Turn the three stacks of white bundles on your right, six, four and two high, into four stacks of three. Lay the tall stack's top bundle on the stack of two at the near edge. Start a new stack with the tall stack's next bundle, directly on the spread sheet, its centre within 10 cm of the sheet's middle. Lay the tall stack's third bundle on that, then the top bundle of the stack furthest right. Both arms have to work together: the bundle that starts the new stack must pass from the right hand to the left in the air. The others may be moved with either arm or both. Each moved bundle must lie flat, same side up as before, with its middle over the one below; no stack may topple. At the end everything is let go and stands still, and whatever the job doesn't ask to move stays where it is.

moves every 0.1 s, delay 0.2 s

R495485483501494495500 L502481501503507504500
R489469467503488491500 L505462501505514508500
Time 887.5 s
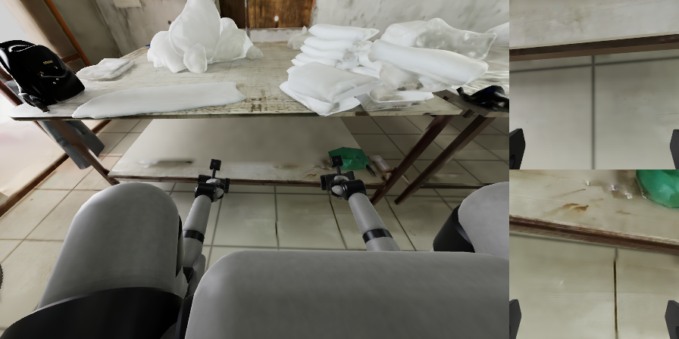C546 R592657382517563575597477497089e579606261 L453660383492566574598518495089e457606265

R487466457503485489500 L506453501506517510500
R488473454502485489500 L505457499505517510500
R487474454501485489500 L506459498505517510500
R487470456502485489500 L506460498505517510500
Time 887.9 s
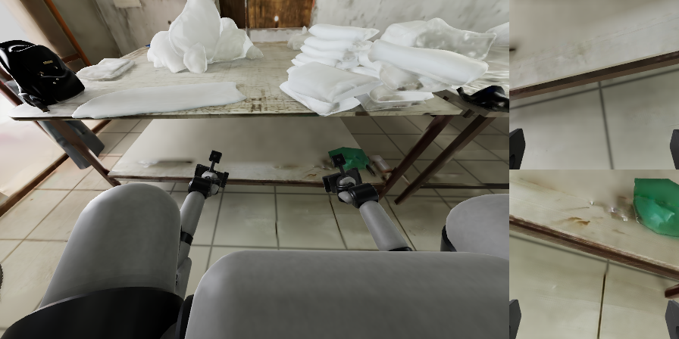C546 R587641368511557582592464513089e588605246 L454642385500558582593531478089e448603262

R490467457503485488500 L507459498505517510500
R488468457503485488500 L508457499505518510500
R488470467503485488500 L507454500506517510500
R496475476502491488500e560406524 L502471501504510507500
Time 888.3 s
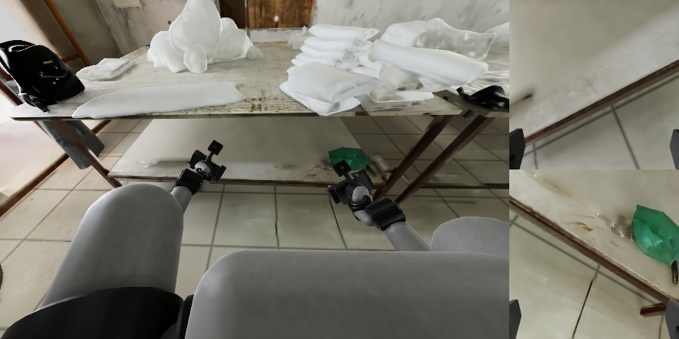C546 R580628351501552585583452529089e603593233 L457626384512552584580545461089e437596259

R498469482506487488500e537415515 L504470499504510506500
R493475486503490493500 L505478498502508504500
R496486486497499495500 L502490497499503502500
R495478490503497494500 L506481497501507504500
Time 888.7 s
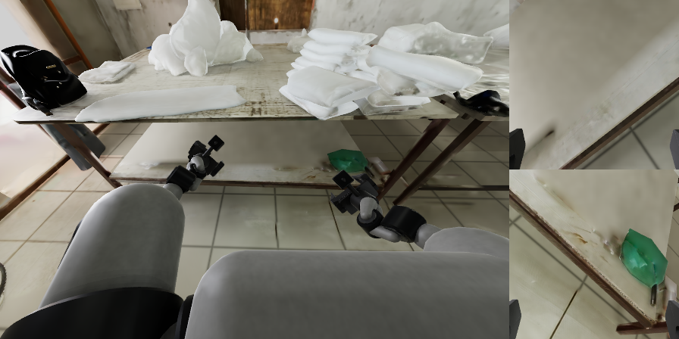C546 R576620345495547588569438537089e617569236 L454613386518545587570557456089e428586258

R496471495504497495500 L508478498502508503500
R497479493499500497500 L502488498500503502500
R496474493504496494500 L506480497501507504500
R496472495504496494500 L509480497502508503500
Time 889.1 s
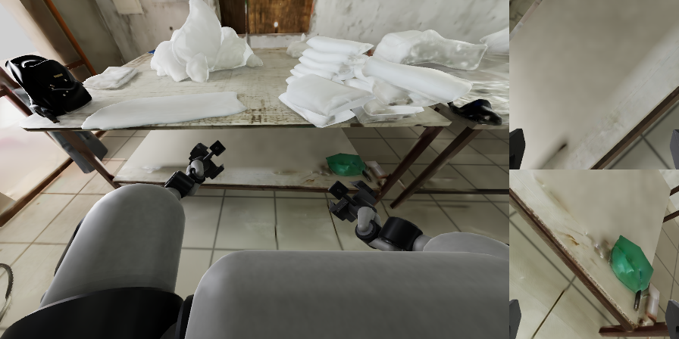C546 R576627342497548588564434539089e619571236 L456620387521545587565560453089e430587259

R497481493499500497500 L502488498500504502500
R497473497504498493500 L505479497502507503500
R498469498504498493500 L510479497503507502500
R496466498506497491500 L508471498504509505500
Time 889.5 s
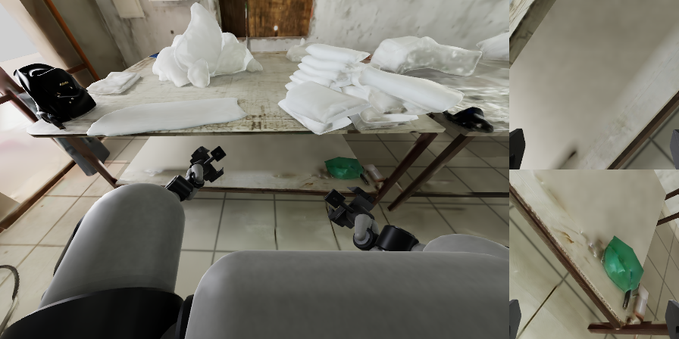C546 R576626343498543590556426537089e617571236 L459621390528542586557565450089e429585263

R496470495502499493500 L506480497502507504500
R497463500506498491500 L508469498505510505500
R498467497502499494500 L506478498503507503500
R498462500505498491500 L509469498505509505500
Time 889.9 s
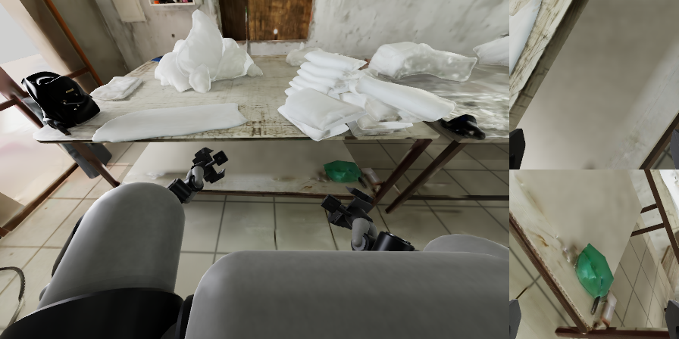C546 R572627340499538593545417534089e614574233 L458624387535538585547571449089e426586261

R497469497502499493500 L507478498504506503500
R497460501505499490500 L510468498506509504500
R498467500503499494500 L507477498504506503500
R498459502506498491500 L510468498507509504500
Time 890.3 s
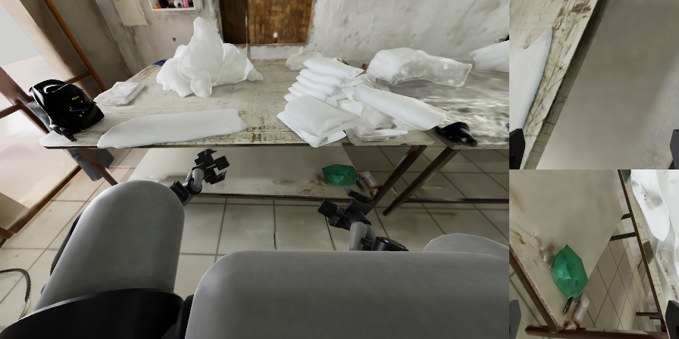C545 R574624338502534594533411531089e617573232 L464622386543535584537577449089e430583262

R499468500504498493500 L506477498505506502500
R497462500505498490500 L512469498507508503500
R498470498503498494500 L510478498505506502500
R497461501505498491500 L512469497507509502500
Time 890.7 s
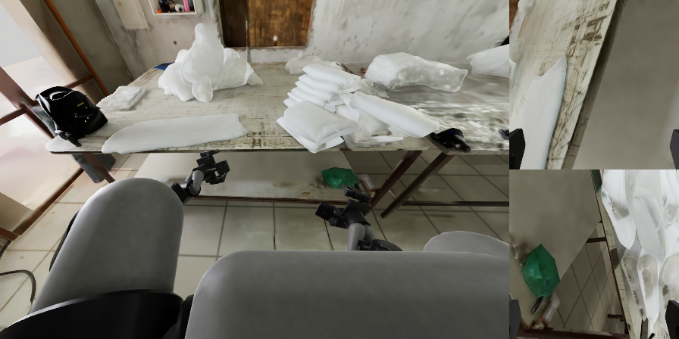C545 R568620341503527596521406526089e612572236 L462621387550530582528583452089e426582266

R499469500503498493500 L509477498505506502500
R497464499504498490500 L513468498507508502500
R500470500504498493500 L511478498505506501500
R498460501505497490500 L513470497508508502500
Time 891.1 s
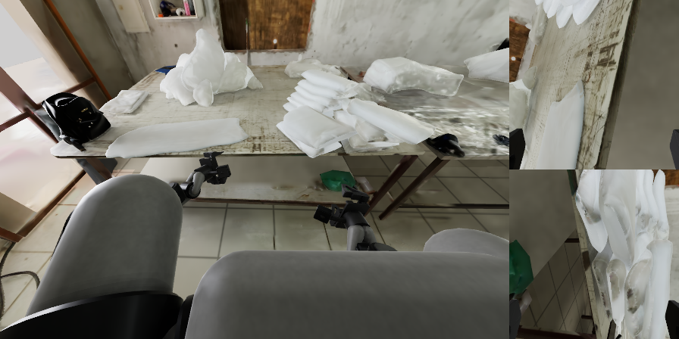C545 R569618338504522597509403522089e614572234 L468622385558525577519588457089e428584268

R498470500503498493500 L510478498506506502500
R500483500 L513473497507508501500
R501491502 L517468495509510502500
R499498500 L515473496508509502500
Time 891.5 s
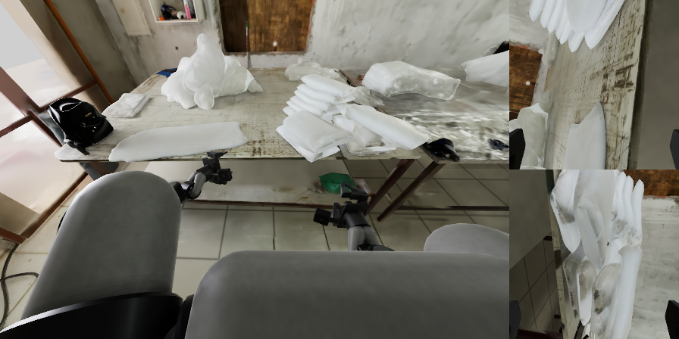C546 R572613341502517599499401517089e619570240 L474619386564520574513592464089e433583271

L515472496509509502500
L518468495511511502500
R499498500 L515472495509509502500
L514472496509509502500
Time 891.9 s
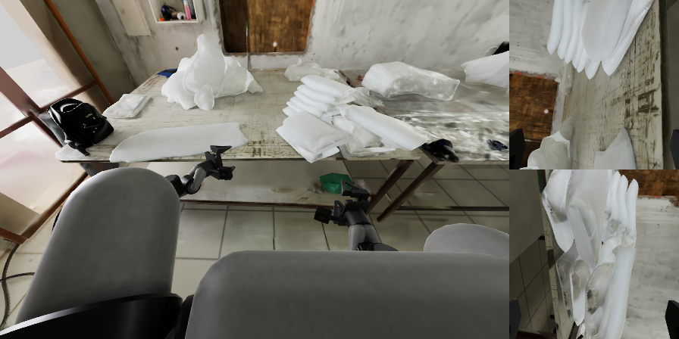C546 R572614341502517599499401517089e619570240 L479610384573513567506597475089e432581273

L514472495509510502500
L513472497509509501500
L508482499506505501500e505502503
L508486498504504500500e506505501
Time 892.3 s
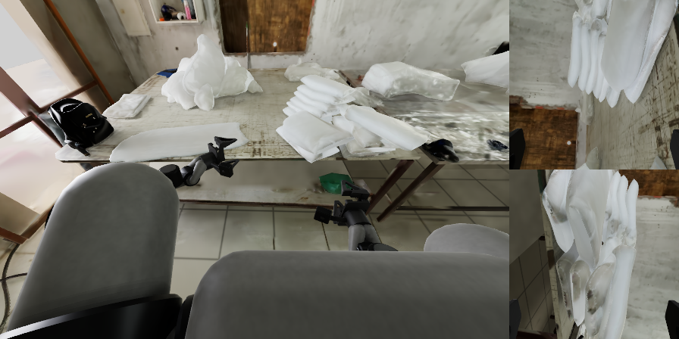C546 R572614341502517599499401517089e619570240 L484600382581508558500599486089e432579276

L509489496503504501500
L511490496504505501500
L508490497504504501500
L506488499503503500500
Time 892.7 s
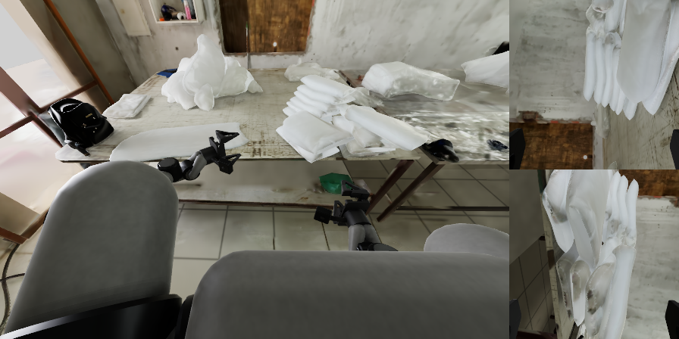C546 R572614341502517599499401517089e619570240 L487595381584506554498600492089e433579277

L504489499503503500500
L504490499503503501500e506504502
L504489499503502500500e508506501
L505494499502502500500
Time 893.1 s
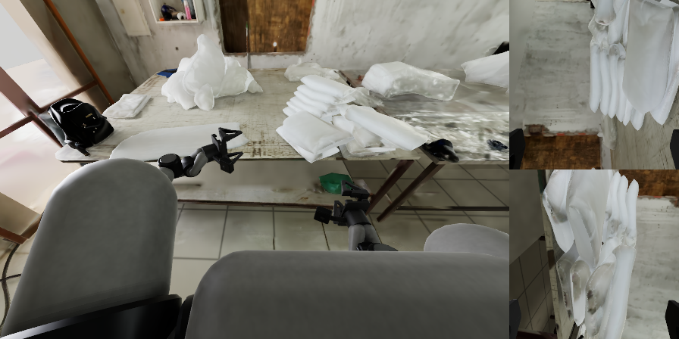C546 R572614341502517599499401517089e619570240 L489590381586503551498600497089e434579278

L505501497
L503499498
L502499498
L502499499
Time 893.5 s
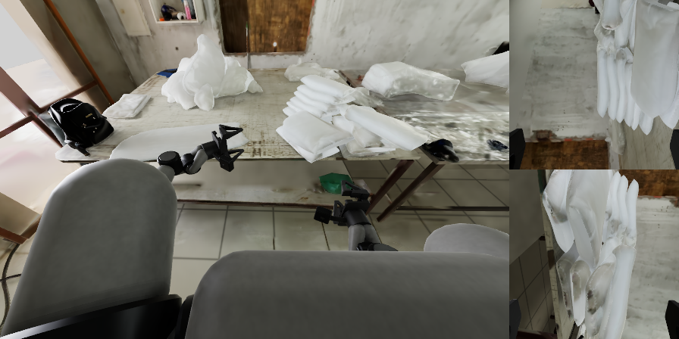C546 R572614341502517599500401517089e619570240 L490590381587503549498600499089e435580279

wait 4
R500498502e499501499
R500496508501500500500e497505498
R500493517e493511499
R500487526503502500500e489517500
R502485532503503499500e485522503
R501479540503503499500e481525506
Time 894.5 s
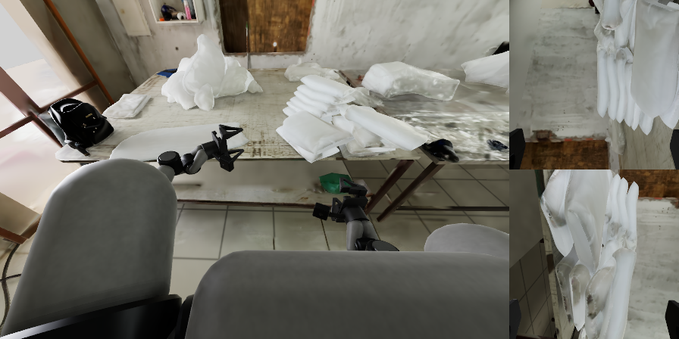C546 R571613346502517599500401517089e616575240 L490590381587503549498600499089e435580279

R503476544503505499500e477528509
R505472547503506498500e473530514
R506470548501507499500e470529518
R508468547500508499500e466528523
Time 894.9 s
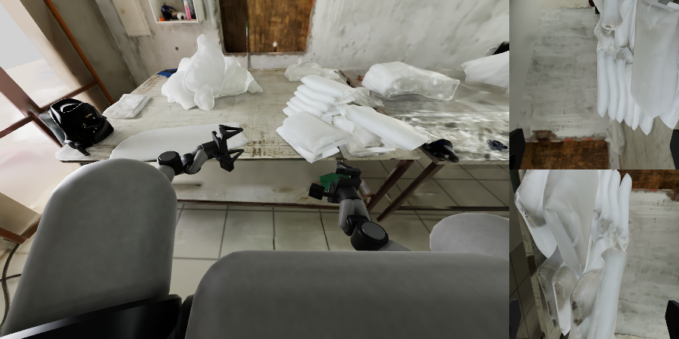C546 R572607362507515599499401515089e607585243 L490590381587503549498600499089e435580279

R508466546499509500500e463525527
R509467543498510501500e461521531
R509467540496510502500e460517534
R508469536495510503500e460512535
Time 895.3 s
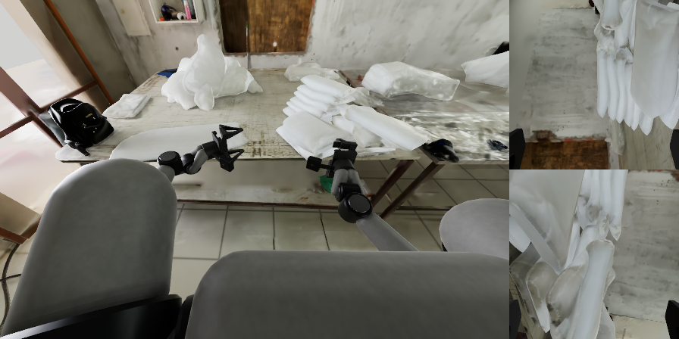C546 R575596380519518596499402519089e594596253 L490590381587503549498600499089e435580279

R507470531494509504500e461507535
R505474526493509505500e462502533
R504477521494508505500e465499531
R500480517494506505500e470496527
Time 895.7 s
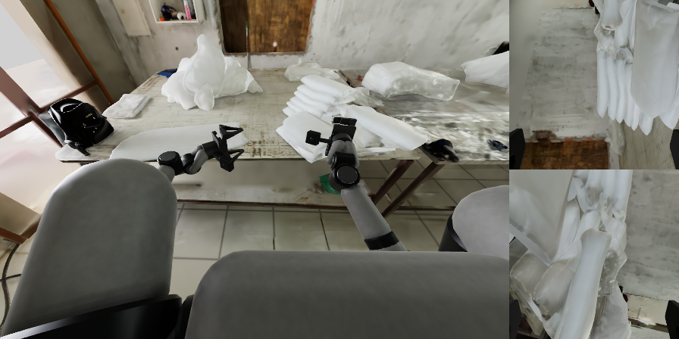C546 R578586393531529591506404528089e579600266 L490590381587503549498600499089e435580279

R501484512494506504500e476495522
R500487508496504503500e482494517
R500491505498503502500e489496510
R502495502e495497505
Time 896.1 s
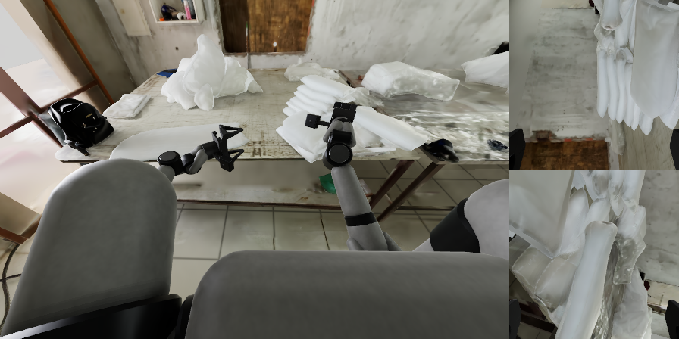C546 R578581398535538586514407535089e569599274 L490590381587503549498600499089e435580279

R502498501
R502498500
R502498500
R502498500
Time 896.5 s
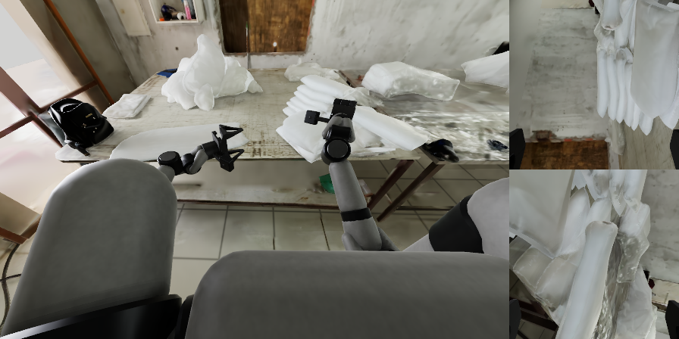C546 R578580398535539585515408536089e567599276 L490590381587503549498600499089e435580279

R502498500
R502498500
R501498500
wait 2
B505501499
B510502499
B514503500
B518503500
B519504500
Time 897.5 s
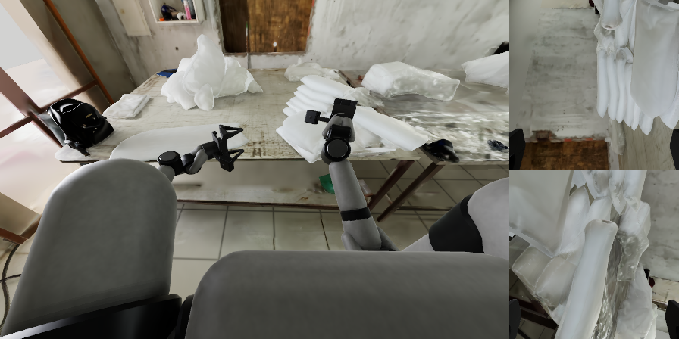C546 R578580399536539585515408536089e567599277 L490590382587503549498600499089e435580280

B519504500
B519504500
B519504500
B519504500
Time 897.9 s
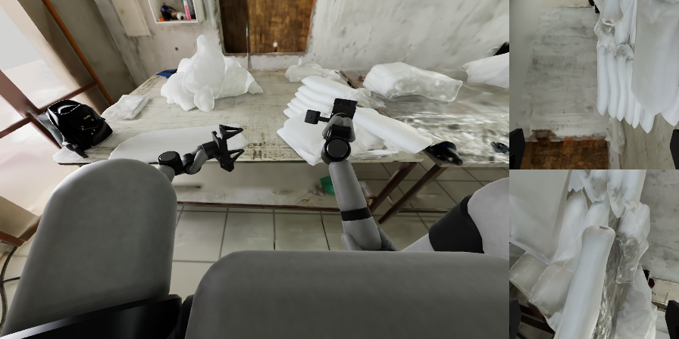C546 R576583396536539585515408536089e564602274 L487593379587503549498600499089e432584277

B519504500
B519504500
B519504500
B519504500
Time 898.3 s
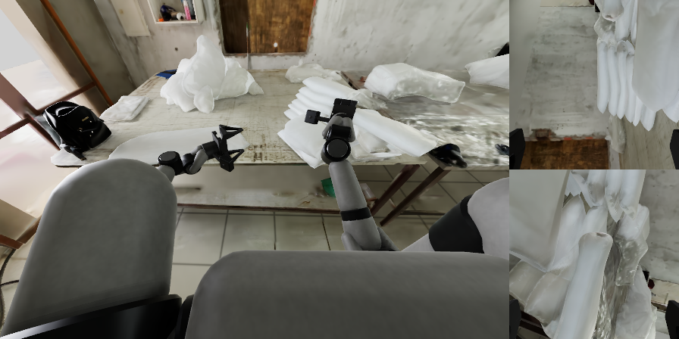C546 R577585397537539584516408535089e564604275 L488595381588503548498600499089e432585280

B519504500
B519504500
B519503500
B519503500
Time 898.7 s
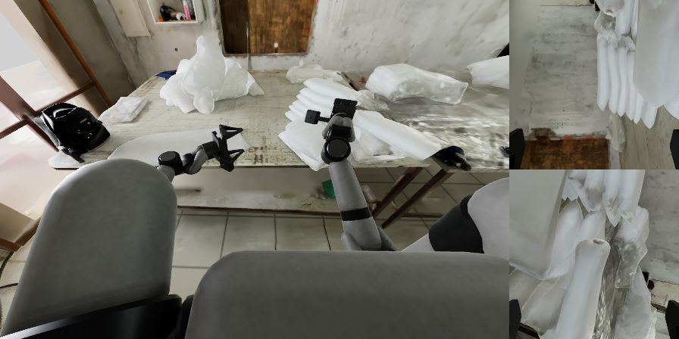C545 R574579398536539585515408536089e563598276 L486589380587503549498600499089e431579279

B519504500
B519504500
B519504500
B519504500
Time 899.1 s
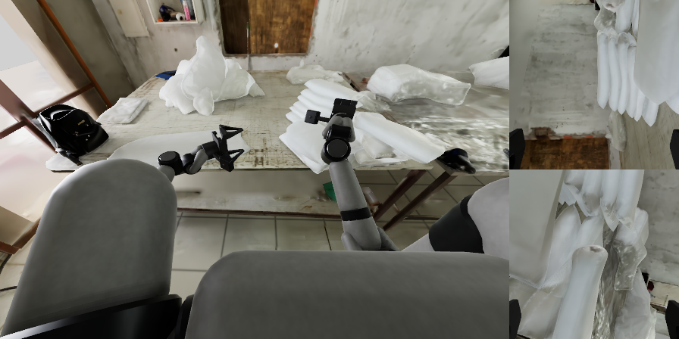C546 R574582396536539585515408536089e563601274 L485592379587503549498600499089e431583277

B519504500
B519504500
B519504500
B519504500
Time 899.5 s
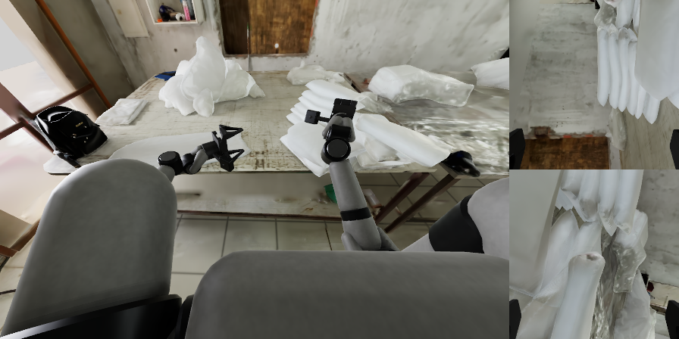C545 R573583396536539585515408536089e562601274 L485592379587503549498600499089e430583277

B519504500
B519504500
B519504500
B519504500
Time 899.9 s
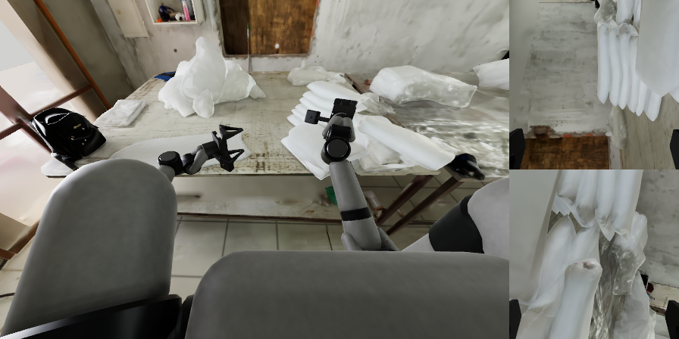C546 R577586400536539585515408536089e566605277 L488596382587503549498600499089e434587280

B519503500
B519503500
B519504500
B519504500
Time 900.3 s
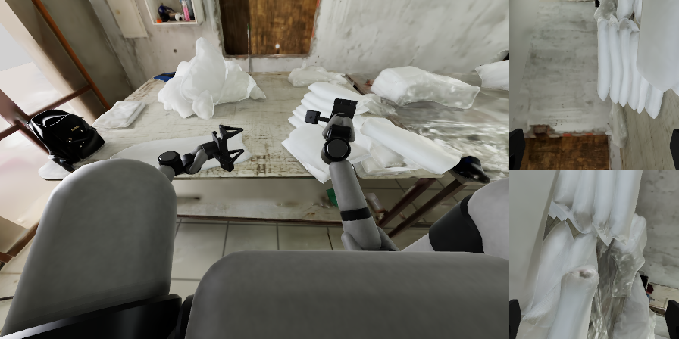C546 R578585395537539585515408536089e566603273 L489594378587503549498600499089e434585277

B519504500
B519504500
B519504500
B519504500
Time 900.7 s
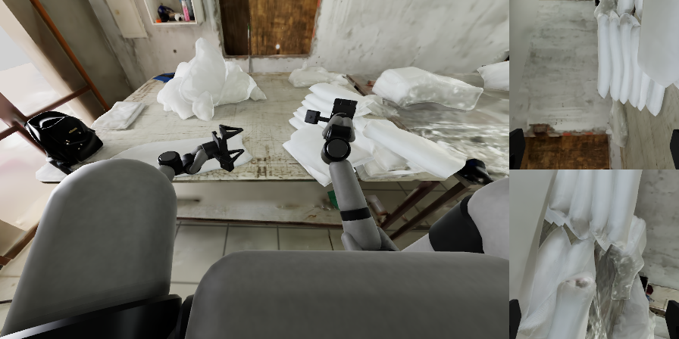C546 R578583396536539585515408536089e568601274 L490592379587503550498600499089e436583277

B519504500
B519504500
B519504500
B519504500
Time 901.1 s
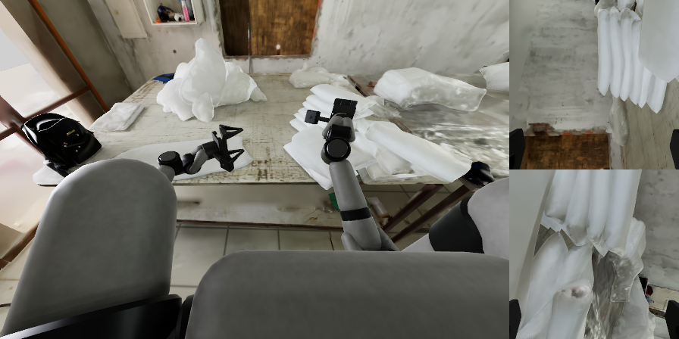C546 R575587397536539585515408536089e564606275 L487597380587503549498600499089e432587278

B519504500
B519504500
B519504500
B519503500
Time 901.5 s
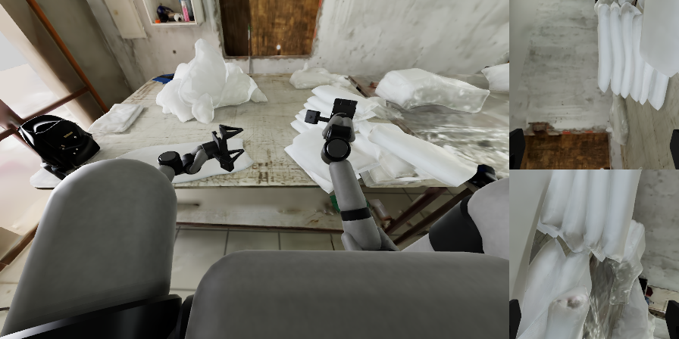C545 R578581399536539585515408536089e568600277 L490591382587503550498600499089e436581280

B519503500
B519503500
B519504500
B519504500
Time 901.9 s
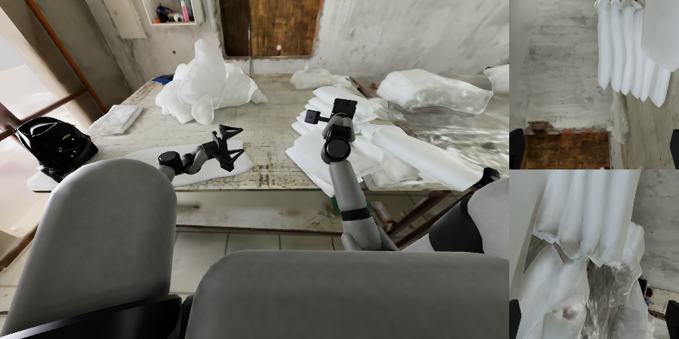C546 R573583392537539584515408536089e561601270 L485592376587503548498600499089e429583275

B519504500
B519504500
B519504500
B519504500
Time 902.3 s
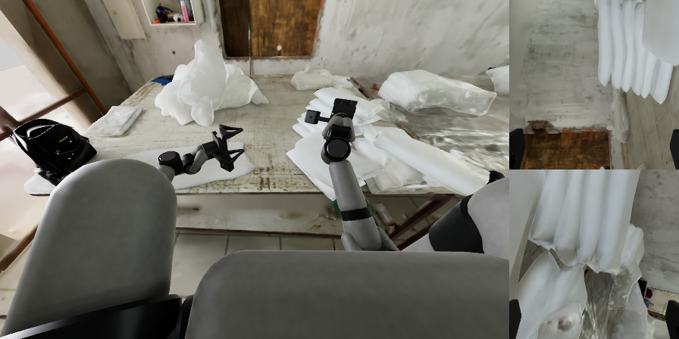C546 R573583397537539585515408536089e561602275 L485593380587503548498600499089e430583279

B519504500
B519504500
B519504500
B519504500
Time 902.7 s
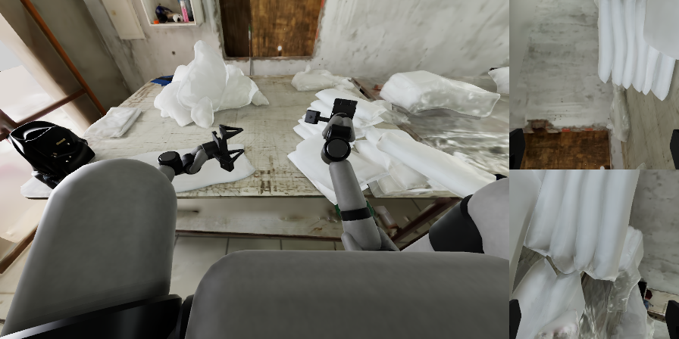C545 R578581398536539585515408536089e566600276 L489591381587503549498600499089e434582279

B519504500
B519504500
B519504500
B519504500
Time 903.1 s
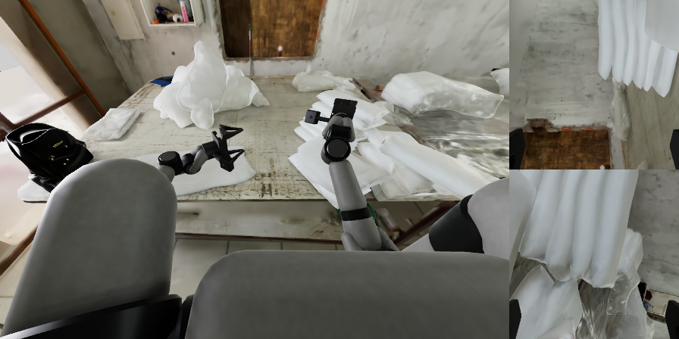C546 R576586397537539584515408536089e564605275 L488596380587503548498600499089e432586279

B519504500
B519504500
B519504500
B519504500
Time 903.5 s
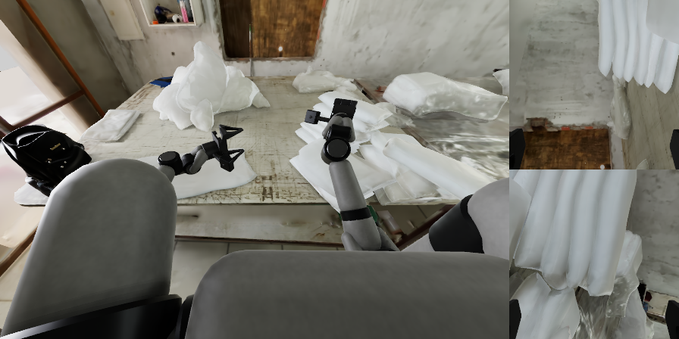C546 R580584398536539585515408536089e570603276 L492594381587503549498600499089e438585279

B519504500
B519503500
B519503500
B519503500
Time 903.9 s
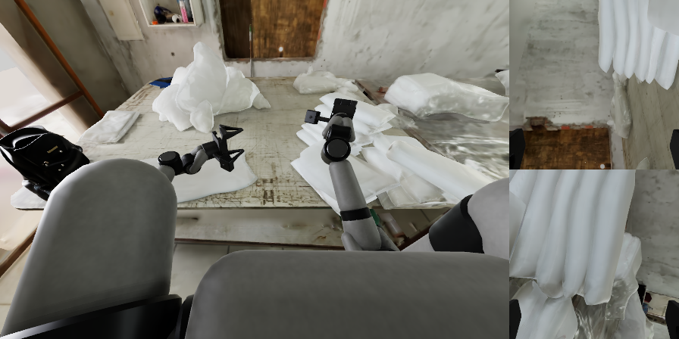C545 R578583397537539584515408536089e566601275 L489592380587503548498600499089e434583279

B519504500
B519504500
B519504500
B519504500
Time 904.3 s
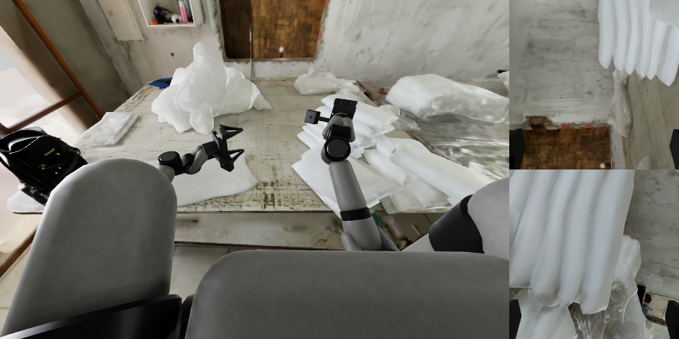C546 R576583397537539584515408536089e564601275 L488592380587503548498600499089e432583279

B519504500
B519504500
B519504500
B519504500
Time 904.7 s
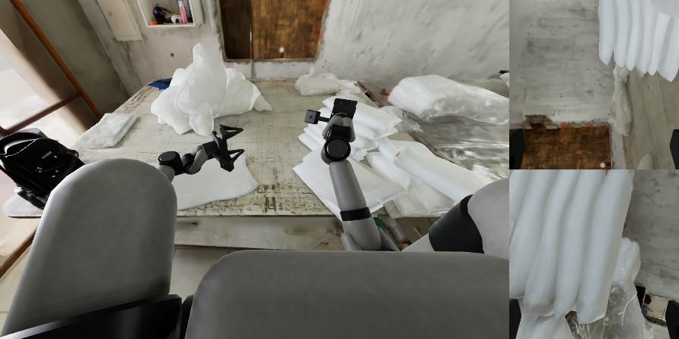C546 R573582394536539585515408536089e562601272 L485592377587503549498600499089e430583275

B519504500
B519504500
B519504500
B519504500
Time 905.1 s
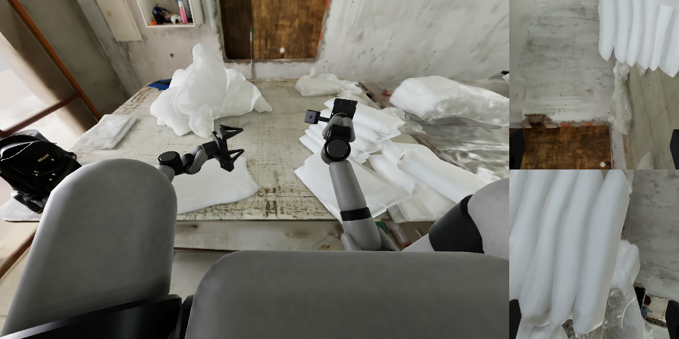C546 R576583398537539585515408536089e564602276 L488593382587503549498600499089e432583280

B519504500
B519504500
B519504500
B519504500
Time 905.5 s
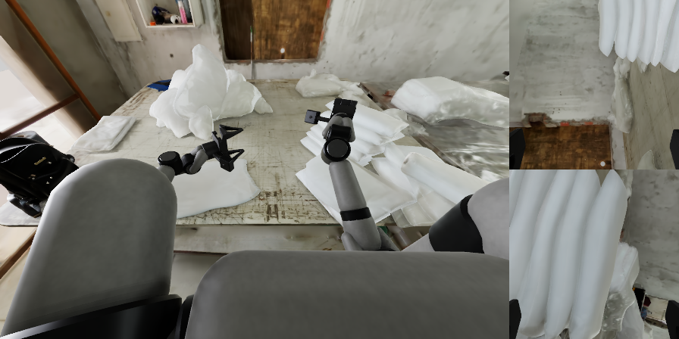C546 R578586393537539585515408536089e566604271 L490595376587503549498600499089e434586275

B519504500
B519504500
B519504500
B519503500
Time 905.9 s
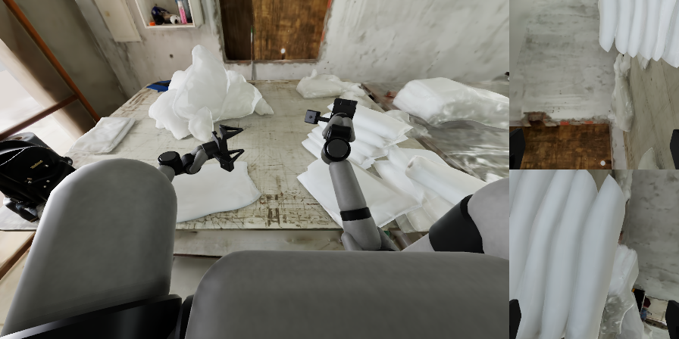C545 R576584398536539585515408536089e564603276 L487594381587503549498600499089e433584279

B519503500
B519503500
B519504500
B519504500
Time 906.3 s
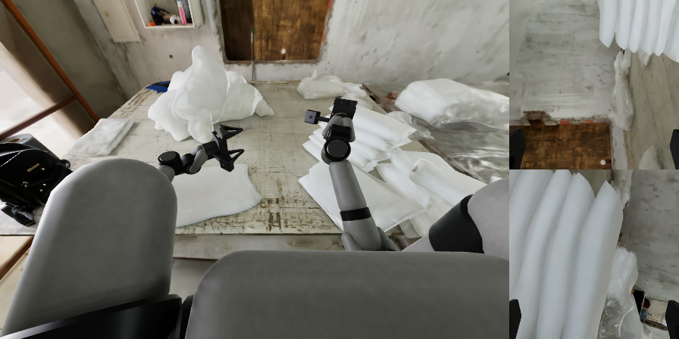C546 R577582397536539585515408536089e566601275 L488592380587503549498600499089e434582278

B519504500
B519504500
B519504500
B519504500
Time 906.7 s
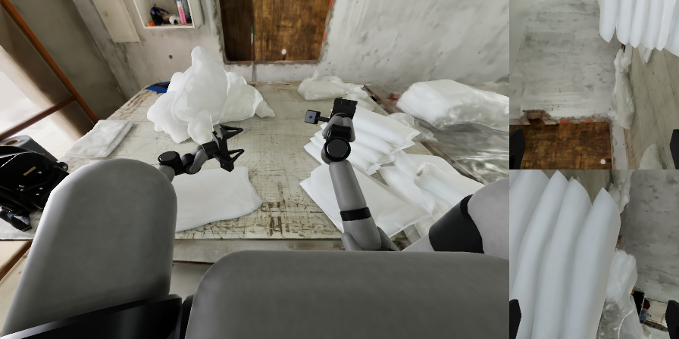C545 R576583397537539584515408536089e564602275 L488593381588503548498600499089e432584280

B519504500
B519504500
B519504500
B519504500
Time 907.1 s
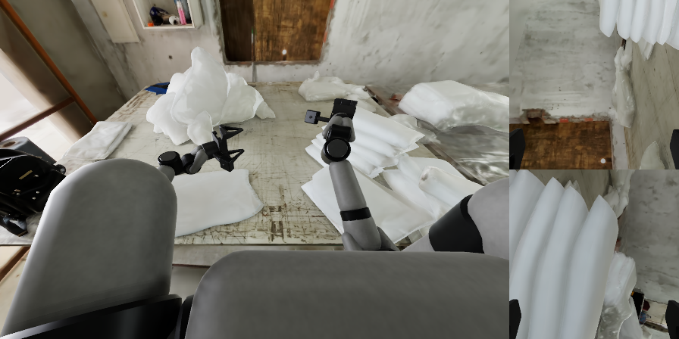C546 R576582397536539585515408536089e565601275 L488592379587503549498600499089e434582278

B519504500
B519504500
B519504500
B519504500
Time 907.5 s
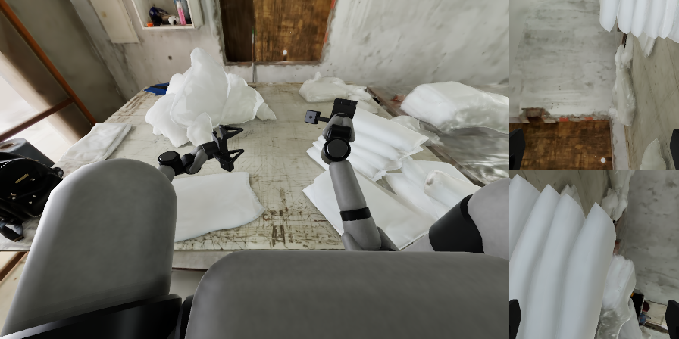C546 R573582397537539585515408536089e562601275 L485592380587503549498600499089e430582278

B519504500
B519504500
B519504500
B519504500
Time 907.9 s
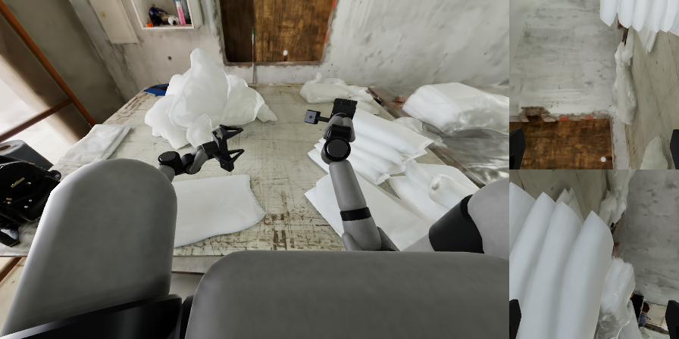C546 R577583400535539585515408536089e567602278 L489593382587503550498600499089e435584280

B519504500
B519504500
B519503500
B519503500
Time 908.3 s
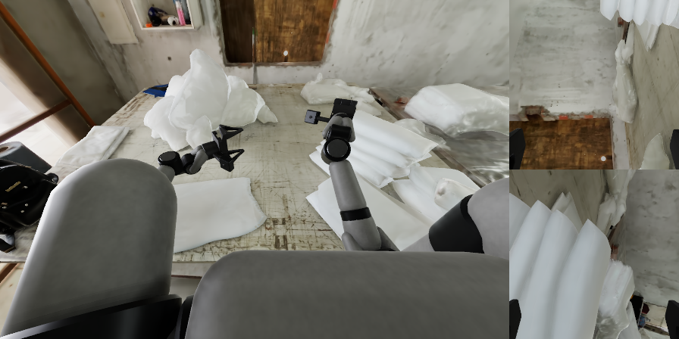C545 R579580399538539584516408535089e565599277 L490590384588503547498600499089e433580283

B519503500
B519504500
B519504500
B519504500
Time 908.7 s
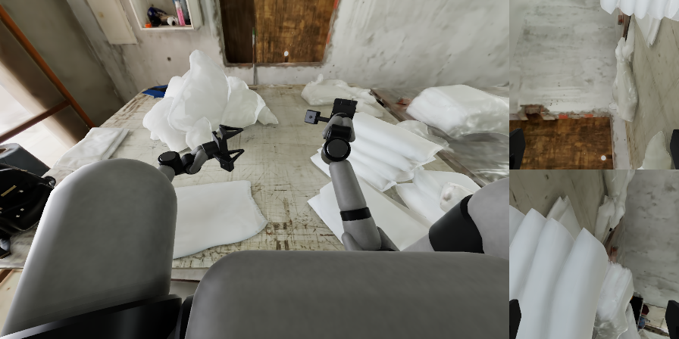C545 R576582398536539585515408536089e566600275 L488591380587503550498600499089e434582277

B514503500
B509502500
B505502500
hold
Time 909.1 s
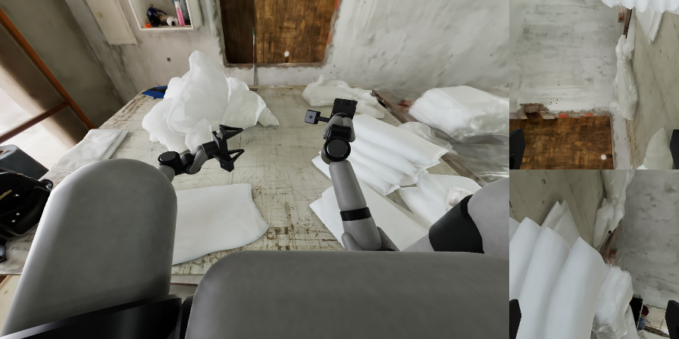C545 R573584395538539584516408535089e560603273 L484594379588503548498600499089e428584278

hold
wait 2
R515499502
R530500505500501500500
R536498505
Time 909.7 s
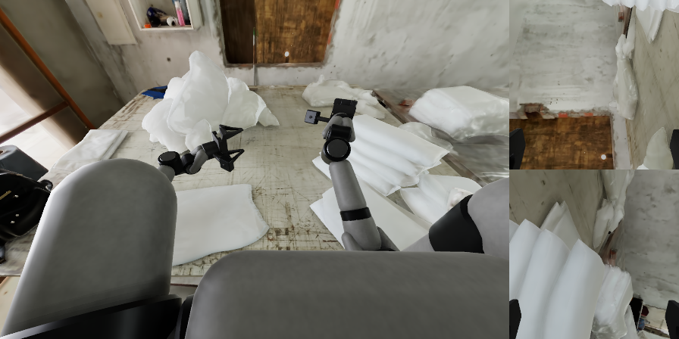C546 R580585394536540584516408536089e568603272 L490594377587503549498600499089e435585275

R532498506500501499500
R534498506500502499500
R533497506
R532496506501501499500
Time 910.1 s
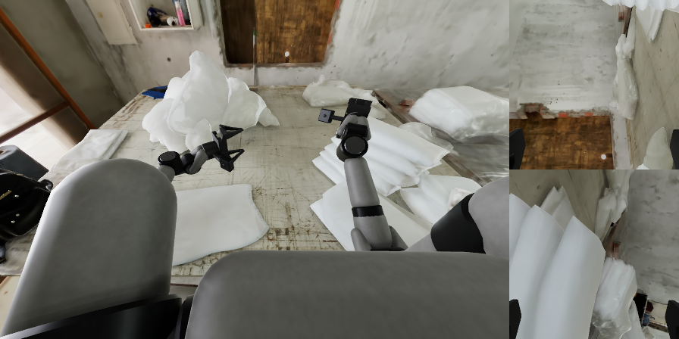C546 R595586396539540583518408536089e571602273 L490594377587503549498600499089e435585275

R534497506501502499500
R534497506
R533497506501501499500
R535496506501502499500
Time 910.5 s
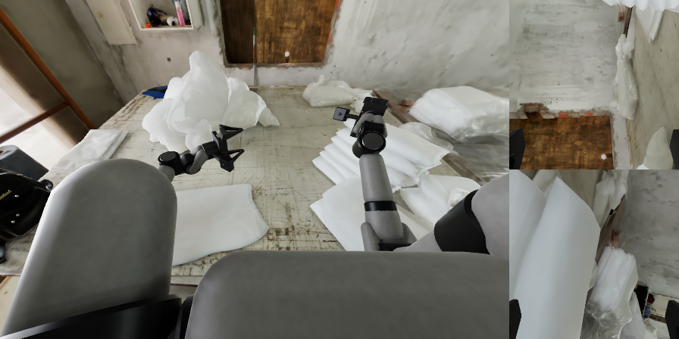C546 R609586398541540582519408535089e575599275 L490594377587503549498600499089e435585275

R533497506
R532496507500501499500
R535495506501502499500
R535494505
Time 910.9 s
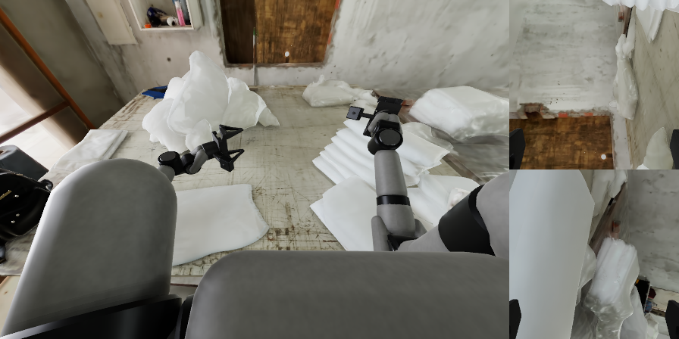C546 R622587400543540581520408535089e580596277 L490594377587503549498600499089e435585275

R533497506501501499500
R535499506500502499500
R531498505
R517505503
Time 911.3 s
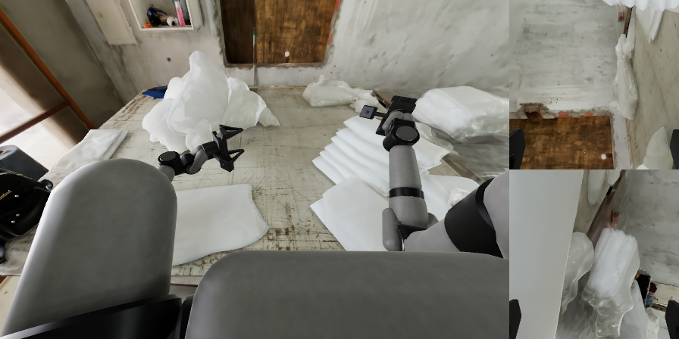C546 R636588402546540579521409535089e583592280 L490594377587503549498600499089e435585275

R506514502
R501521501
R499525499
R497515499
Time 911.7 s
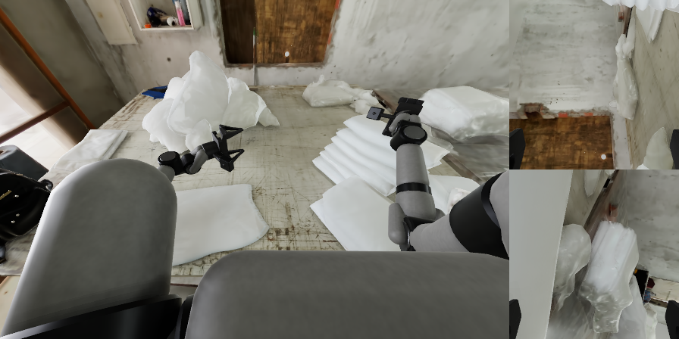C546 R642592403547539579519408533089e585589282 L490594377587503549498600499089e435585275

R495514498
R485513491
R475512485
R470517482497499502500
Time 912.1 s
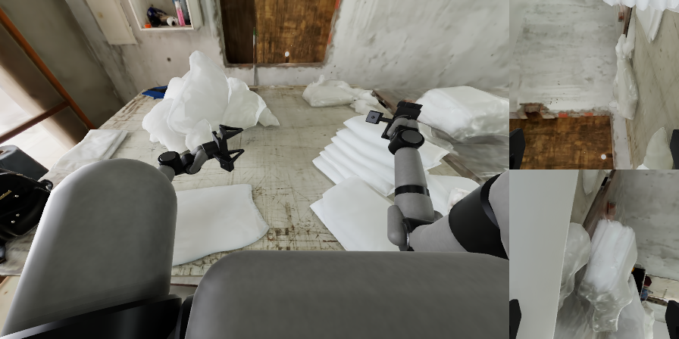C546 R641592402548536580518407531089e584591280 L490594377587503549498600499089e435585275

R472515483497500502500
R473515482497500502500
R471515482497499502500
R480494488497499502500
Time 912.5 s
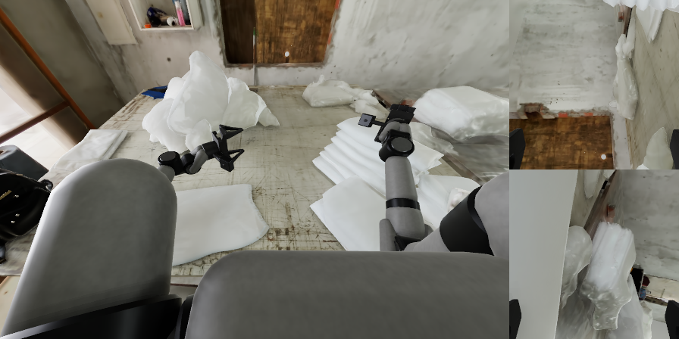C546 R630592396548535580518406530089e581598274 L490594377587503549498600499089e435585275

R488473495497498502500
R481473502501493500500
R469481507505487498500
R471493507504488498500
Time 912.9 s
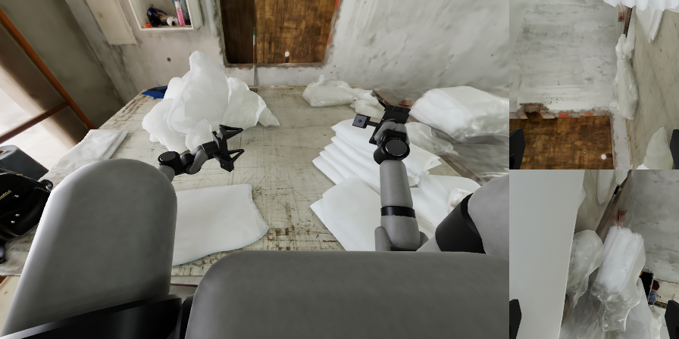C546 R623587393544539581519408534089e579601271 L490594377587503549498600499089e435585275

R471499505504488499500
R470497506505487498500
R471496506504488498500
R484497503502493499500
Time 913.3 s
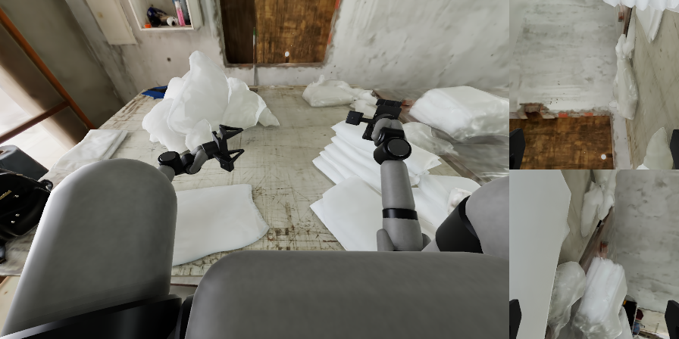C546 R611585396529532590512405530089e580601269 L490594377587503549498600499089e435585275

R487496502502494499500
R484496503503494499500
R484496503503494499500
R486497502502494499500
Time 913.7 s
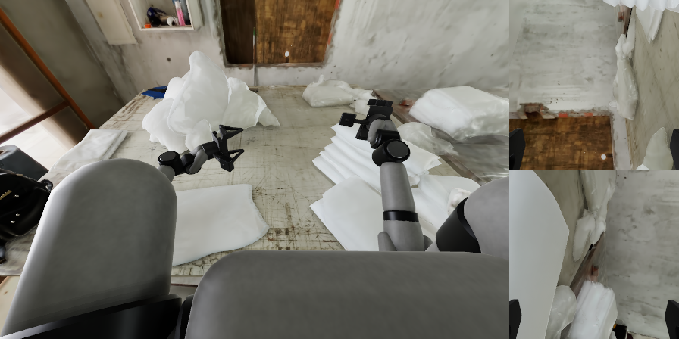C546 R605585398522529593508404528089e580601268 L490594377587503549498600499089e435585275

R490497501502496499500
R490498501501496499500
R489498501501496499500
R490498501502496499500
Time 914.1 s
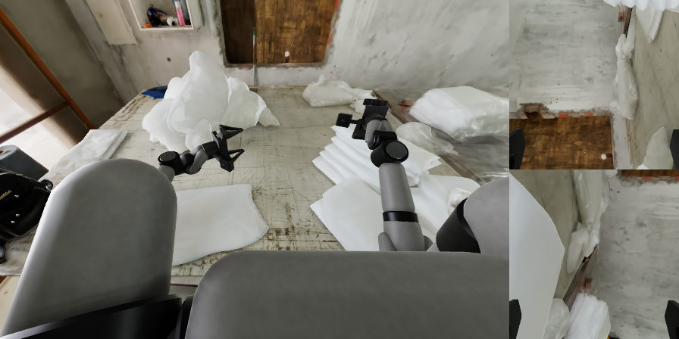C546 R601584399517528595506404527089e581601268 L490594377587503549498600499089e435585275

R490497502502496499500
R493498501501497500500
R496498500
R498498500
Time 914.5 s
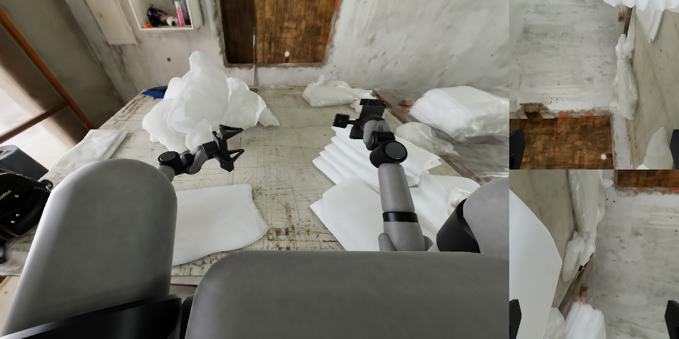C546 R598584399513526596504403526089e581601268 L490594377587503549498600499089e435585275

R498497500
R498497500
R498498500
R499498500
hold
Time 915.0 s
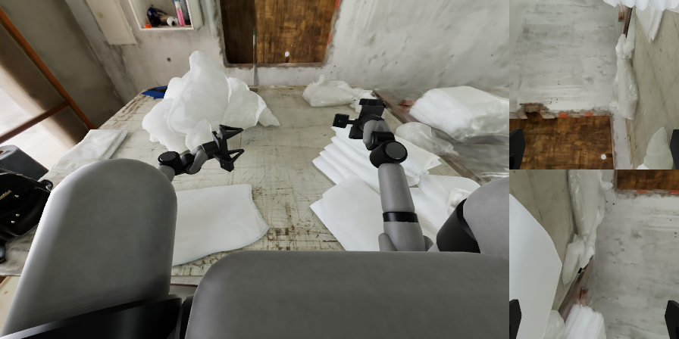C546 R598584399513526596504403525089e581601268 L490594377587503549498600499089e435585275

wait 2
R498508497502506499500
R497518494505512498500
R496527492505515499500
R498525492505515499500
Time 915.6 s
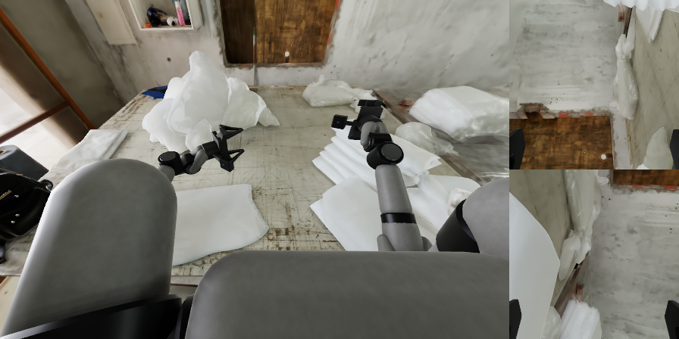C546 R596586398520521596503402521089e578603267 L490594377587503549498600499089e435585275

R499524493505515499500
R498524493505515499500
R497524493505515499500
R497522493506515499500
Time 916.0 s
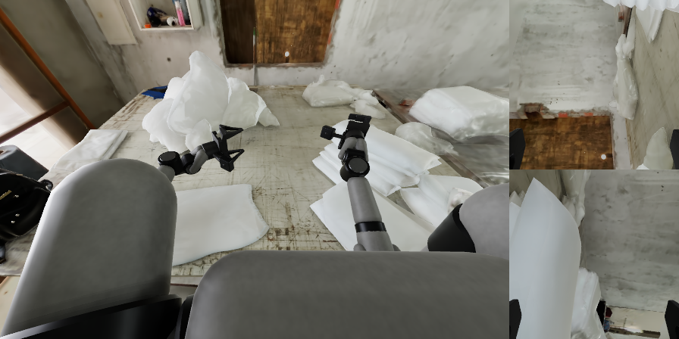C546 R596596395541513591504401512089e568606266 L490594377587503549498600499089e435585275

R498518496503509500500
R498513499501503500500
R509504512
R517502525
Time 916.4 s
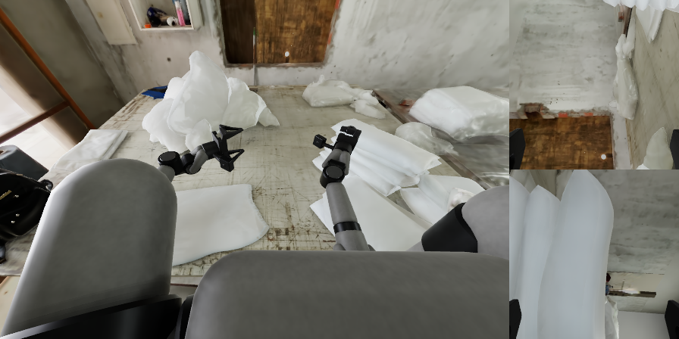C546 R594605393552508585504400507089e561606269 L490594377587503549498600499089e435585275

R515496521
R511489523
R514494528
R514498520
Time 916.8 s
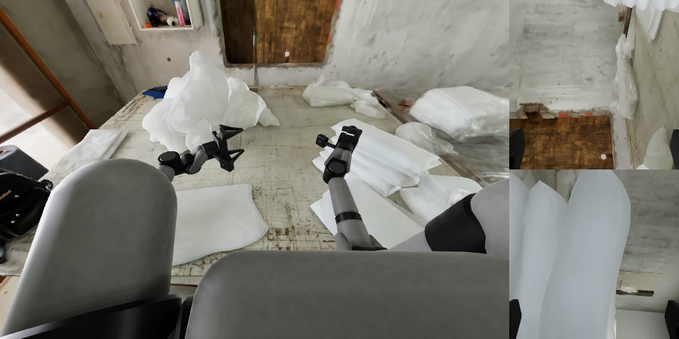C546 R600607401552508585503400507089e562602276 L490594377587503549498600499089e435585275

R505491509501500501460
R499492503501500501460
R499497501500500501460
R500497500500501501460
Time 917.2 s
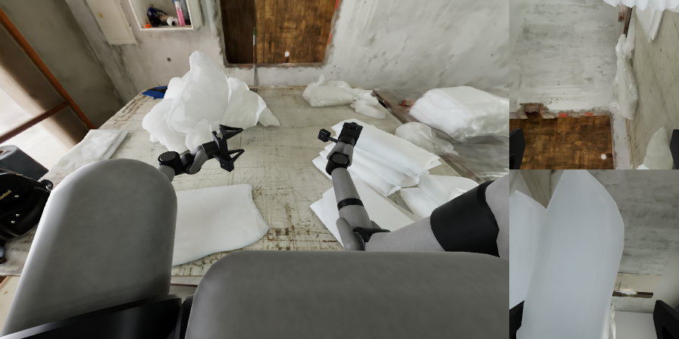C546 R604606407552508585503400507054e563598282 L490594377587503549498600499089e435585275

R501496500500501501460
R500496500500500500460
R500496500500500500460
R501497500
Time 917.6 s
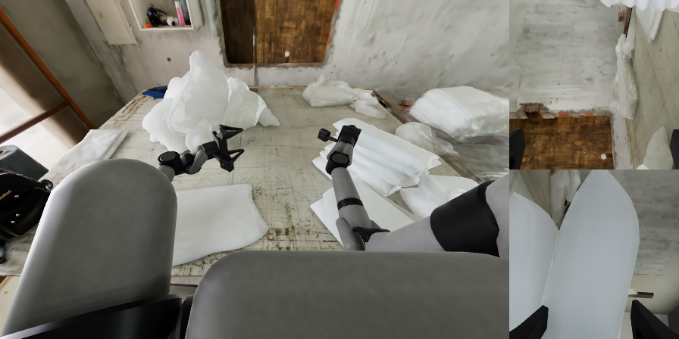C546 R603605407552507585503400507046e563598281 L490594377587503549498600499089e435585275

R500482500
R500467500
R487471493
R477482484
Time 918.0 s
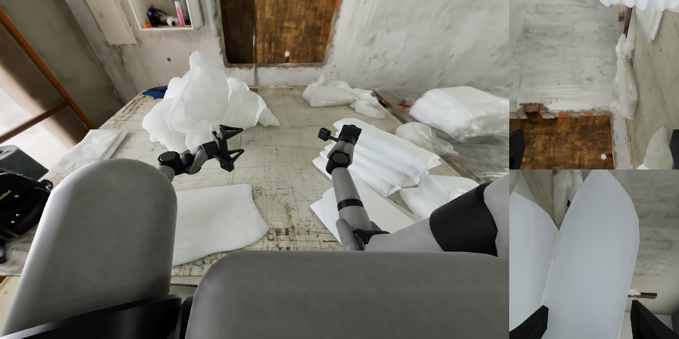C546 R603602406551509585505400508046e563599280 L490594377587503549498600499089e435585275

R471497480
R474504478497501501490
R474498479
R475493481
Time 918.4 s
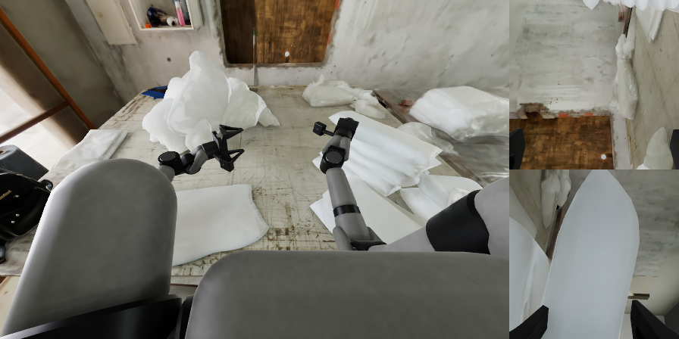C546 R592597400551509585503400508046e561603274 L490594377587503549498600499089e435585275

R486493489
R490497490
R489496490
R486494491
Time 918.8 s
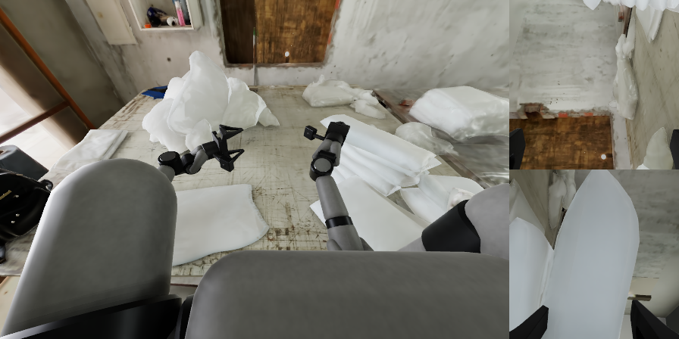C546 R584595395552508585503400508046e558606269 L490594377587503549498600499089e435585275

R491496492
R494496493
R494496495
R495496495
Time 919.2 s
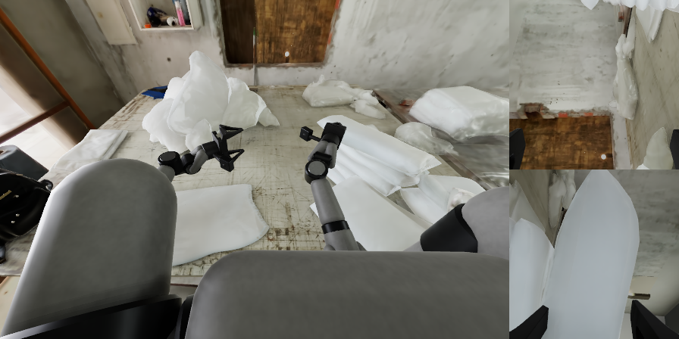C546 R579594392551508585503400508046e557607267 L490594377587503549498600499089e435585275

R495495495
R495495495
R496496496
R499496497
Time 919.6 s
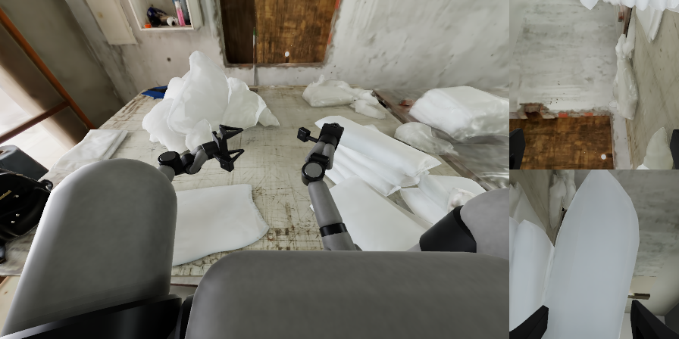C546 R576593390551508585503400508046e556607265 L490594377587503549498600499089e435585275

R501496499
R501496499
R501497499
R501497499
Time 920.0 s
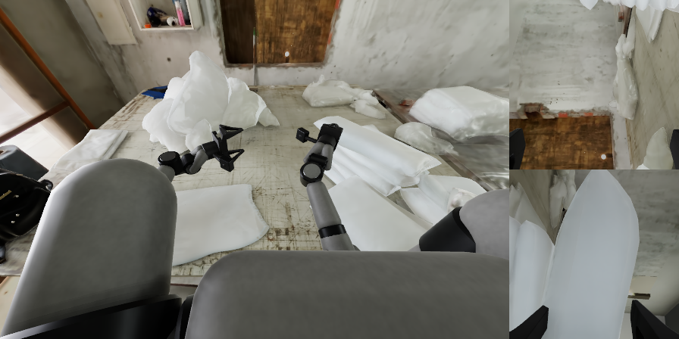C546 R576593390552508585503400508046e555607265 L490594377587503549498600499089e435585275

R501496500
R500496500
R500497500
hold
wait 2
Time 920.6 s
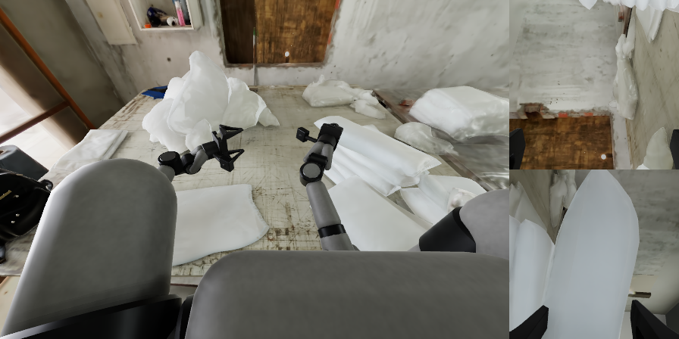C546 R576593390552509585504400508046e555607265 L490594377587503549498600499089e435585275

B497503500
B493505500
B489508500
B485509500
B484510500
B484510500
B484510500
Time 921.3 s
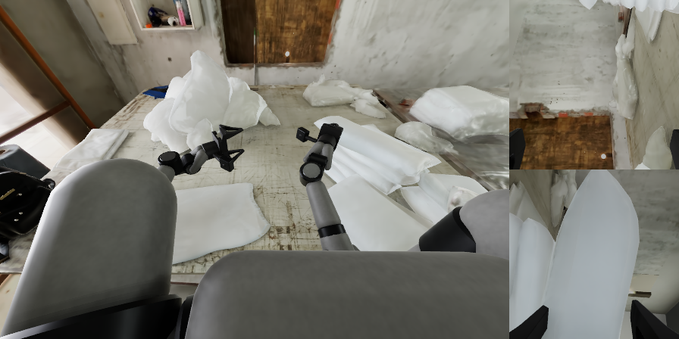C547 R574592388552509585504400508046e554606264 L489593375587503549498600499089e434584274

B484510500
B484510500
B484511500
B484511500
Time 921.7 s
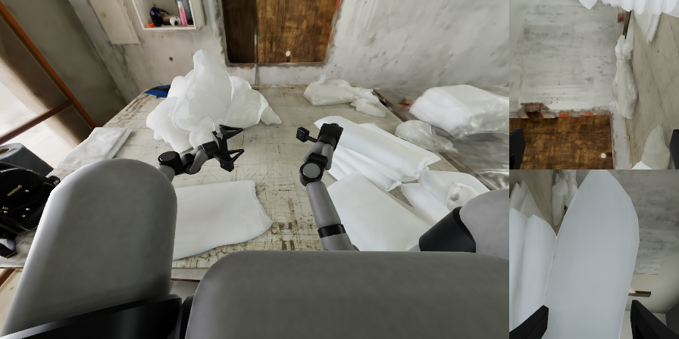C546 R574591388551509585504400508046e554606263 L488593375587503549498600499089e434583273

B483511500
B483510500
B483510500
B484510500
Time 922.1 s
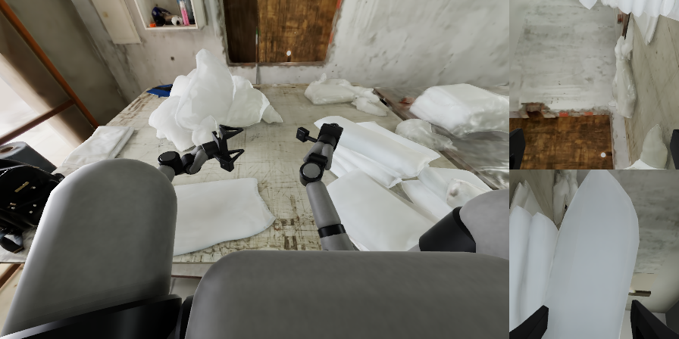C546 R568590390552509585504400508046e547604266 L482591377587503549498600499089e427582276

B484510500
B484510500
B484510500
B484510500
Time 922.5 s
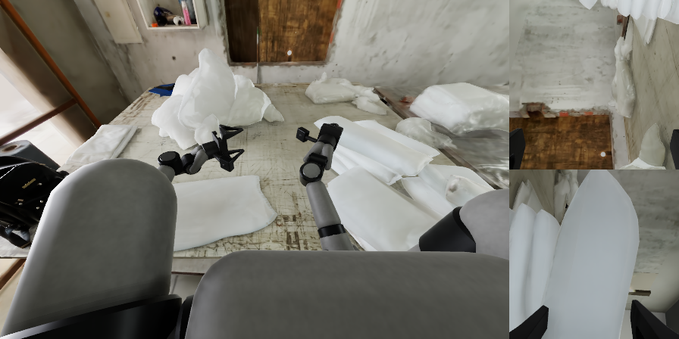C546 R570591390551509585504400508046e550605266 L485592377587503549498600499089e430583275

B484511500
B484511500
B484511500
B484510500
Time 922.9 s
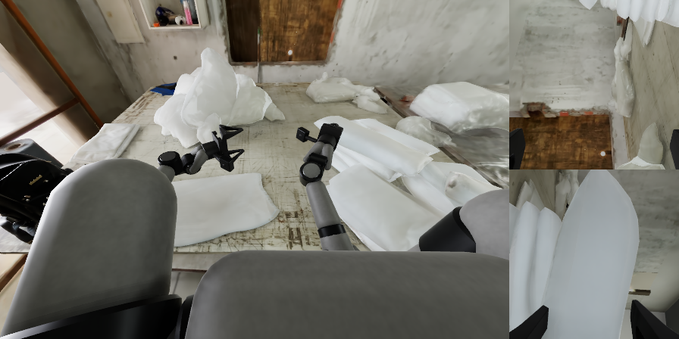C546 R573592391552509585504400508046e553606266 L488593378587503549498600499089e433583276

B484510500
B484510500
B484510500
B483510500
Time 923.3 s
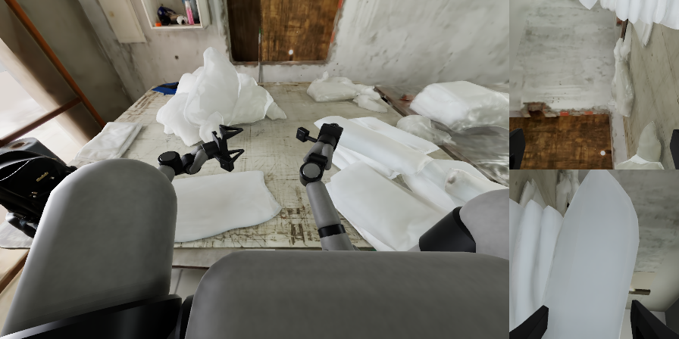C546 R576596389552509585504400508046e555610265 L490597376587503549498600499089e435587275

B483510500
B483510500
B484511500
B484511500
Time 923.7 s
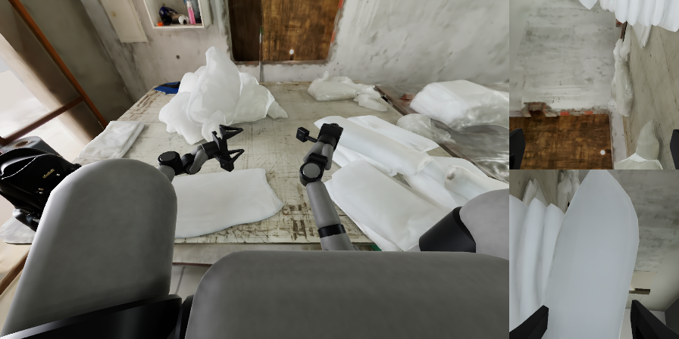C546 R574590391551509586504400508046e556605266 L489592377587503550498600499089e435582275

B484511500
B484510500
B484510500
B484510500
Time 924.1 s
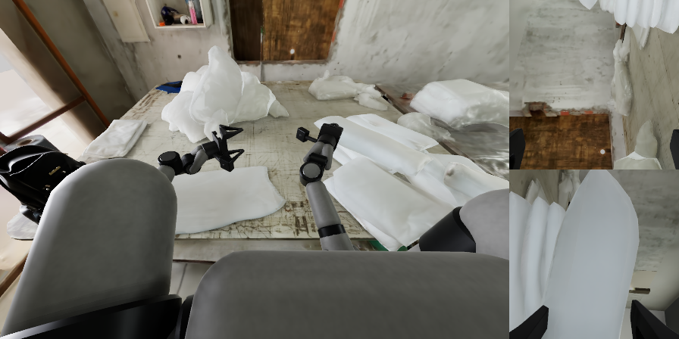C545 R574591393552509585504400508046e554605268 L488592380587503549498600499089e433583278

B484510500
B484510500
B484510500
B484510500
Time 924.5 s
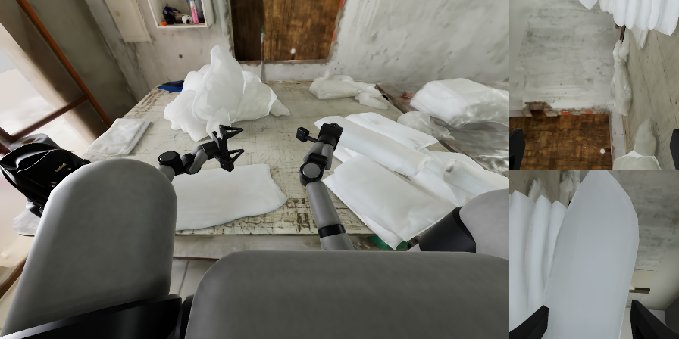C546 R575589390553509584504400508046e554604266 L490591378588503548498600499089e433581277

B488508500
B492505500
B495503500
hold
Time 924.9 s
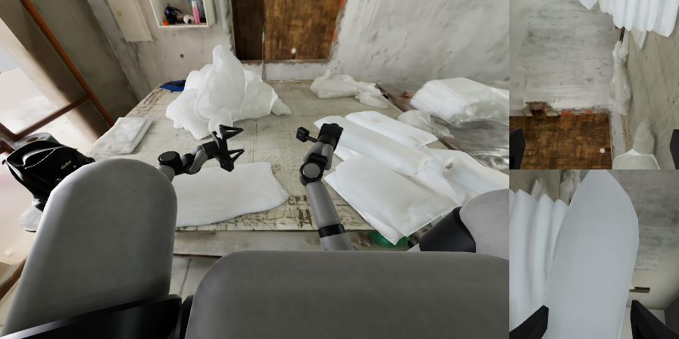C545 R573588394552509585504400508046e553602270 L488589381587503549498600499089e433579280

hold
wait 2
R513504495500501503490
R527509491499501505490
R532511489498501505490
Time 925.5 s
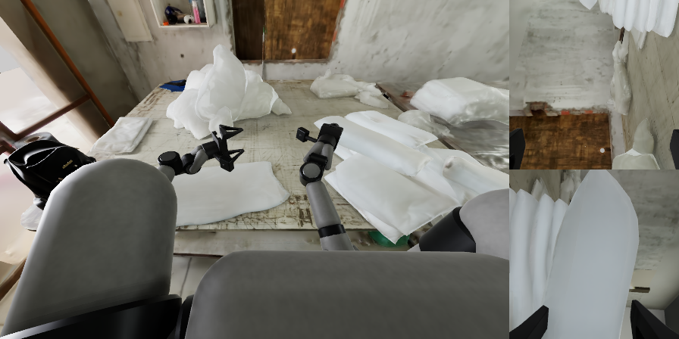C545 R574587394552509585506400507046e554602269 L488589382587503549498600499089e433579280

R530514489497500504490
R529513490497500505490
R531511489497501504490
R529511490498500504490
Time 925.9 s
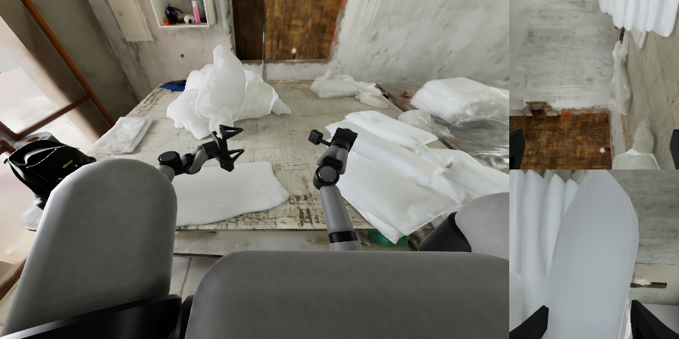C545 R588592389553516583514401510046e557604265 L488589382587503549498600499089e433579280

R530512490498500505490
R530511489498500505490
R528510490497500505490
R529511490497500505490
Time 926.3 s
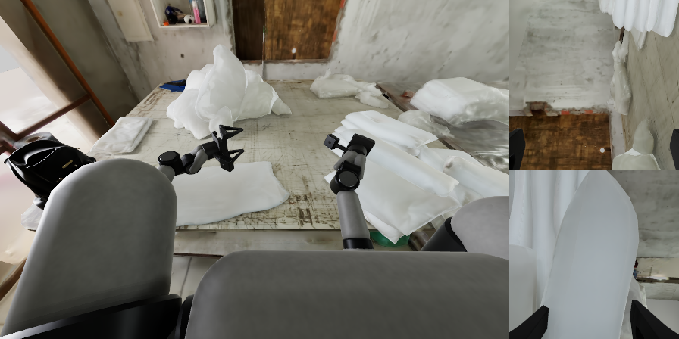C545 R601597385553522582521403512046e560605261 L488589382587503549498600499089e433579280

R529510490498500504490
R526515491498500504490
R524521492498500504490
R516517494
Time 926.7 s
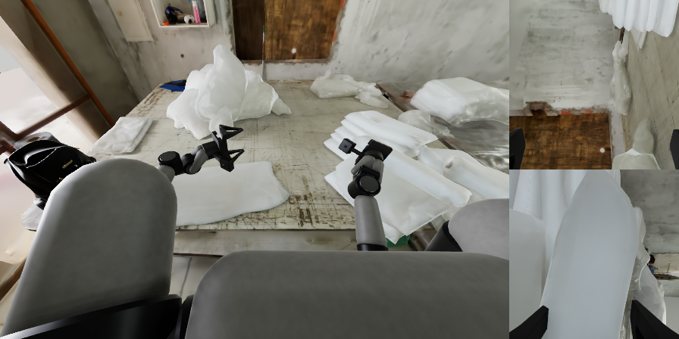C545 R613602381552528581528405515046e563605258 L488589382587503549498600499089e433579280

R507521497
R500526501
R502520502494499501540
R504506503488498501540
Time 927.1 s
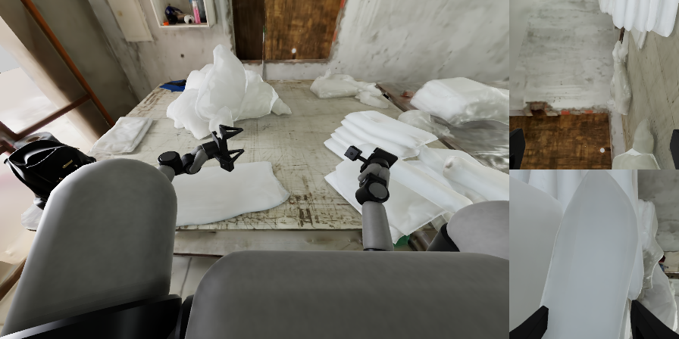C545 R617612379551530580529406516046e565605257 L488589382587503549498600499089e433579280

R505500505486498501539
R505494507488498500519
R503498507488498500505
R503502507487498499500
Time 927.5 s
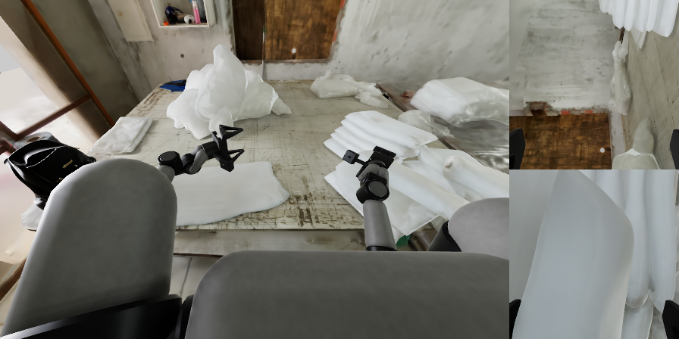C545 R618616380548546575532412534089e568604259 L488589382587503549498600499089e433579280

R494500493492498499500
R483498478497499500500
R479499469
R480504467
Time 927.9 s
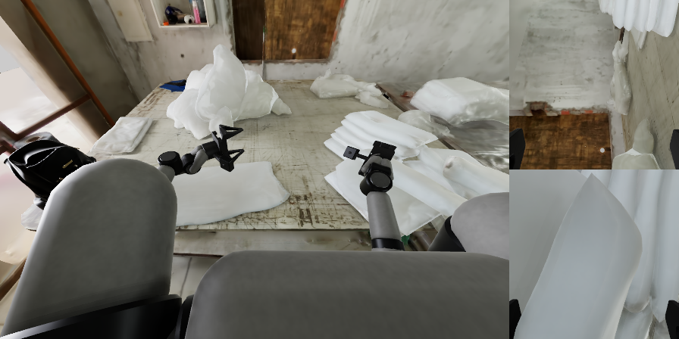C545 R616613378547553571530415543089e570604259 L488589382587503549498600499089e433579280

R489492480505500496500
R496482494511499492500
R499476501514499490500
R497474502515499490500
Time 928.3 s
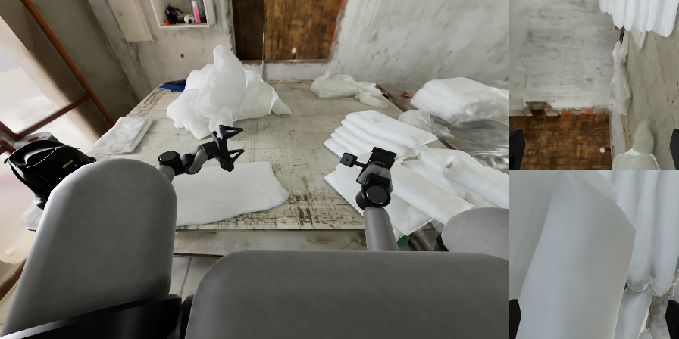C545 R611611370550546574526411538089e567606249 L488589382587503549498600499089e433579280

R486471512512498492500
R477473520507497495500
R473475526502495499500
R477479526499496501500
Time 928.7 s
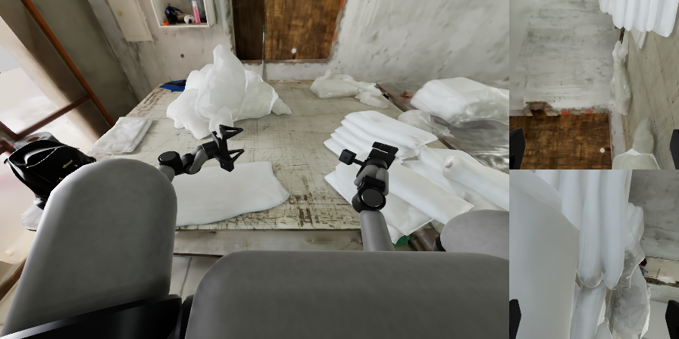C545 R606600374552528581515404524089e566606250 L488589382587503549498600499089e433579280

R478488524497496502500
R476489524496496503500
R476488524496496502500
R477487523497496502500
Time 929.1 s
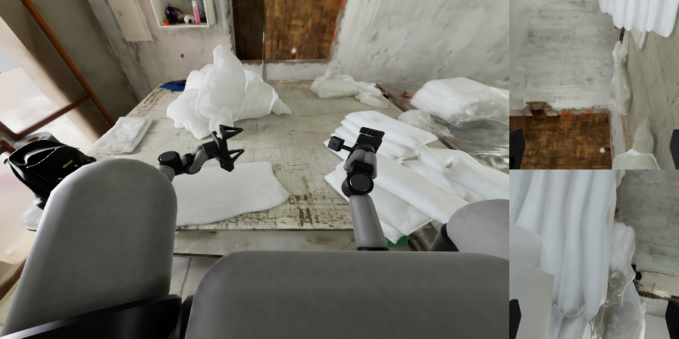C545 R597594384547531583515405528089e566604259 L488589382587503549498600499089e433579280

R487492514498498501500
R489494511498498501500
R488495512498498502500
R486496512498498502500
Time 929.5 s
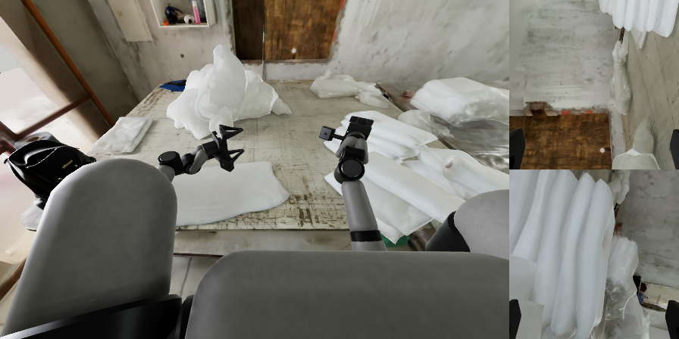C545 R591589390543534583516406531089e565602266 L488589382587503549498600499089e433579280

R489494510
R492496508498499501500
R493499506
R493497506
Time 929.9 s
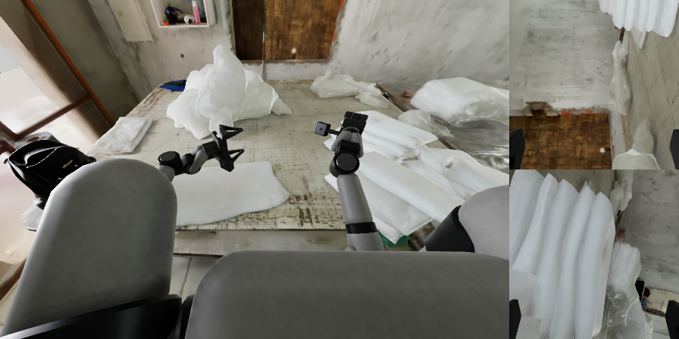C545 R587588394541537583517407533089e564601270 L488589382587503549498600499089e433579280

R492498506499498500500
R493498506
R494498505499498501500
R495500503
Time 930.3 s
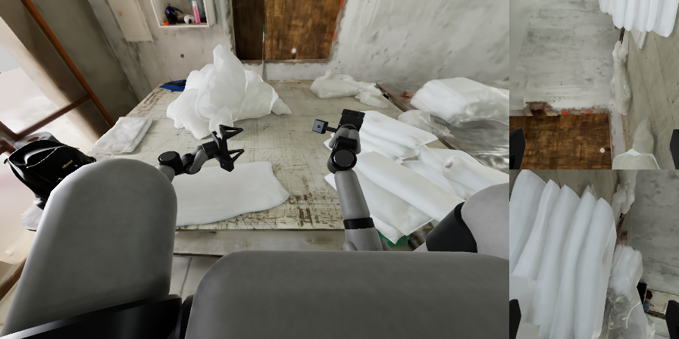C545 R585587396541537583517407533089e564600272 L488589382587503549498600499089e433579280

R497500502
R497501501
R497501501
R497501501
R497501501
R498501501
hold
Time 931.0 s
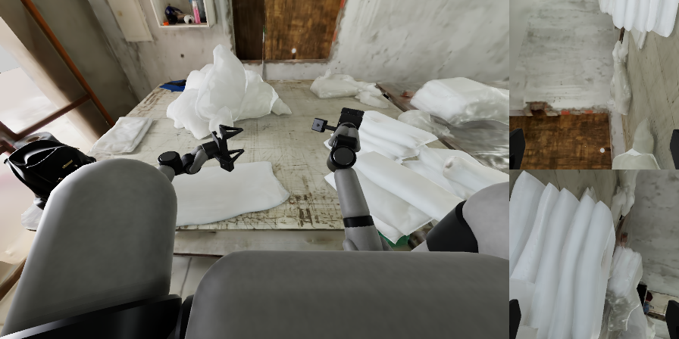C545 R585586397540538583517408534089e564600273 L488589382587503549498600499089e433579280

B504498500
B508496500
B512493500
B515491500
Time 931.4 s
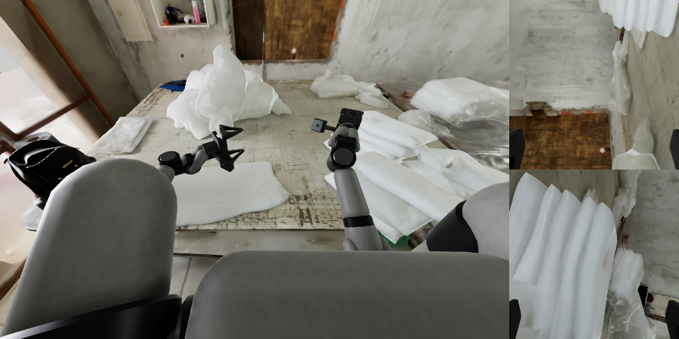C545 R584587397540538583517408534089e565600274 L488589382587503549498600499089e433579281

B517490500
B517490500
B517491500
B517491500
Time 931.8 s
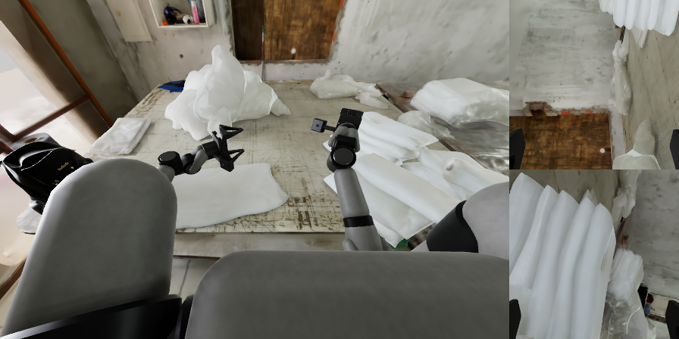C545 R586590396539538584517408535089e567603272 L490592380587503549498600499089e436582278

B517491500
B517490500
B517490500
B517490500
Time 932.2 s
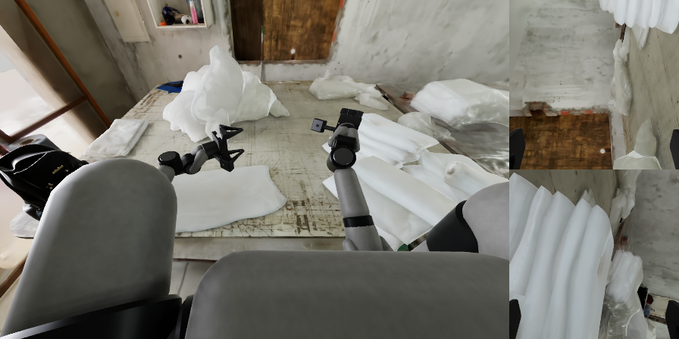C545 R586590397539538584517408535089e566603273 L490592382587503549498600499089e435583280

B517490500
B516491500
B516491500
B516491500
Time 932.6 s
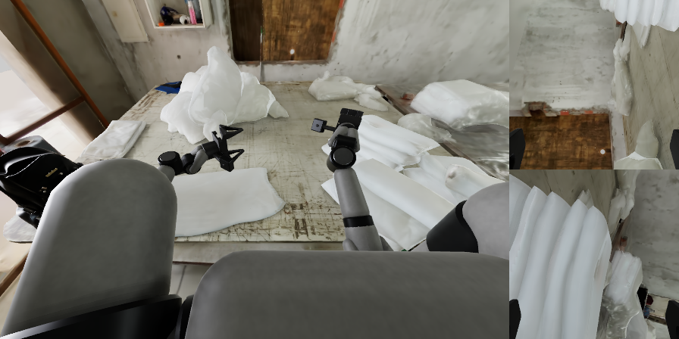C546 R582589395538538584516408535089e564602270 L486591378586503550498600499089e433582276

B517490500
B517490500
B517490500
B517490500
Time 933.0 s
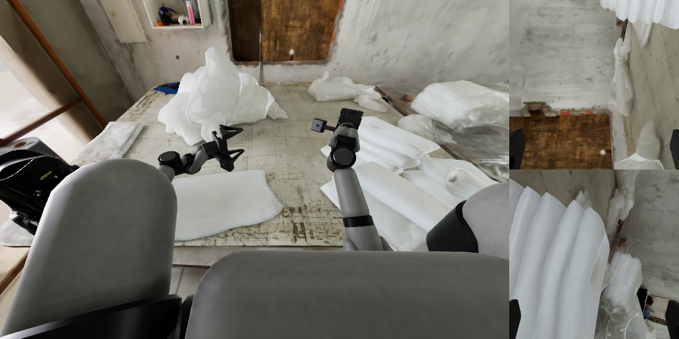C545 R585590397539538584517408535089e565603273 L489591381587503549498600499089e434582280

B517491500
B517491500
B517491500
B517490500
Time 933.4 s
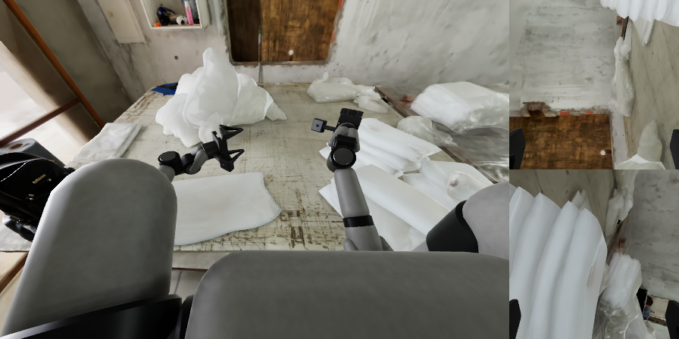C545 R583591395539538583517408534089e563604271 L487593380587503549498600499089e432584278

B517490500
B517490500
B516490500
B516491500
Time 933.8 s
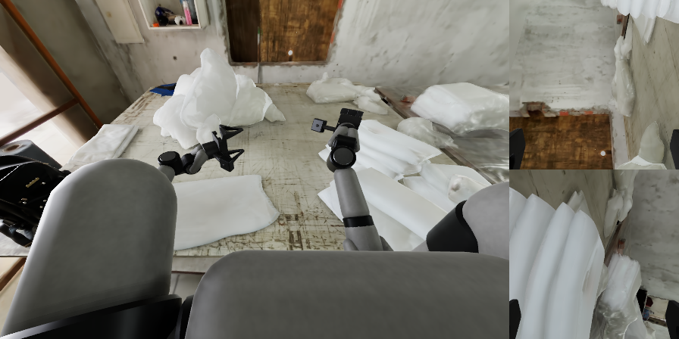C546 R588594397541538583518408534089e566607273 L492595383588503547498600499089e435586282

B516491500
B517491500
B517490500
B517490500
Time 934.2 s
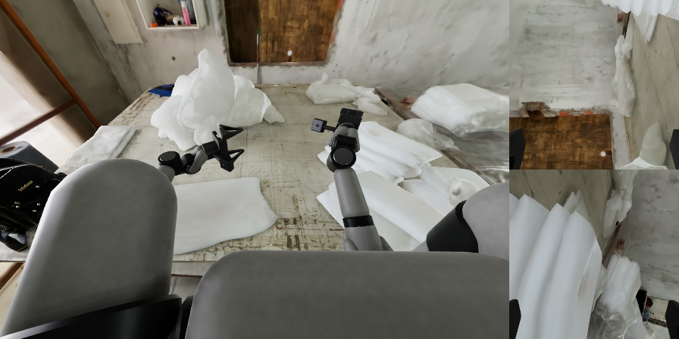C546 R585594392539538584517408535089e566606268 L489595377587503549498600499089e434586275

B517490500
B517490500
B517491500
B512493500
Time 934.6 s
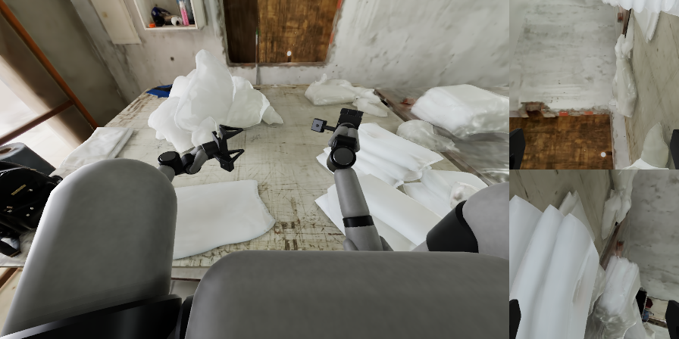C545 R588591394540538583517408534089e566604270 L492592380588503548498600499089e435583279

B508496500
hold
hold
hold
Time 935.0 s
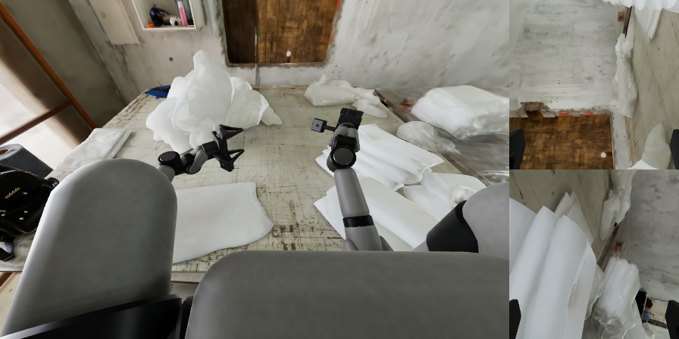C545 R585589394539538584517408534089e565602270 L489591379587503549498600499089e434582277

hold
R515500503500501500500
R529501505500502500500
R541500506500504499500
R524498504
R523497504
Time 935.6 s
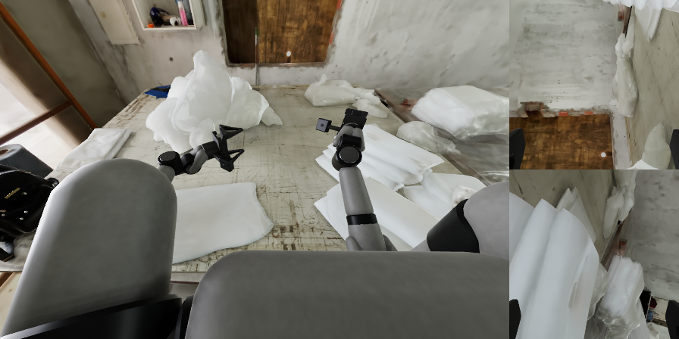C546 R593592395540540582519408535089e567602270 L488592378587503549498600499089e434583276

R530498506501501499500
R543499506501504498500
R524498504
R523497504
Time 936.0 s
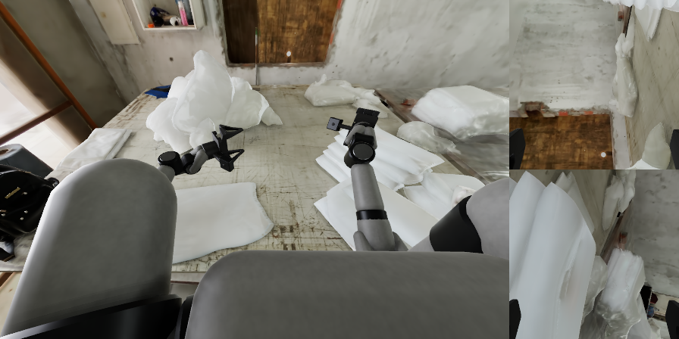C546 R604593397542540582519408535089e570601273 L488592378587503549498600499089e434583276

R531499505500502499500
R543498505500504499500
R524496504
R524496504
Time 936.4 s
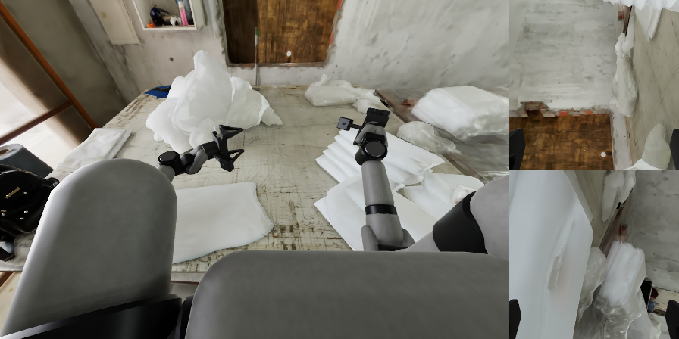C546 R615594399544540580520408535089e573598275 L488592378587503549498600499089e434583276

R531499506501502499500
R543498505500504498500
R525495503
R525494504501502498500
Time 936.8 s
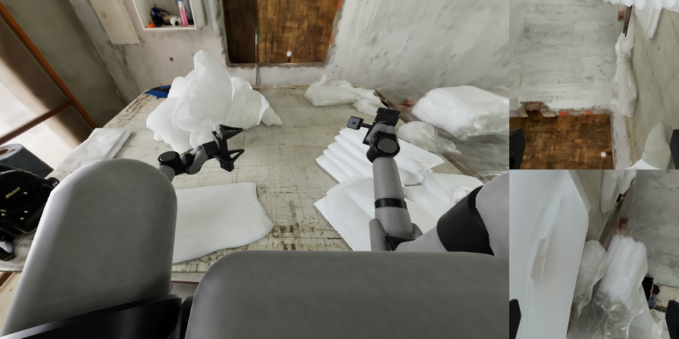C546 R626596401546541579521409535089e577595278 L488592378587503549498600499089e434583276

R532498505
R541499505501503499500
R529507502
R514515502
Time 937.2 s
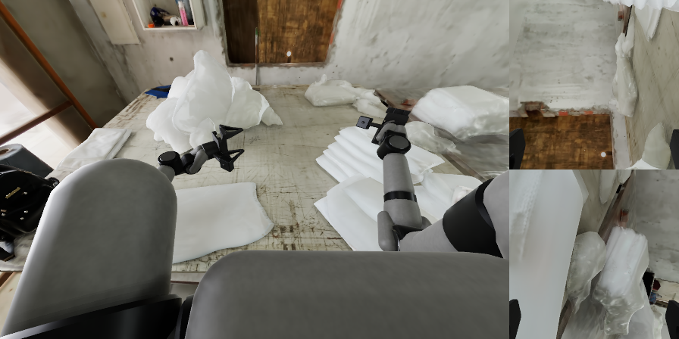C546 R637597403548540578521408534089e580591282 L488592378587503549498600499089e434583276

R506520500
R504524498
R501513498
R498511497
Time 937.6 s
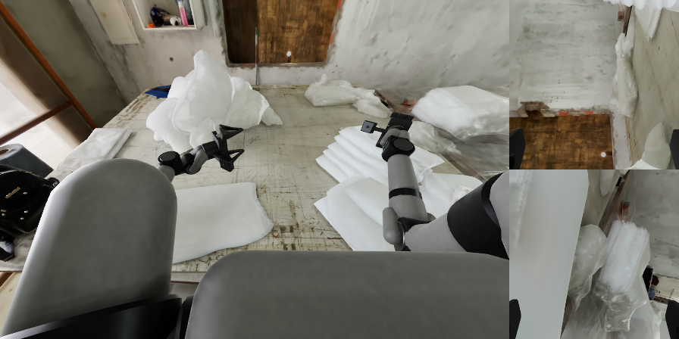C546 R641602404549537579519407532089e582588284 L488592378587503549498600499089e434583276

R489510491
R479510486
R473514484497501502500
R474511485497500501500
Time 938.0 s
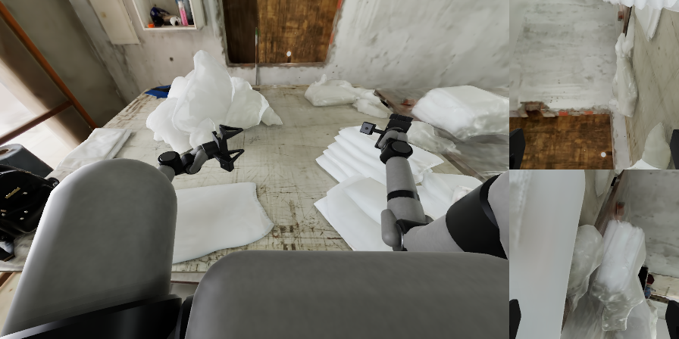C546 R637602403549536580519407530089e580591282 L488592378587503549498600499089e434583276

R476512484497500501500
R477512483497501501500
R484492488
R491471494498499502500
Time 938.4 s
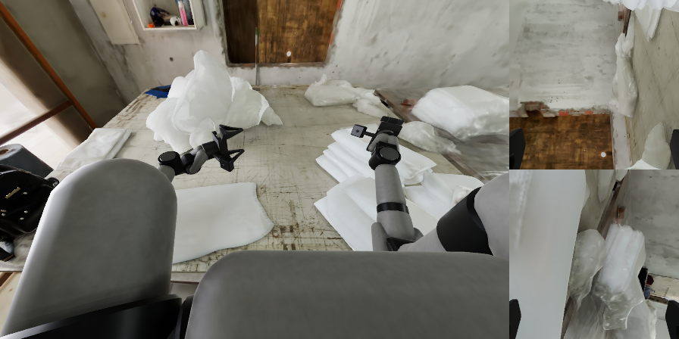C546 R627602398549536579518407531089e576597276 L488592378587503549498600499089e434583276

R484471497502492500500
R472482498505486498500
R467496496504483498500
R468504495503483498500
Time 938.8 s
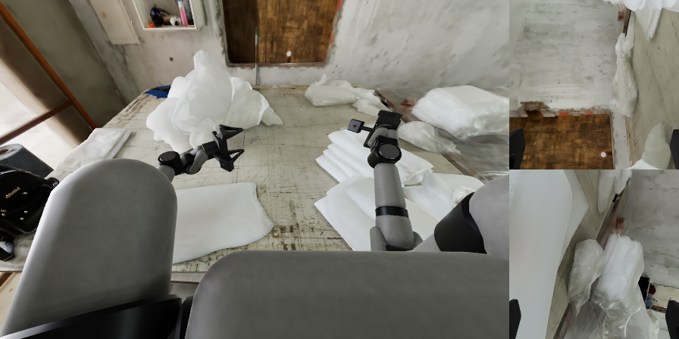C546 R617592397539535585516406531089e576599272 L488592378587503549498600499089e434583276

R482501496502491498500
R484496497503492498500
R480494499503490498500
R479493499503489498500
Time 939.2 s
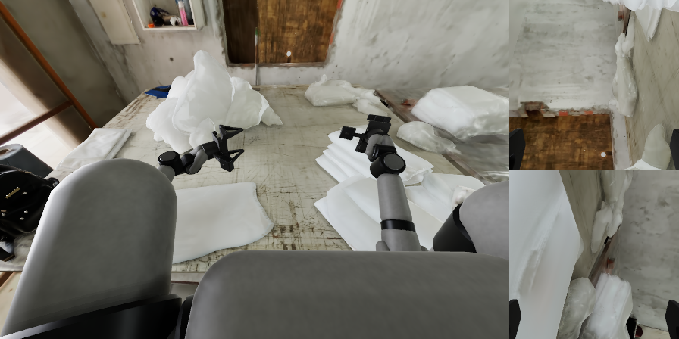C546 R607595396524533591510406531089e578602266 L488592378587503549498600499089e434583276

R489499498502494499500
R491498498502495499500
R489497499502495499500
R490496499502495499500
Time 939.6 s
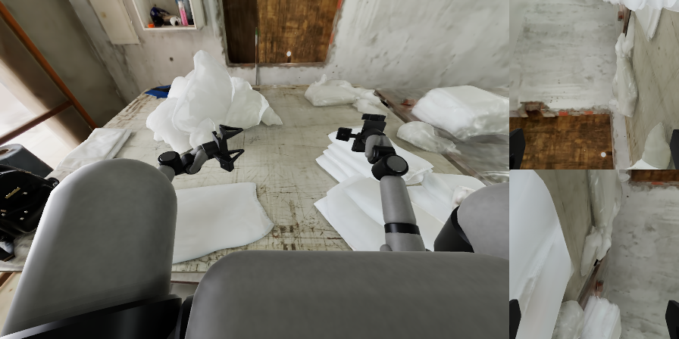C546 R601594396514530595506404529089e579602264 L488592378587503549498600499089e434583276

R491497499502495499500
R493497498502496499500
R493497498501497499500
R493497499501496499500
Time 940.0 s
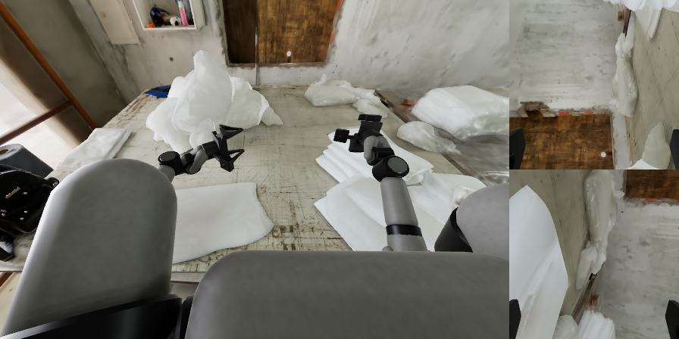C546 R597594396508527596503404527089e580602263 L488592378587503549498600499089e434583276

R492497499502496499500
R496497499
R499499499
hold
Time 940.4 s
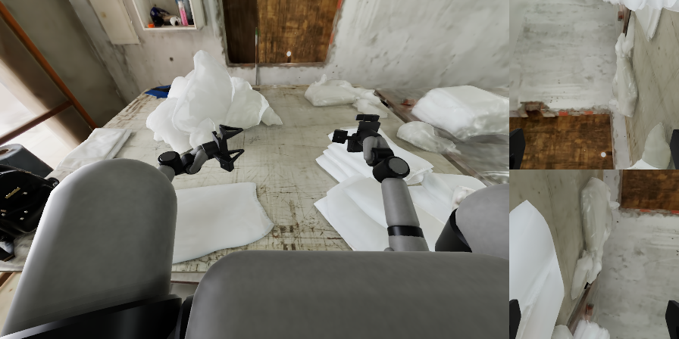C546 R594593396504526596502403526089e580602263 L488592378587503549498600499089e434583276

hold
R500498499
R500498499
hold
R500498500
R500497500
R500498500
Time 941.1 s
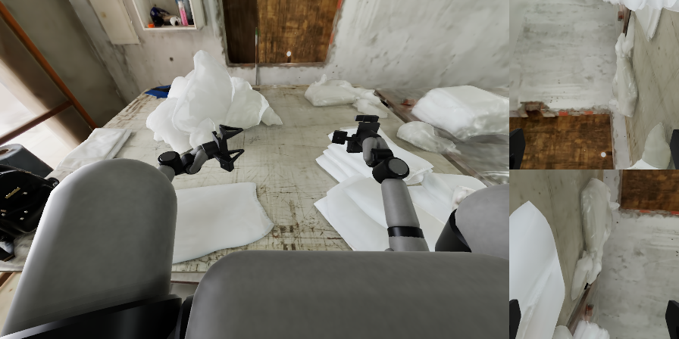C546 R594593396504526597501403526089e579602262 L488592378587503549498600499089e434583276

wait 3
R500506499501508499500
R500514497502516499500
R498521496503519500500
R501520496503519500500
R502519496503520500500
R500519496503520500500
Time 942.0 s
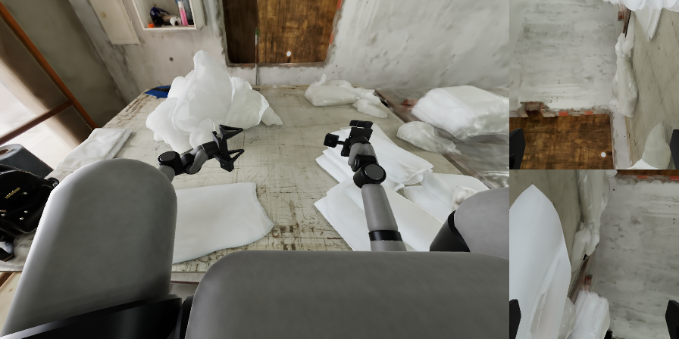C546 R594599395528521594503402521089e571605262 L488592378587503549498600499089e434583276

R499521496503519500500
R499519497503519500500
R499517497503520500500
R497513499504519500500
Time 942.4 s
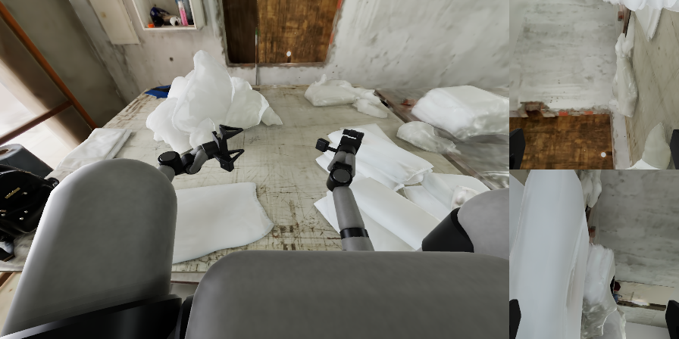C546 R595609392554517583507401516089e558605267 L488592378587503549498600499089e434583276

R497510501503511501500
R498509501501503501500
R515505510
R523504522
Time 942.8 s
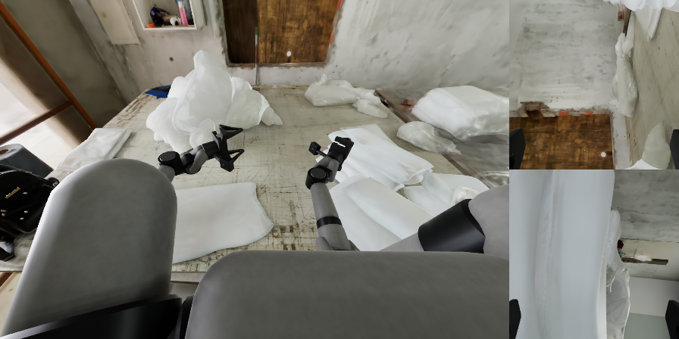C546 R593614392566514574509401510089e551601275 L488592378587503549498600499089e434583276

R516498518
R513493520
R519498525
R516501516
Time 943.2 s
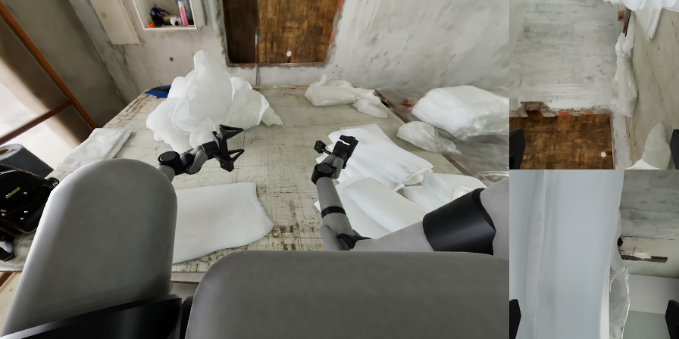C546 R600616399566513574508401510089e553597282 L488592378587503549498600499089e434583276

R504488508501500500460
R499486503501500500460
R499490501500500501460
R500492500500500501460
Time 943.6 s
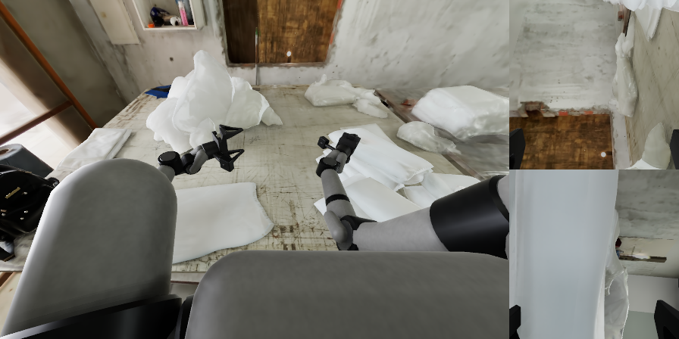C546 R604614403567513573509401510055e555593287 L488592378587503549498600499089e434583276

R500490500500500500460
R500489500499500499460
R500492500499501500460
R502496499500501500460
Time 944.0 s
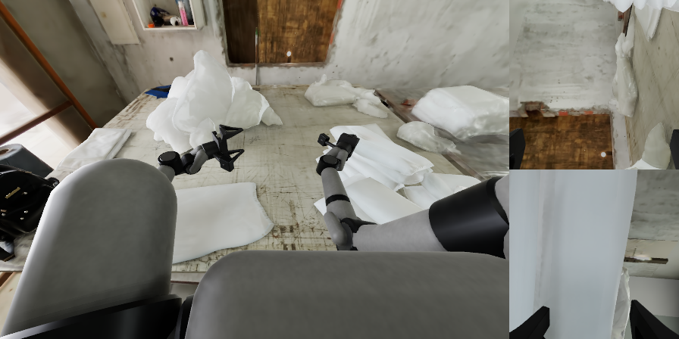C546 R604612403566514574509401510045e555594286 L488592378587503549498600499089e434583276

R499483498
R497468498
R497461497
R497460498
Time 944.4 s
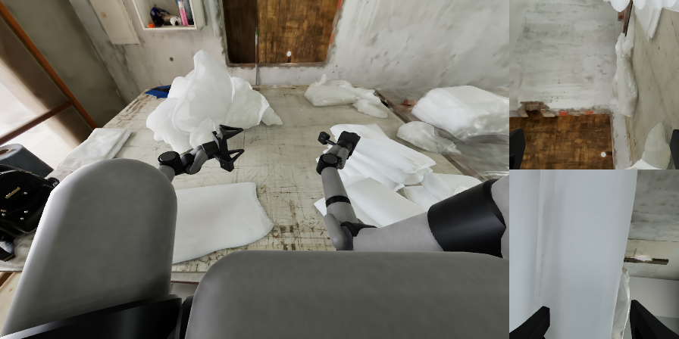C546 R603606403566515574510401511045e555595285 L488592378587503549498600499089e434583276

R499477497
R501493498
R503502498
R502502499
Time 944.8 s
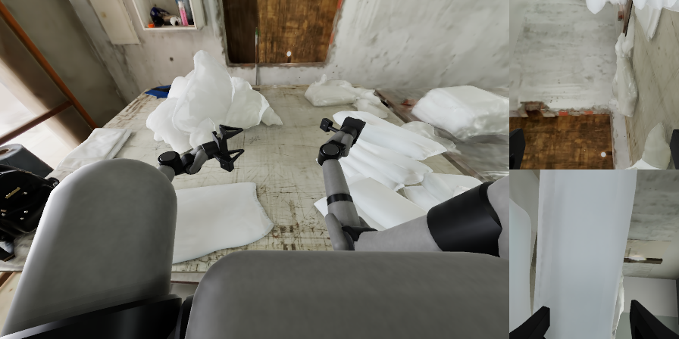C546 R602594403566512574509401509045e555596283 L488592378587503549498600499089e434583276

hold
hold
hold
hold
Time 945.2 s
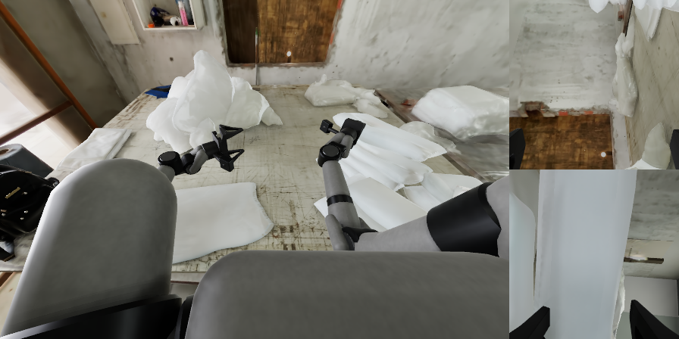C546 R602596402566513574509401510045e556597282 L488592378587503549498600499089e434583276

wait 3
R493498497500494500490 L514500498499500500500
R486498495501489501490 L529502497497500499500
R485499494501488500490 L535504495497501499500
R485505493499487501490 L534504495497500499500
R483502493500486501490 L534503497497500499500
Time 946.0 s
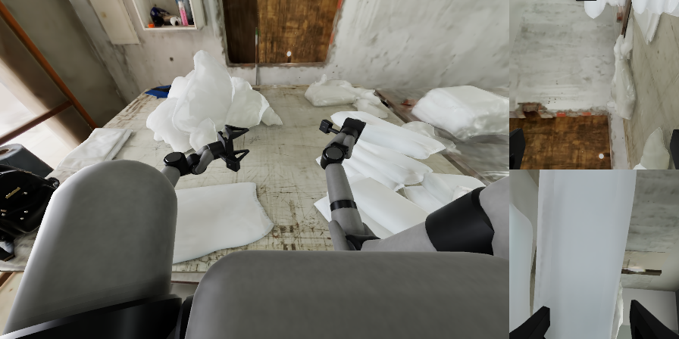C546 R599594401558513580508401510045e558600278 L497593377587503549498600497089e435585275

R484499494501488500490 L533503496497501498500
R481501493501486501490 L518502498
R477499492501482501490 L506500499
R476499490501481501490
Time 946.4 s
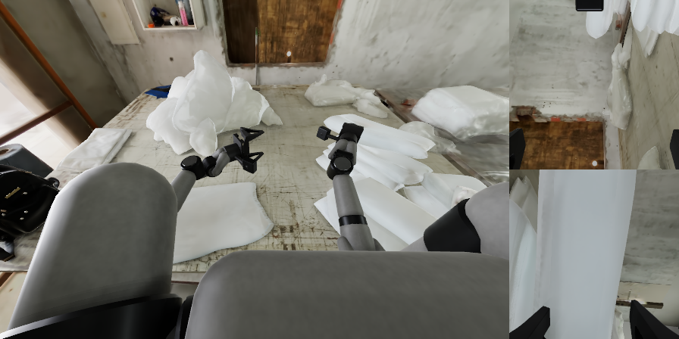C546 R592596398542513590508401511045e563604269 L508594376587503548501600494089e439588275

R478501489501481501490
R480499489501482500490
R479499489501482500490
R478497490502482501490
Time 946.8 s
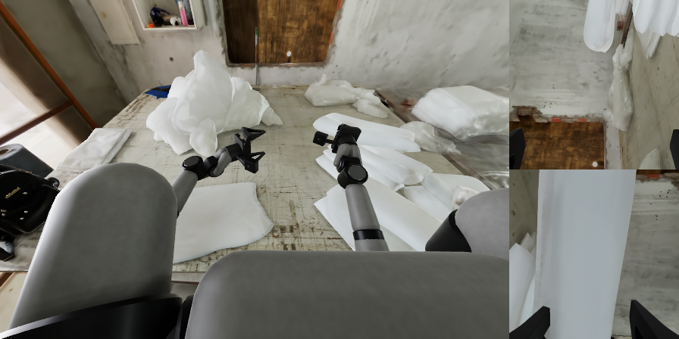C546 R582596395516513598506401512045e569606261 L508594376587503549500600494089e439588275

R479496489502482501490
R479495489503481501490
R478495489503481500490
R479497489502482500490
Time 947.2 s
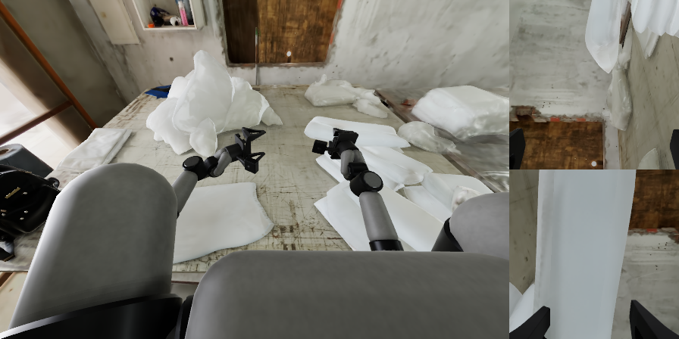C546 R573596391489512599504401512045e576605256 L508594376587503549500600493089e439588275

R479496490502482501490
R480495490502482502490
R479493490503482501490
R479493490503482501490
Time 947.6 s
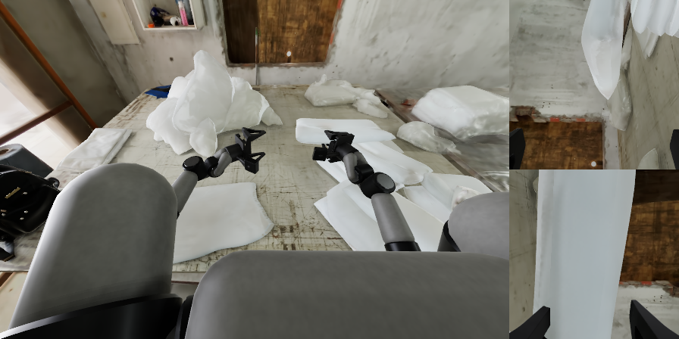C546 R563596387463510592502401512045e583603256 L508594376587503549500600493089e439589275

R479494491502481502490
R479494490502481502490
R477493490503481501490
R479493490503483502490 L513500508
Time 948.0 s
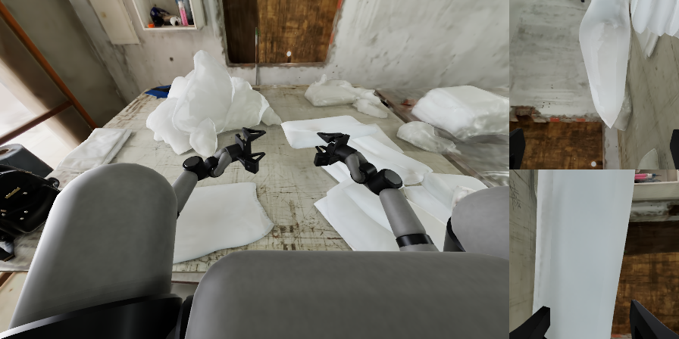C546 R555596383440508580500401510045e589598260 L508594376587503549500600493089e440589275

R483492492502486502490 L523500514
R486493494501488502490 L527497515
R491493496501493502490 L514494511
R496492499502498502490 L511497509
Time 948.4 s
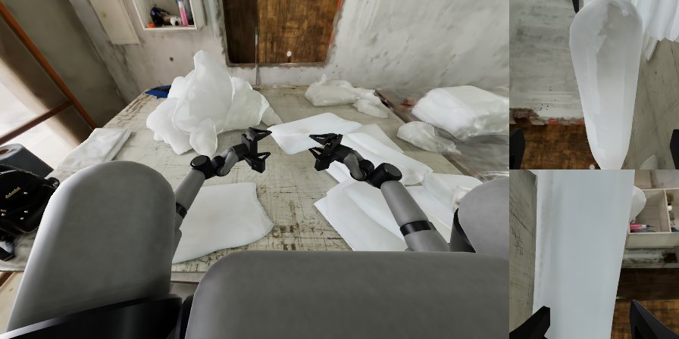C546 R547596379425507566499400509045e592594265 L516595379588503548500600493089e444589278

R498494498 L511500510
R498495498 L513499509
R498495498 L510496508
R498495499 L507496507
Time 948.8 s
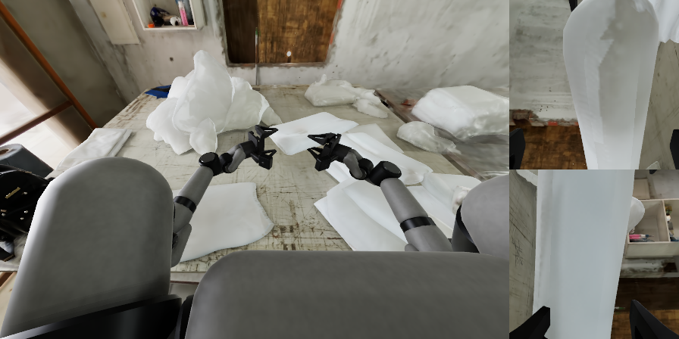C546 R547596380424506565499400508045e593593266 L521595381588504548500600493089e448589281

R498495499 L506497505
R499496499 L506497505
R499498499 L506498505
R499498499 L506497506
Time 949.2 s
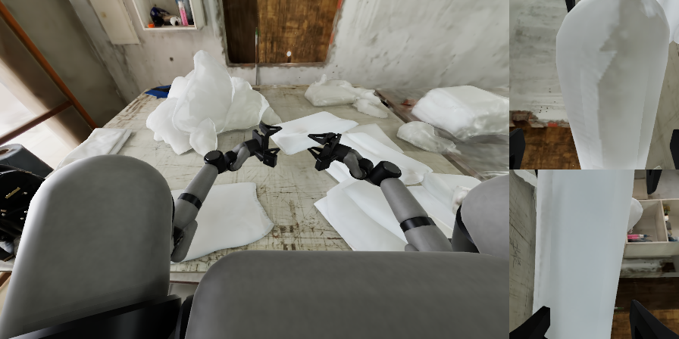C546 R547595380424505565500400508045e593593266 L523595383588504548500600493089e450589283

L504496504
L502496503501500499460
L500497502501500499460
L500496501501500499460
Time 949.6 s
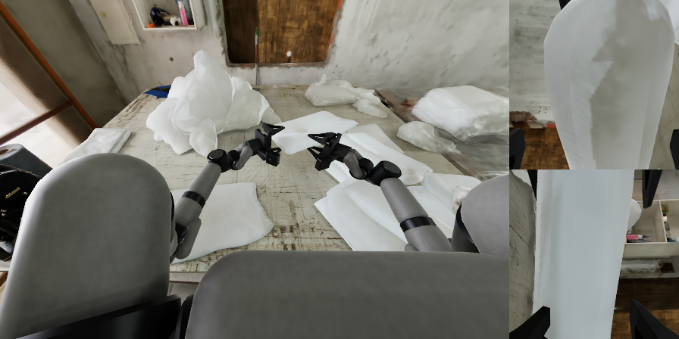C546 R547595379424505565500400507045e593593266 L525595384588504548499600493075e452588285

L500496501501500499460
L499498500500500500460
L499498500500500500460
L500498500500500500460
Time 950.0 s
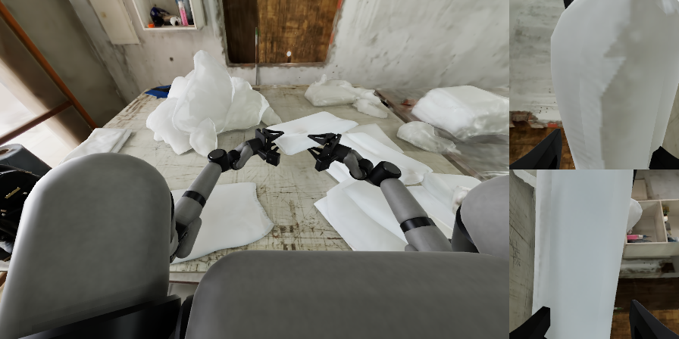C546 R547595379424505565500400508044e593593266 L525595385588504548500600493043e452588285

L500498500500500500460
L500497500
L500498501
hold
L500498500
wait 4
R500499500500500500540
R500499500500500500540
R500499500500500500540
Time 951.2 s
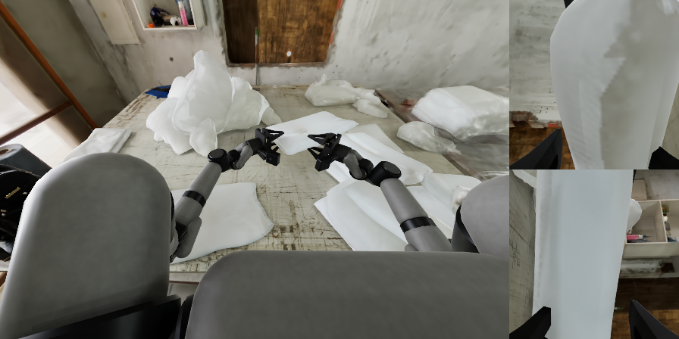C546 R547595379424505564500400508048e593593266 L525595385588504548500600493043e452588285

R501500501499500500522
R501500501499500500507
hold
hold
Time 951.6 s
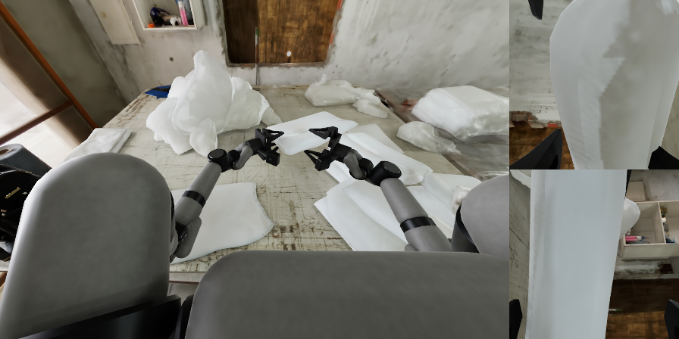C546 R546594379423504564501400507089e593593266 L525595385588504548499600493043e452588285

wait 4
R513498491500501499500
R525497483500502499500
R533499478499503499500
R520503486
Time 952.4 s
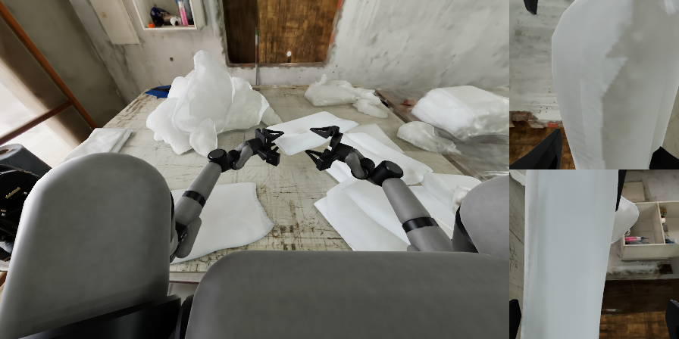C546 R551592376424504565501400507089e594593264 L525595385588504548499600493044e452588285

R515501497497508498500
R519497505496516498500
R520493509496520498500 L490499497500491500490
R516500510494519498500 L481500494499483501490
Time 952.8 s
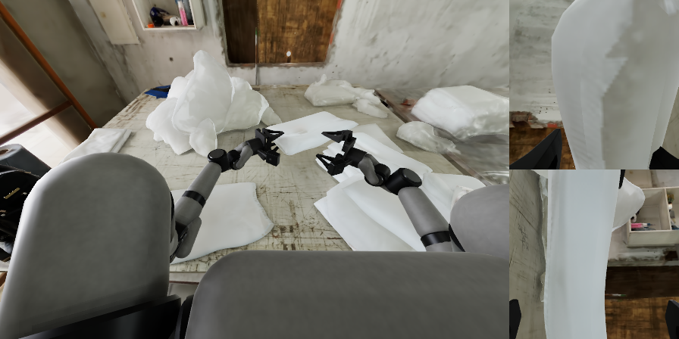C546 R559592374432508573499401511089e596595256 L525595385588504548499600493044e451590282

R514499511495519498500 L478505488497481501490
R516496513496520498500 L475508489497480501490
R516495513495520498500 L475504489498481501490
R515496512495519498500 L476503490498481502490
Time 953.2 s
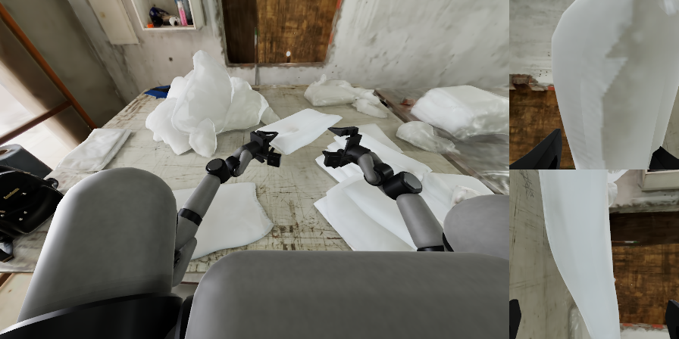C546 R565593379456517588500402519089e592599250 L517595383571505570501600492044e449597270

R513496511496519498500 L476503490498481502490
R514496512495519498500 L477502490499481502490
R514495512495519499500 L477502490499480502490
R515494512496519498500 L478501490498480501490
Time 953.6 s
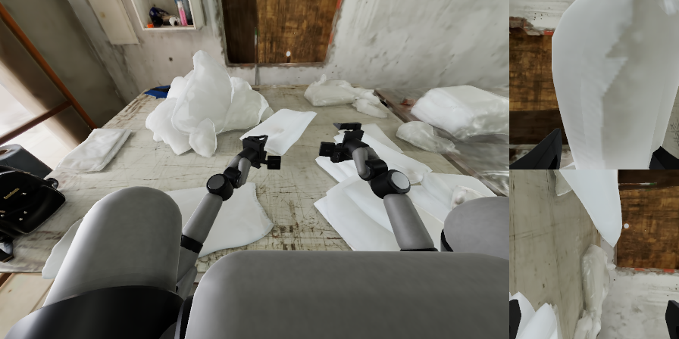C546 R571593383482526595503404527089e585603251 L506596379549508587501600490044e451603257

R515490513497519498500 L481499489498481500490
R515490513496519498500 L479499490499481500490e512505483
R515491513496519498500 L479499489499481500490e512503486
R515494513496520498500 L478500489499481501490
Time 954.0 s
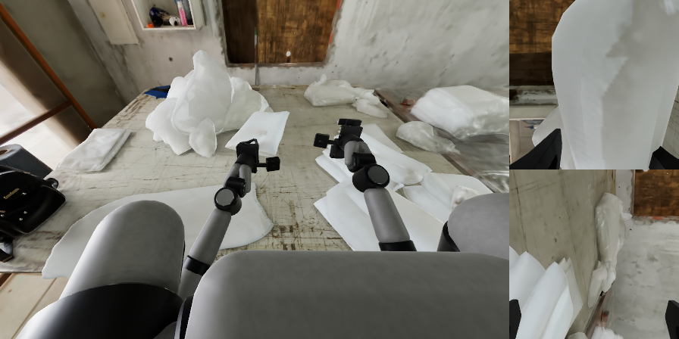C546 R577592388509533594508406532089e578604257 L497597376521511597503599488044e456607247

R515494513496520498500 L477500488499481501490
R514492513496519498500 L476501487498481500490
R509492508498511499500 L474502485499480500490
R502493504500503501500 L473504484499480501490
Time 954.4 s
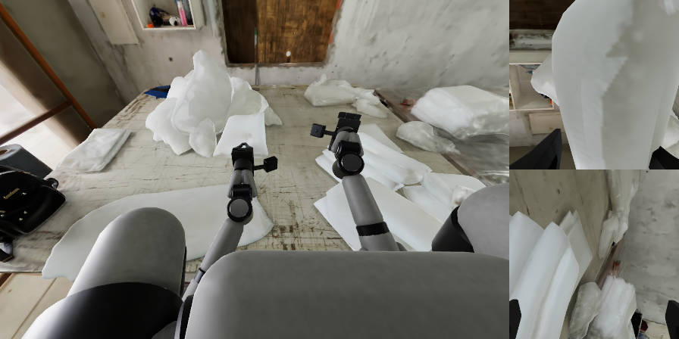C546 R583592393536539585514408536089e572603266 L487598371493513599504599487044e462608242

R501496500 L473509481498482501490
R502498499 L473511480498484500490e507500490
R502498499 L480510484498488500490e502499493
R502498500 L482511484499491501490
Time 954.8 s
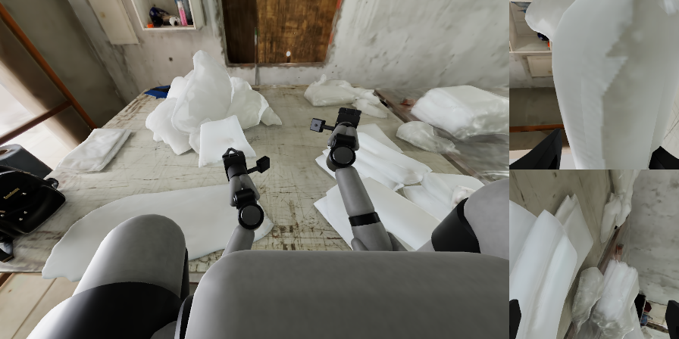C546 R583590394538539584515408536089e570601270 L474600364466514593508599488044e469609238

R502498500 L479513480499491501490
L475515476499490502490
L482508484500493503490e494497491
L483507484501495502490e491497491
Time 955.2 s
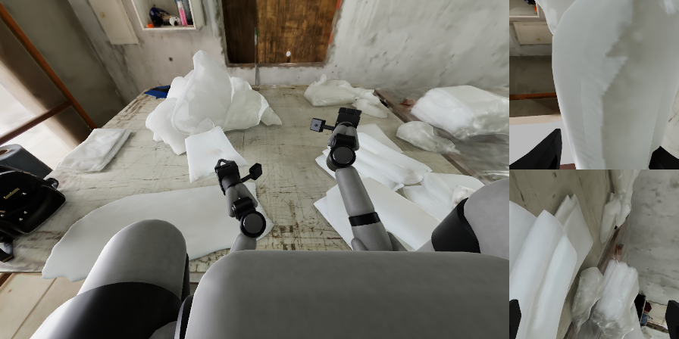C546 R583590394538539584515408536089e570601270 L466607356454517587509599486044e469609234

L480508482501494502490
L475514477500492502490
L483508484501495501490
L482507484501494501490
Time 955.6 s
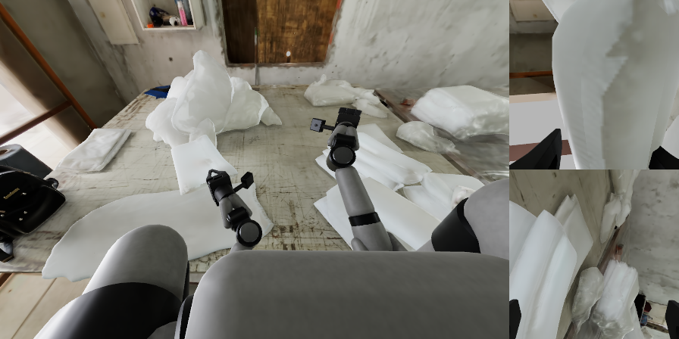C546 R583590394538539584515408536089e570601270 L458612349446516583509599486044e468609229

L478508480501493502490
L474512476500491502490e492495488
L484508483500495501490e489496494
L484506485501495502490
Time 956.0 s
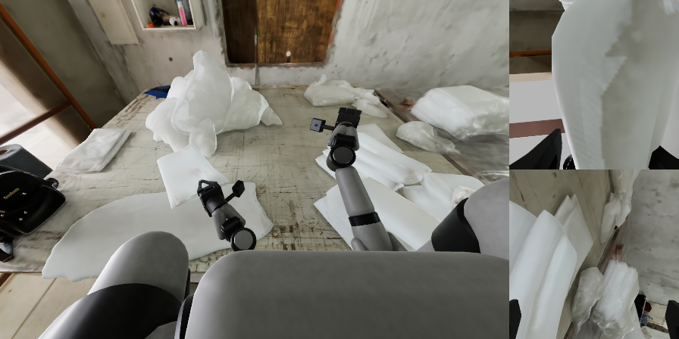C546 R583590394538539584516408536089e570601270 L450618341438517577510599487044e468608224

L478509481501493502490
L476513477500492502490
L484509483500495502490e492496494
L487506487500496501490e490496497
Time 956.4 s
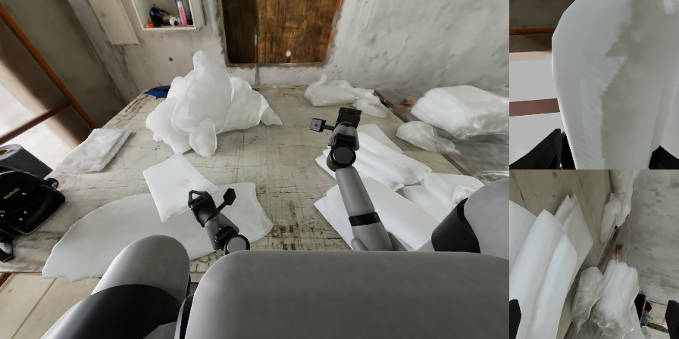C546 R583590394538539584516408536089e570601270 L442622335432516572510599488044e466607221

L487503490500496502490
L487502490501496502490
L489504490501497502490
L492504491500497501490e493497498
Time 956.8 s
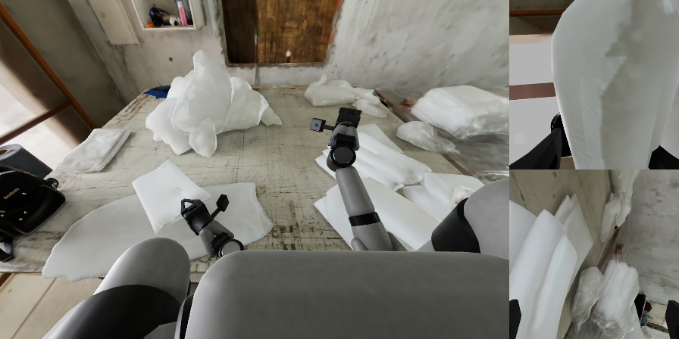C546 R583590394538539584516408536089e570601270 L437625330428516567511599489044e464606219

L494501494e490497501
L495498497500499502490
L495498498
L495499496501499502490
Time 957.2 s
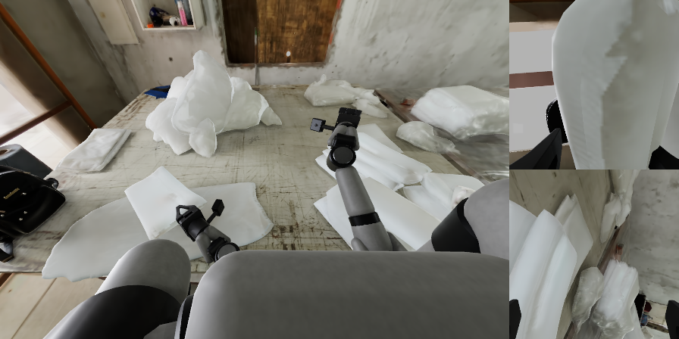C546 R583590394538539584516408536089e570601270 L434628327425517564512599488044e463606218

L494499495501498502490
L496500496e495498501
L497498498e494498501
L499496500
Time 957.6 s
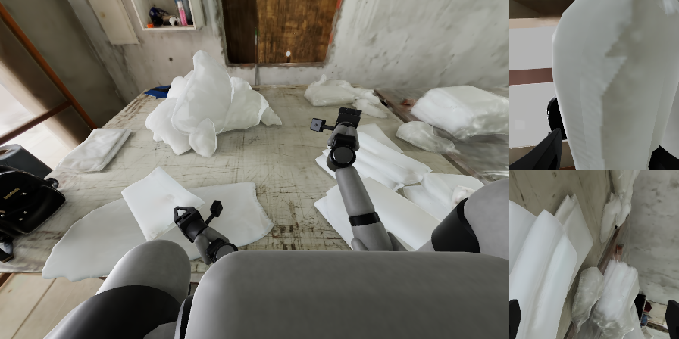C546 R583590394538539584516408536089e570601270 L432629325424517563512599488044e463606218

L500495502
L500495502
L500495502
L500496501
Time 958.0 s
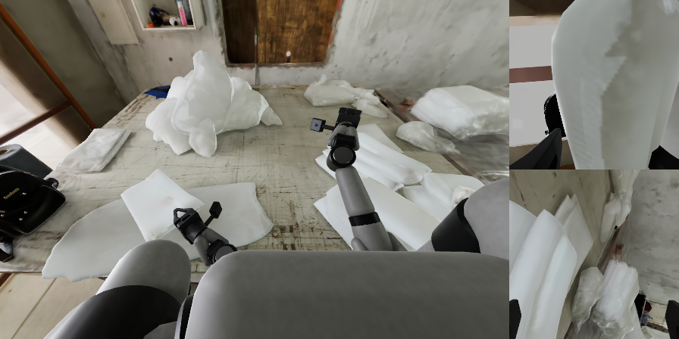C546 R583590394538539584516408536089e570601270 L432629325424517563512599488044e462605218

L500497501
L500498501
L500498500
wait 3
R514503502500501500500 L500505500
R528508504501502500500 L500512500
R535509505501503499500 L499518500
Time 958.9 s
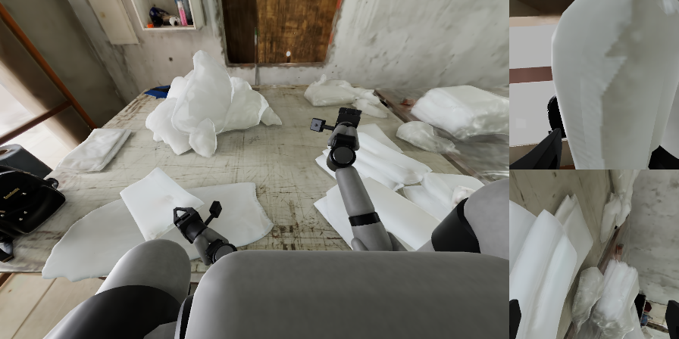C546 R585590394538540584517408536089e571601270 L432629325424514563510599489044e462606218

R518507503 L499510500
R518505503 L499509500
R527508505500501499500 L499513500
R538509505500504498500 L498518499
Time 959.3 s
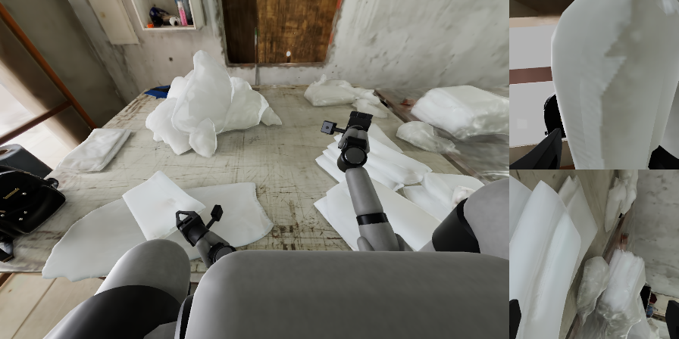C546 R595594395539540583518408535089e573601270 L432634325424514563509599489044e464606219

R533510506 L498512501497500496540
R531507507501502499500 L496507503494500491540
R534507506 L496505504492500488540
R518504504 L498501503495499493520
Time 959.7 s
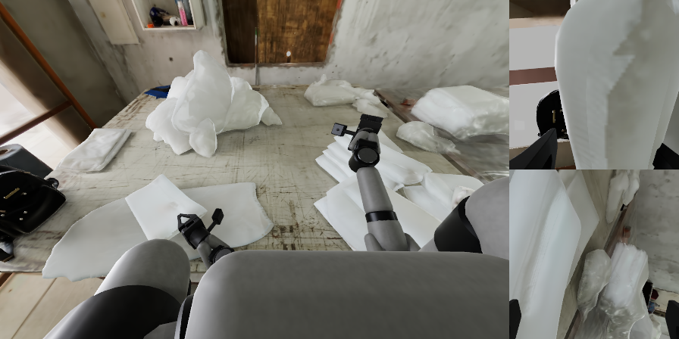C546 R611599397544539581519408534089e576599271 L431641325425522563515598484070e465607219

R520503504500501499500 L499504503495500493506
R527506506501502500500 L498508503493500489500
R537508506500503500500 L497507503492500488500
R535509505500502499500 L497508503492500488500
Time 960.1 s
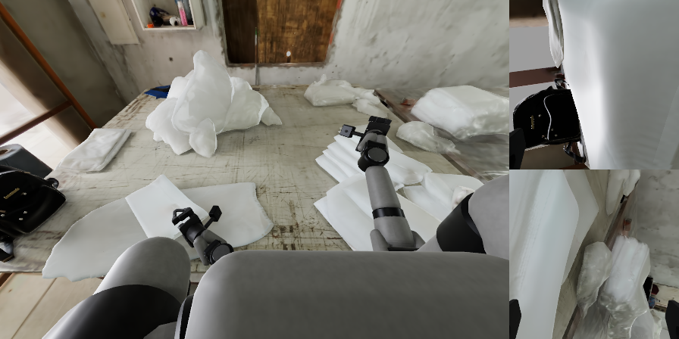C546 R621602399546539580520408533089e578597274 L430642326428535560525594476089e460606220

R532508507501502499500 L497512503491499488500
R532507506 L497512502492499488500e483495510
R519513505500501499500 L509505493496500493500
R509519503 L521499483498500497500
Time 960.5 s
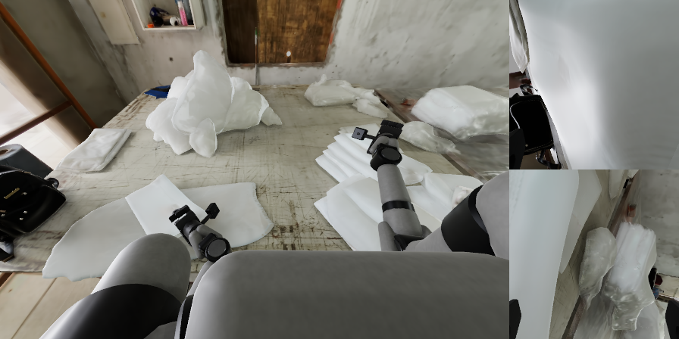C546 R635608400548539578521408533089e581593278 L429646327434551555539586466089e455605222

R501524502 L530502476498500497500
R497525501 L528502474
R495515501 L516486484503499504500
R493511499 L505470494508500510500
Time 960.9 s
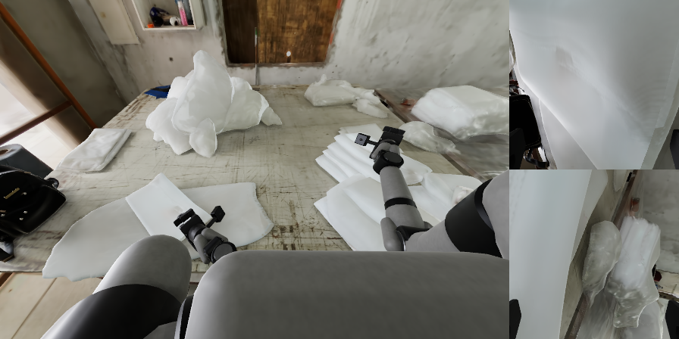C546 R639614401551536578519407531089e582591281 L438645320435553554540585465089e454603220

R494512497 L500472499507500508500
R487511494 L502473501507500507500e507499493
R481511491 L504470501508501509500e509499493
R481515491497500502500 L504475501507501507500
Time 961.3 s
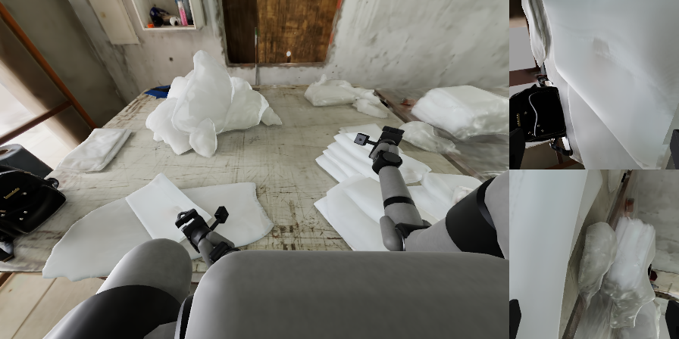C546 R638614401550535579519406530089e581591281 L439633319428537559527593475089e455603217

R481513491 L510480510506506504500
R479513490497499501500 L516479519506511503500
R480513491 L514482518505510503500
R481513491497500502500 L515487522503511501500
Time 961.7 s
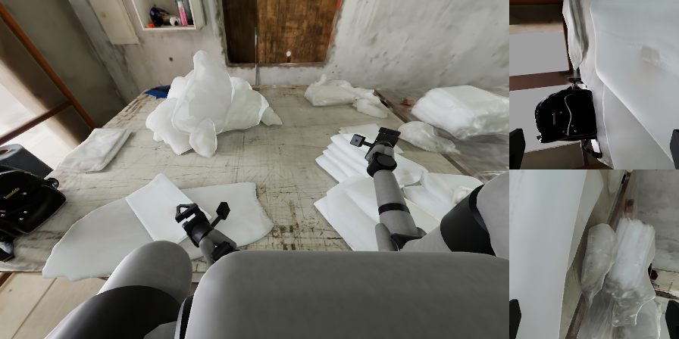C546 R631613399550535579519406529089e579595277 L442624323431524568517597483089e455603216

R479513490497500502500 L520491528502514499500
R480513491497499502500 L518494524501512498500
R481513491497499501500 L517495524501512498500e480495516
R480513489 L521495528500515498500e478493518
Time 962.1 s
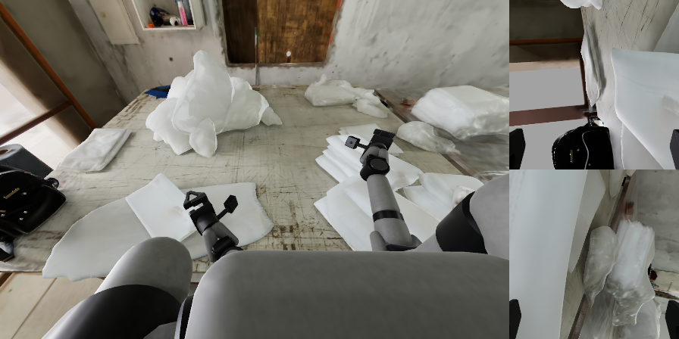C546 R625614396550535579519406530089e576598273 L448619332442519579512598485089e451602220

R481513491497499502500 L517492525501513499500
R487498494497499502500 L515495522500512498500
R491483496497499501500 L517496524500513498500
R492476497 L515493526501512499500
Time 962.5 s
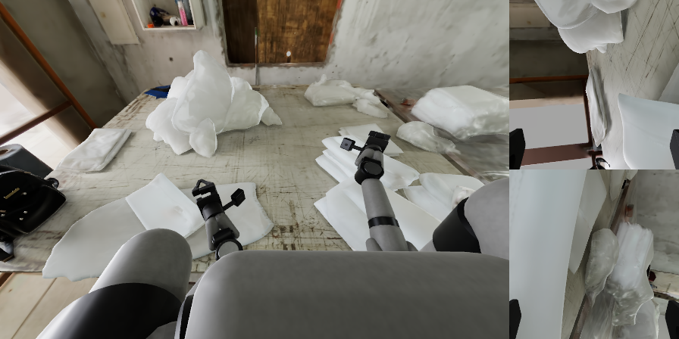C546 R621614393550537579520407531089e575601270 L456618342458520589511598484089e445601226

R484479499502493499500 L516493527502513499500
R473490500503487499500 L519493529501514499500
R474501499502488499500 L515495523500511500500e486493520
R475504498502489498500 L515494524501512499500e486492521
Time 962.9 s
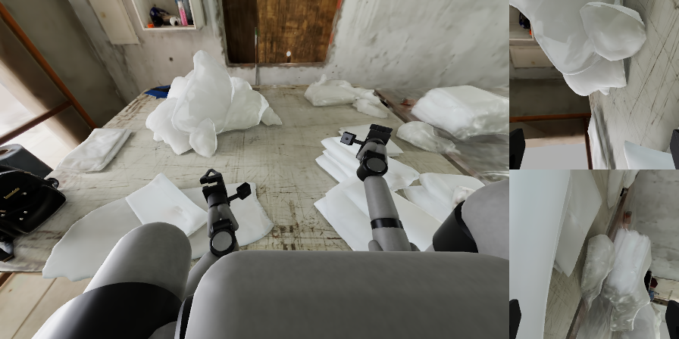C546 R614604393542535584517406530089e576602267 L464614353477517596509598485089e441599231

R470500500503486498500 L520495528501515499500
R473498501503487499500 L515495523500512499500
R476498500503489499500 L512493523501511499500
R476499499503489498500 L514496523501511499500
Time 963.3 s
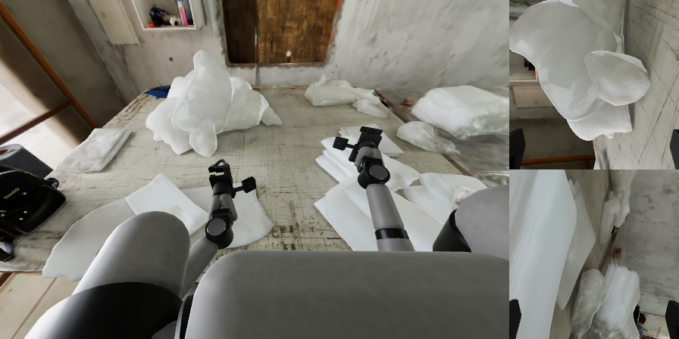C546 R604606393528532590511405530089e578603262 L471611363494515599507599485089e437597239

R476499500502489498500 L512495521501510500500
R483500500501492499500 L509494516500507499500
R484498500502493499500 L503496508
R483498500502493499500 L500500502
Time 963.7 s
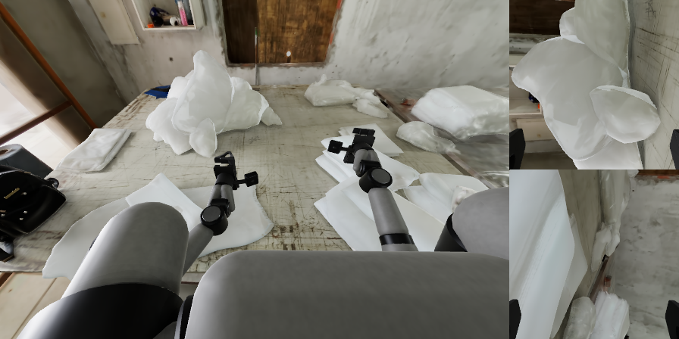C546 R597606393517529594506404529089e580603259 L476610370508514599505599486089e435596245

R484499499502494500500
R487499499501495500500
R488499500501495499500 Le497496504
R488499500501495499500 Le496495504
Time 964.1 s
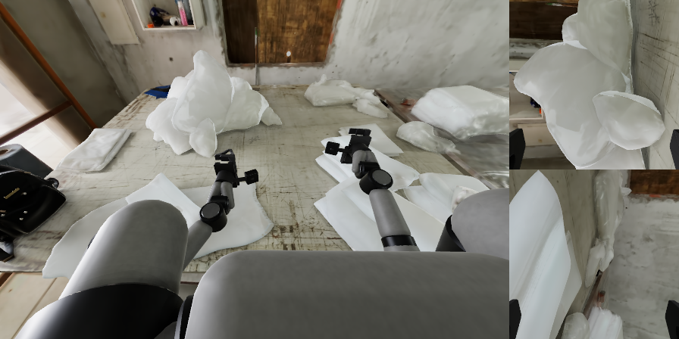C546 R592605393510527596503404527089e581603258 L476609371509513599505599486089e435595246

R489500500501495500500
R489500500501495500500
R492500499501497499500
R495500499
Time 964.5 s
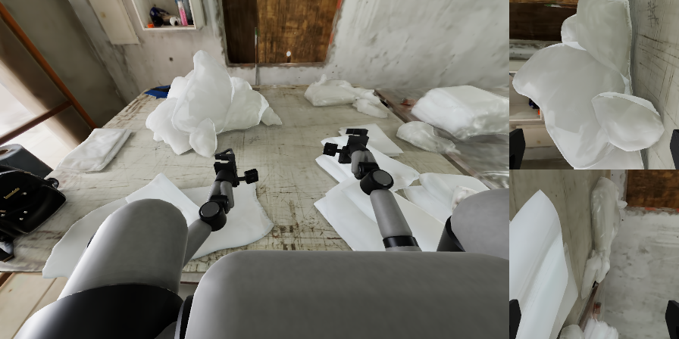C546 R589605393505526597501403526089e581603258 L477610371509514599506599485089e434595247

R496502500
R497501500
R497500500
R498499500
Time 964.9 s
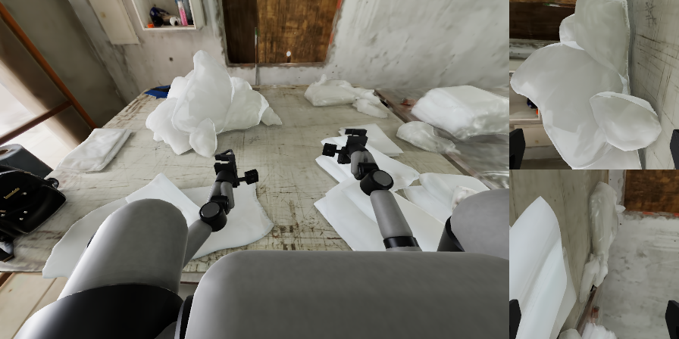C546 R588605393504525597501403525089e582603258 L477610371509514599506599485089e434595247

hold
hold
hold
hold
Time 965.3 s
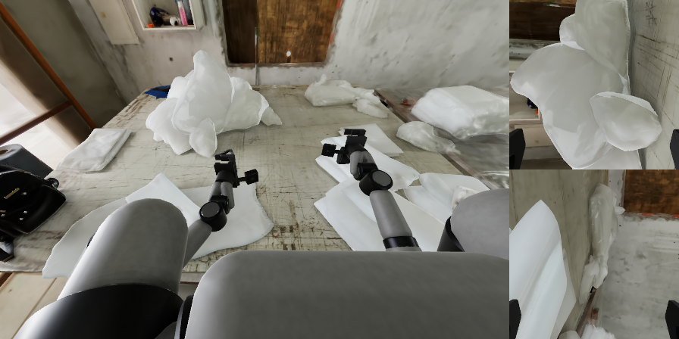C546 R588605393504525597501403525089e580603258 L477610371509514599506599485089e433594248

R500505499501507500500 L510494502501508500500
R500512498502513500500 L519489503502515500500
R499516496502516502500 L521485504503518500500
R502517496501517501500 L519484504504518500500
R502516497502517501500 L520485504503519500500
R500515497502517501500 L520485504503519500500
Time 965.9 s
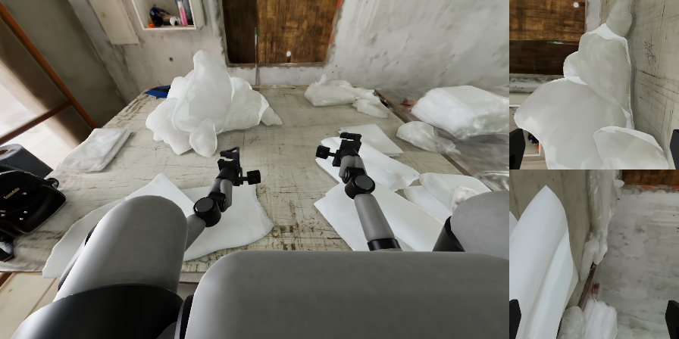C546 R588610392524522595503402522089e573605258 L486607371533512594504599486089e430590251

R500515497502517501500 L519483505504518500500
R500513497503517501500 L519483504503518500500
R500514497502517501500 L521484504503518499500
R499511499502517501500 L522483504503518499500
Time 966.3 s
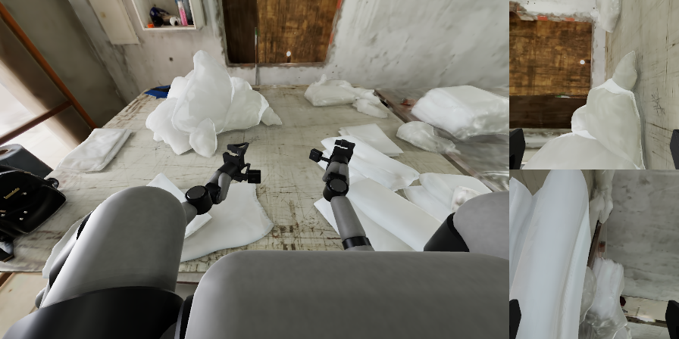C546 R589618390546519587508402518089e562606262 L495602372557509582501599488089e427586258

R498509501502510501500 L524484503503519499500
R498508502501503501500 L524482503503519499500
R510507512 L523483503503518499500
R521506524 L524482502503518498500e516498527
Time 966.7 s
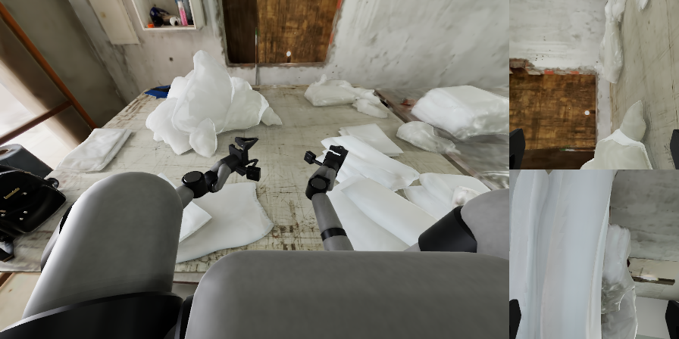C546 R587623389558517580509401514089e554604269 L503598373576506564499600491089e428583267

R516498519 L515487502502511499500e513502517
R512494522 L506493503502504500500
R516499527 L501499501
R515502518
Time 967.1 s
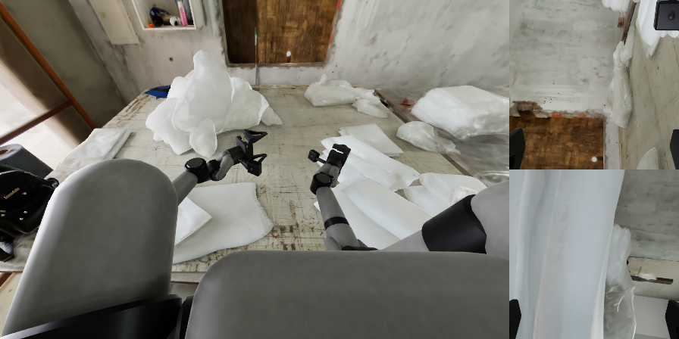C546 R594625397558517580509401514089e556600277 L509593373586502551501600494089e432582274

R505489509502500501460 L501498500
R499487504502500501460 L501498500
R499491501500500501460
R499493500499500502460 Le503505497
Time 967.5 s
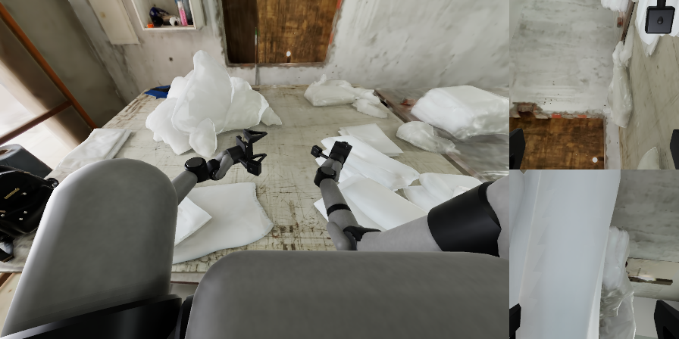C546 R598623402558516580509401513055e557596283 L509594373586502551501600494089e433582274

R500493499499501501462 Le504505497
R503491499500501500467
R502493499500501500468 L501501498
R501496499500500500468
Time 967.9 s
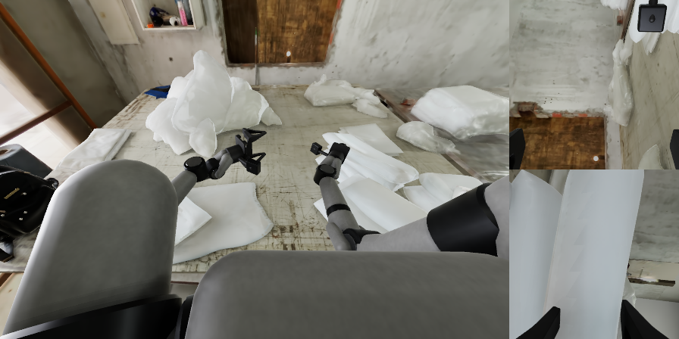C546 R597621403558517580511402514033e557597282 L508594374586503551500600494089e433583274

R499487498
R499477498
R500475498 L500498500
R501484499 L501497500
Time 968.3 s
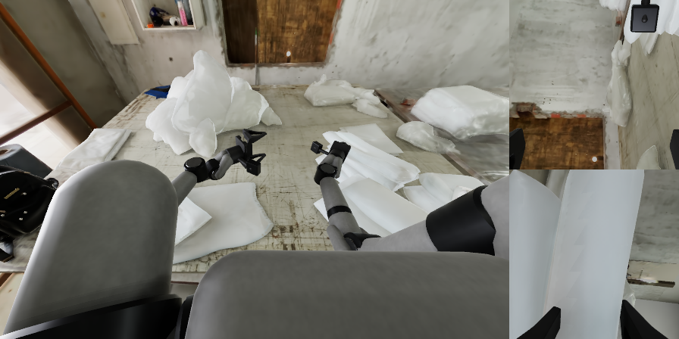C546 R596618402557518580511402514033e557598280 L509594374586504551500600494089e433583274

R501489498 L500497501
R501489498 L500498501
R501486499
R501490499 L499499501
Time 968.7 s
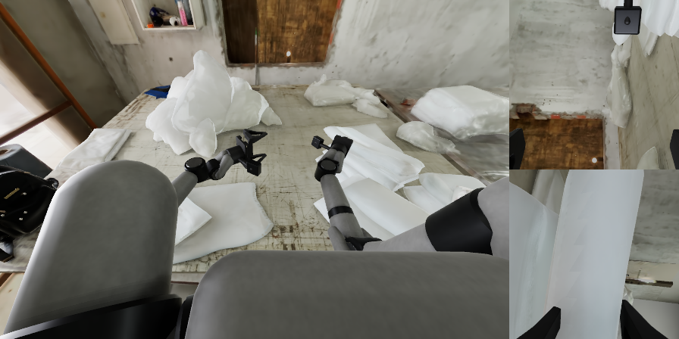C546 R596612402557517580510402514033e558599279 L509594374586503551500600494089e434584274

R501490499 L499499501e503503498
R501490499 Le503503498
R501490499
R500491499
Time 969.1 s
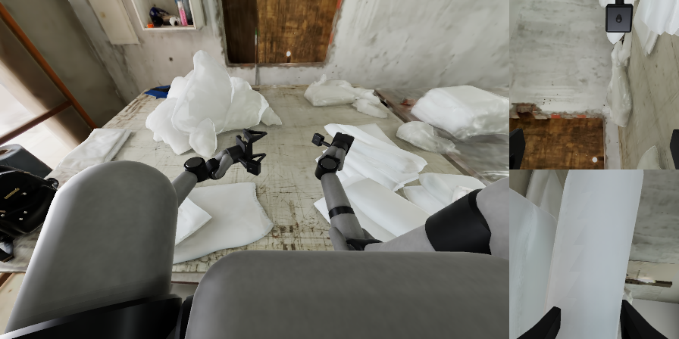C546 R595608402557517580510401514033e558599278 L509594374586503551500600494089e434584274

R501494499
R502496499
R502498498
R502498499
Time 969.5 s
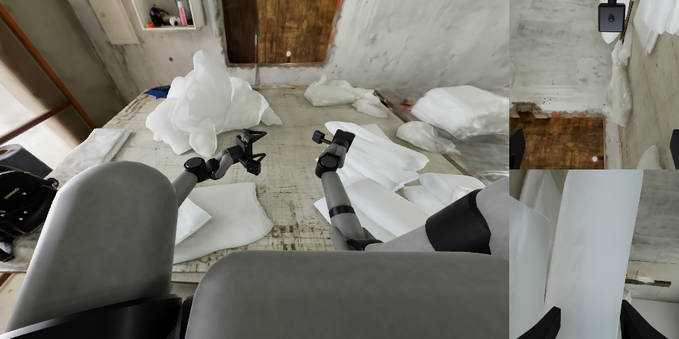C546 R595606402557517580510401514033e558599278 L509594374586503551500600494089e434584274

R501498499
hold
hold
R501498500
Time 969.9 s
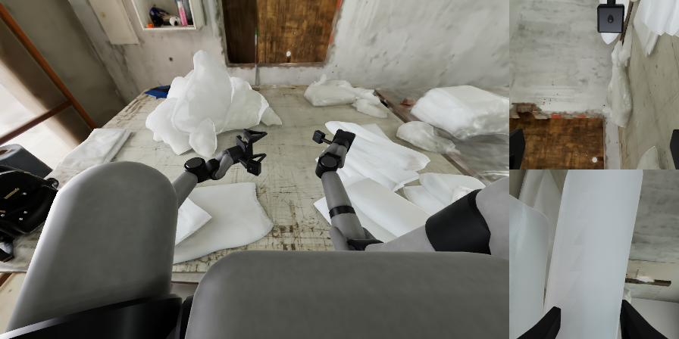C546 R595606401557517580510401514033e559600277 L509594374586503551500600494089e434585274

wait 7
R491497496500492501490 L499498500499499500500
R482495493501484501490 L498498500
R478497490501480501490 L498499500
R479502489500480501490 L497500501
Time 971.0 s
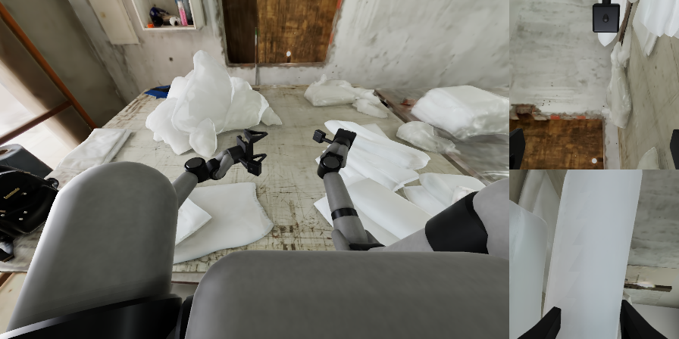C546 R592602401549516586510401512033e561602273 L510594373586504550499600494089e434585273

R478499489501480500490 L498499501
R479498489501481500490 L498499502
R482495490502481500490 L498499501
R481495490502481501490
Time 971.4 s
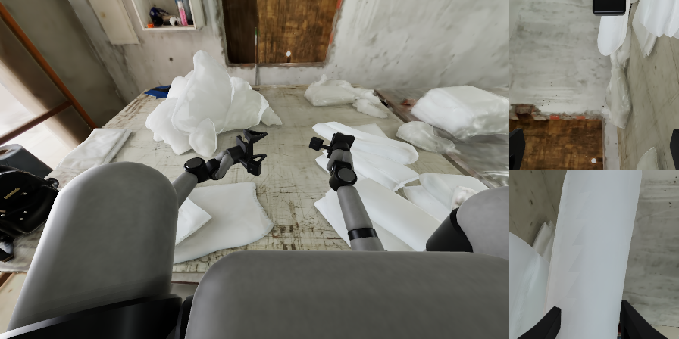C546 R582603396522516596508401515033e569605263 L509594373586504551499600493089e434585273

R481494490502481501490
R480492489503480501490
R481493489503480500490
R481493490503481500490
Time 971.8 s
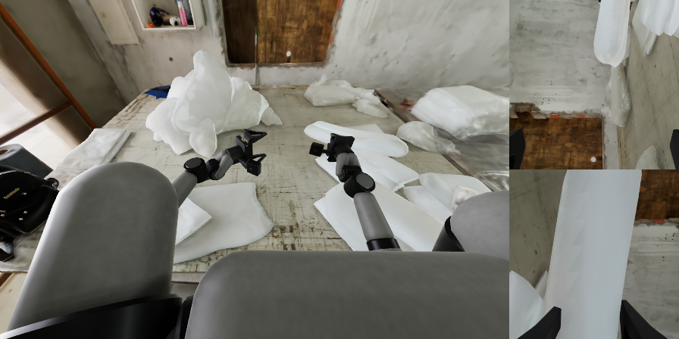C546 R573602392493514599506401515033e577605257 L509594373586504551499600493089e434585273

R481493490502481501490
R481492491502481501490
R482491491503481501490
R482491491503481501490
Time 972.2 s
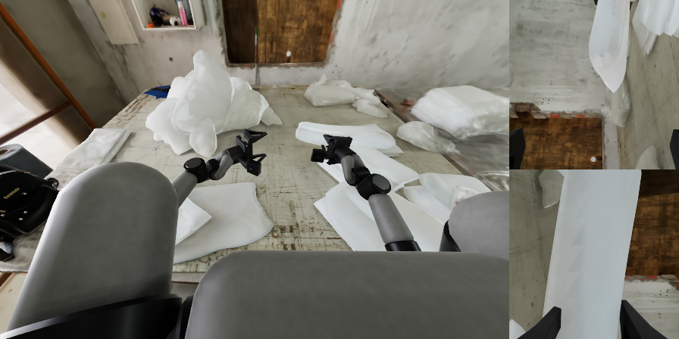C546 R564600388465511593503401513033e585602256 L509594373586504551499600493089e434585273

R483490491503481501490
R482489491503481502490
R481489491503481502490
R479490490503480502490
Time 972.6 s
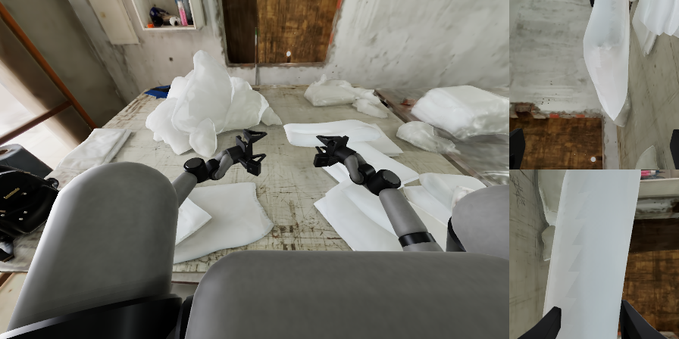C546 R556598384441508580501401511033e591597261 L509594373586504551499600493089e434585273

R482490492503482502490 L513499508
R486490494502486502490 L524500515
R488490495502488502490 L529499515
R493492497502493502490 L518497508
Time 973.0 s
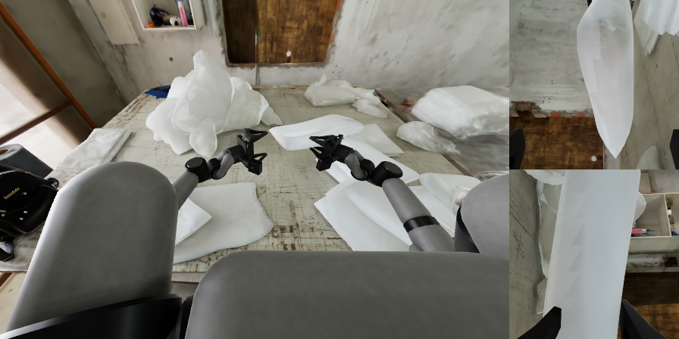C546 R548596380423506563500400509033e594591267 L513594376586503551500600493089e436585275

R498494500 L514499508
R500497500 L514502508
R500497500 L517500507
R500496500 L514499506
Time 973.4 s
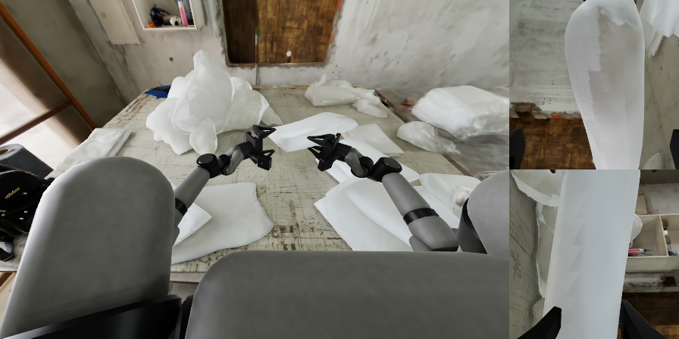C546 R546596379419505559500400508033e595589270 L519594380586503551501600493089e442586279

R500497500 L511500505
R500497500 L510501503
R499497500 L510501503
R500498500 L509500504
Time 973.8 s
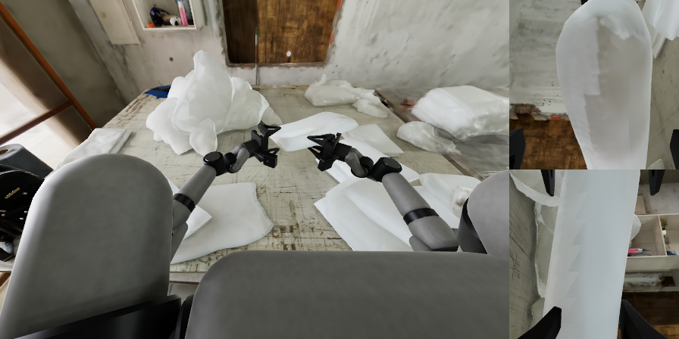C546 R546595379419504559500400507033e595589271 L522594382586503551501600494089e445586282

L510500504
R499498499 L508500503
L506500500500501500460
L503500499500501500460
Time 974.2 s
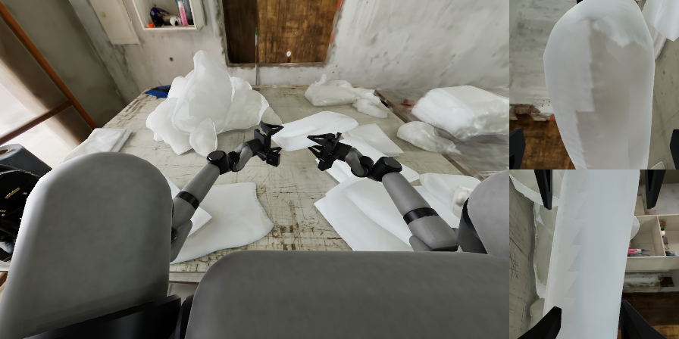C546 R546595379419504558500400507032e595589271 L525594383586503551501600493089e447586283

L503500499500501500460
L503500499500501500460
L503499499500501500462
L503499499500500500468
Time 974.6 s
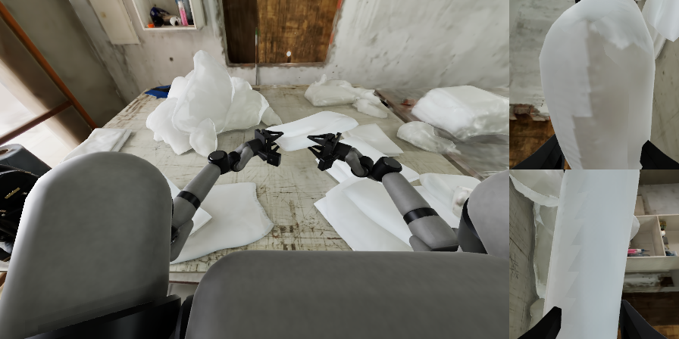C546 R546595379419504558500400507032e595589271 L525594384586503551501600493033e447586284

L502498500501500500469
L502499499500501500469
L503498499
L502499499
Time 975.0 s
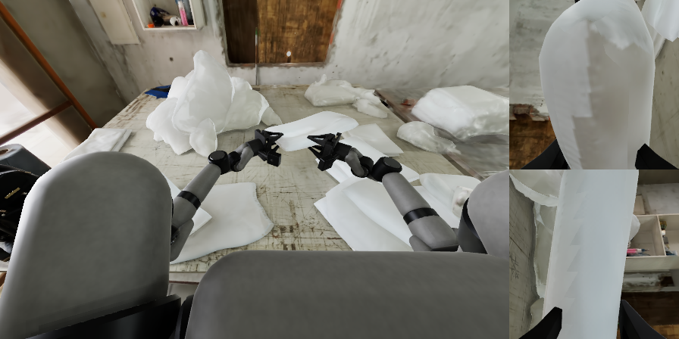C546 R547595379419504559500400507032e595589271 L525594384586503551501600493032e447586284

L501498499
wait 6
B496499500
B491498500
B486498500
B483498500
B481498500
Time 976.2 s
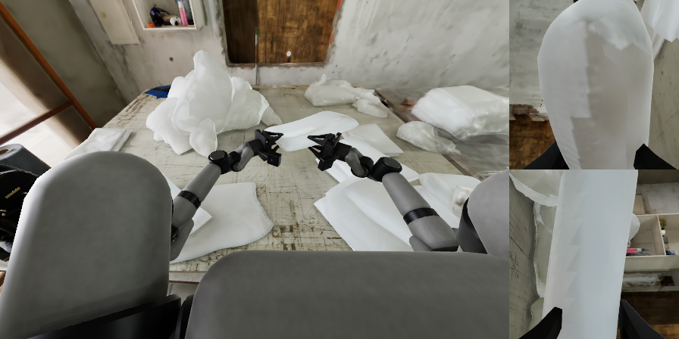C545 R547594379419504559501400507031e595588270 L526594384586503551500600493031e448585284

B481498500
B481498500
B481498500
B481498500
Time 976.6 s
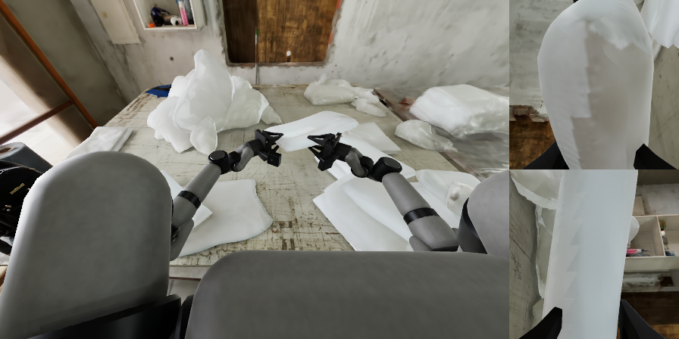C546 R547595376419504558500400507031e596589268 L526595380586503552500600493031e448587280

B481497500
B481497500
B481497500
B481498500
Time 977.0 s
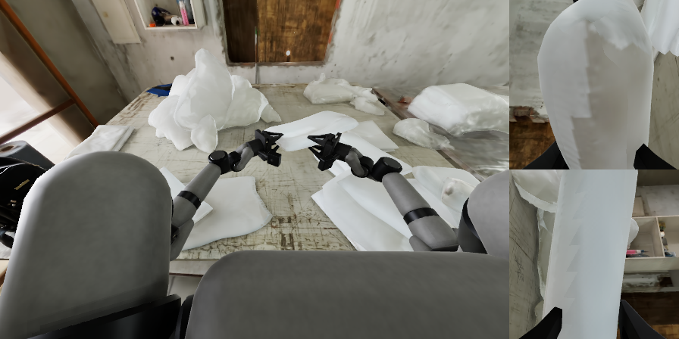C545 R545593376420504559501400507031e592587267 L523592381586503551500600493031e445584281

B481498500
B481498500
B481498500
B481498500
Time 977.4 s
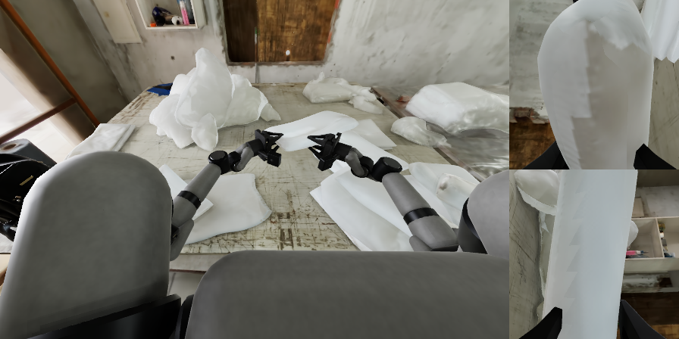C546 R548594375419504559501400507031e596588266 L526594380586503551500600493031e448585280

B481498500
B481498500
B481498500
B481498500
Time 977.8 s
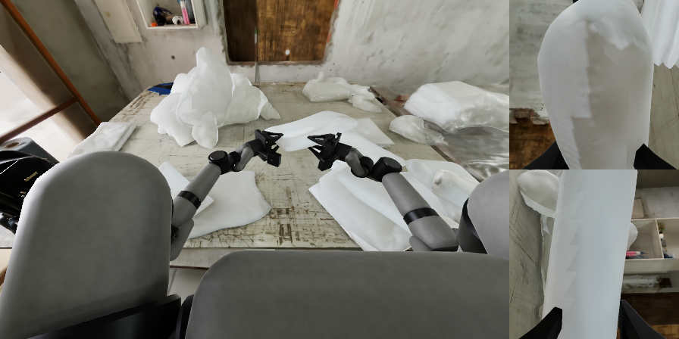C545 R545595378420504560501400507031e591589269 L523595383587503550500600493031e444586285

B481498500
B481498500
B481497500
B481497500
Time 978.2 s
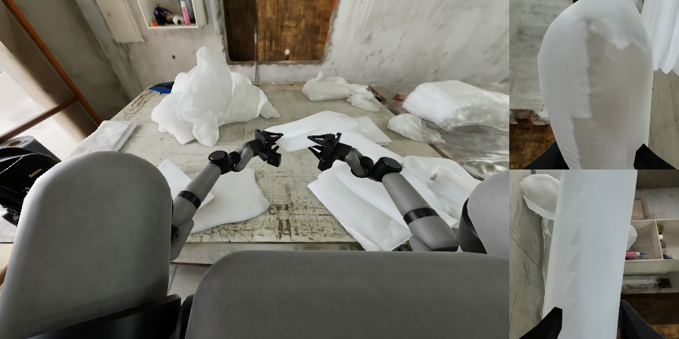C546 R546597380419504559501400507031e594591272 L524597385586503551500600493031e446588285

B481497500
B481498500
B481498500
B481498500
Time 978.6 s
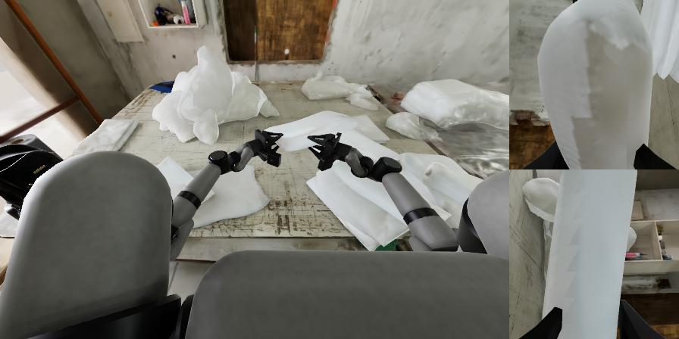C546 R547596377420504559501400507031e594590268 L525596382586503550500600493031e446587283

B481498500
B481498500
B481498500
B481498500
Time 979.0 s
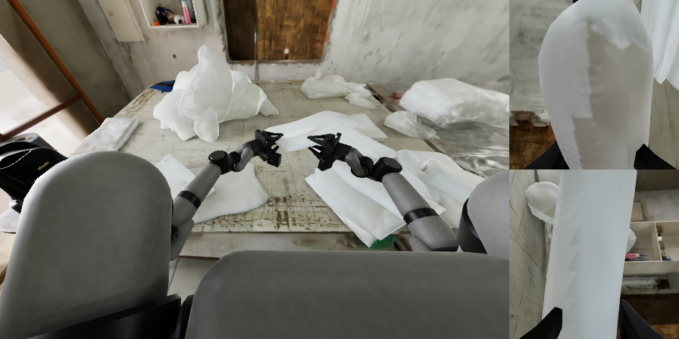C546 R547595378419504559501400507031e595589269 L525595383586504551500600493031e447586283

B481498500
B481498500
B481498500
B481497500
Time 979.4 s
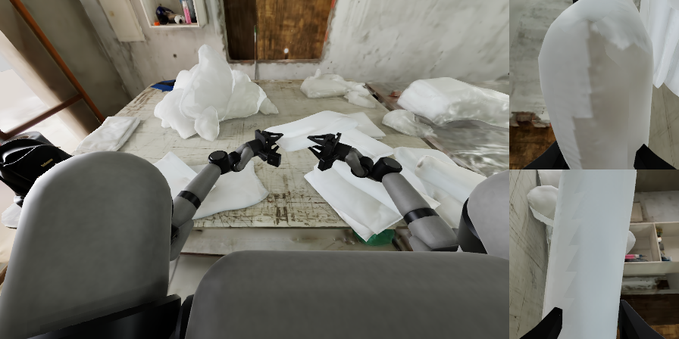C546 R548596376420504559501400507031e596590267 L527596381586504550500600493031e448587282

B481497500
B481497500
B481498500
B481498500
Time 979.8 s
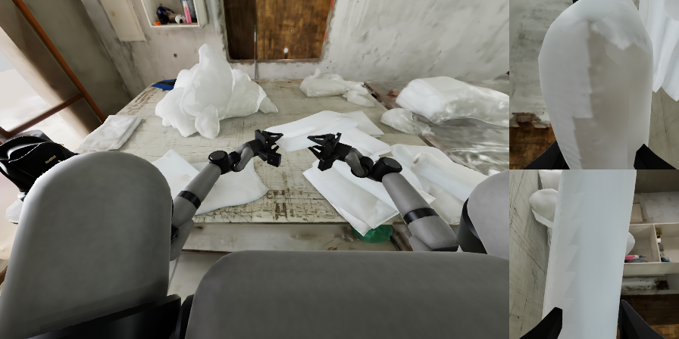C545 R545597380419504559501400507031e593591271 L524596384586504551500600493031e446588285

B481498500
B481498500
B481498500
B481498500
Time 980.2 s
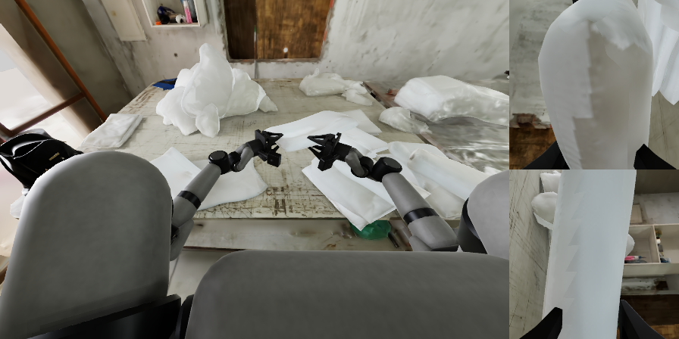C546 R550596377419504558500400507031e599590269 L528596382585504552500600493031e451588281

B481498500
B481498500
B481498500
B481498500
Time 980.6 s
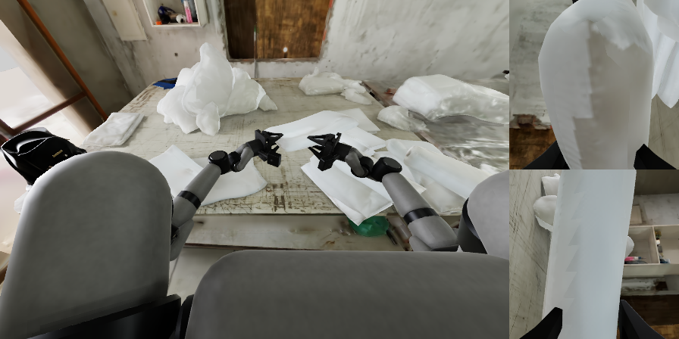C546 R546597377419504559500400507031e594591268 L524597381586504551500600493031e446588281

B481497500
B481497500
B486498500
B491499500
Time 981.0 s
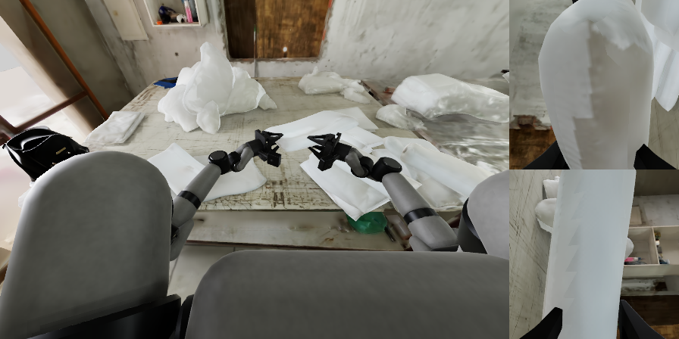C545 R545595379419504559501400507031e593589271 L524595384586504551500600493031e446587285

hold
hold
hold
hold
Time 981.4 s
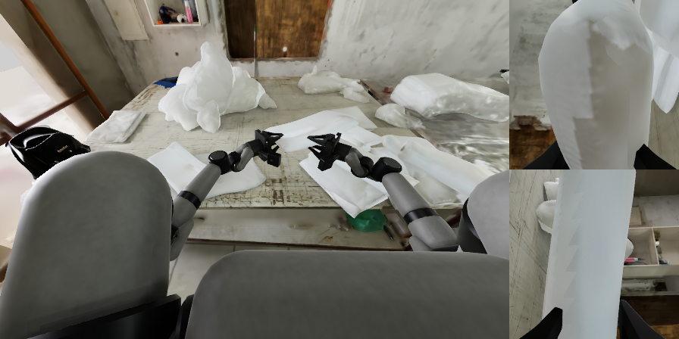C545 R545592376419504558500400507031e594586268 L523592381586504551500600493031e446584281

R500499501500500500540
R500499500500500500540
R501499501499500500540
R503500503499501499534 L497498502
R503501503499501499519 L497498502
R502501501500501499509 L497499502
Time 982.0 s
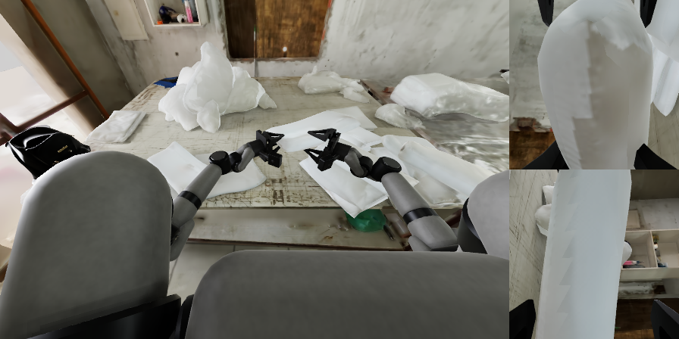C545 R544591376418503557501400507082e593586268 L524592380586504551500600492031e446584281

L498499502
R502500501 L498498501
R502499501 L498498501
L499499501
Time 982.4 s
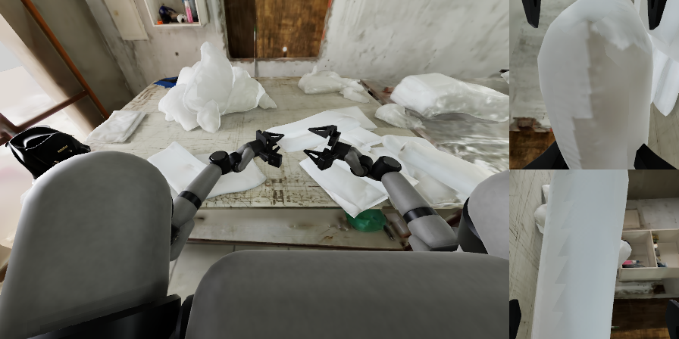C545 R544591376418503557501400507089e594586268 L524592380586504551500600492031e446584281

hold
R513499492
R525498484
R533498479
R520500485
R520498490499503501500
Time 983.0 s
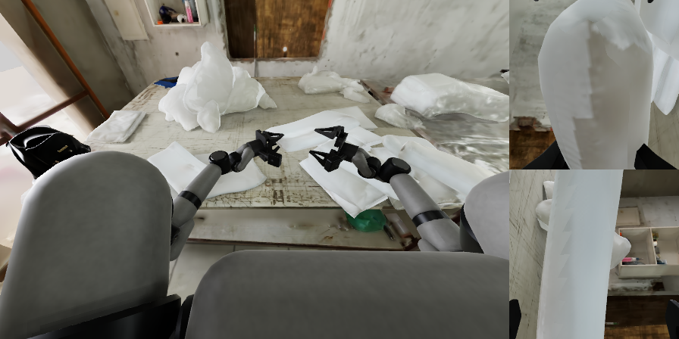C545 R552591372419505559499400507089e597586264 L524592380586503551500600493031e446584281

R529494491499507501500
R537497491498509499500
R522501493497505499500
R521500494497505500500 L491500503500494500490
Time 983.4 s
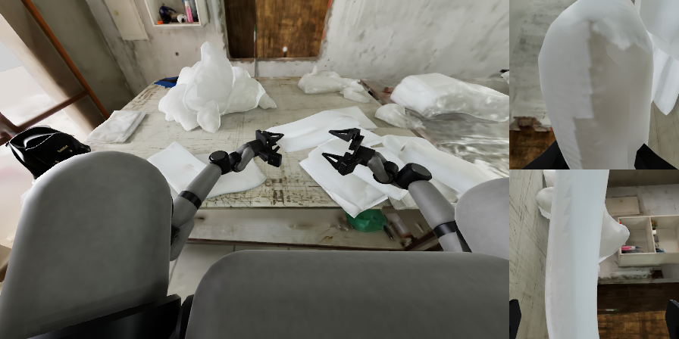C545 R563590368424505565500400508089e602585257 L524592380586503551500600493031e446584280

R530496496498508499500 L482501506500489501490
R538497495498510498500 L478504505499488501490
R521499495498506499500 L487504502499493501490
R521500495497506500500 L488502502499493500490
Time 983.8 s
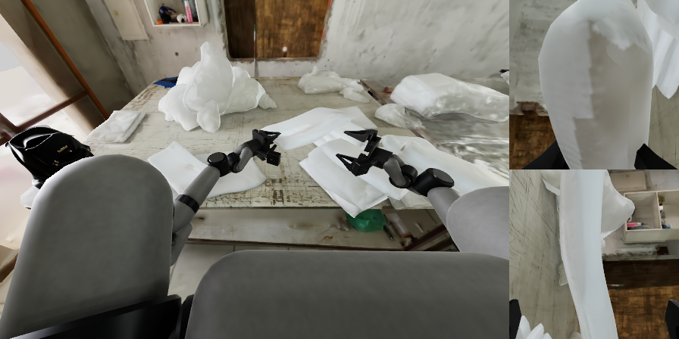C545 R575589367431508572500401511089e605584251 L518593383579504561500600493031e444586277

R529497495497508500500 L483500505499490500490
R538496496498510499500 L479500506499488501490
R520499496498506499500 L487502502499492501490
R520499496498506500500 L489501502499493500490
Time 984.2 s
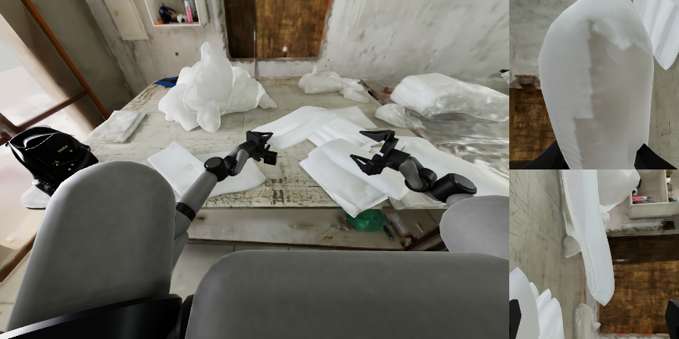C545 R587588365440511579501401514089e607583245 L511593385570505571501600492031e443588273

R528495495498508500500 L483501505500490501490
R538495495497510499500 L479501506500488501490
R522500496498506500500 L488501502499493500490
R521500496498506500500 L489501502499493500490
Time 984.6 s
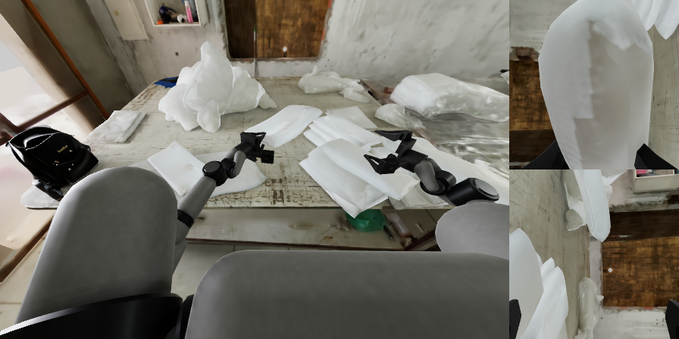C545 R598587364450514585502401517089e607583241 L504594387560506580502600491031e442590269

R530496496498509499500 L483500505500489501490
R538495495498511499500 L479500506500487501490
R521498496498506500500 L488500502499493500490
R521499496498506500500 L489500502499493500490
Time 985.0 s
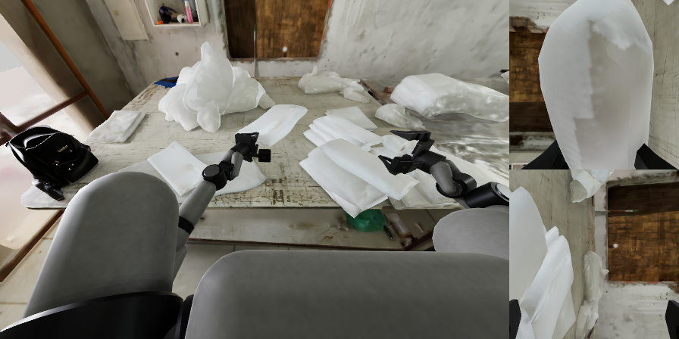C545 R609586362460516590502402519089e607583238 L497596389548508588502599490031e443592266

R531497495498509500500 L484499504500490501490
R539495495498511500500 L480498506500488501490
R522499496498506501500 L489499503500493500490
R522499494498506501500 L489499502500492499490
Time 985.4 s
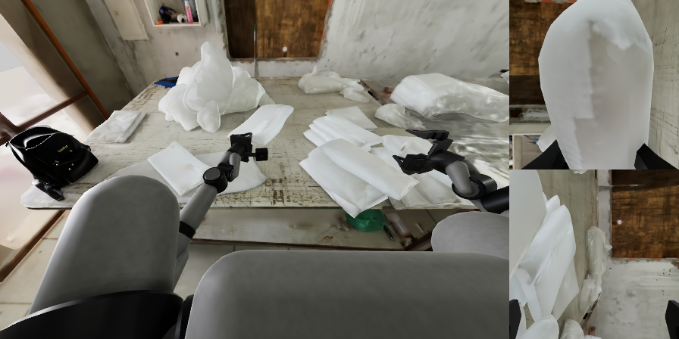C545 R621585361470519594503402521089e607583235 L491597391536510593502599489031e444594264

R530497491497508500500 L483499503500489500490
R539496490497511499500 L480500503499488500490
R523499494498506500500 L488499502500493500490
R521500490498505500500 L489498501500493500490
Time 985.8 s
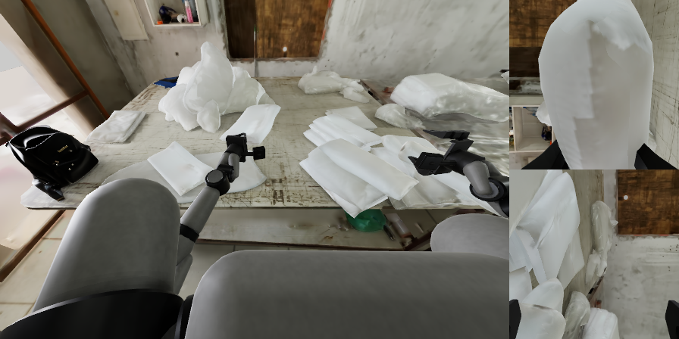C545 R632584358481523595504403524089e607583234 L484598392522511597503599488031e446596262

R527498484498507500500 L483500501500490501490
R534496481498509499500 L480501501500488500490
R520501488498506500500 L489500501500492500490
R518501485498505501500 L488501500500492500490
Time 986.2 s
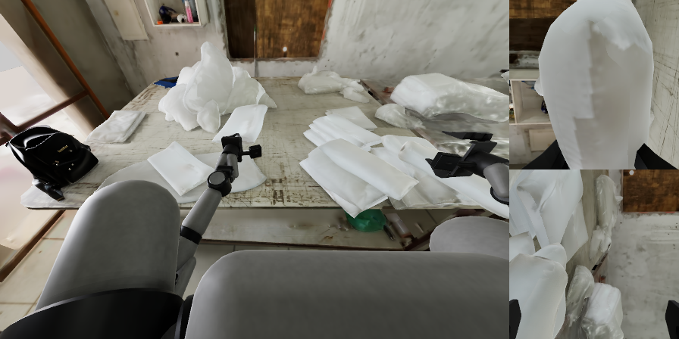C545 R642583353490526596505404527089e607583232 L477599393509511599504599488031e448597261

R523499479497505500500 L483503499499490500490e503500500
R528497474497506499500 L481505499499488500490e504500501
R516500483498504500500 L491504499499493501490
R513502481498503500500 L492504498499493501490
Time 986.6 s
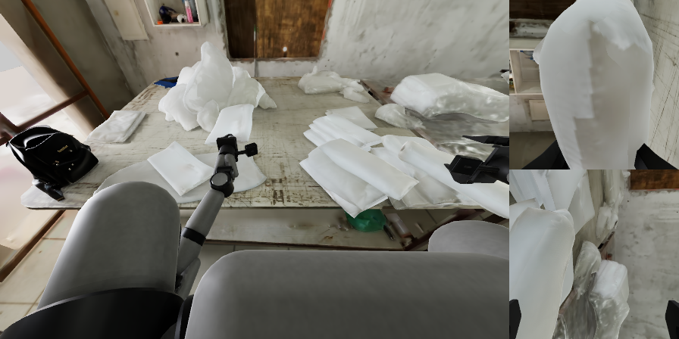C545 R652582346499530595507405530089e606583229 L469600393494511599505599489031e450598261

R517500474497503500500 L485505497499490501490
R521498468497504499500 L481507496499488500490
R512502480498503500500 L490506497499493500490
R510503479498502500500 L490505497499493500490
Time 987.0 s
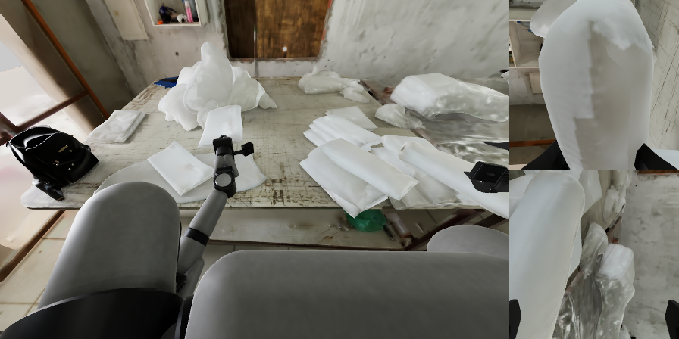C545 R659582337504533594507406533089e604584225 L463601392481512597506599489031e452599261

R513500472498502500500 L484505495499490500490
R519499465497503500500 L481507494499488500490
R510502478 L489505497499493500490
R510501479498502500500 L488505497499493501490
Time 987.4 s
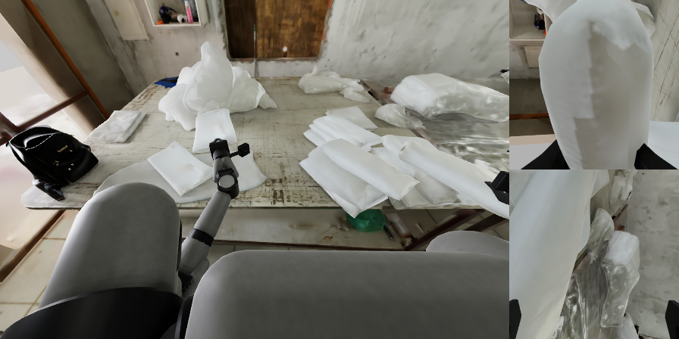C545 R664583327507537593507407536089e603584221 L457604390469513594507599489031e455600261

R513499472498502499500 L482505495500489501490
R517499466498503499500 L478505494500487501490
R510503477e494504500 L488501497500492500490
R509501478498501500500e494504502 L487499498501492501490
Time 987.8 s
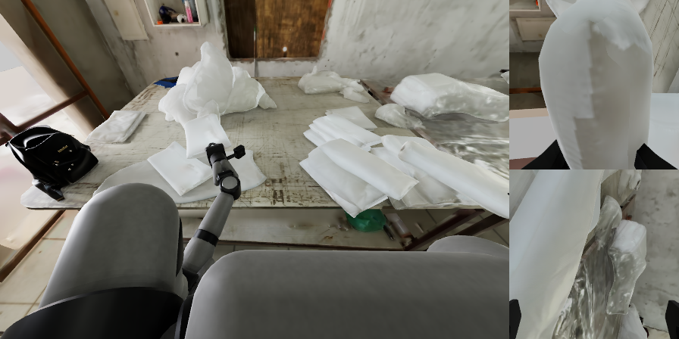C545 R670583316511539591507408539089e602584218 L450609388456515588508599487031e458601262

R514497473498502499500 L482500497500490501490
R519496467498504499500 L478501495500488502490
R509498480 L488498498501493501490
R509500479497501499500e499500503 L488499498501492501490
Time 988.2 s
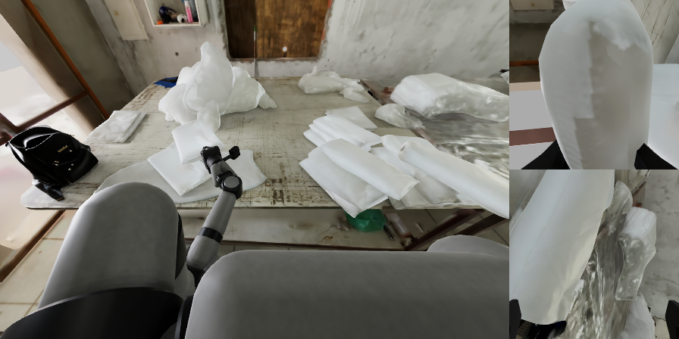C545 R675583306514542589509409541089e601584217 L443611386444517581509599486031e461601264

R511497476497501499500e500500504 L484499497501490502490
R514494475499503499500 L484499497501490502490
R509498480 L488496498502493502490
R505499488 L494494500502496501490
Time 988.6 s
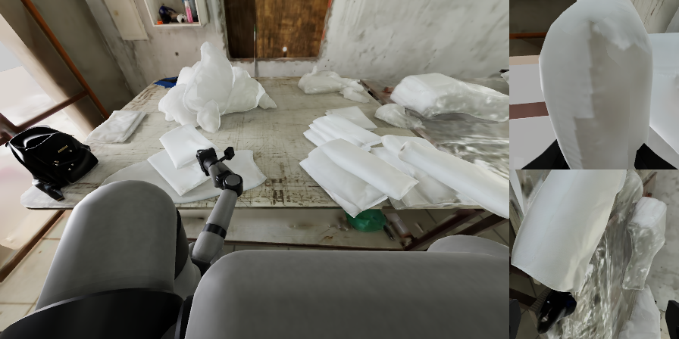C545 R680583297517546587509411545089e601584217 L436614384435517574511598486031e464600267

R502498495 L492496499501495502490
R499496500e499503508 L491497498501494502490
R499496500e498504509 L490496498501494502490
R500495500 L493495500502495502490
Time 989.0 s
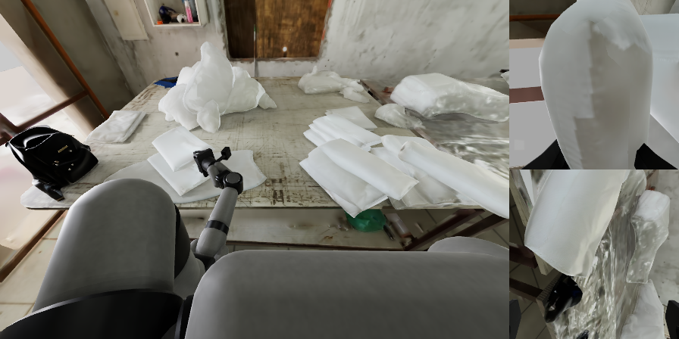C545 R681585293517548586509412547089e601583217 L433615383429517568511598487031e466600269

R500497498 L494494500502496502490
R500499498 L494496499501496501490
R500498500 L494497499501496501490
L494496499501496501490
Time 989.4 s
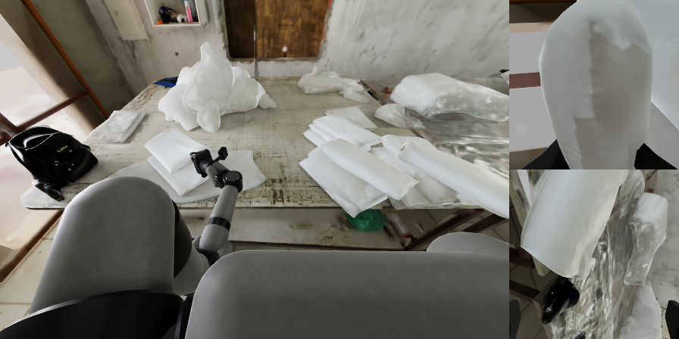C545 R681583294517546587509411545089e601584219 L430616382425517564512599488031e468599271

L497495501
L499494502
L500494501
L501494501
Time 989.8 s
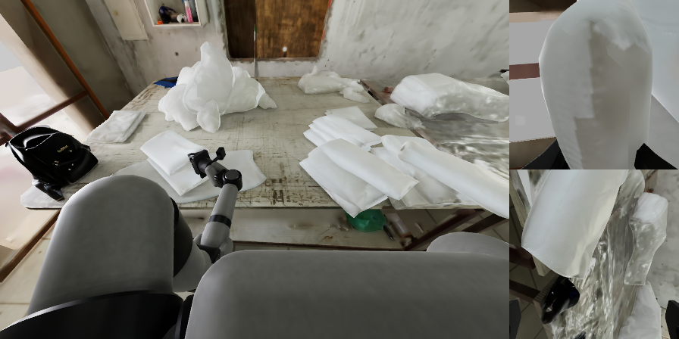C545 R681584293517546587509411545089e601584219 L428616382423517561512599488031e469598273

L501494501
L501495501
L501495501
L501496501
L501498500
hold
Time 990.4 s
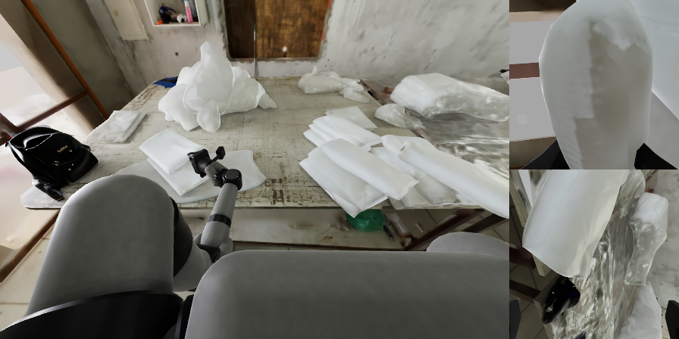C545 R681584293517546587509411545089e599585219 L428615382422516561511599489031e469598273

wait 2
R498510508505505498500 L501509501
R495522515511510496500 L501519501
R492529520516511496500 L500527501
R493529520516511496500 L500525501
R493525521516511496500 L500516503496501494540
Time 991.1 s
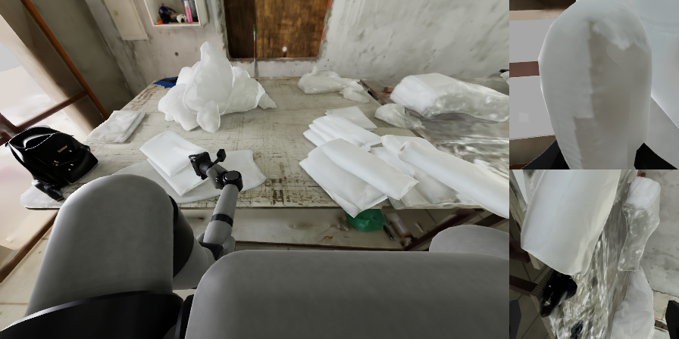C545 R680592297530535589508407535089e592592224 L428622382422515561510599489031e470598274

R492523522516511495500 L499509505491501487540
R492524521516511495500 L496506506489500484540
R492525520516511496500 L493506505489500485532
R495517512510507498500 L493509505489500484518
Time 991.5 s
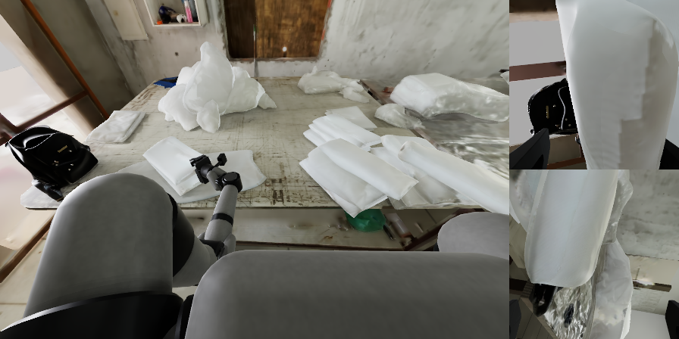C545 R678604304546514588504401514089e580601233 L427629383426533558525594479072e470596276

R498510505504502499500 L492510505489500484508
R509501511 L506503495493500491500
R514498522 L520498484498500497500
R515493532 L530502477
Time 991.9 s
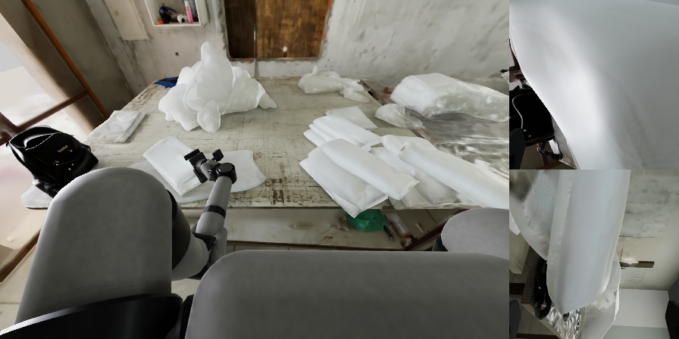C545 R678612308552507585504400506089e576603238 L425630384433553552542585468089e466595276

R517490530 L529508473497501498500
R516492527 L513490483502500504500
R514493525 L503474494506500510500
R510493519 L498474498506500509500
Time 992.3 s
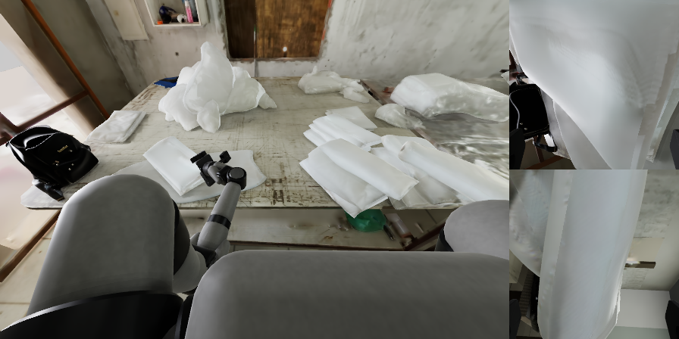C545 R684612319551507586504400505089e583600243 L436629377433551554540586468089e465598271

R505491510501500499460 L502473500507502509500
R502490503500500499460 L502467500509503511500
R501492501500500499460 L503476500506503508500
R501492501501500499460 L508482502505508506500
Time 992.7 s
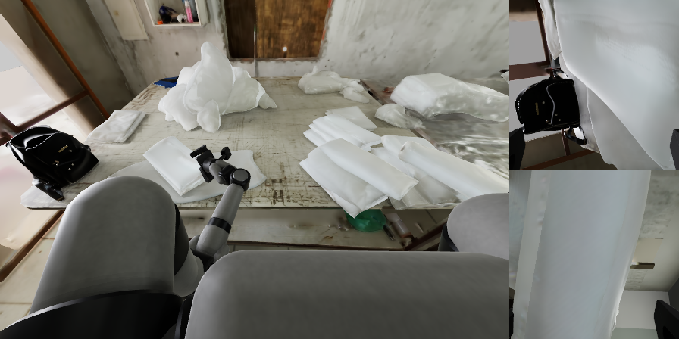C545 R686611324551507586504400506058e587597247 L436615377427533560526594480089e464599269

R501490500501500499460 L514480506506514506500
R501490500501500499460 L519486508505518503500
R501488500501500499460 L519494507503519501500
R501490500 L519498507501519500500
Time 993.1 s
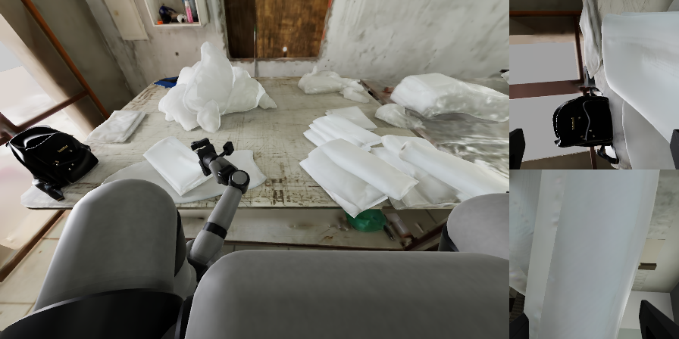C545 R686610324551507586503400506057e587597246 L440605380436521574516598486089e459600264

R501490500 L518499507501519500500
R500478501 L513498506501516500500
R500463501 L511499504500513500500
R499455502 L510500504500512500500
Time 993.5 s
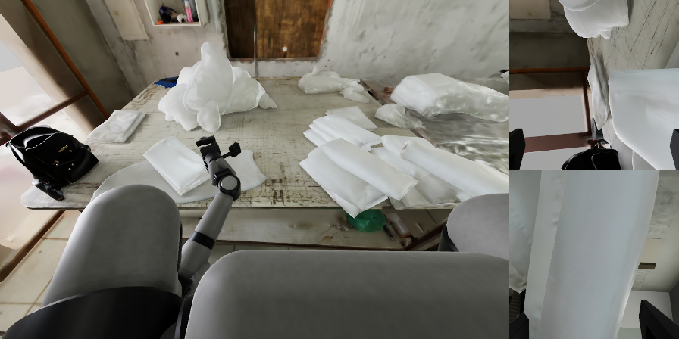C545 R687608323552509585504400508056e587597246 L448604384457519589513598485089e453600259

R499468503 L507500502500508500500
R498484503 L510499504500511500500
R499494501 L517498507501517499500
R500496500 L515497507502517500500
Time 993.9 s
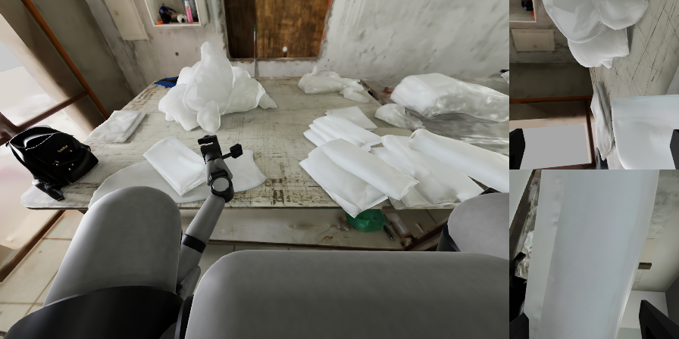C545 R687596324551507586502400507056e586598247 L453603386472518594511598484089e449599257

R500495500 L513498505501515500500
R500494500 L512499504500512500500
R500495500 L504500502500506501500
R500496500 L505498502500506500500
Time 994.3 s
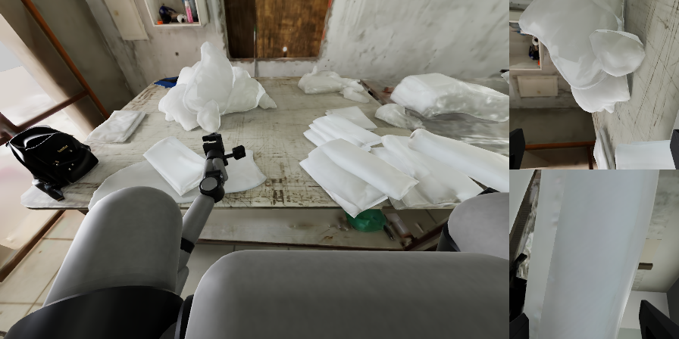C545 R687596324551507586503400506056e586598247 L459602388493516598509599485089e444597256

R500497500 L505499503500507500500
R500497500 L505499503500507500500
R500498500 L505500503500507500500
R500498500 L505499503500507500500
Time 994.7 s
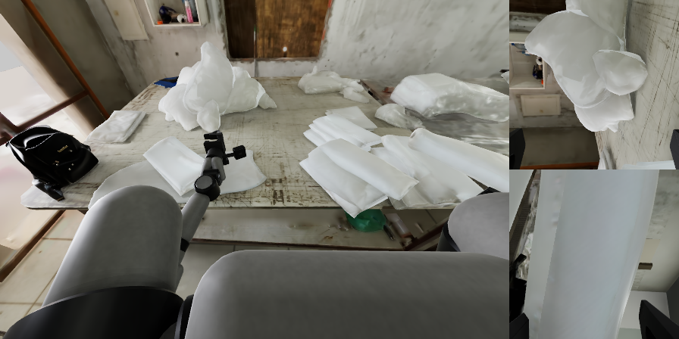C545 R687596324551507586503400506056e586598247 L462601389501514599508599486089e442596257

R500498500 L503500502500505501500
R500498500
hold
R500498500
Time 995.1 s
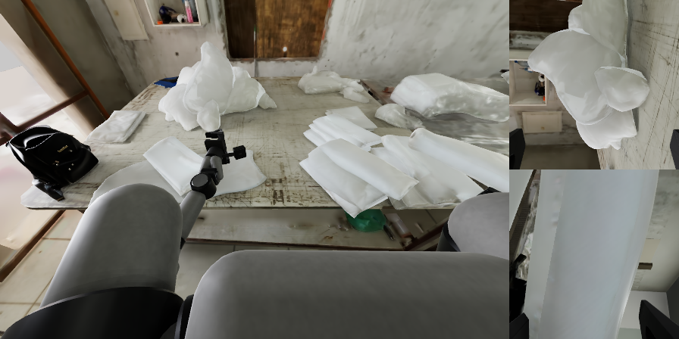C545 R687596324551507586503400506056e586598247 L464600390508513599507599487089e440595257

R500498500
hold
R500498500
hold
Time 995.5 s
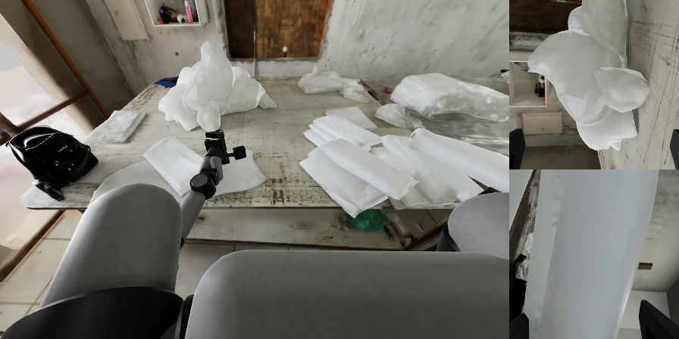C545 R687596324551507586503400506056e585598247 L464600390508513599506599486089e440594257

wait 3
R492497512500498500490 L505497494500505499500
R483496525500496500490 L509495487501511499500
R477496534500494501490 L510494483501512500500
R484500524499496501490 L508494489501507500500
R486500521499496501490 L508494489502508500500
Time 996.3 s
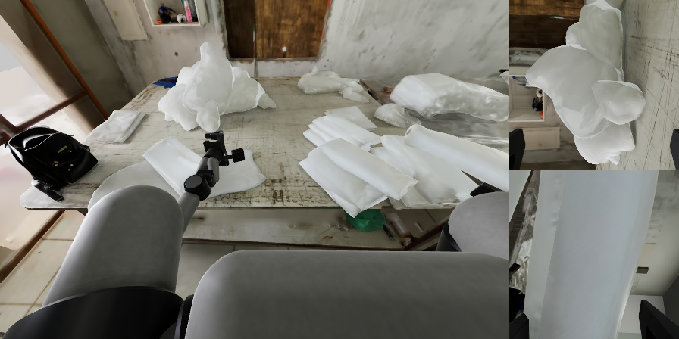C545 R681594331547505588502400504056e585598248 L466600387520514597505599485089e437593255

R483500527499496501490 L511492485502511499500
R477498534499494501490 L511492483502512499500
R485497523499496501490 L508494489502508499500
R486498521499496501490 L507495488502508500500
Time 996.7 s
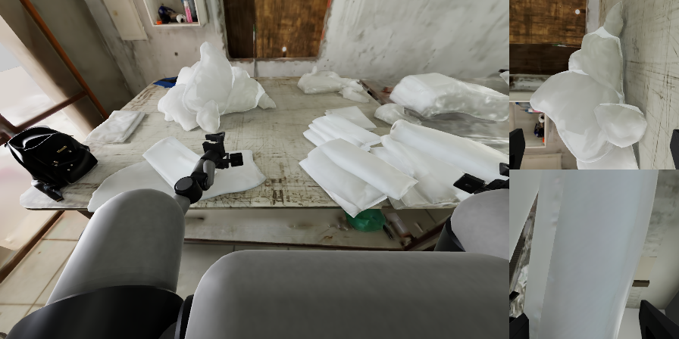C545 R675593341542505591502400504056e584598251 L469598382533512594504599486089e432591252

R481500527499495501490 L511492485502511499500
R476499534499494501490 L512491483502512499500
R485498522499496501490 L508493489501507500500
R485497519499496500490 L508494489501508500500
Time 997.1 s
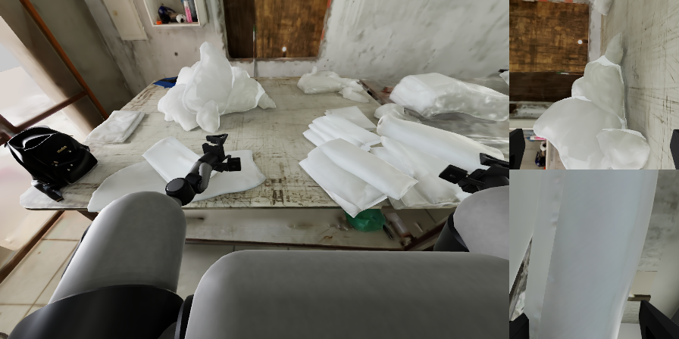C545 R668592350535505593503400504056e583598254 L473597376546510588503599487089e428588250

R478499524498494500490 L511493485502511499500
R471499531498492501490 L510492483502512499500
R481498520499495501490 L507495489501507499500
R480498517499494500490 L507495489502508499500
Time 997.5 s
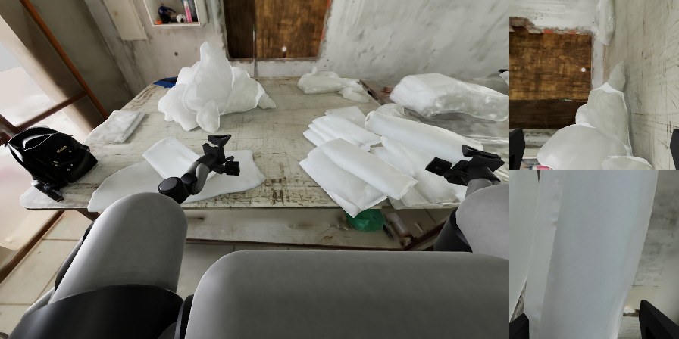C545 R661591359529506596503400505056e583597257 L477594371558508581502599488089e425585249

R473500520499492500490 L510493485502511499500
R465500525499490501490 L509493484502512500500
R477498517499493500490 L505493491502507500500
R476499513499492500490 L506493492501507499500
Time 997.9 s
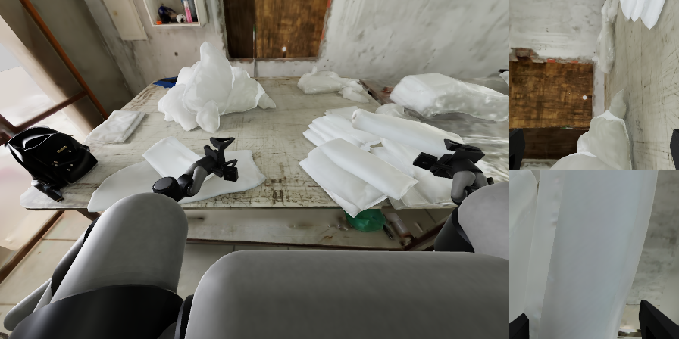C545 R652591366520506598503400505056e582597259 L481593365569507572501599490089e422582250

R469500514499490501490 L509492487501510499500
R462501518499488501490 L510491484502512499500
R476500512499492500490 L507494490502508499500
R475501508499492500490 L508495490501508499500
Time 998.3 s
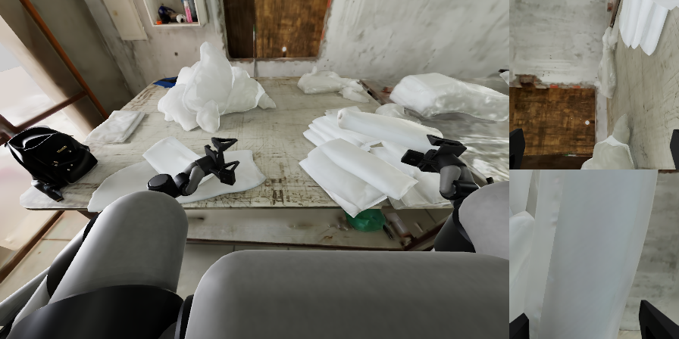C545 R641590371507505600503400505056e582597260 L483590360578506562500600491089e420579251

R467502508499489500490 L511494485501511499500
R459502510499487500490 L512493484502512499500
R474503507498492500490 L507494490501507499500
R475502505498492500490 L504497496
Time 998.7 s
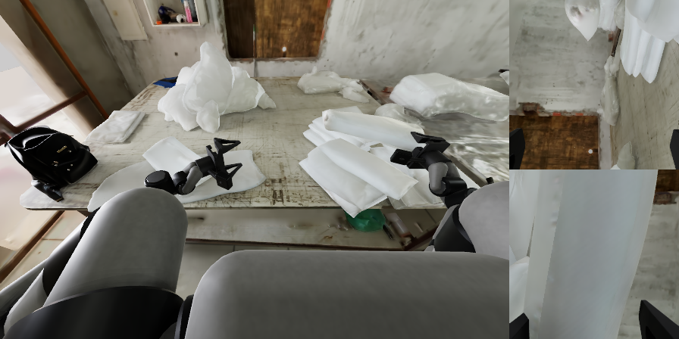C545 R629590375494505600503400505056e581597260 L486589355586504551500600493089e419577253

R466503505499488501490 L502499499e505507499
R458503506499486500490 L503499499e506508499
R476504503498492500490
R476503503498492500490 L502502499
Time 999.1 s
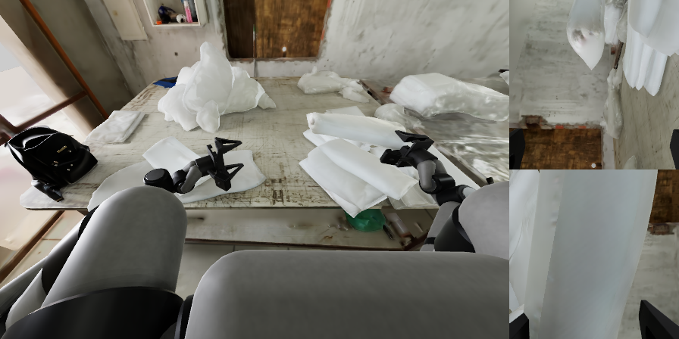C545 R617590376480504598503400505056e581597260 L487588354587503549500600494089e419577253

R466502505499488500490
R458504506499486499490
R475501504499492499490
R477502503499492500490
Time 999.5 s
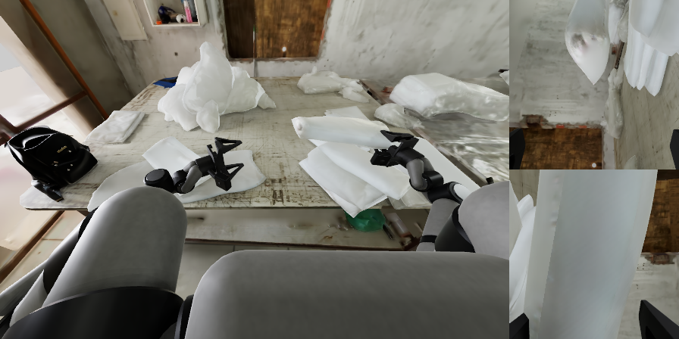C545 R605591378466504594502400505056e582597261 L487588354587503549500600494089e420578253

R467502504499488500490e507494504
R459502506499486500490e507493506
R476500504499492500490 Le503504499
R477500504500492500490 Le504504499
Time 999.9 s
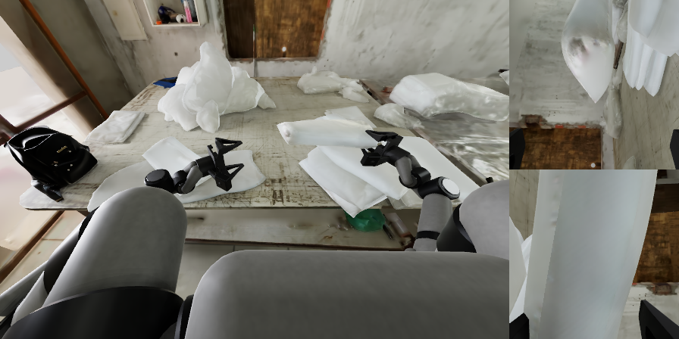C545 R593591379453505588501400506056e583596263 L487588354587503549500600493089e420579253

R468502504499489500490 L499497500
R460501505499486500490 L499497500
R476500504499491499490 L499498500
R476500504500492499490 L510499506
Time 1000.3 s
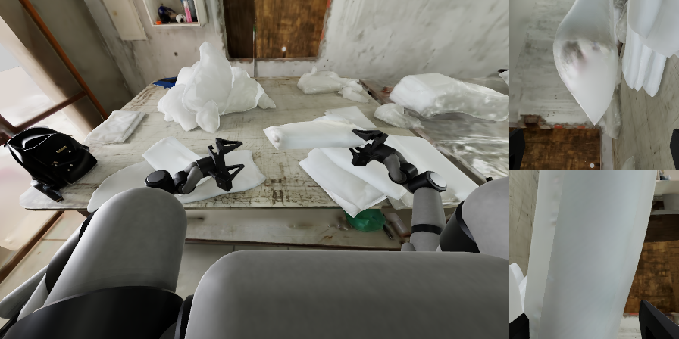C545 R581592381441505581501400507056e584594266 L487588354587503549500600493089e421580253

R470501503500490499490 L521499512
R464502504499488500490 L525498514
R475500504500491500490 L516497512
R487499503500496500490 L514498511
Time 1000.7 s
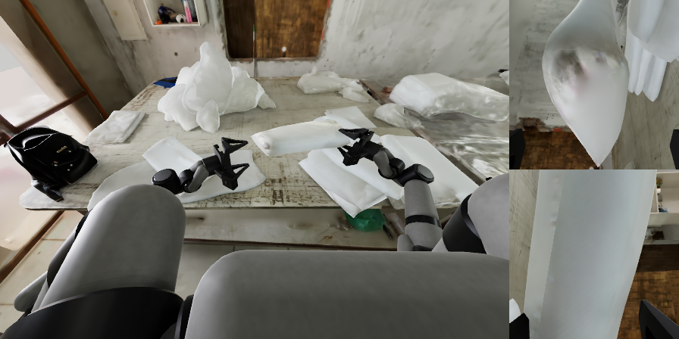C545 R571592382431505572500400507056e585592270 L494589356588503548500600493089e424582256

R495500501 L515500510
R497502500 L514500509
R497502500 L510499507
R497502500 L508499506
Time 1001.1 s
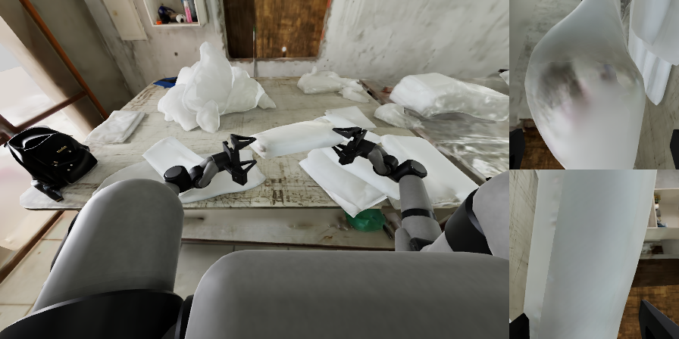C545 R568591383429504570500400506056e585590272 L499588360588503548501600493089e427584259

R497503500 L508500506
R497502500 L508500505
R498501500 L507500505
L507500505
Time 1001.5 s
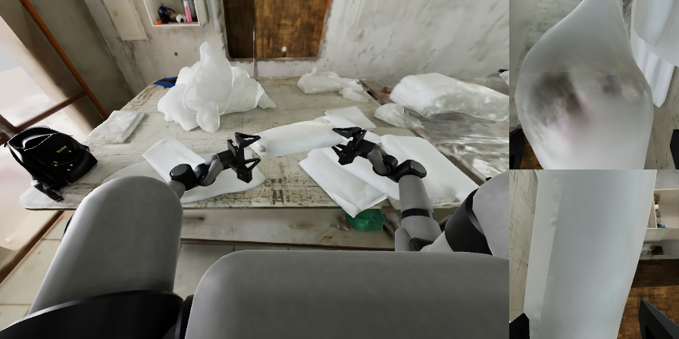C545 R568592382429504570500400506056e585590272 L502588361588503548501600493089e429585261

L505500504
L503500502500500500460
L501500502500500500460
L502500501500500500460
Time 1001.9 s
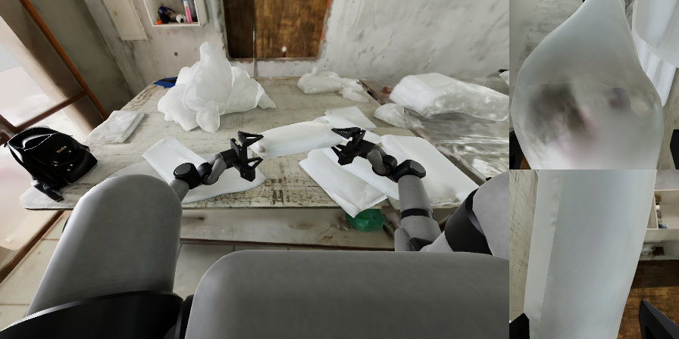C545 R567592383429505570500400507056e584590272 L504589362587503548501600494075e431585262

R499499500500500500460 L502499500500500500460
R500499500500500500460 L502499500500500500460
R500499500500500500460 L502499500500500500460
L502499500500500500460
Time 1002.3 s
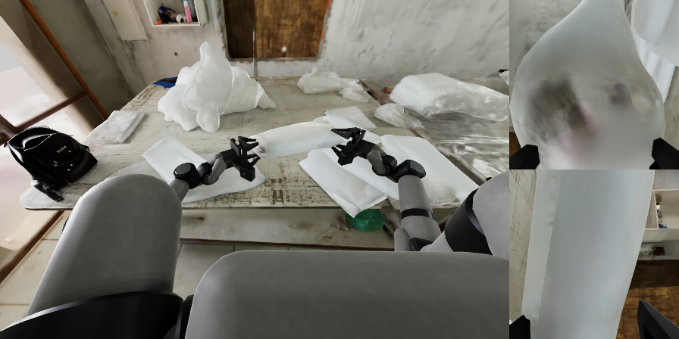C545 R567592383429505570500400507054e584590272 L504589363587503549500600493054e431585262

L502499500
hold
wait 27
R499498500500500500537
R499499500500500500537
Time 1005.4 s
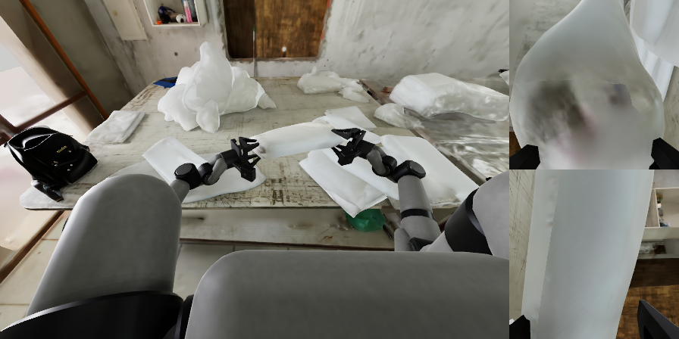C545 R568593383429505570500400507054e584590272 L504589363587503549500600493054e431586262

R500498500500500500531
R503499502500501499511
R503500502
R502500501
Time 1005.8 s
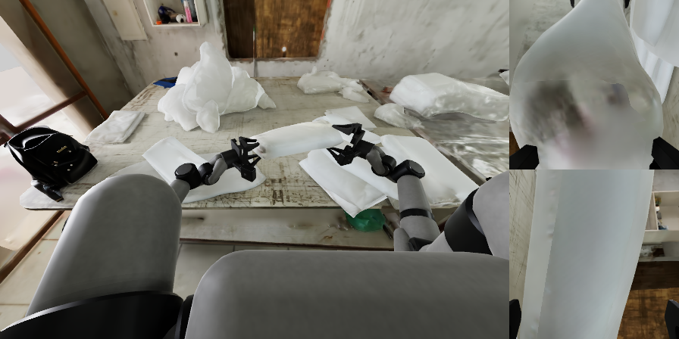C545 R567592382428505569500400507089e584590272 L504589363587503549500600493055e431586263

R502499500
hold
R501498501
R512498490
R523498479
R521499482
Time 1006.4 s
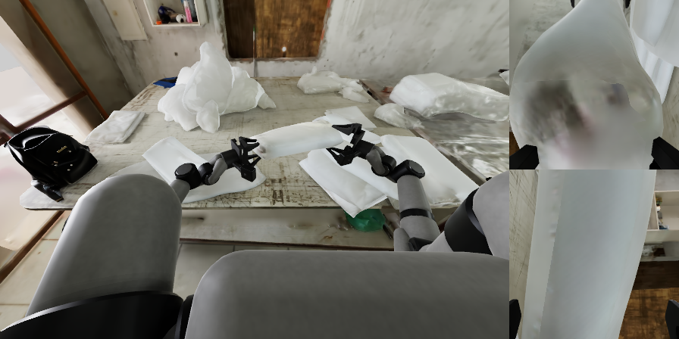C545 R567591382428504570500400506089e585590271 L504589363587503549500600493055e431586262

R519503481
R521498476
R520500481
R510503491 L489500506499493500490
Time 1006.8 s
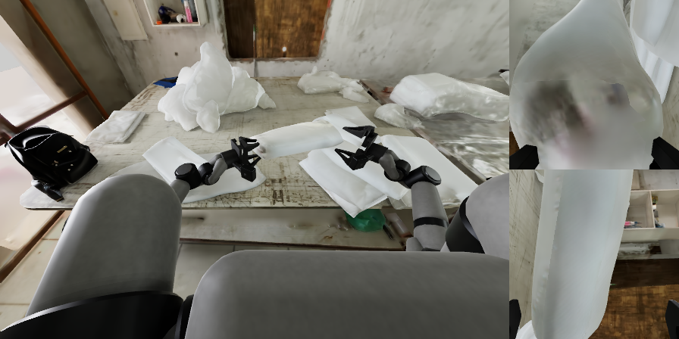C545 R576590374428503570501400506089e589591266 L504589363587503549500600493055e431586262

R500500497e507496495 L478501512499485500490
Re507496496 L473503513498481501490
L475505512498482501490
L476504512498482501490
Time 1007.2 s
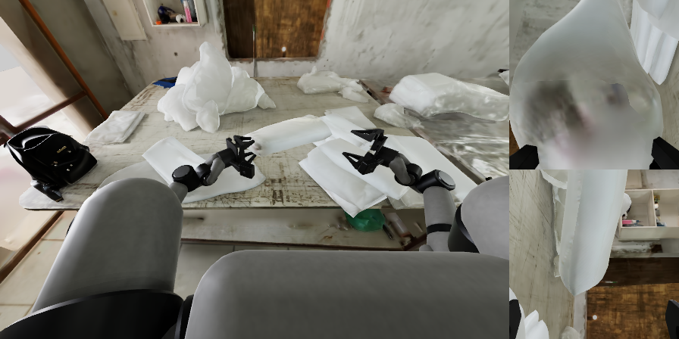C545 R579591371429505570499400507089e592591263 L497590368577504564501600492055e431588258

L475503513498481501490
L476501513499482501490
L475501513499482501490
L474501513499481501490
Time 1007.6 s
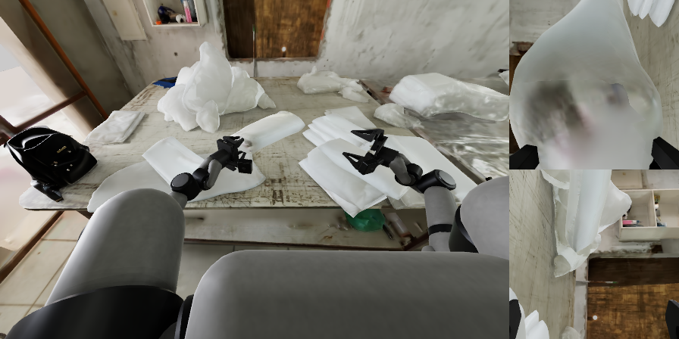C545 R579591371429505570499400507089e592590263 L486592374557508582502599490055e433591252

L475500512499481500490
L475501511499482500490
L475501509499482500490
Re505496498 L476502507499482500490
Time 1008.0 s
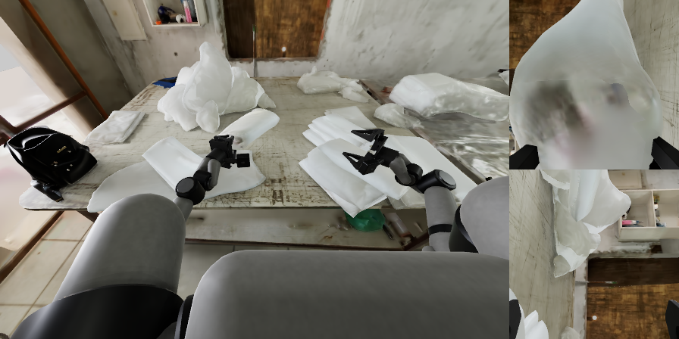C545 R579591371429505570499400506089e593590262 L475593380532510594503599489055e438596249

Re506496498 L478503506499482500490
L477503505499482500490
L476503504499482500490
L475505502498482501490e511503504
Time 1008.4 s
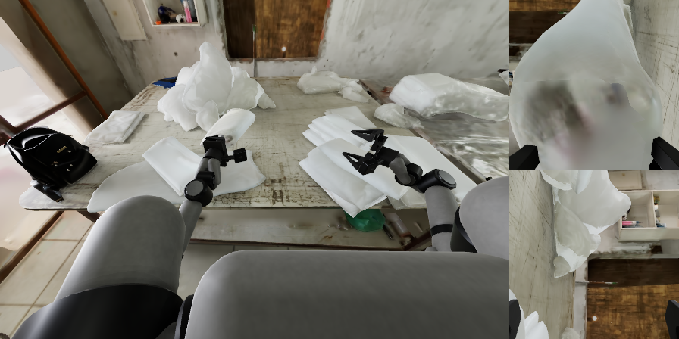C545 R579591371428505570499400506089e593590262 L464595382506511599505599488055e444599249

L475505501498482500490e511503506
L474505500498482501490
L474504500499481501490
L475505499499482501490
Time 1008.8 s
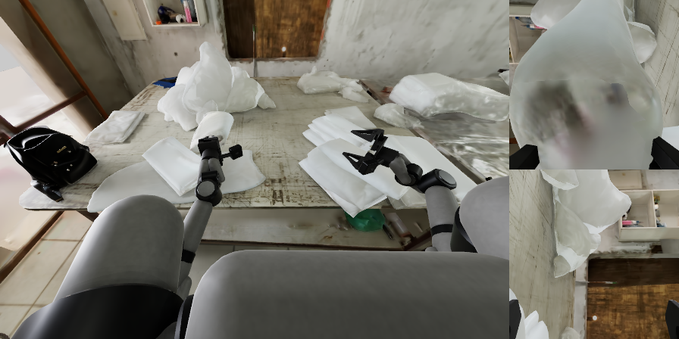C545 R579591371429505570499400506089e594590262 L452597383479513597507599488055e449601251

L475505498499482500490
L474504497499482500490
L476504498499482501490
L478503498499483501490
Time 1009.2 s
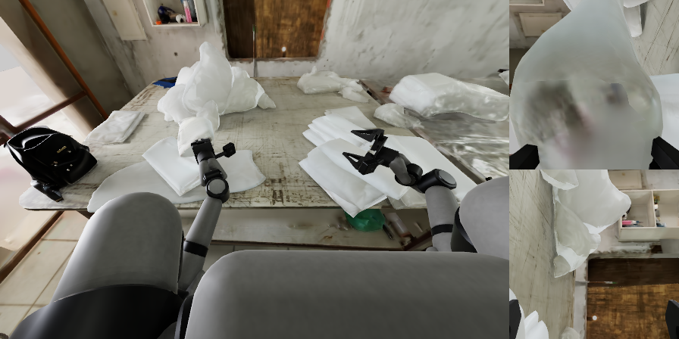C545 R579591371429505570499400506089e594590262 L441600381453515587509599488055e456602255

L482502499500486500490
L486500500500489500490
L492498500500494501490
L491496500500494501490
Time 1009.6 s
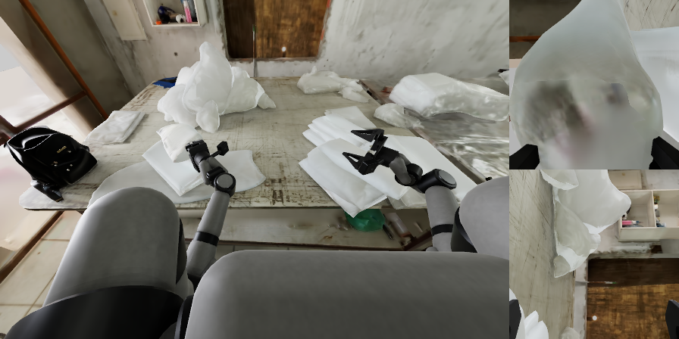C545 R579591371429505570499400506089e594590262 L433603380436516575511599488055e461602261

L489499499500493501490
L490499499500494500490
L491498499500495501490
L490497499500494501490
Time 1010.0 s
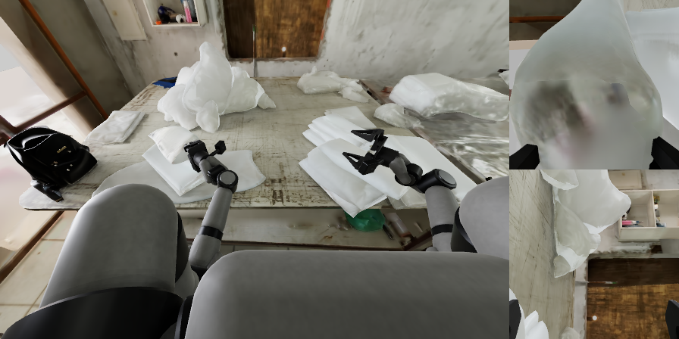C545 R579591371429505570499400506089e594590262 L430604380431517570512599488055e463601264

L491498499501494501490
L492497499501495501490
L495496499501497501490
L497494500
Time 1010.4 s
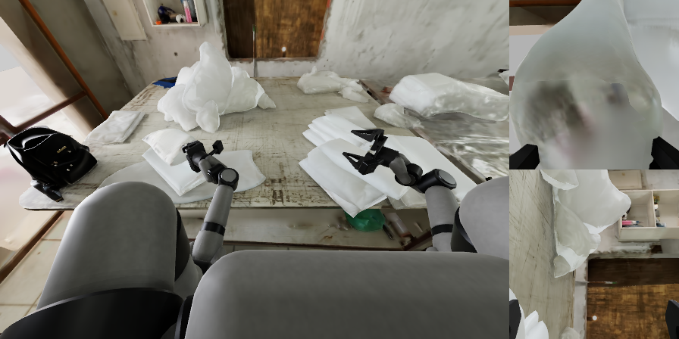C545 R579591371429505570499400506089e594590262 L427605380426517565513598488055e465601266

L498494500
L498495500
L498495500
L498495500
L498495500
L499497500
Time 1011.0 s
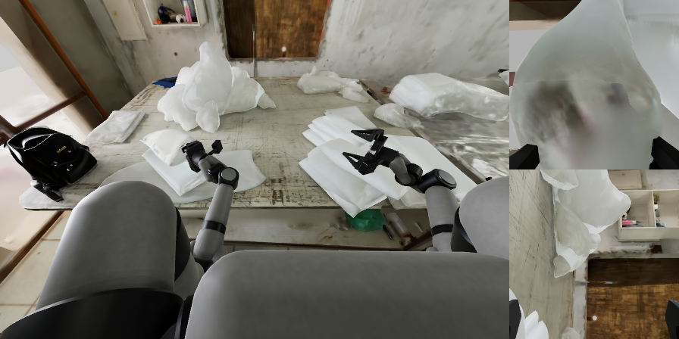C545 R579591371429505570499400506089e594590262 L426605380425517565512599489055e465601267

L499497500
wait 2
L500509500
L500519499
L501527499
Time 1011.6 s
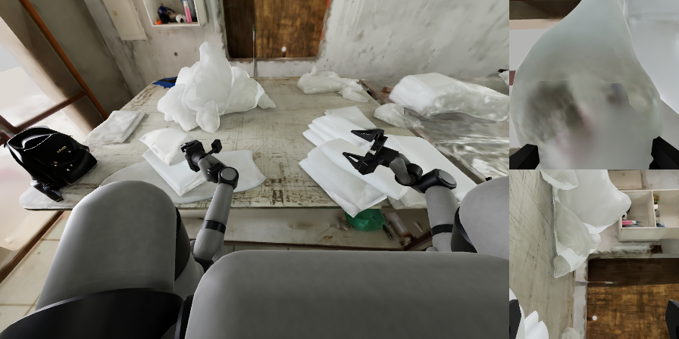C545 R579591371429505570499400506089e594590262 L426604380424514564510599490055e466601267

L503526500
L500522501494500493536
L498515504489500487536
L496512506487500484529
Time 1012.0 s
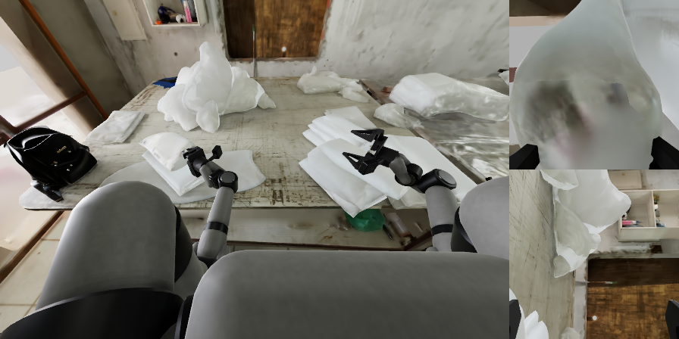C545 R579591371429505570499400506089e594590262 L425615379425519563514598487061e467600268

L496507507489501485509
L497514505488501484500
L497521503487500484500
L510512493492500490500
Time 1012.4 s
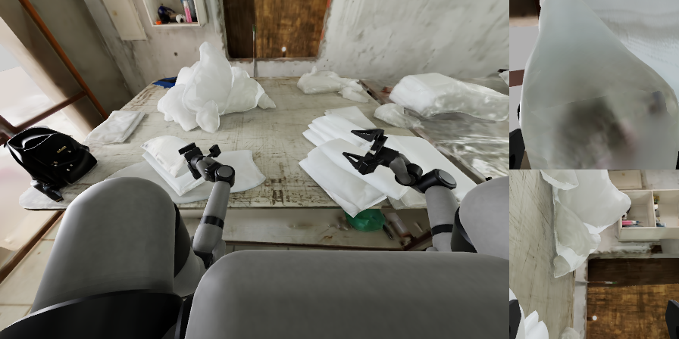C545 R579591371429505570499400506089e594590262 L423620381431545557534589471089e465599270

L524504483497501496500
L532505476498502498500
L530508474498501498500
L517496483502500503500
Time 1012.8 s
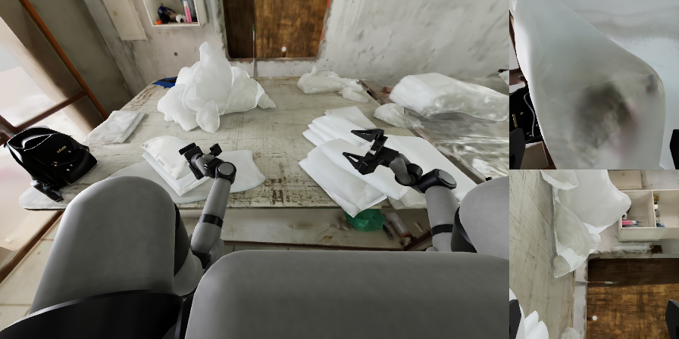C545 R579591371429505570499400506089e594590262 L429620377435552555540585466089e464599268

L508486494506501508500e496501492
L502478498509501511500e495500495
L503477500509501511500
L503478500509501511500
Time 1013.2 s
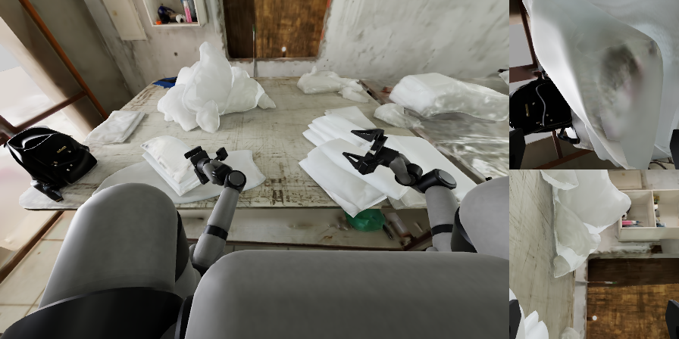C545 R579591371429505570499400506089e594590262 L433615373429540558530592474089e464601264

L503480499509501511500
L504491498505501506500
L504501498
L504504499
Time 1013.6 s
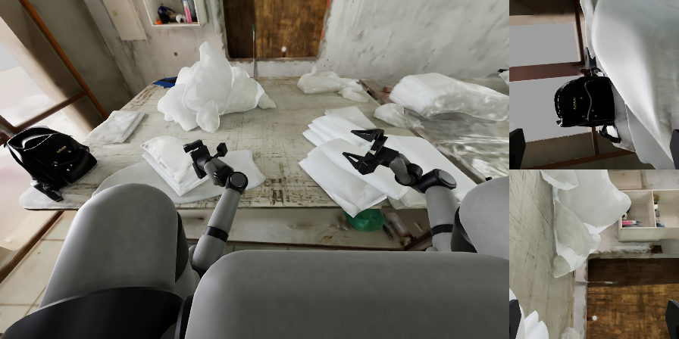C545 R579591371429505570499400506089e594590262 L432605373425521562515598486089e464602263

L504504499
L504504499
L504503500
L503503500
L502502500
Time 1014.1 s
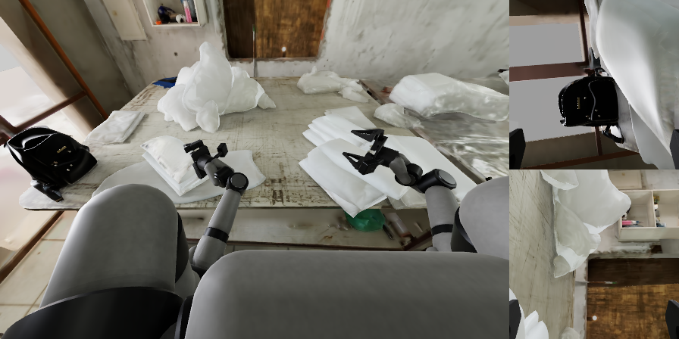C545 R579591371429505570499400506089e594590262 L433606373425521563516598486089e464602263

L501501500
hold
hold
hold
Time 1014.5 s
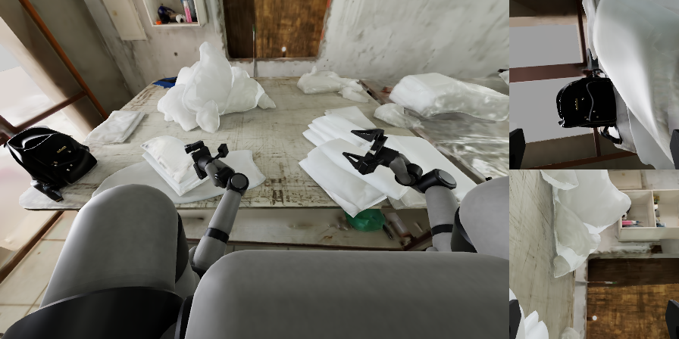C545 R579591371429505570499400506089e594590262 L433606373425522563516598486089e464602263

hold
hold
hold
hold
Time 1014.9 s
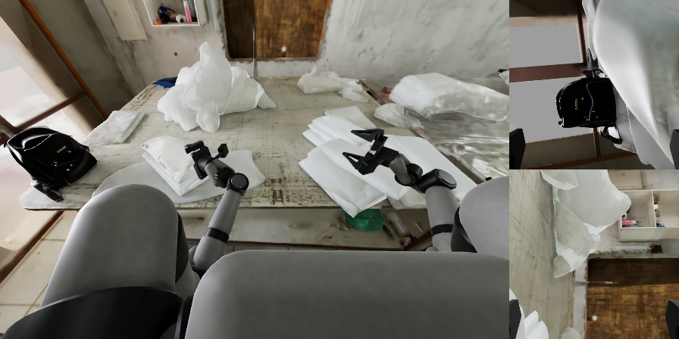C545 R579591371429505570499400506089e594590262 L433606373425522563516598486089e464602263

hold
hold
hold
hold
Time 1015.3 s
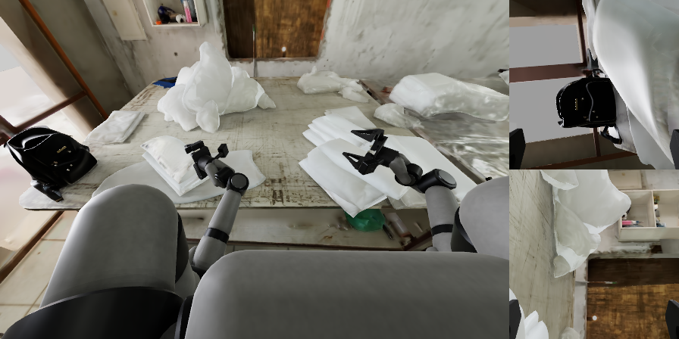C545 R579591371429505570499400506089e594590262 L433606373425522563516598486089e464602263

hold
hold
hold
hold
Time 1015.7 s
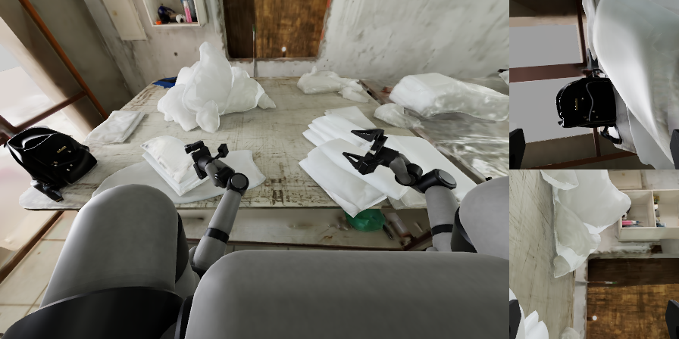C545 R579591371429505570499400506089e594590262 L433606373425522563516598486089e464602263

done
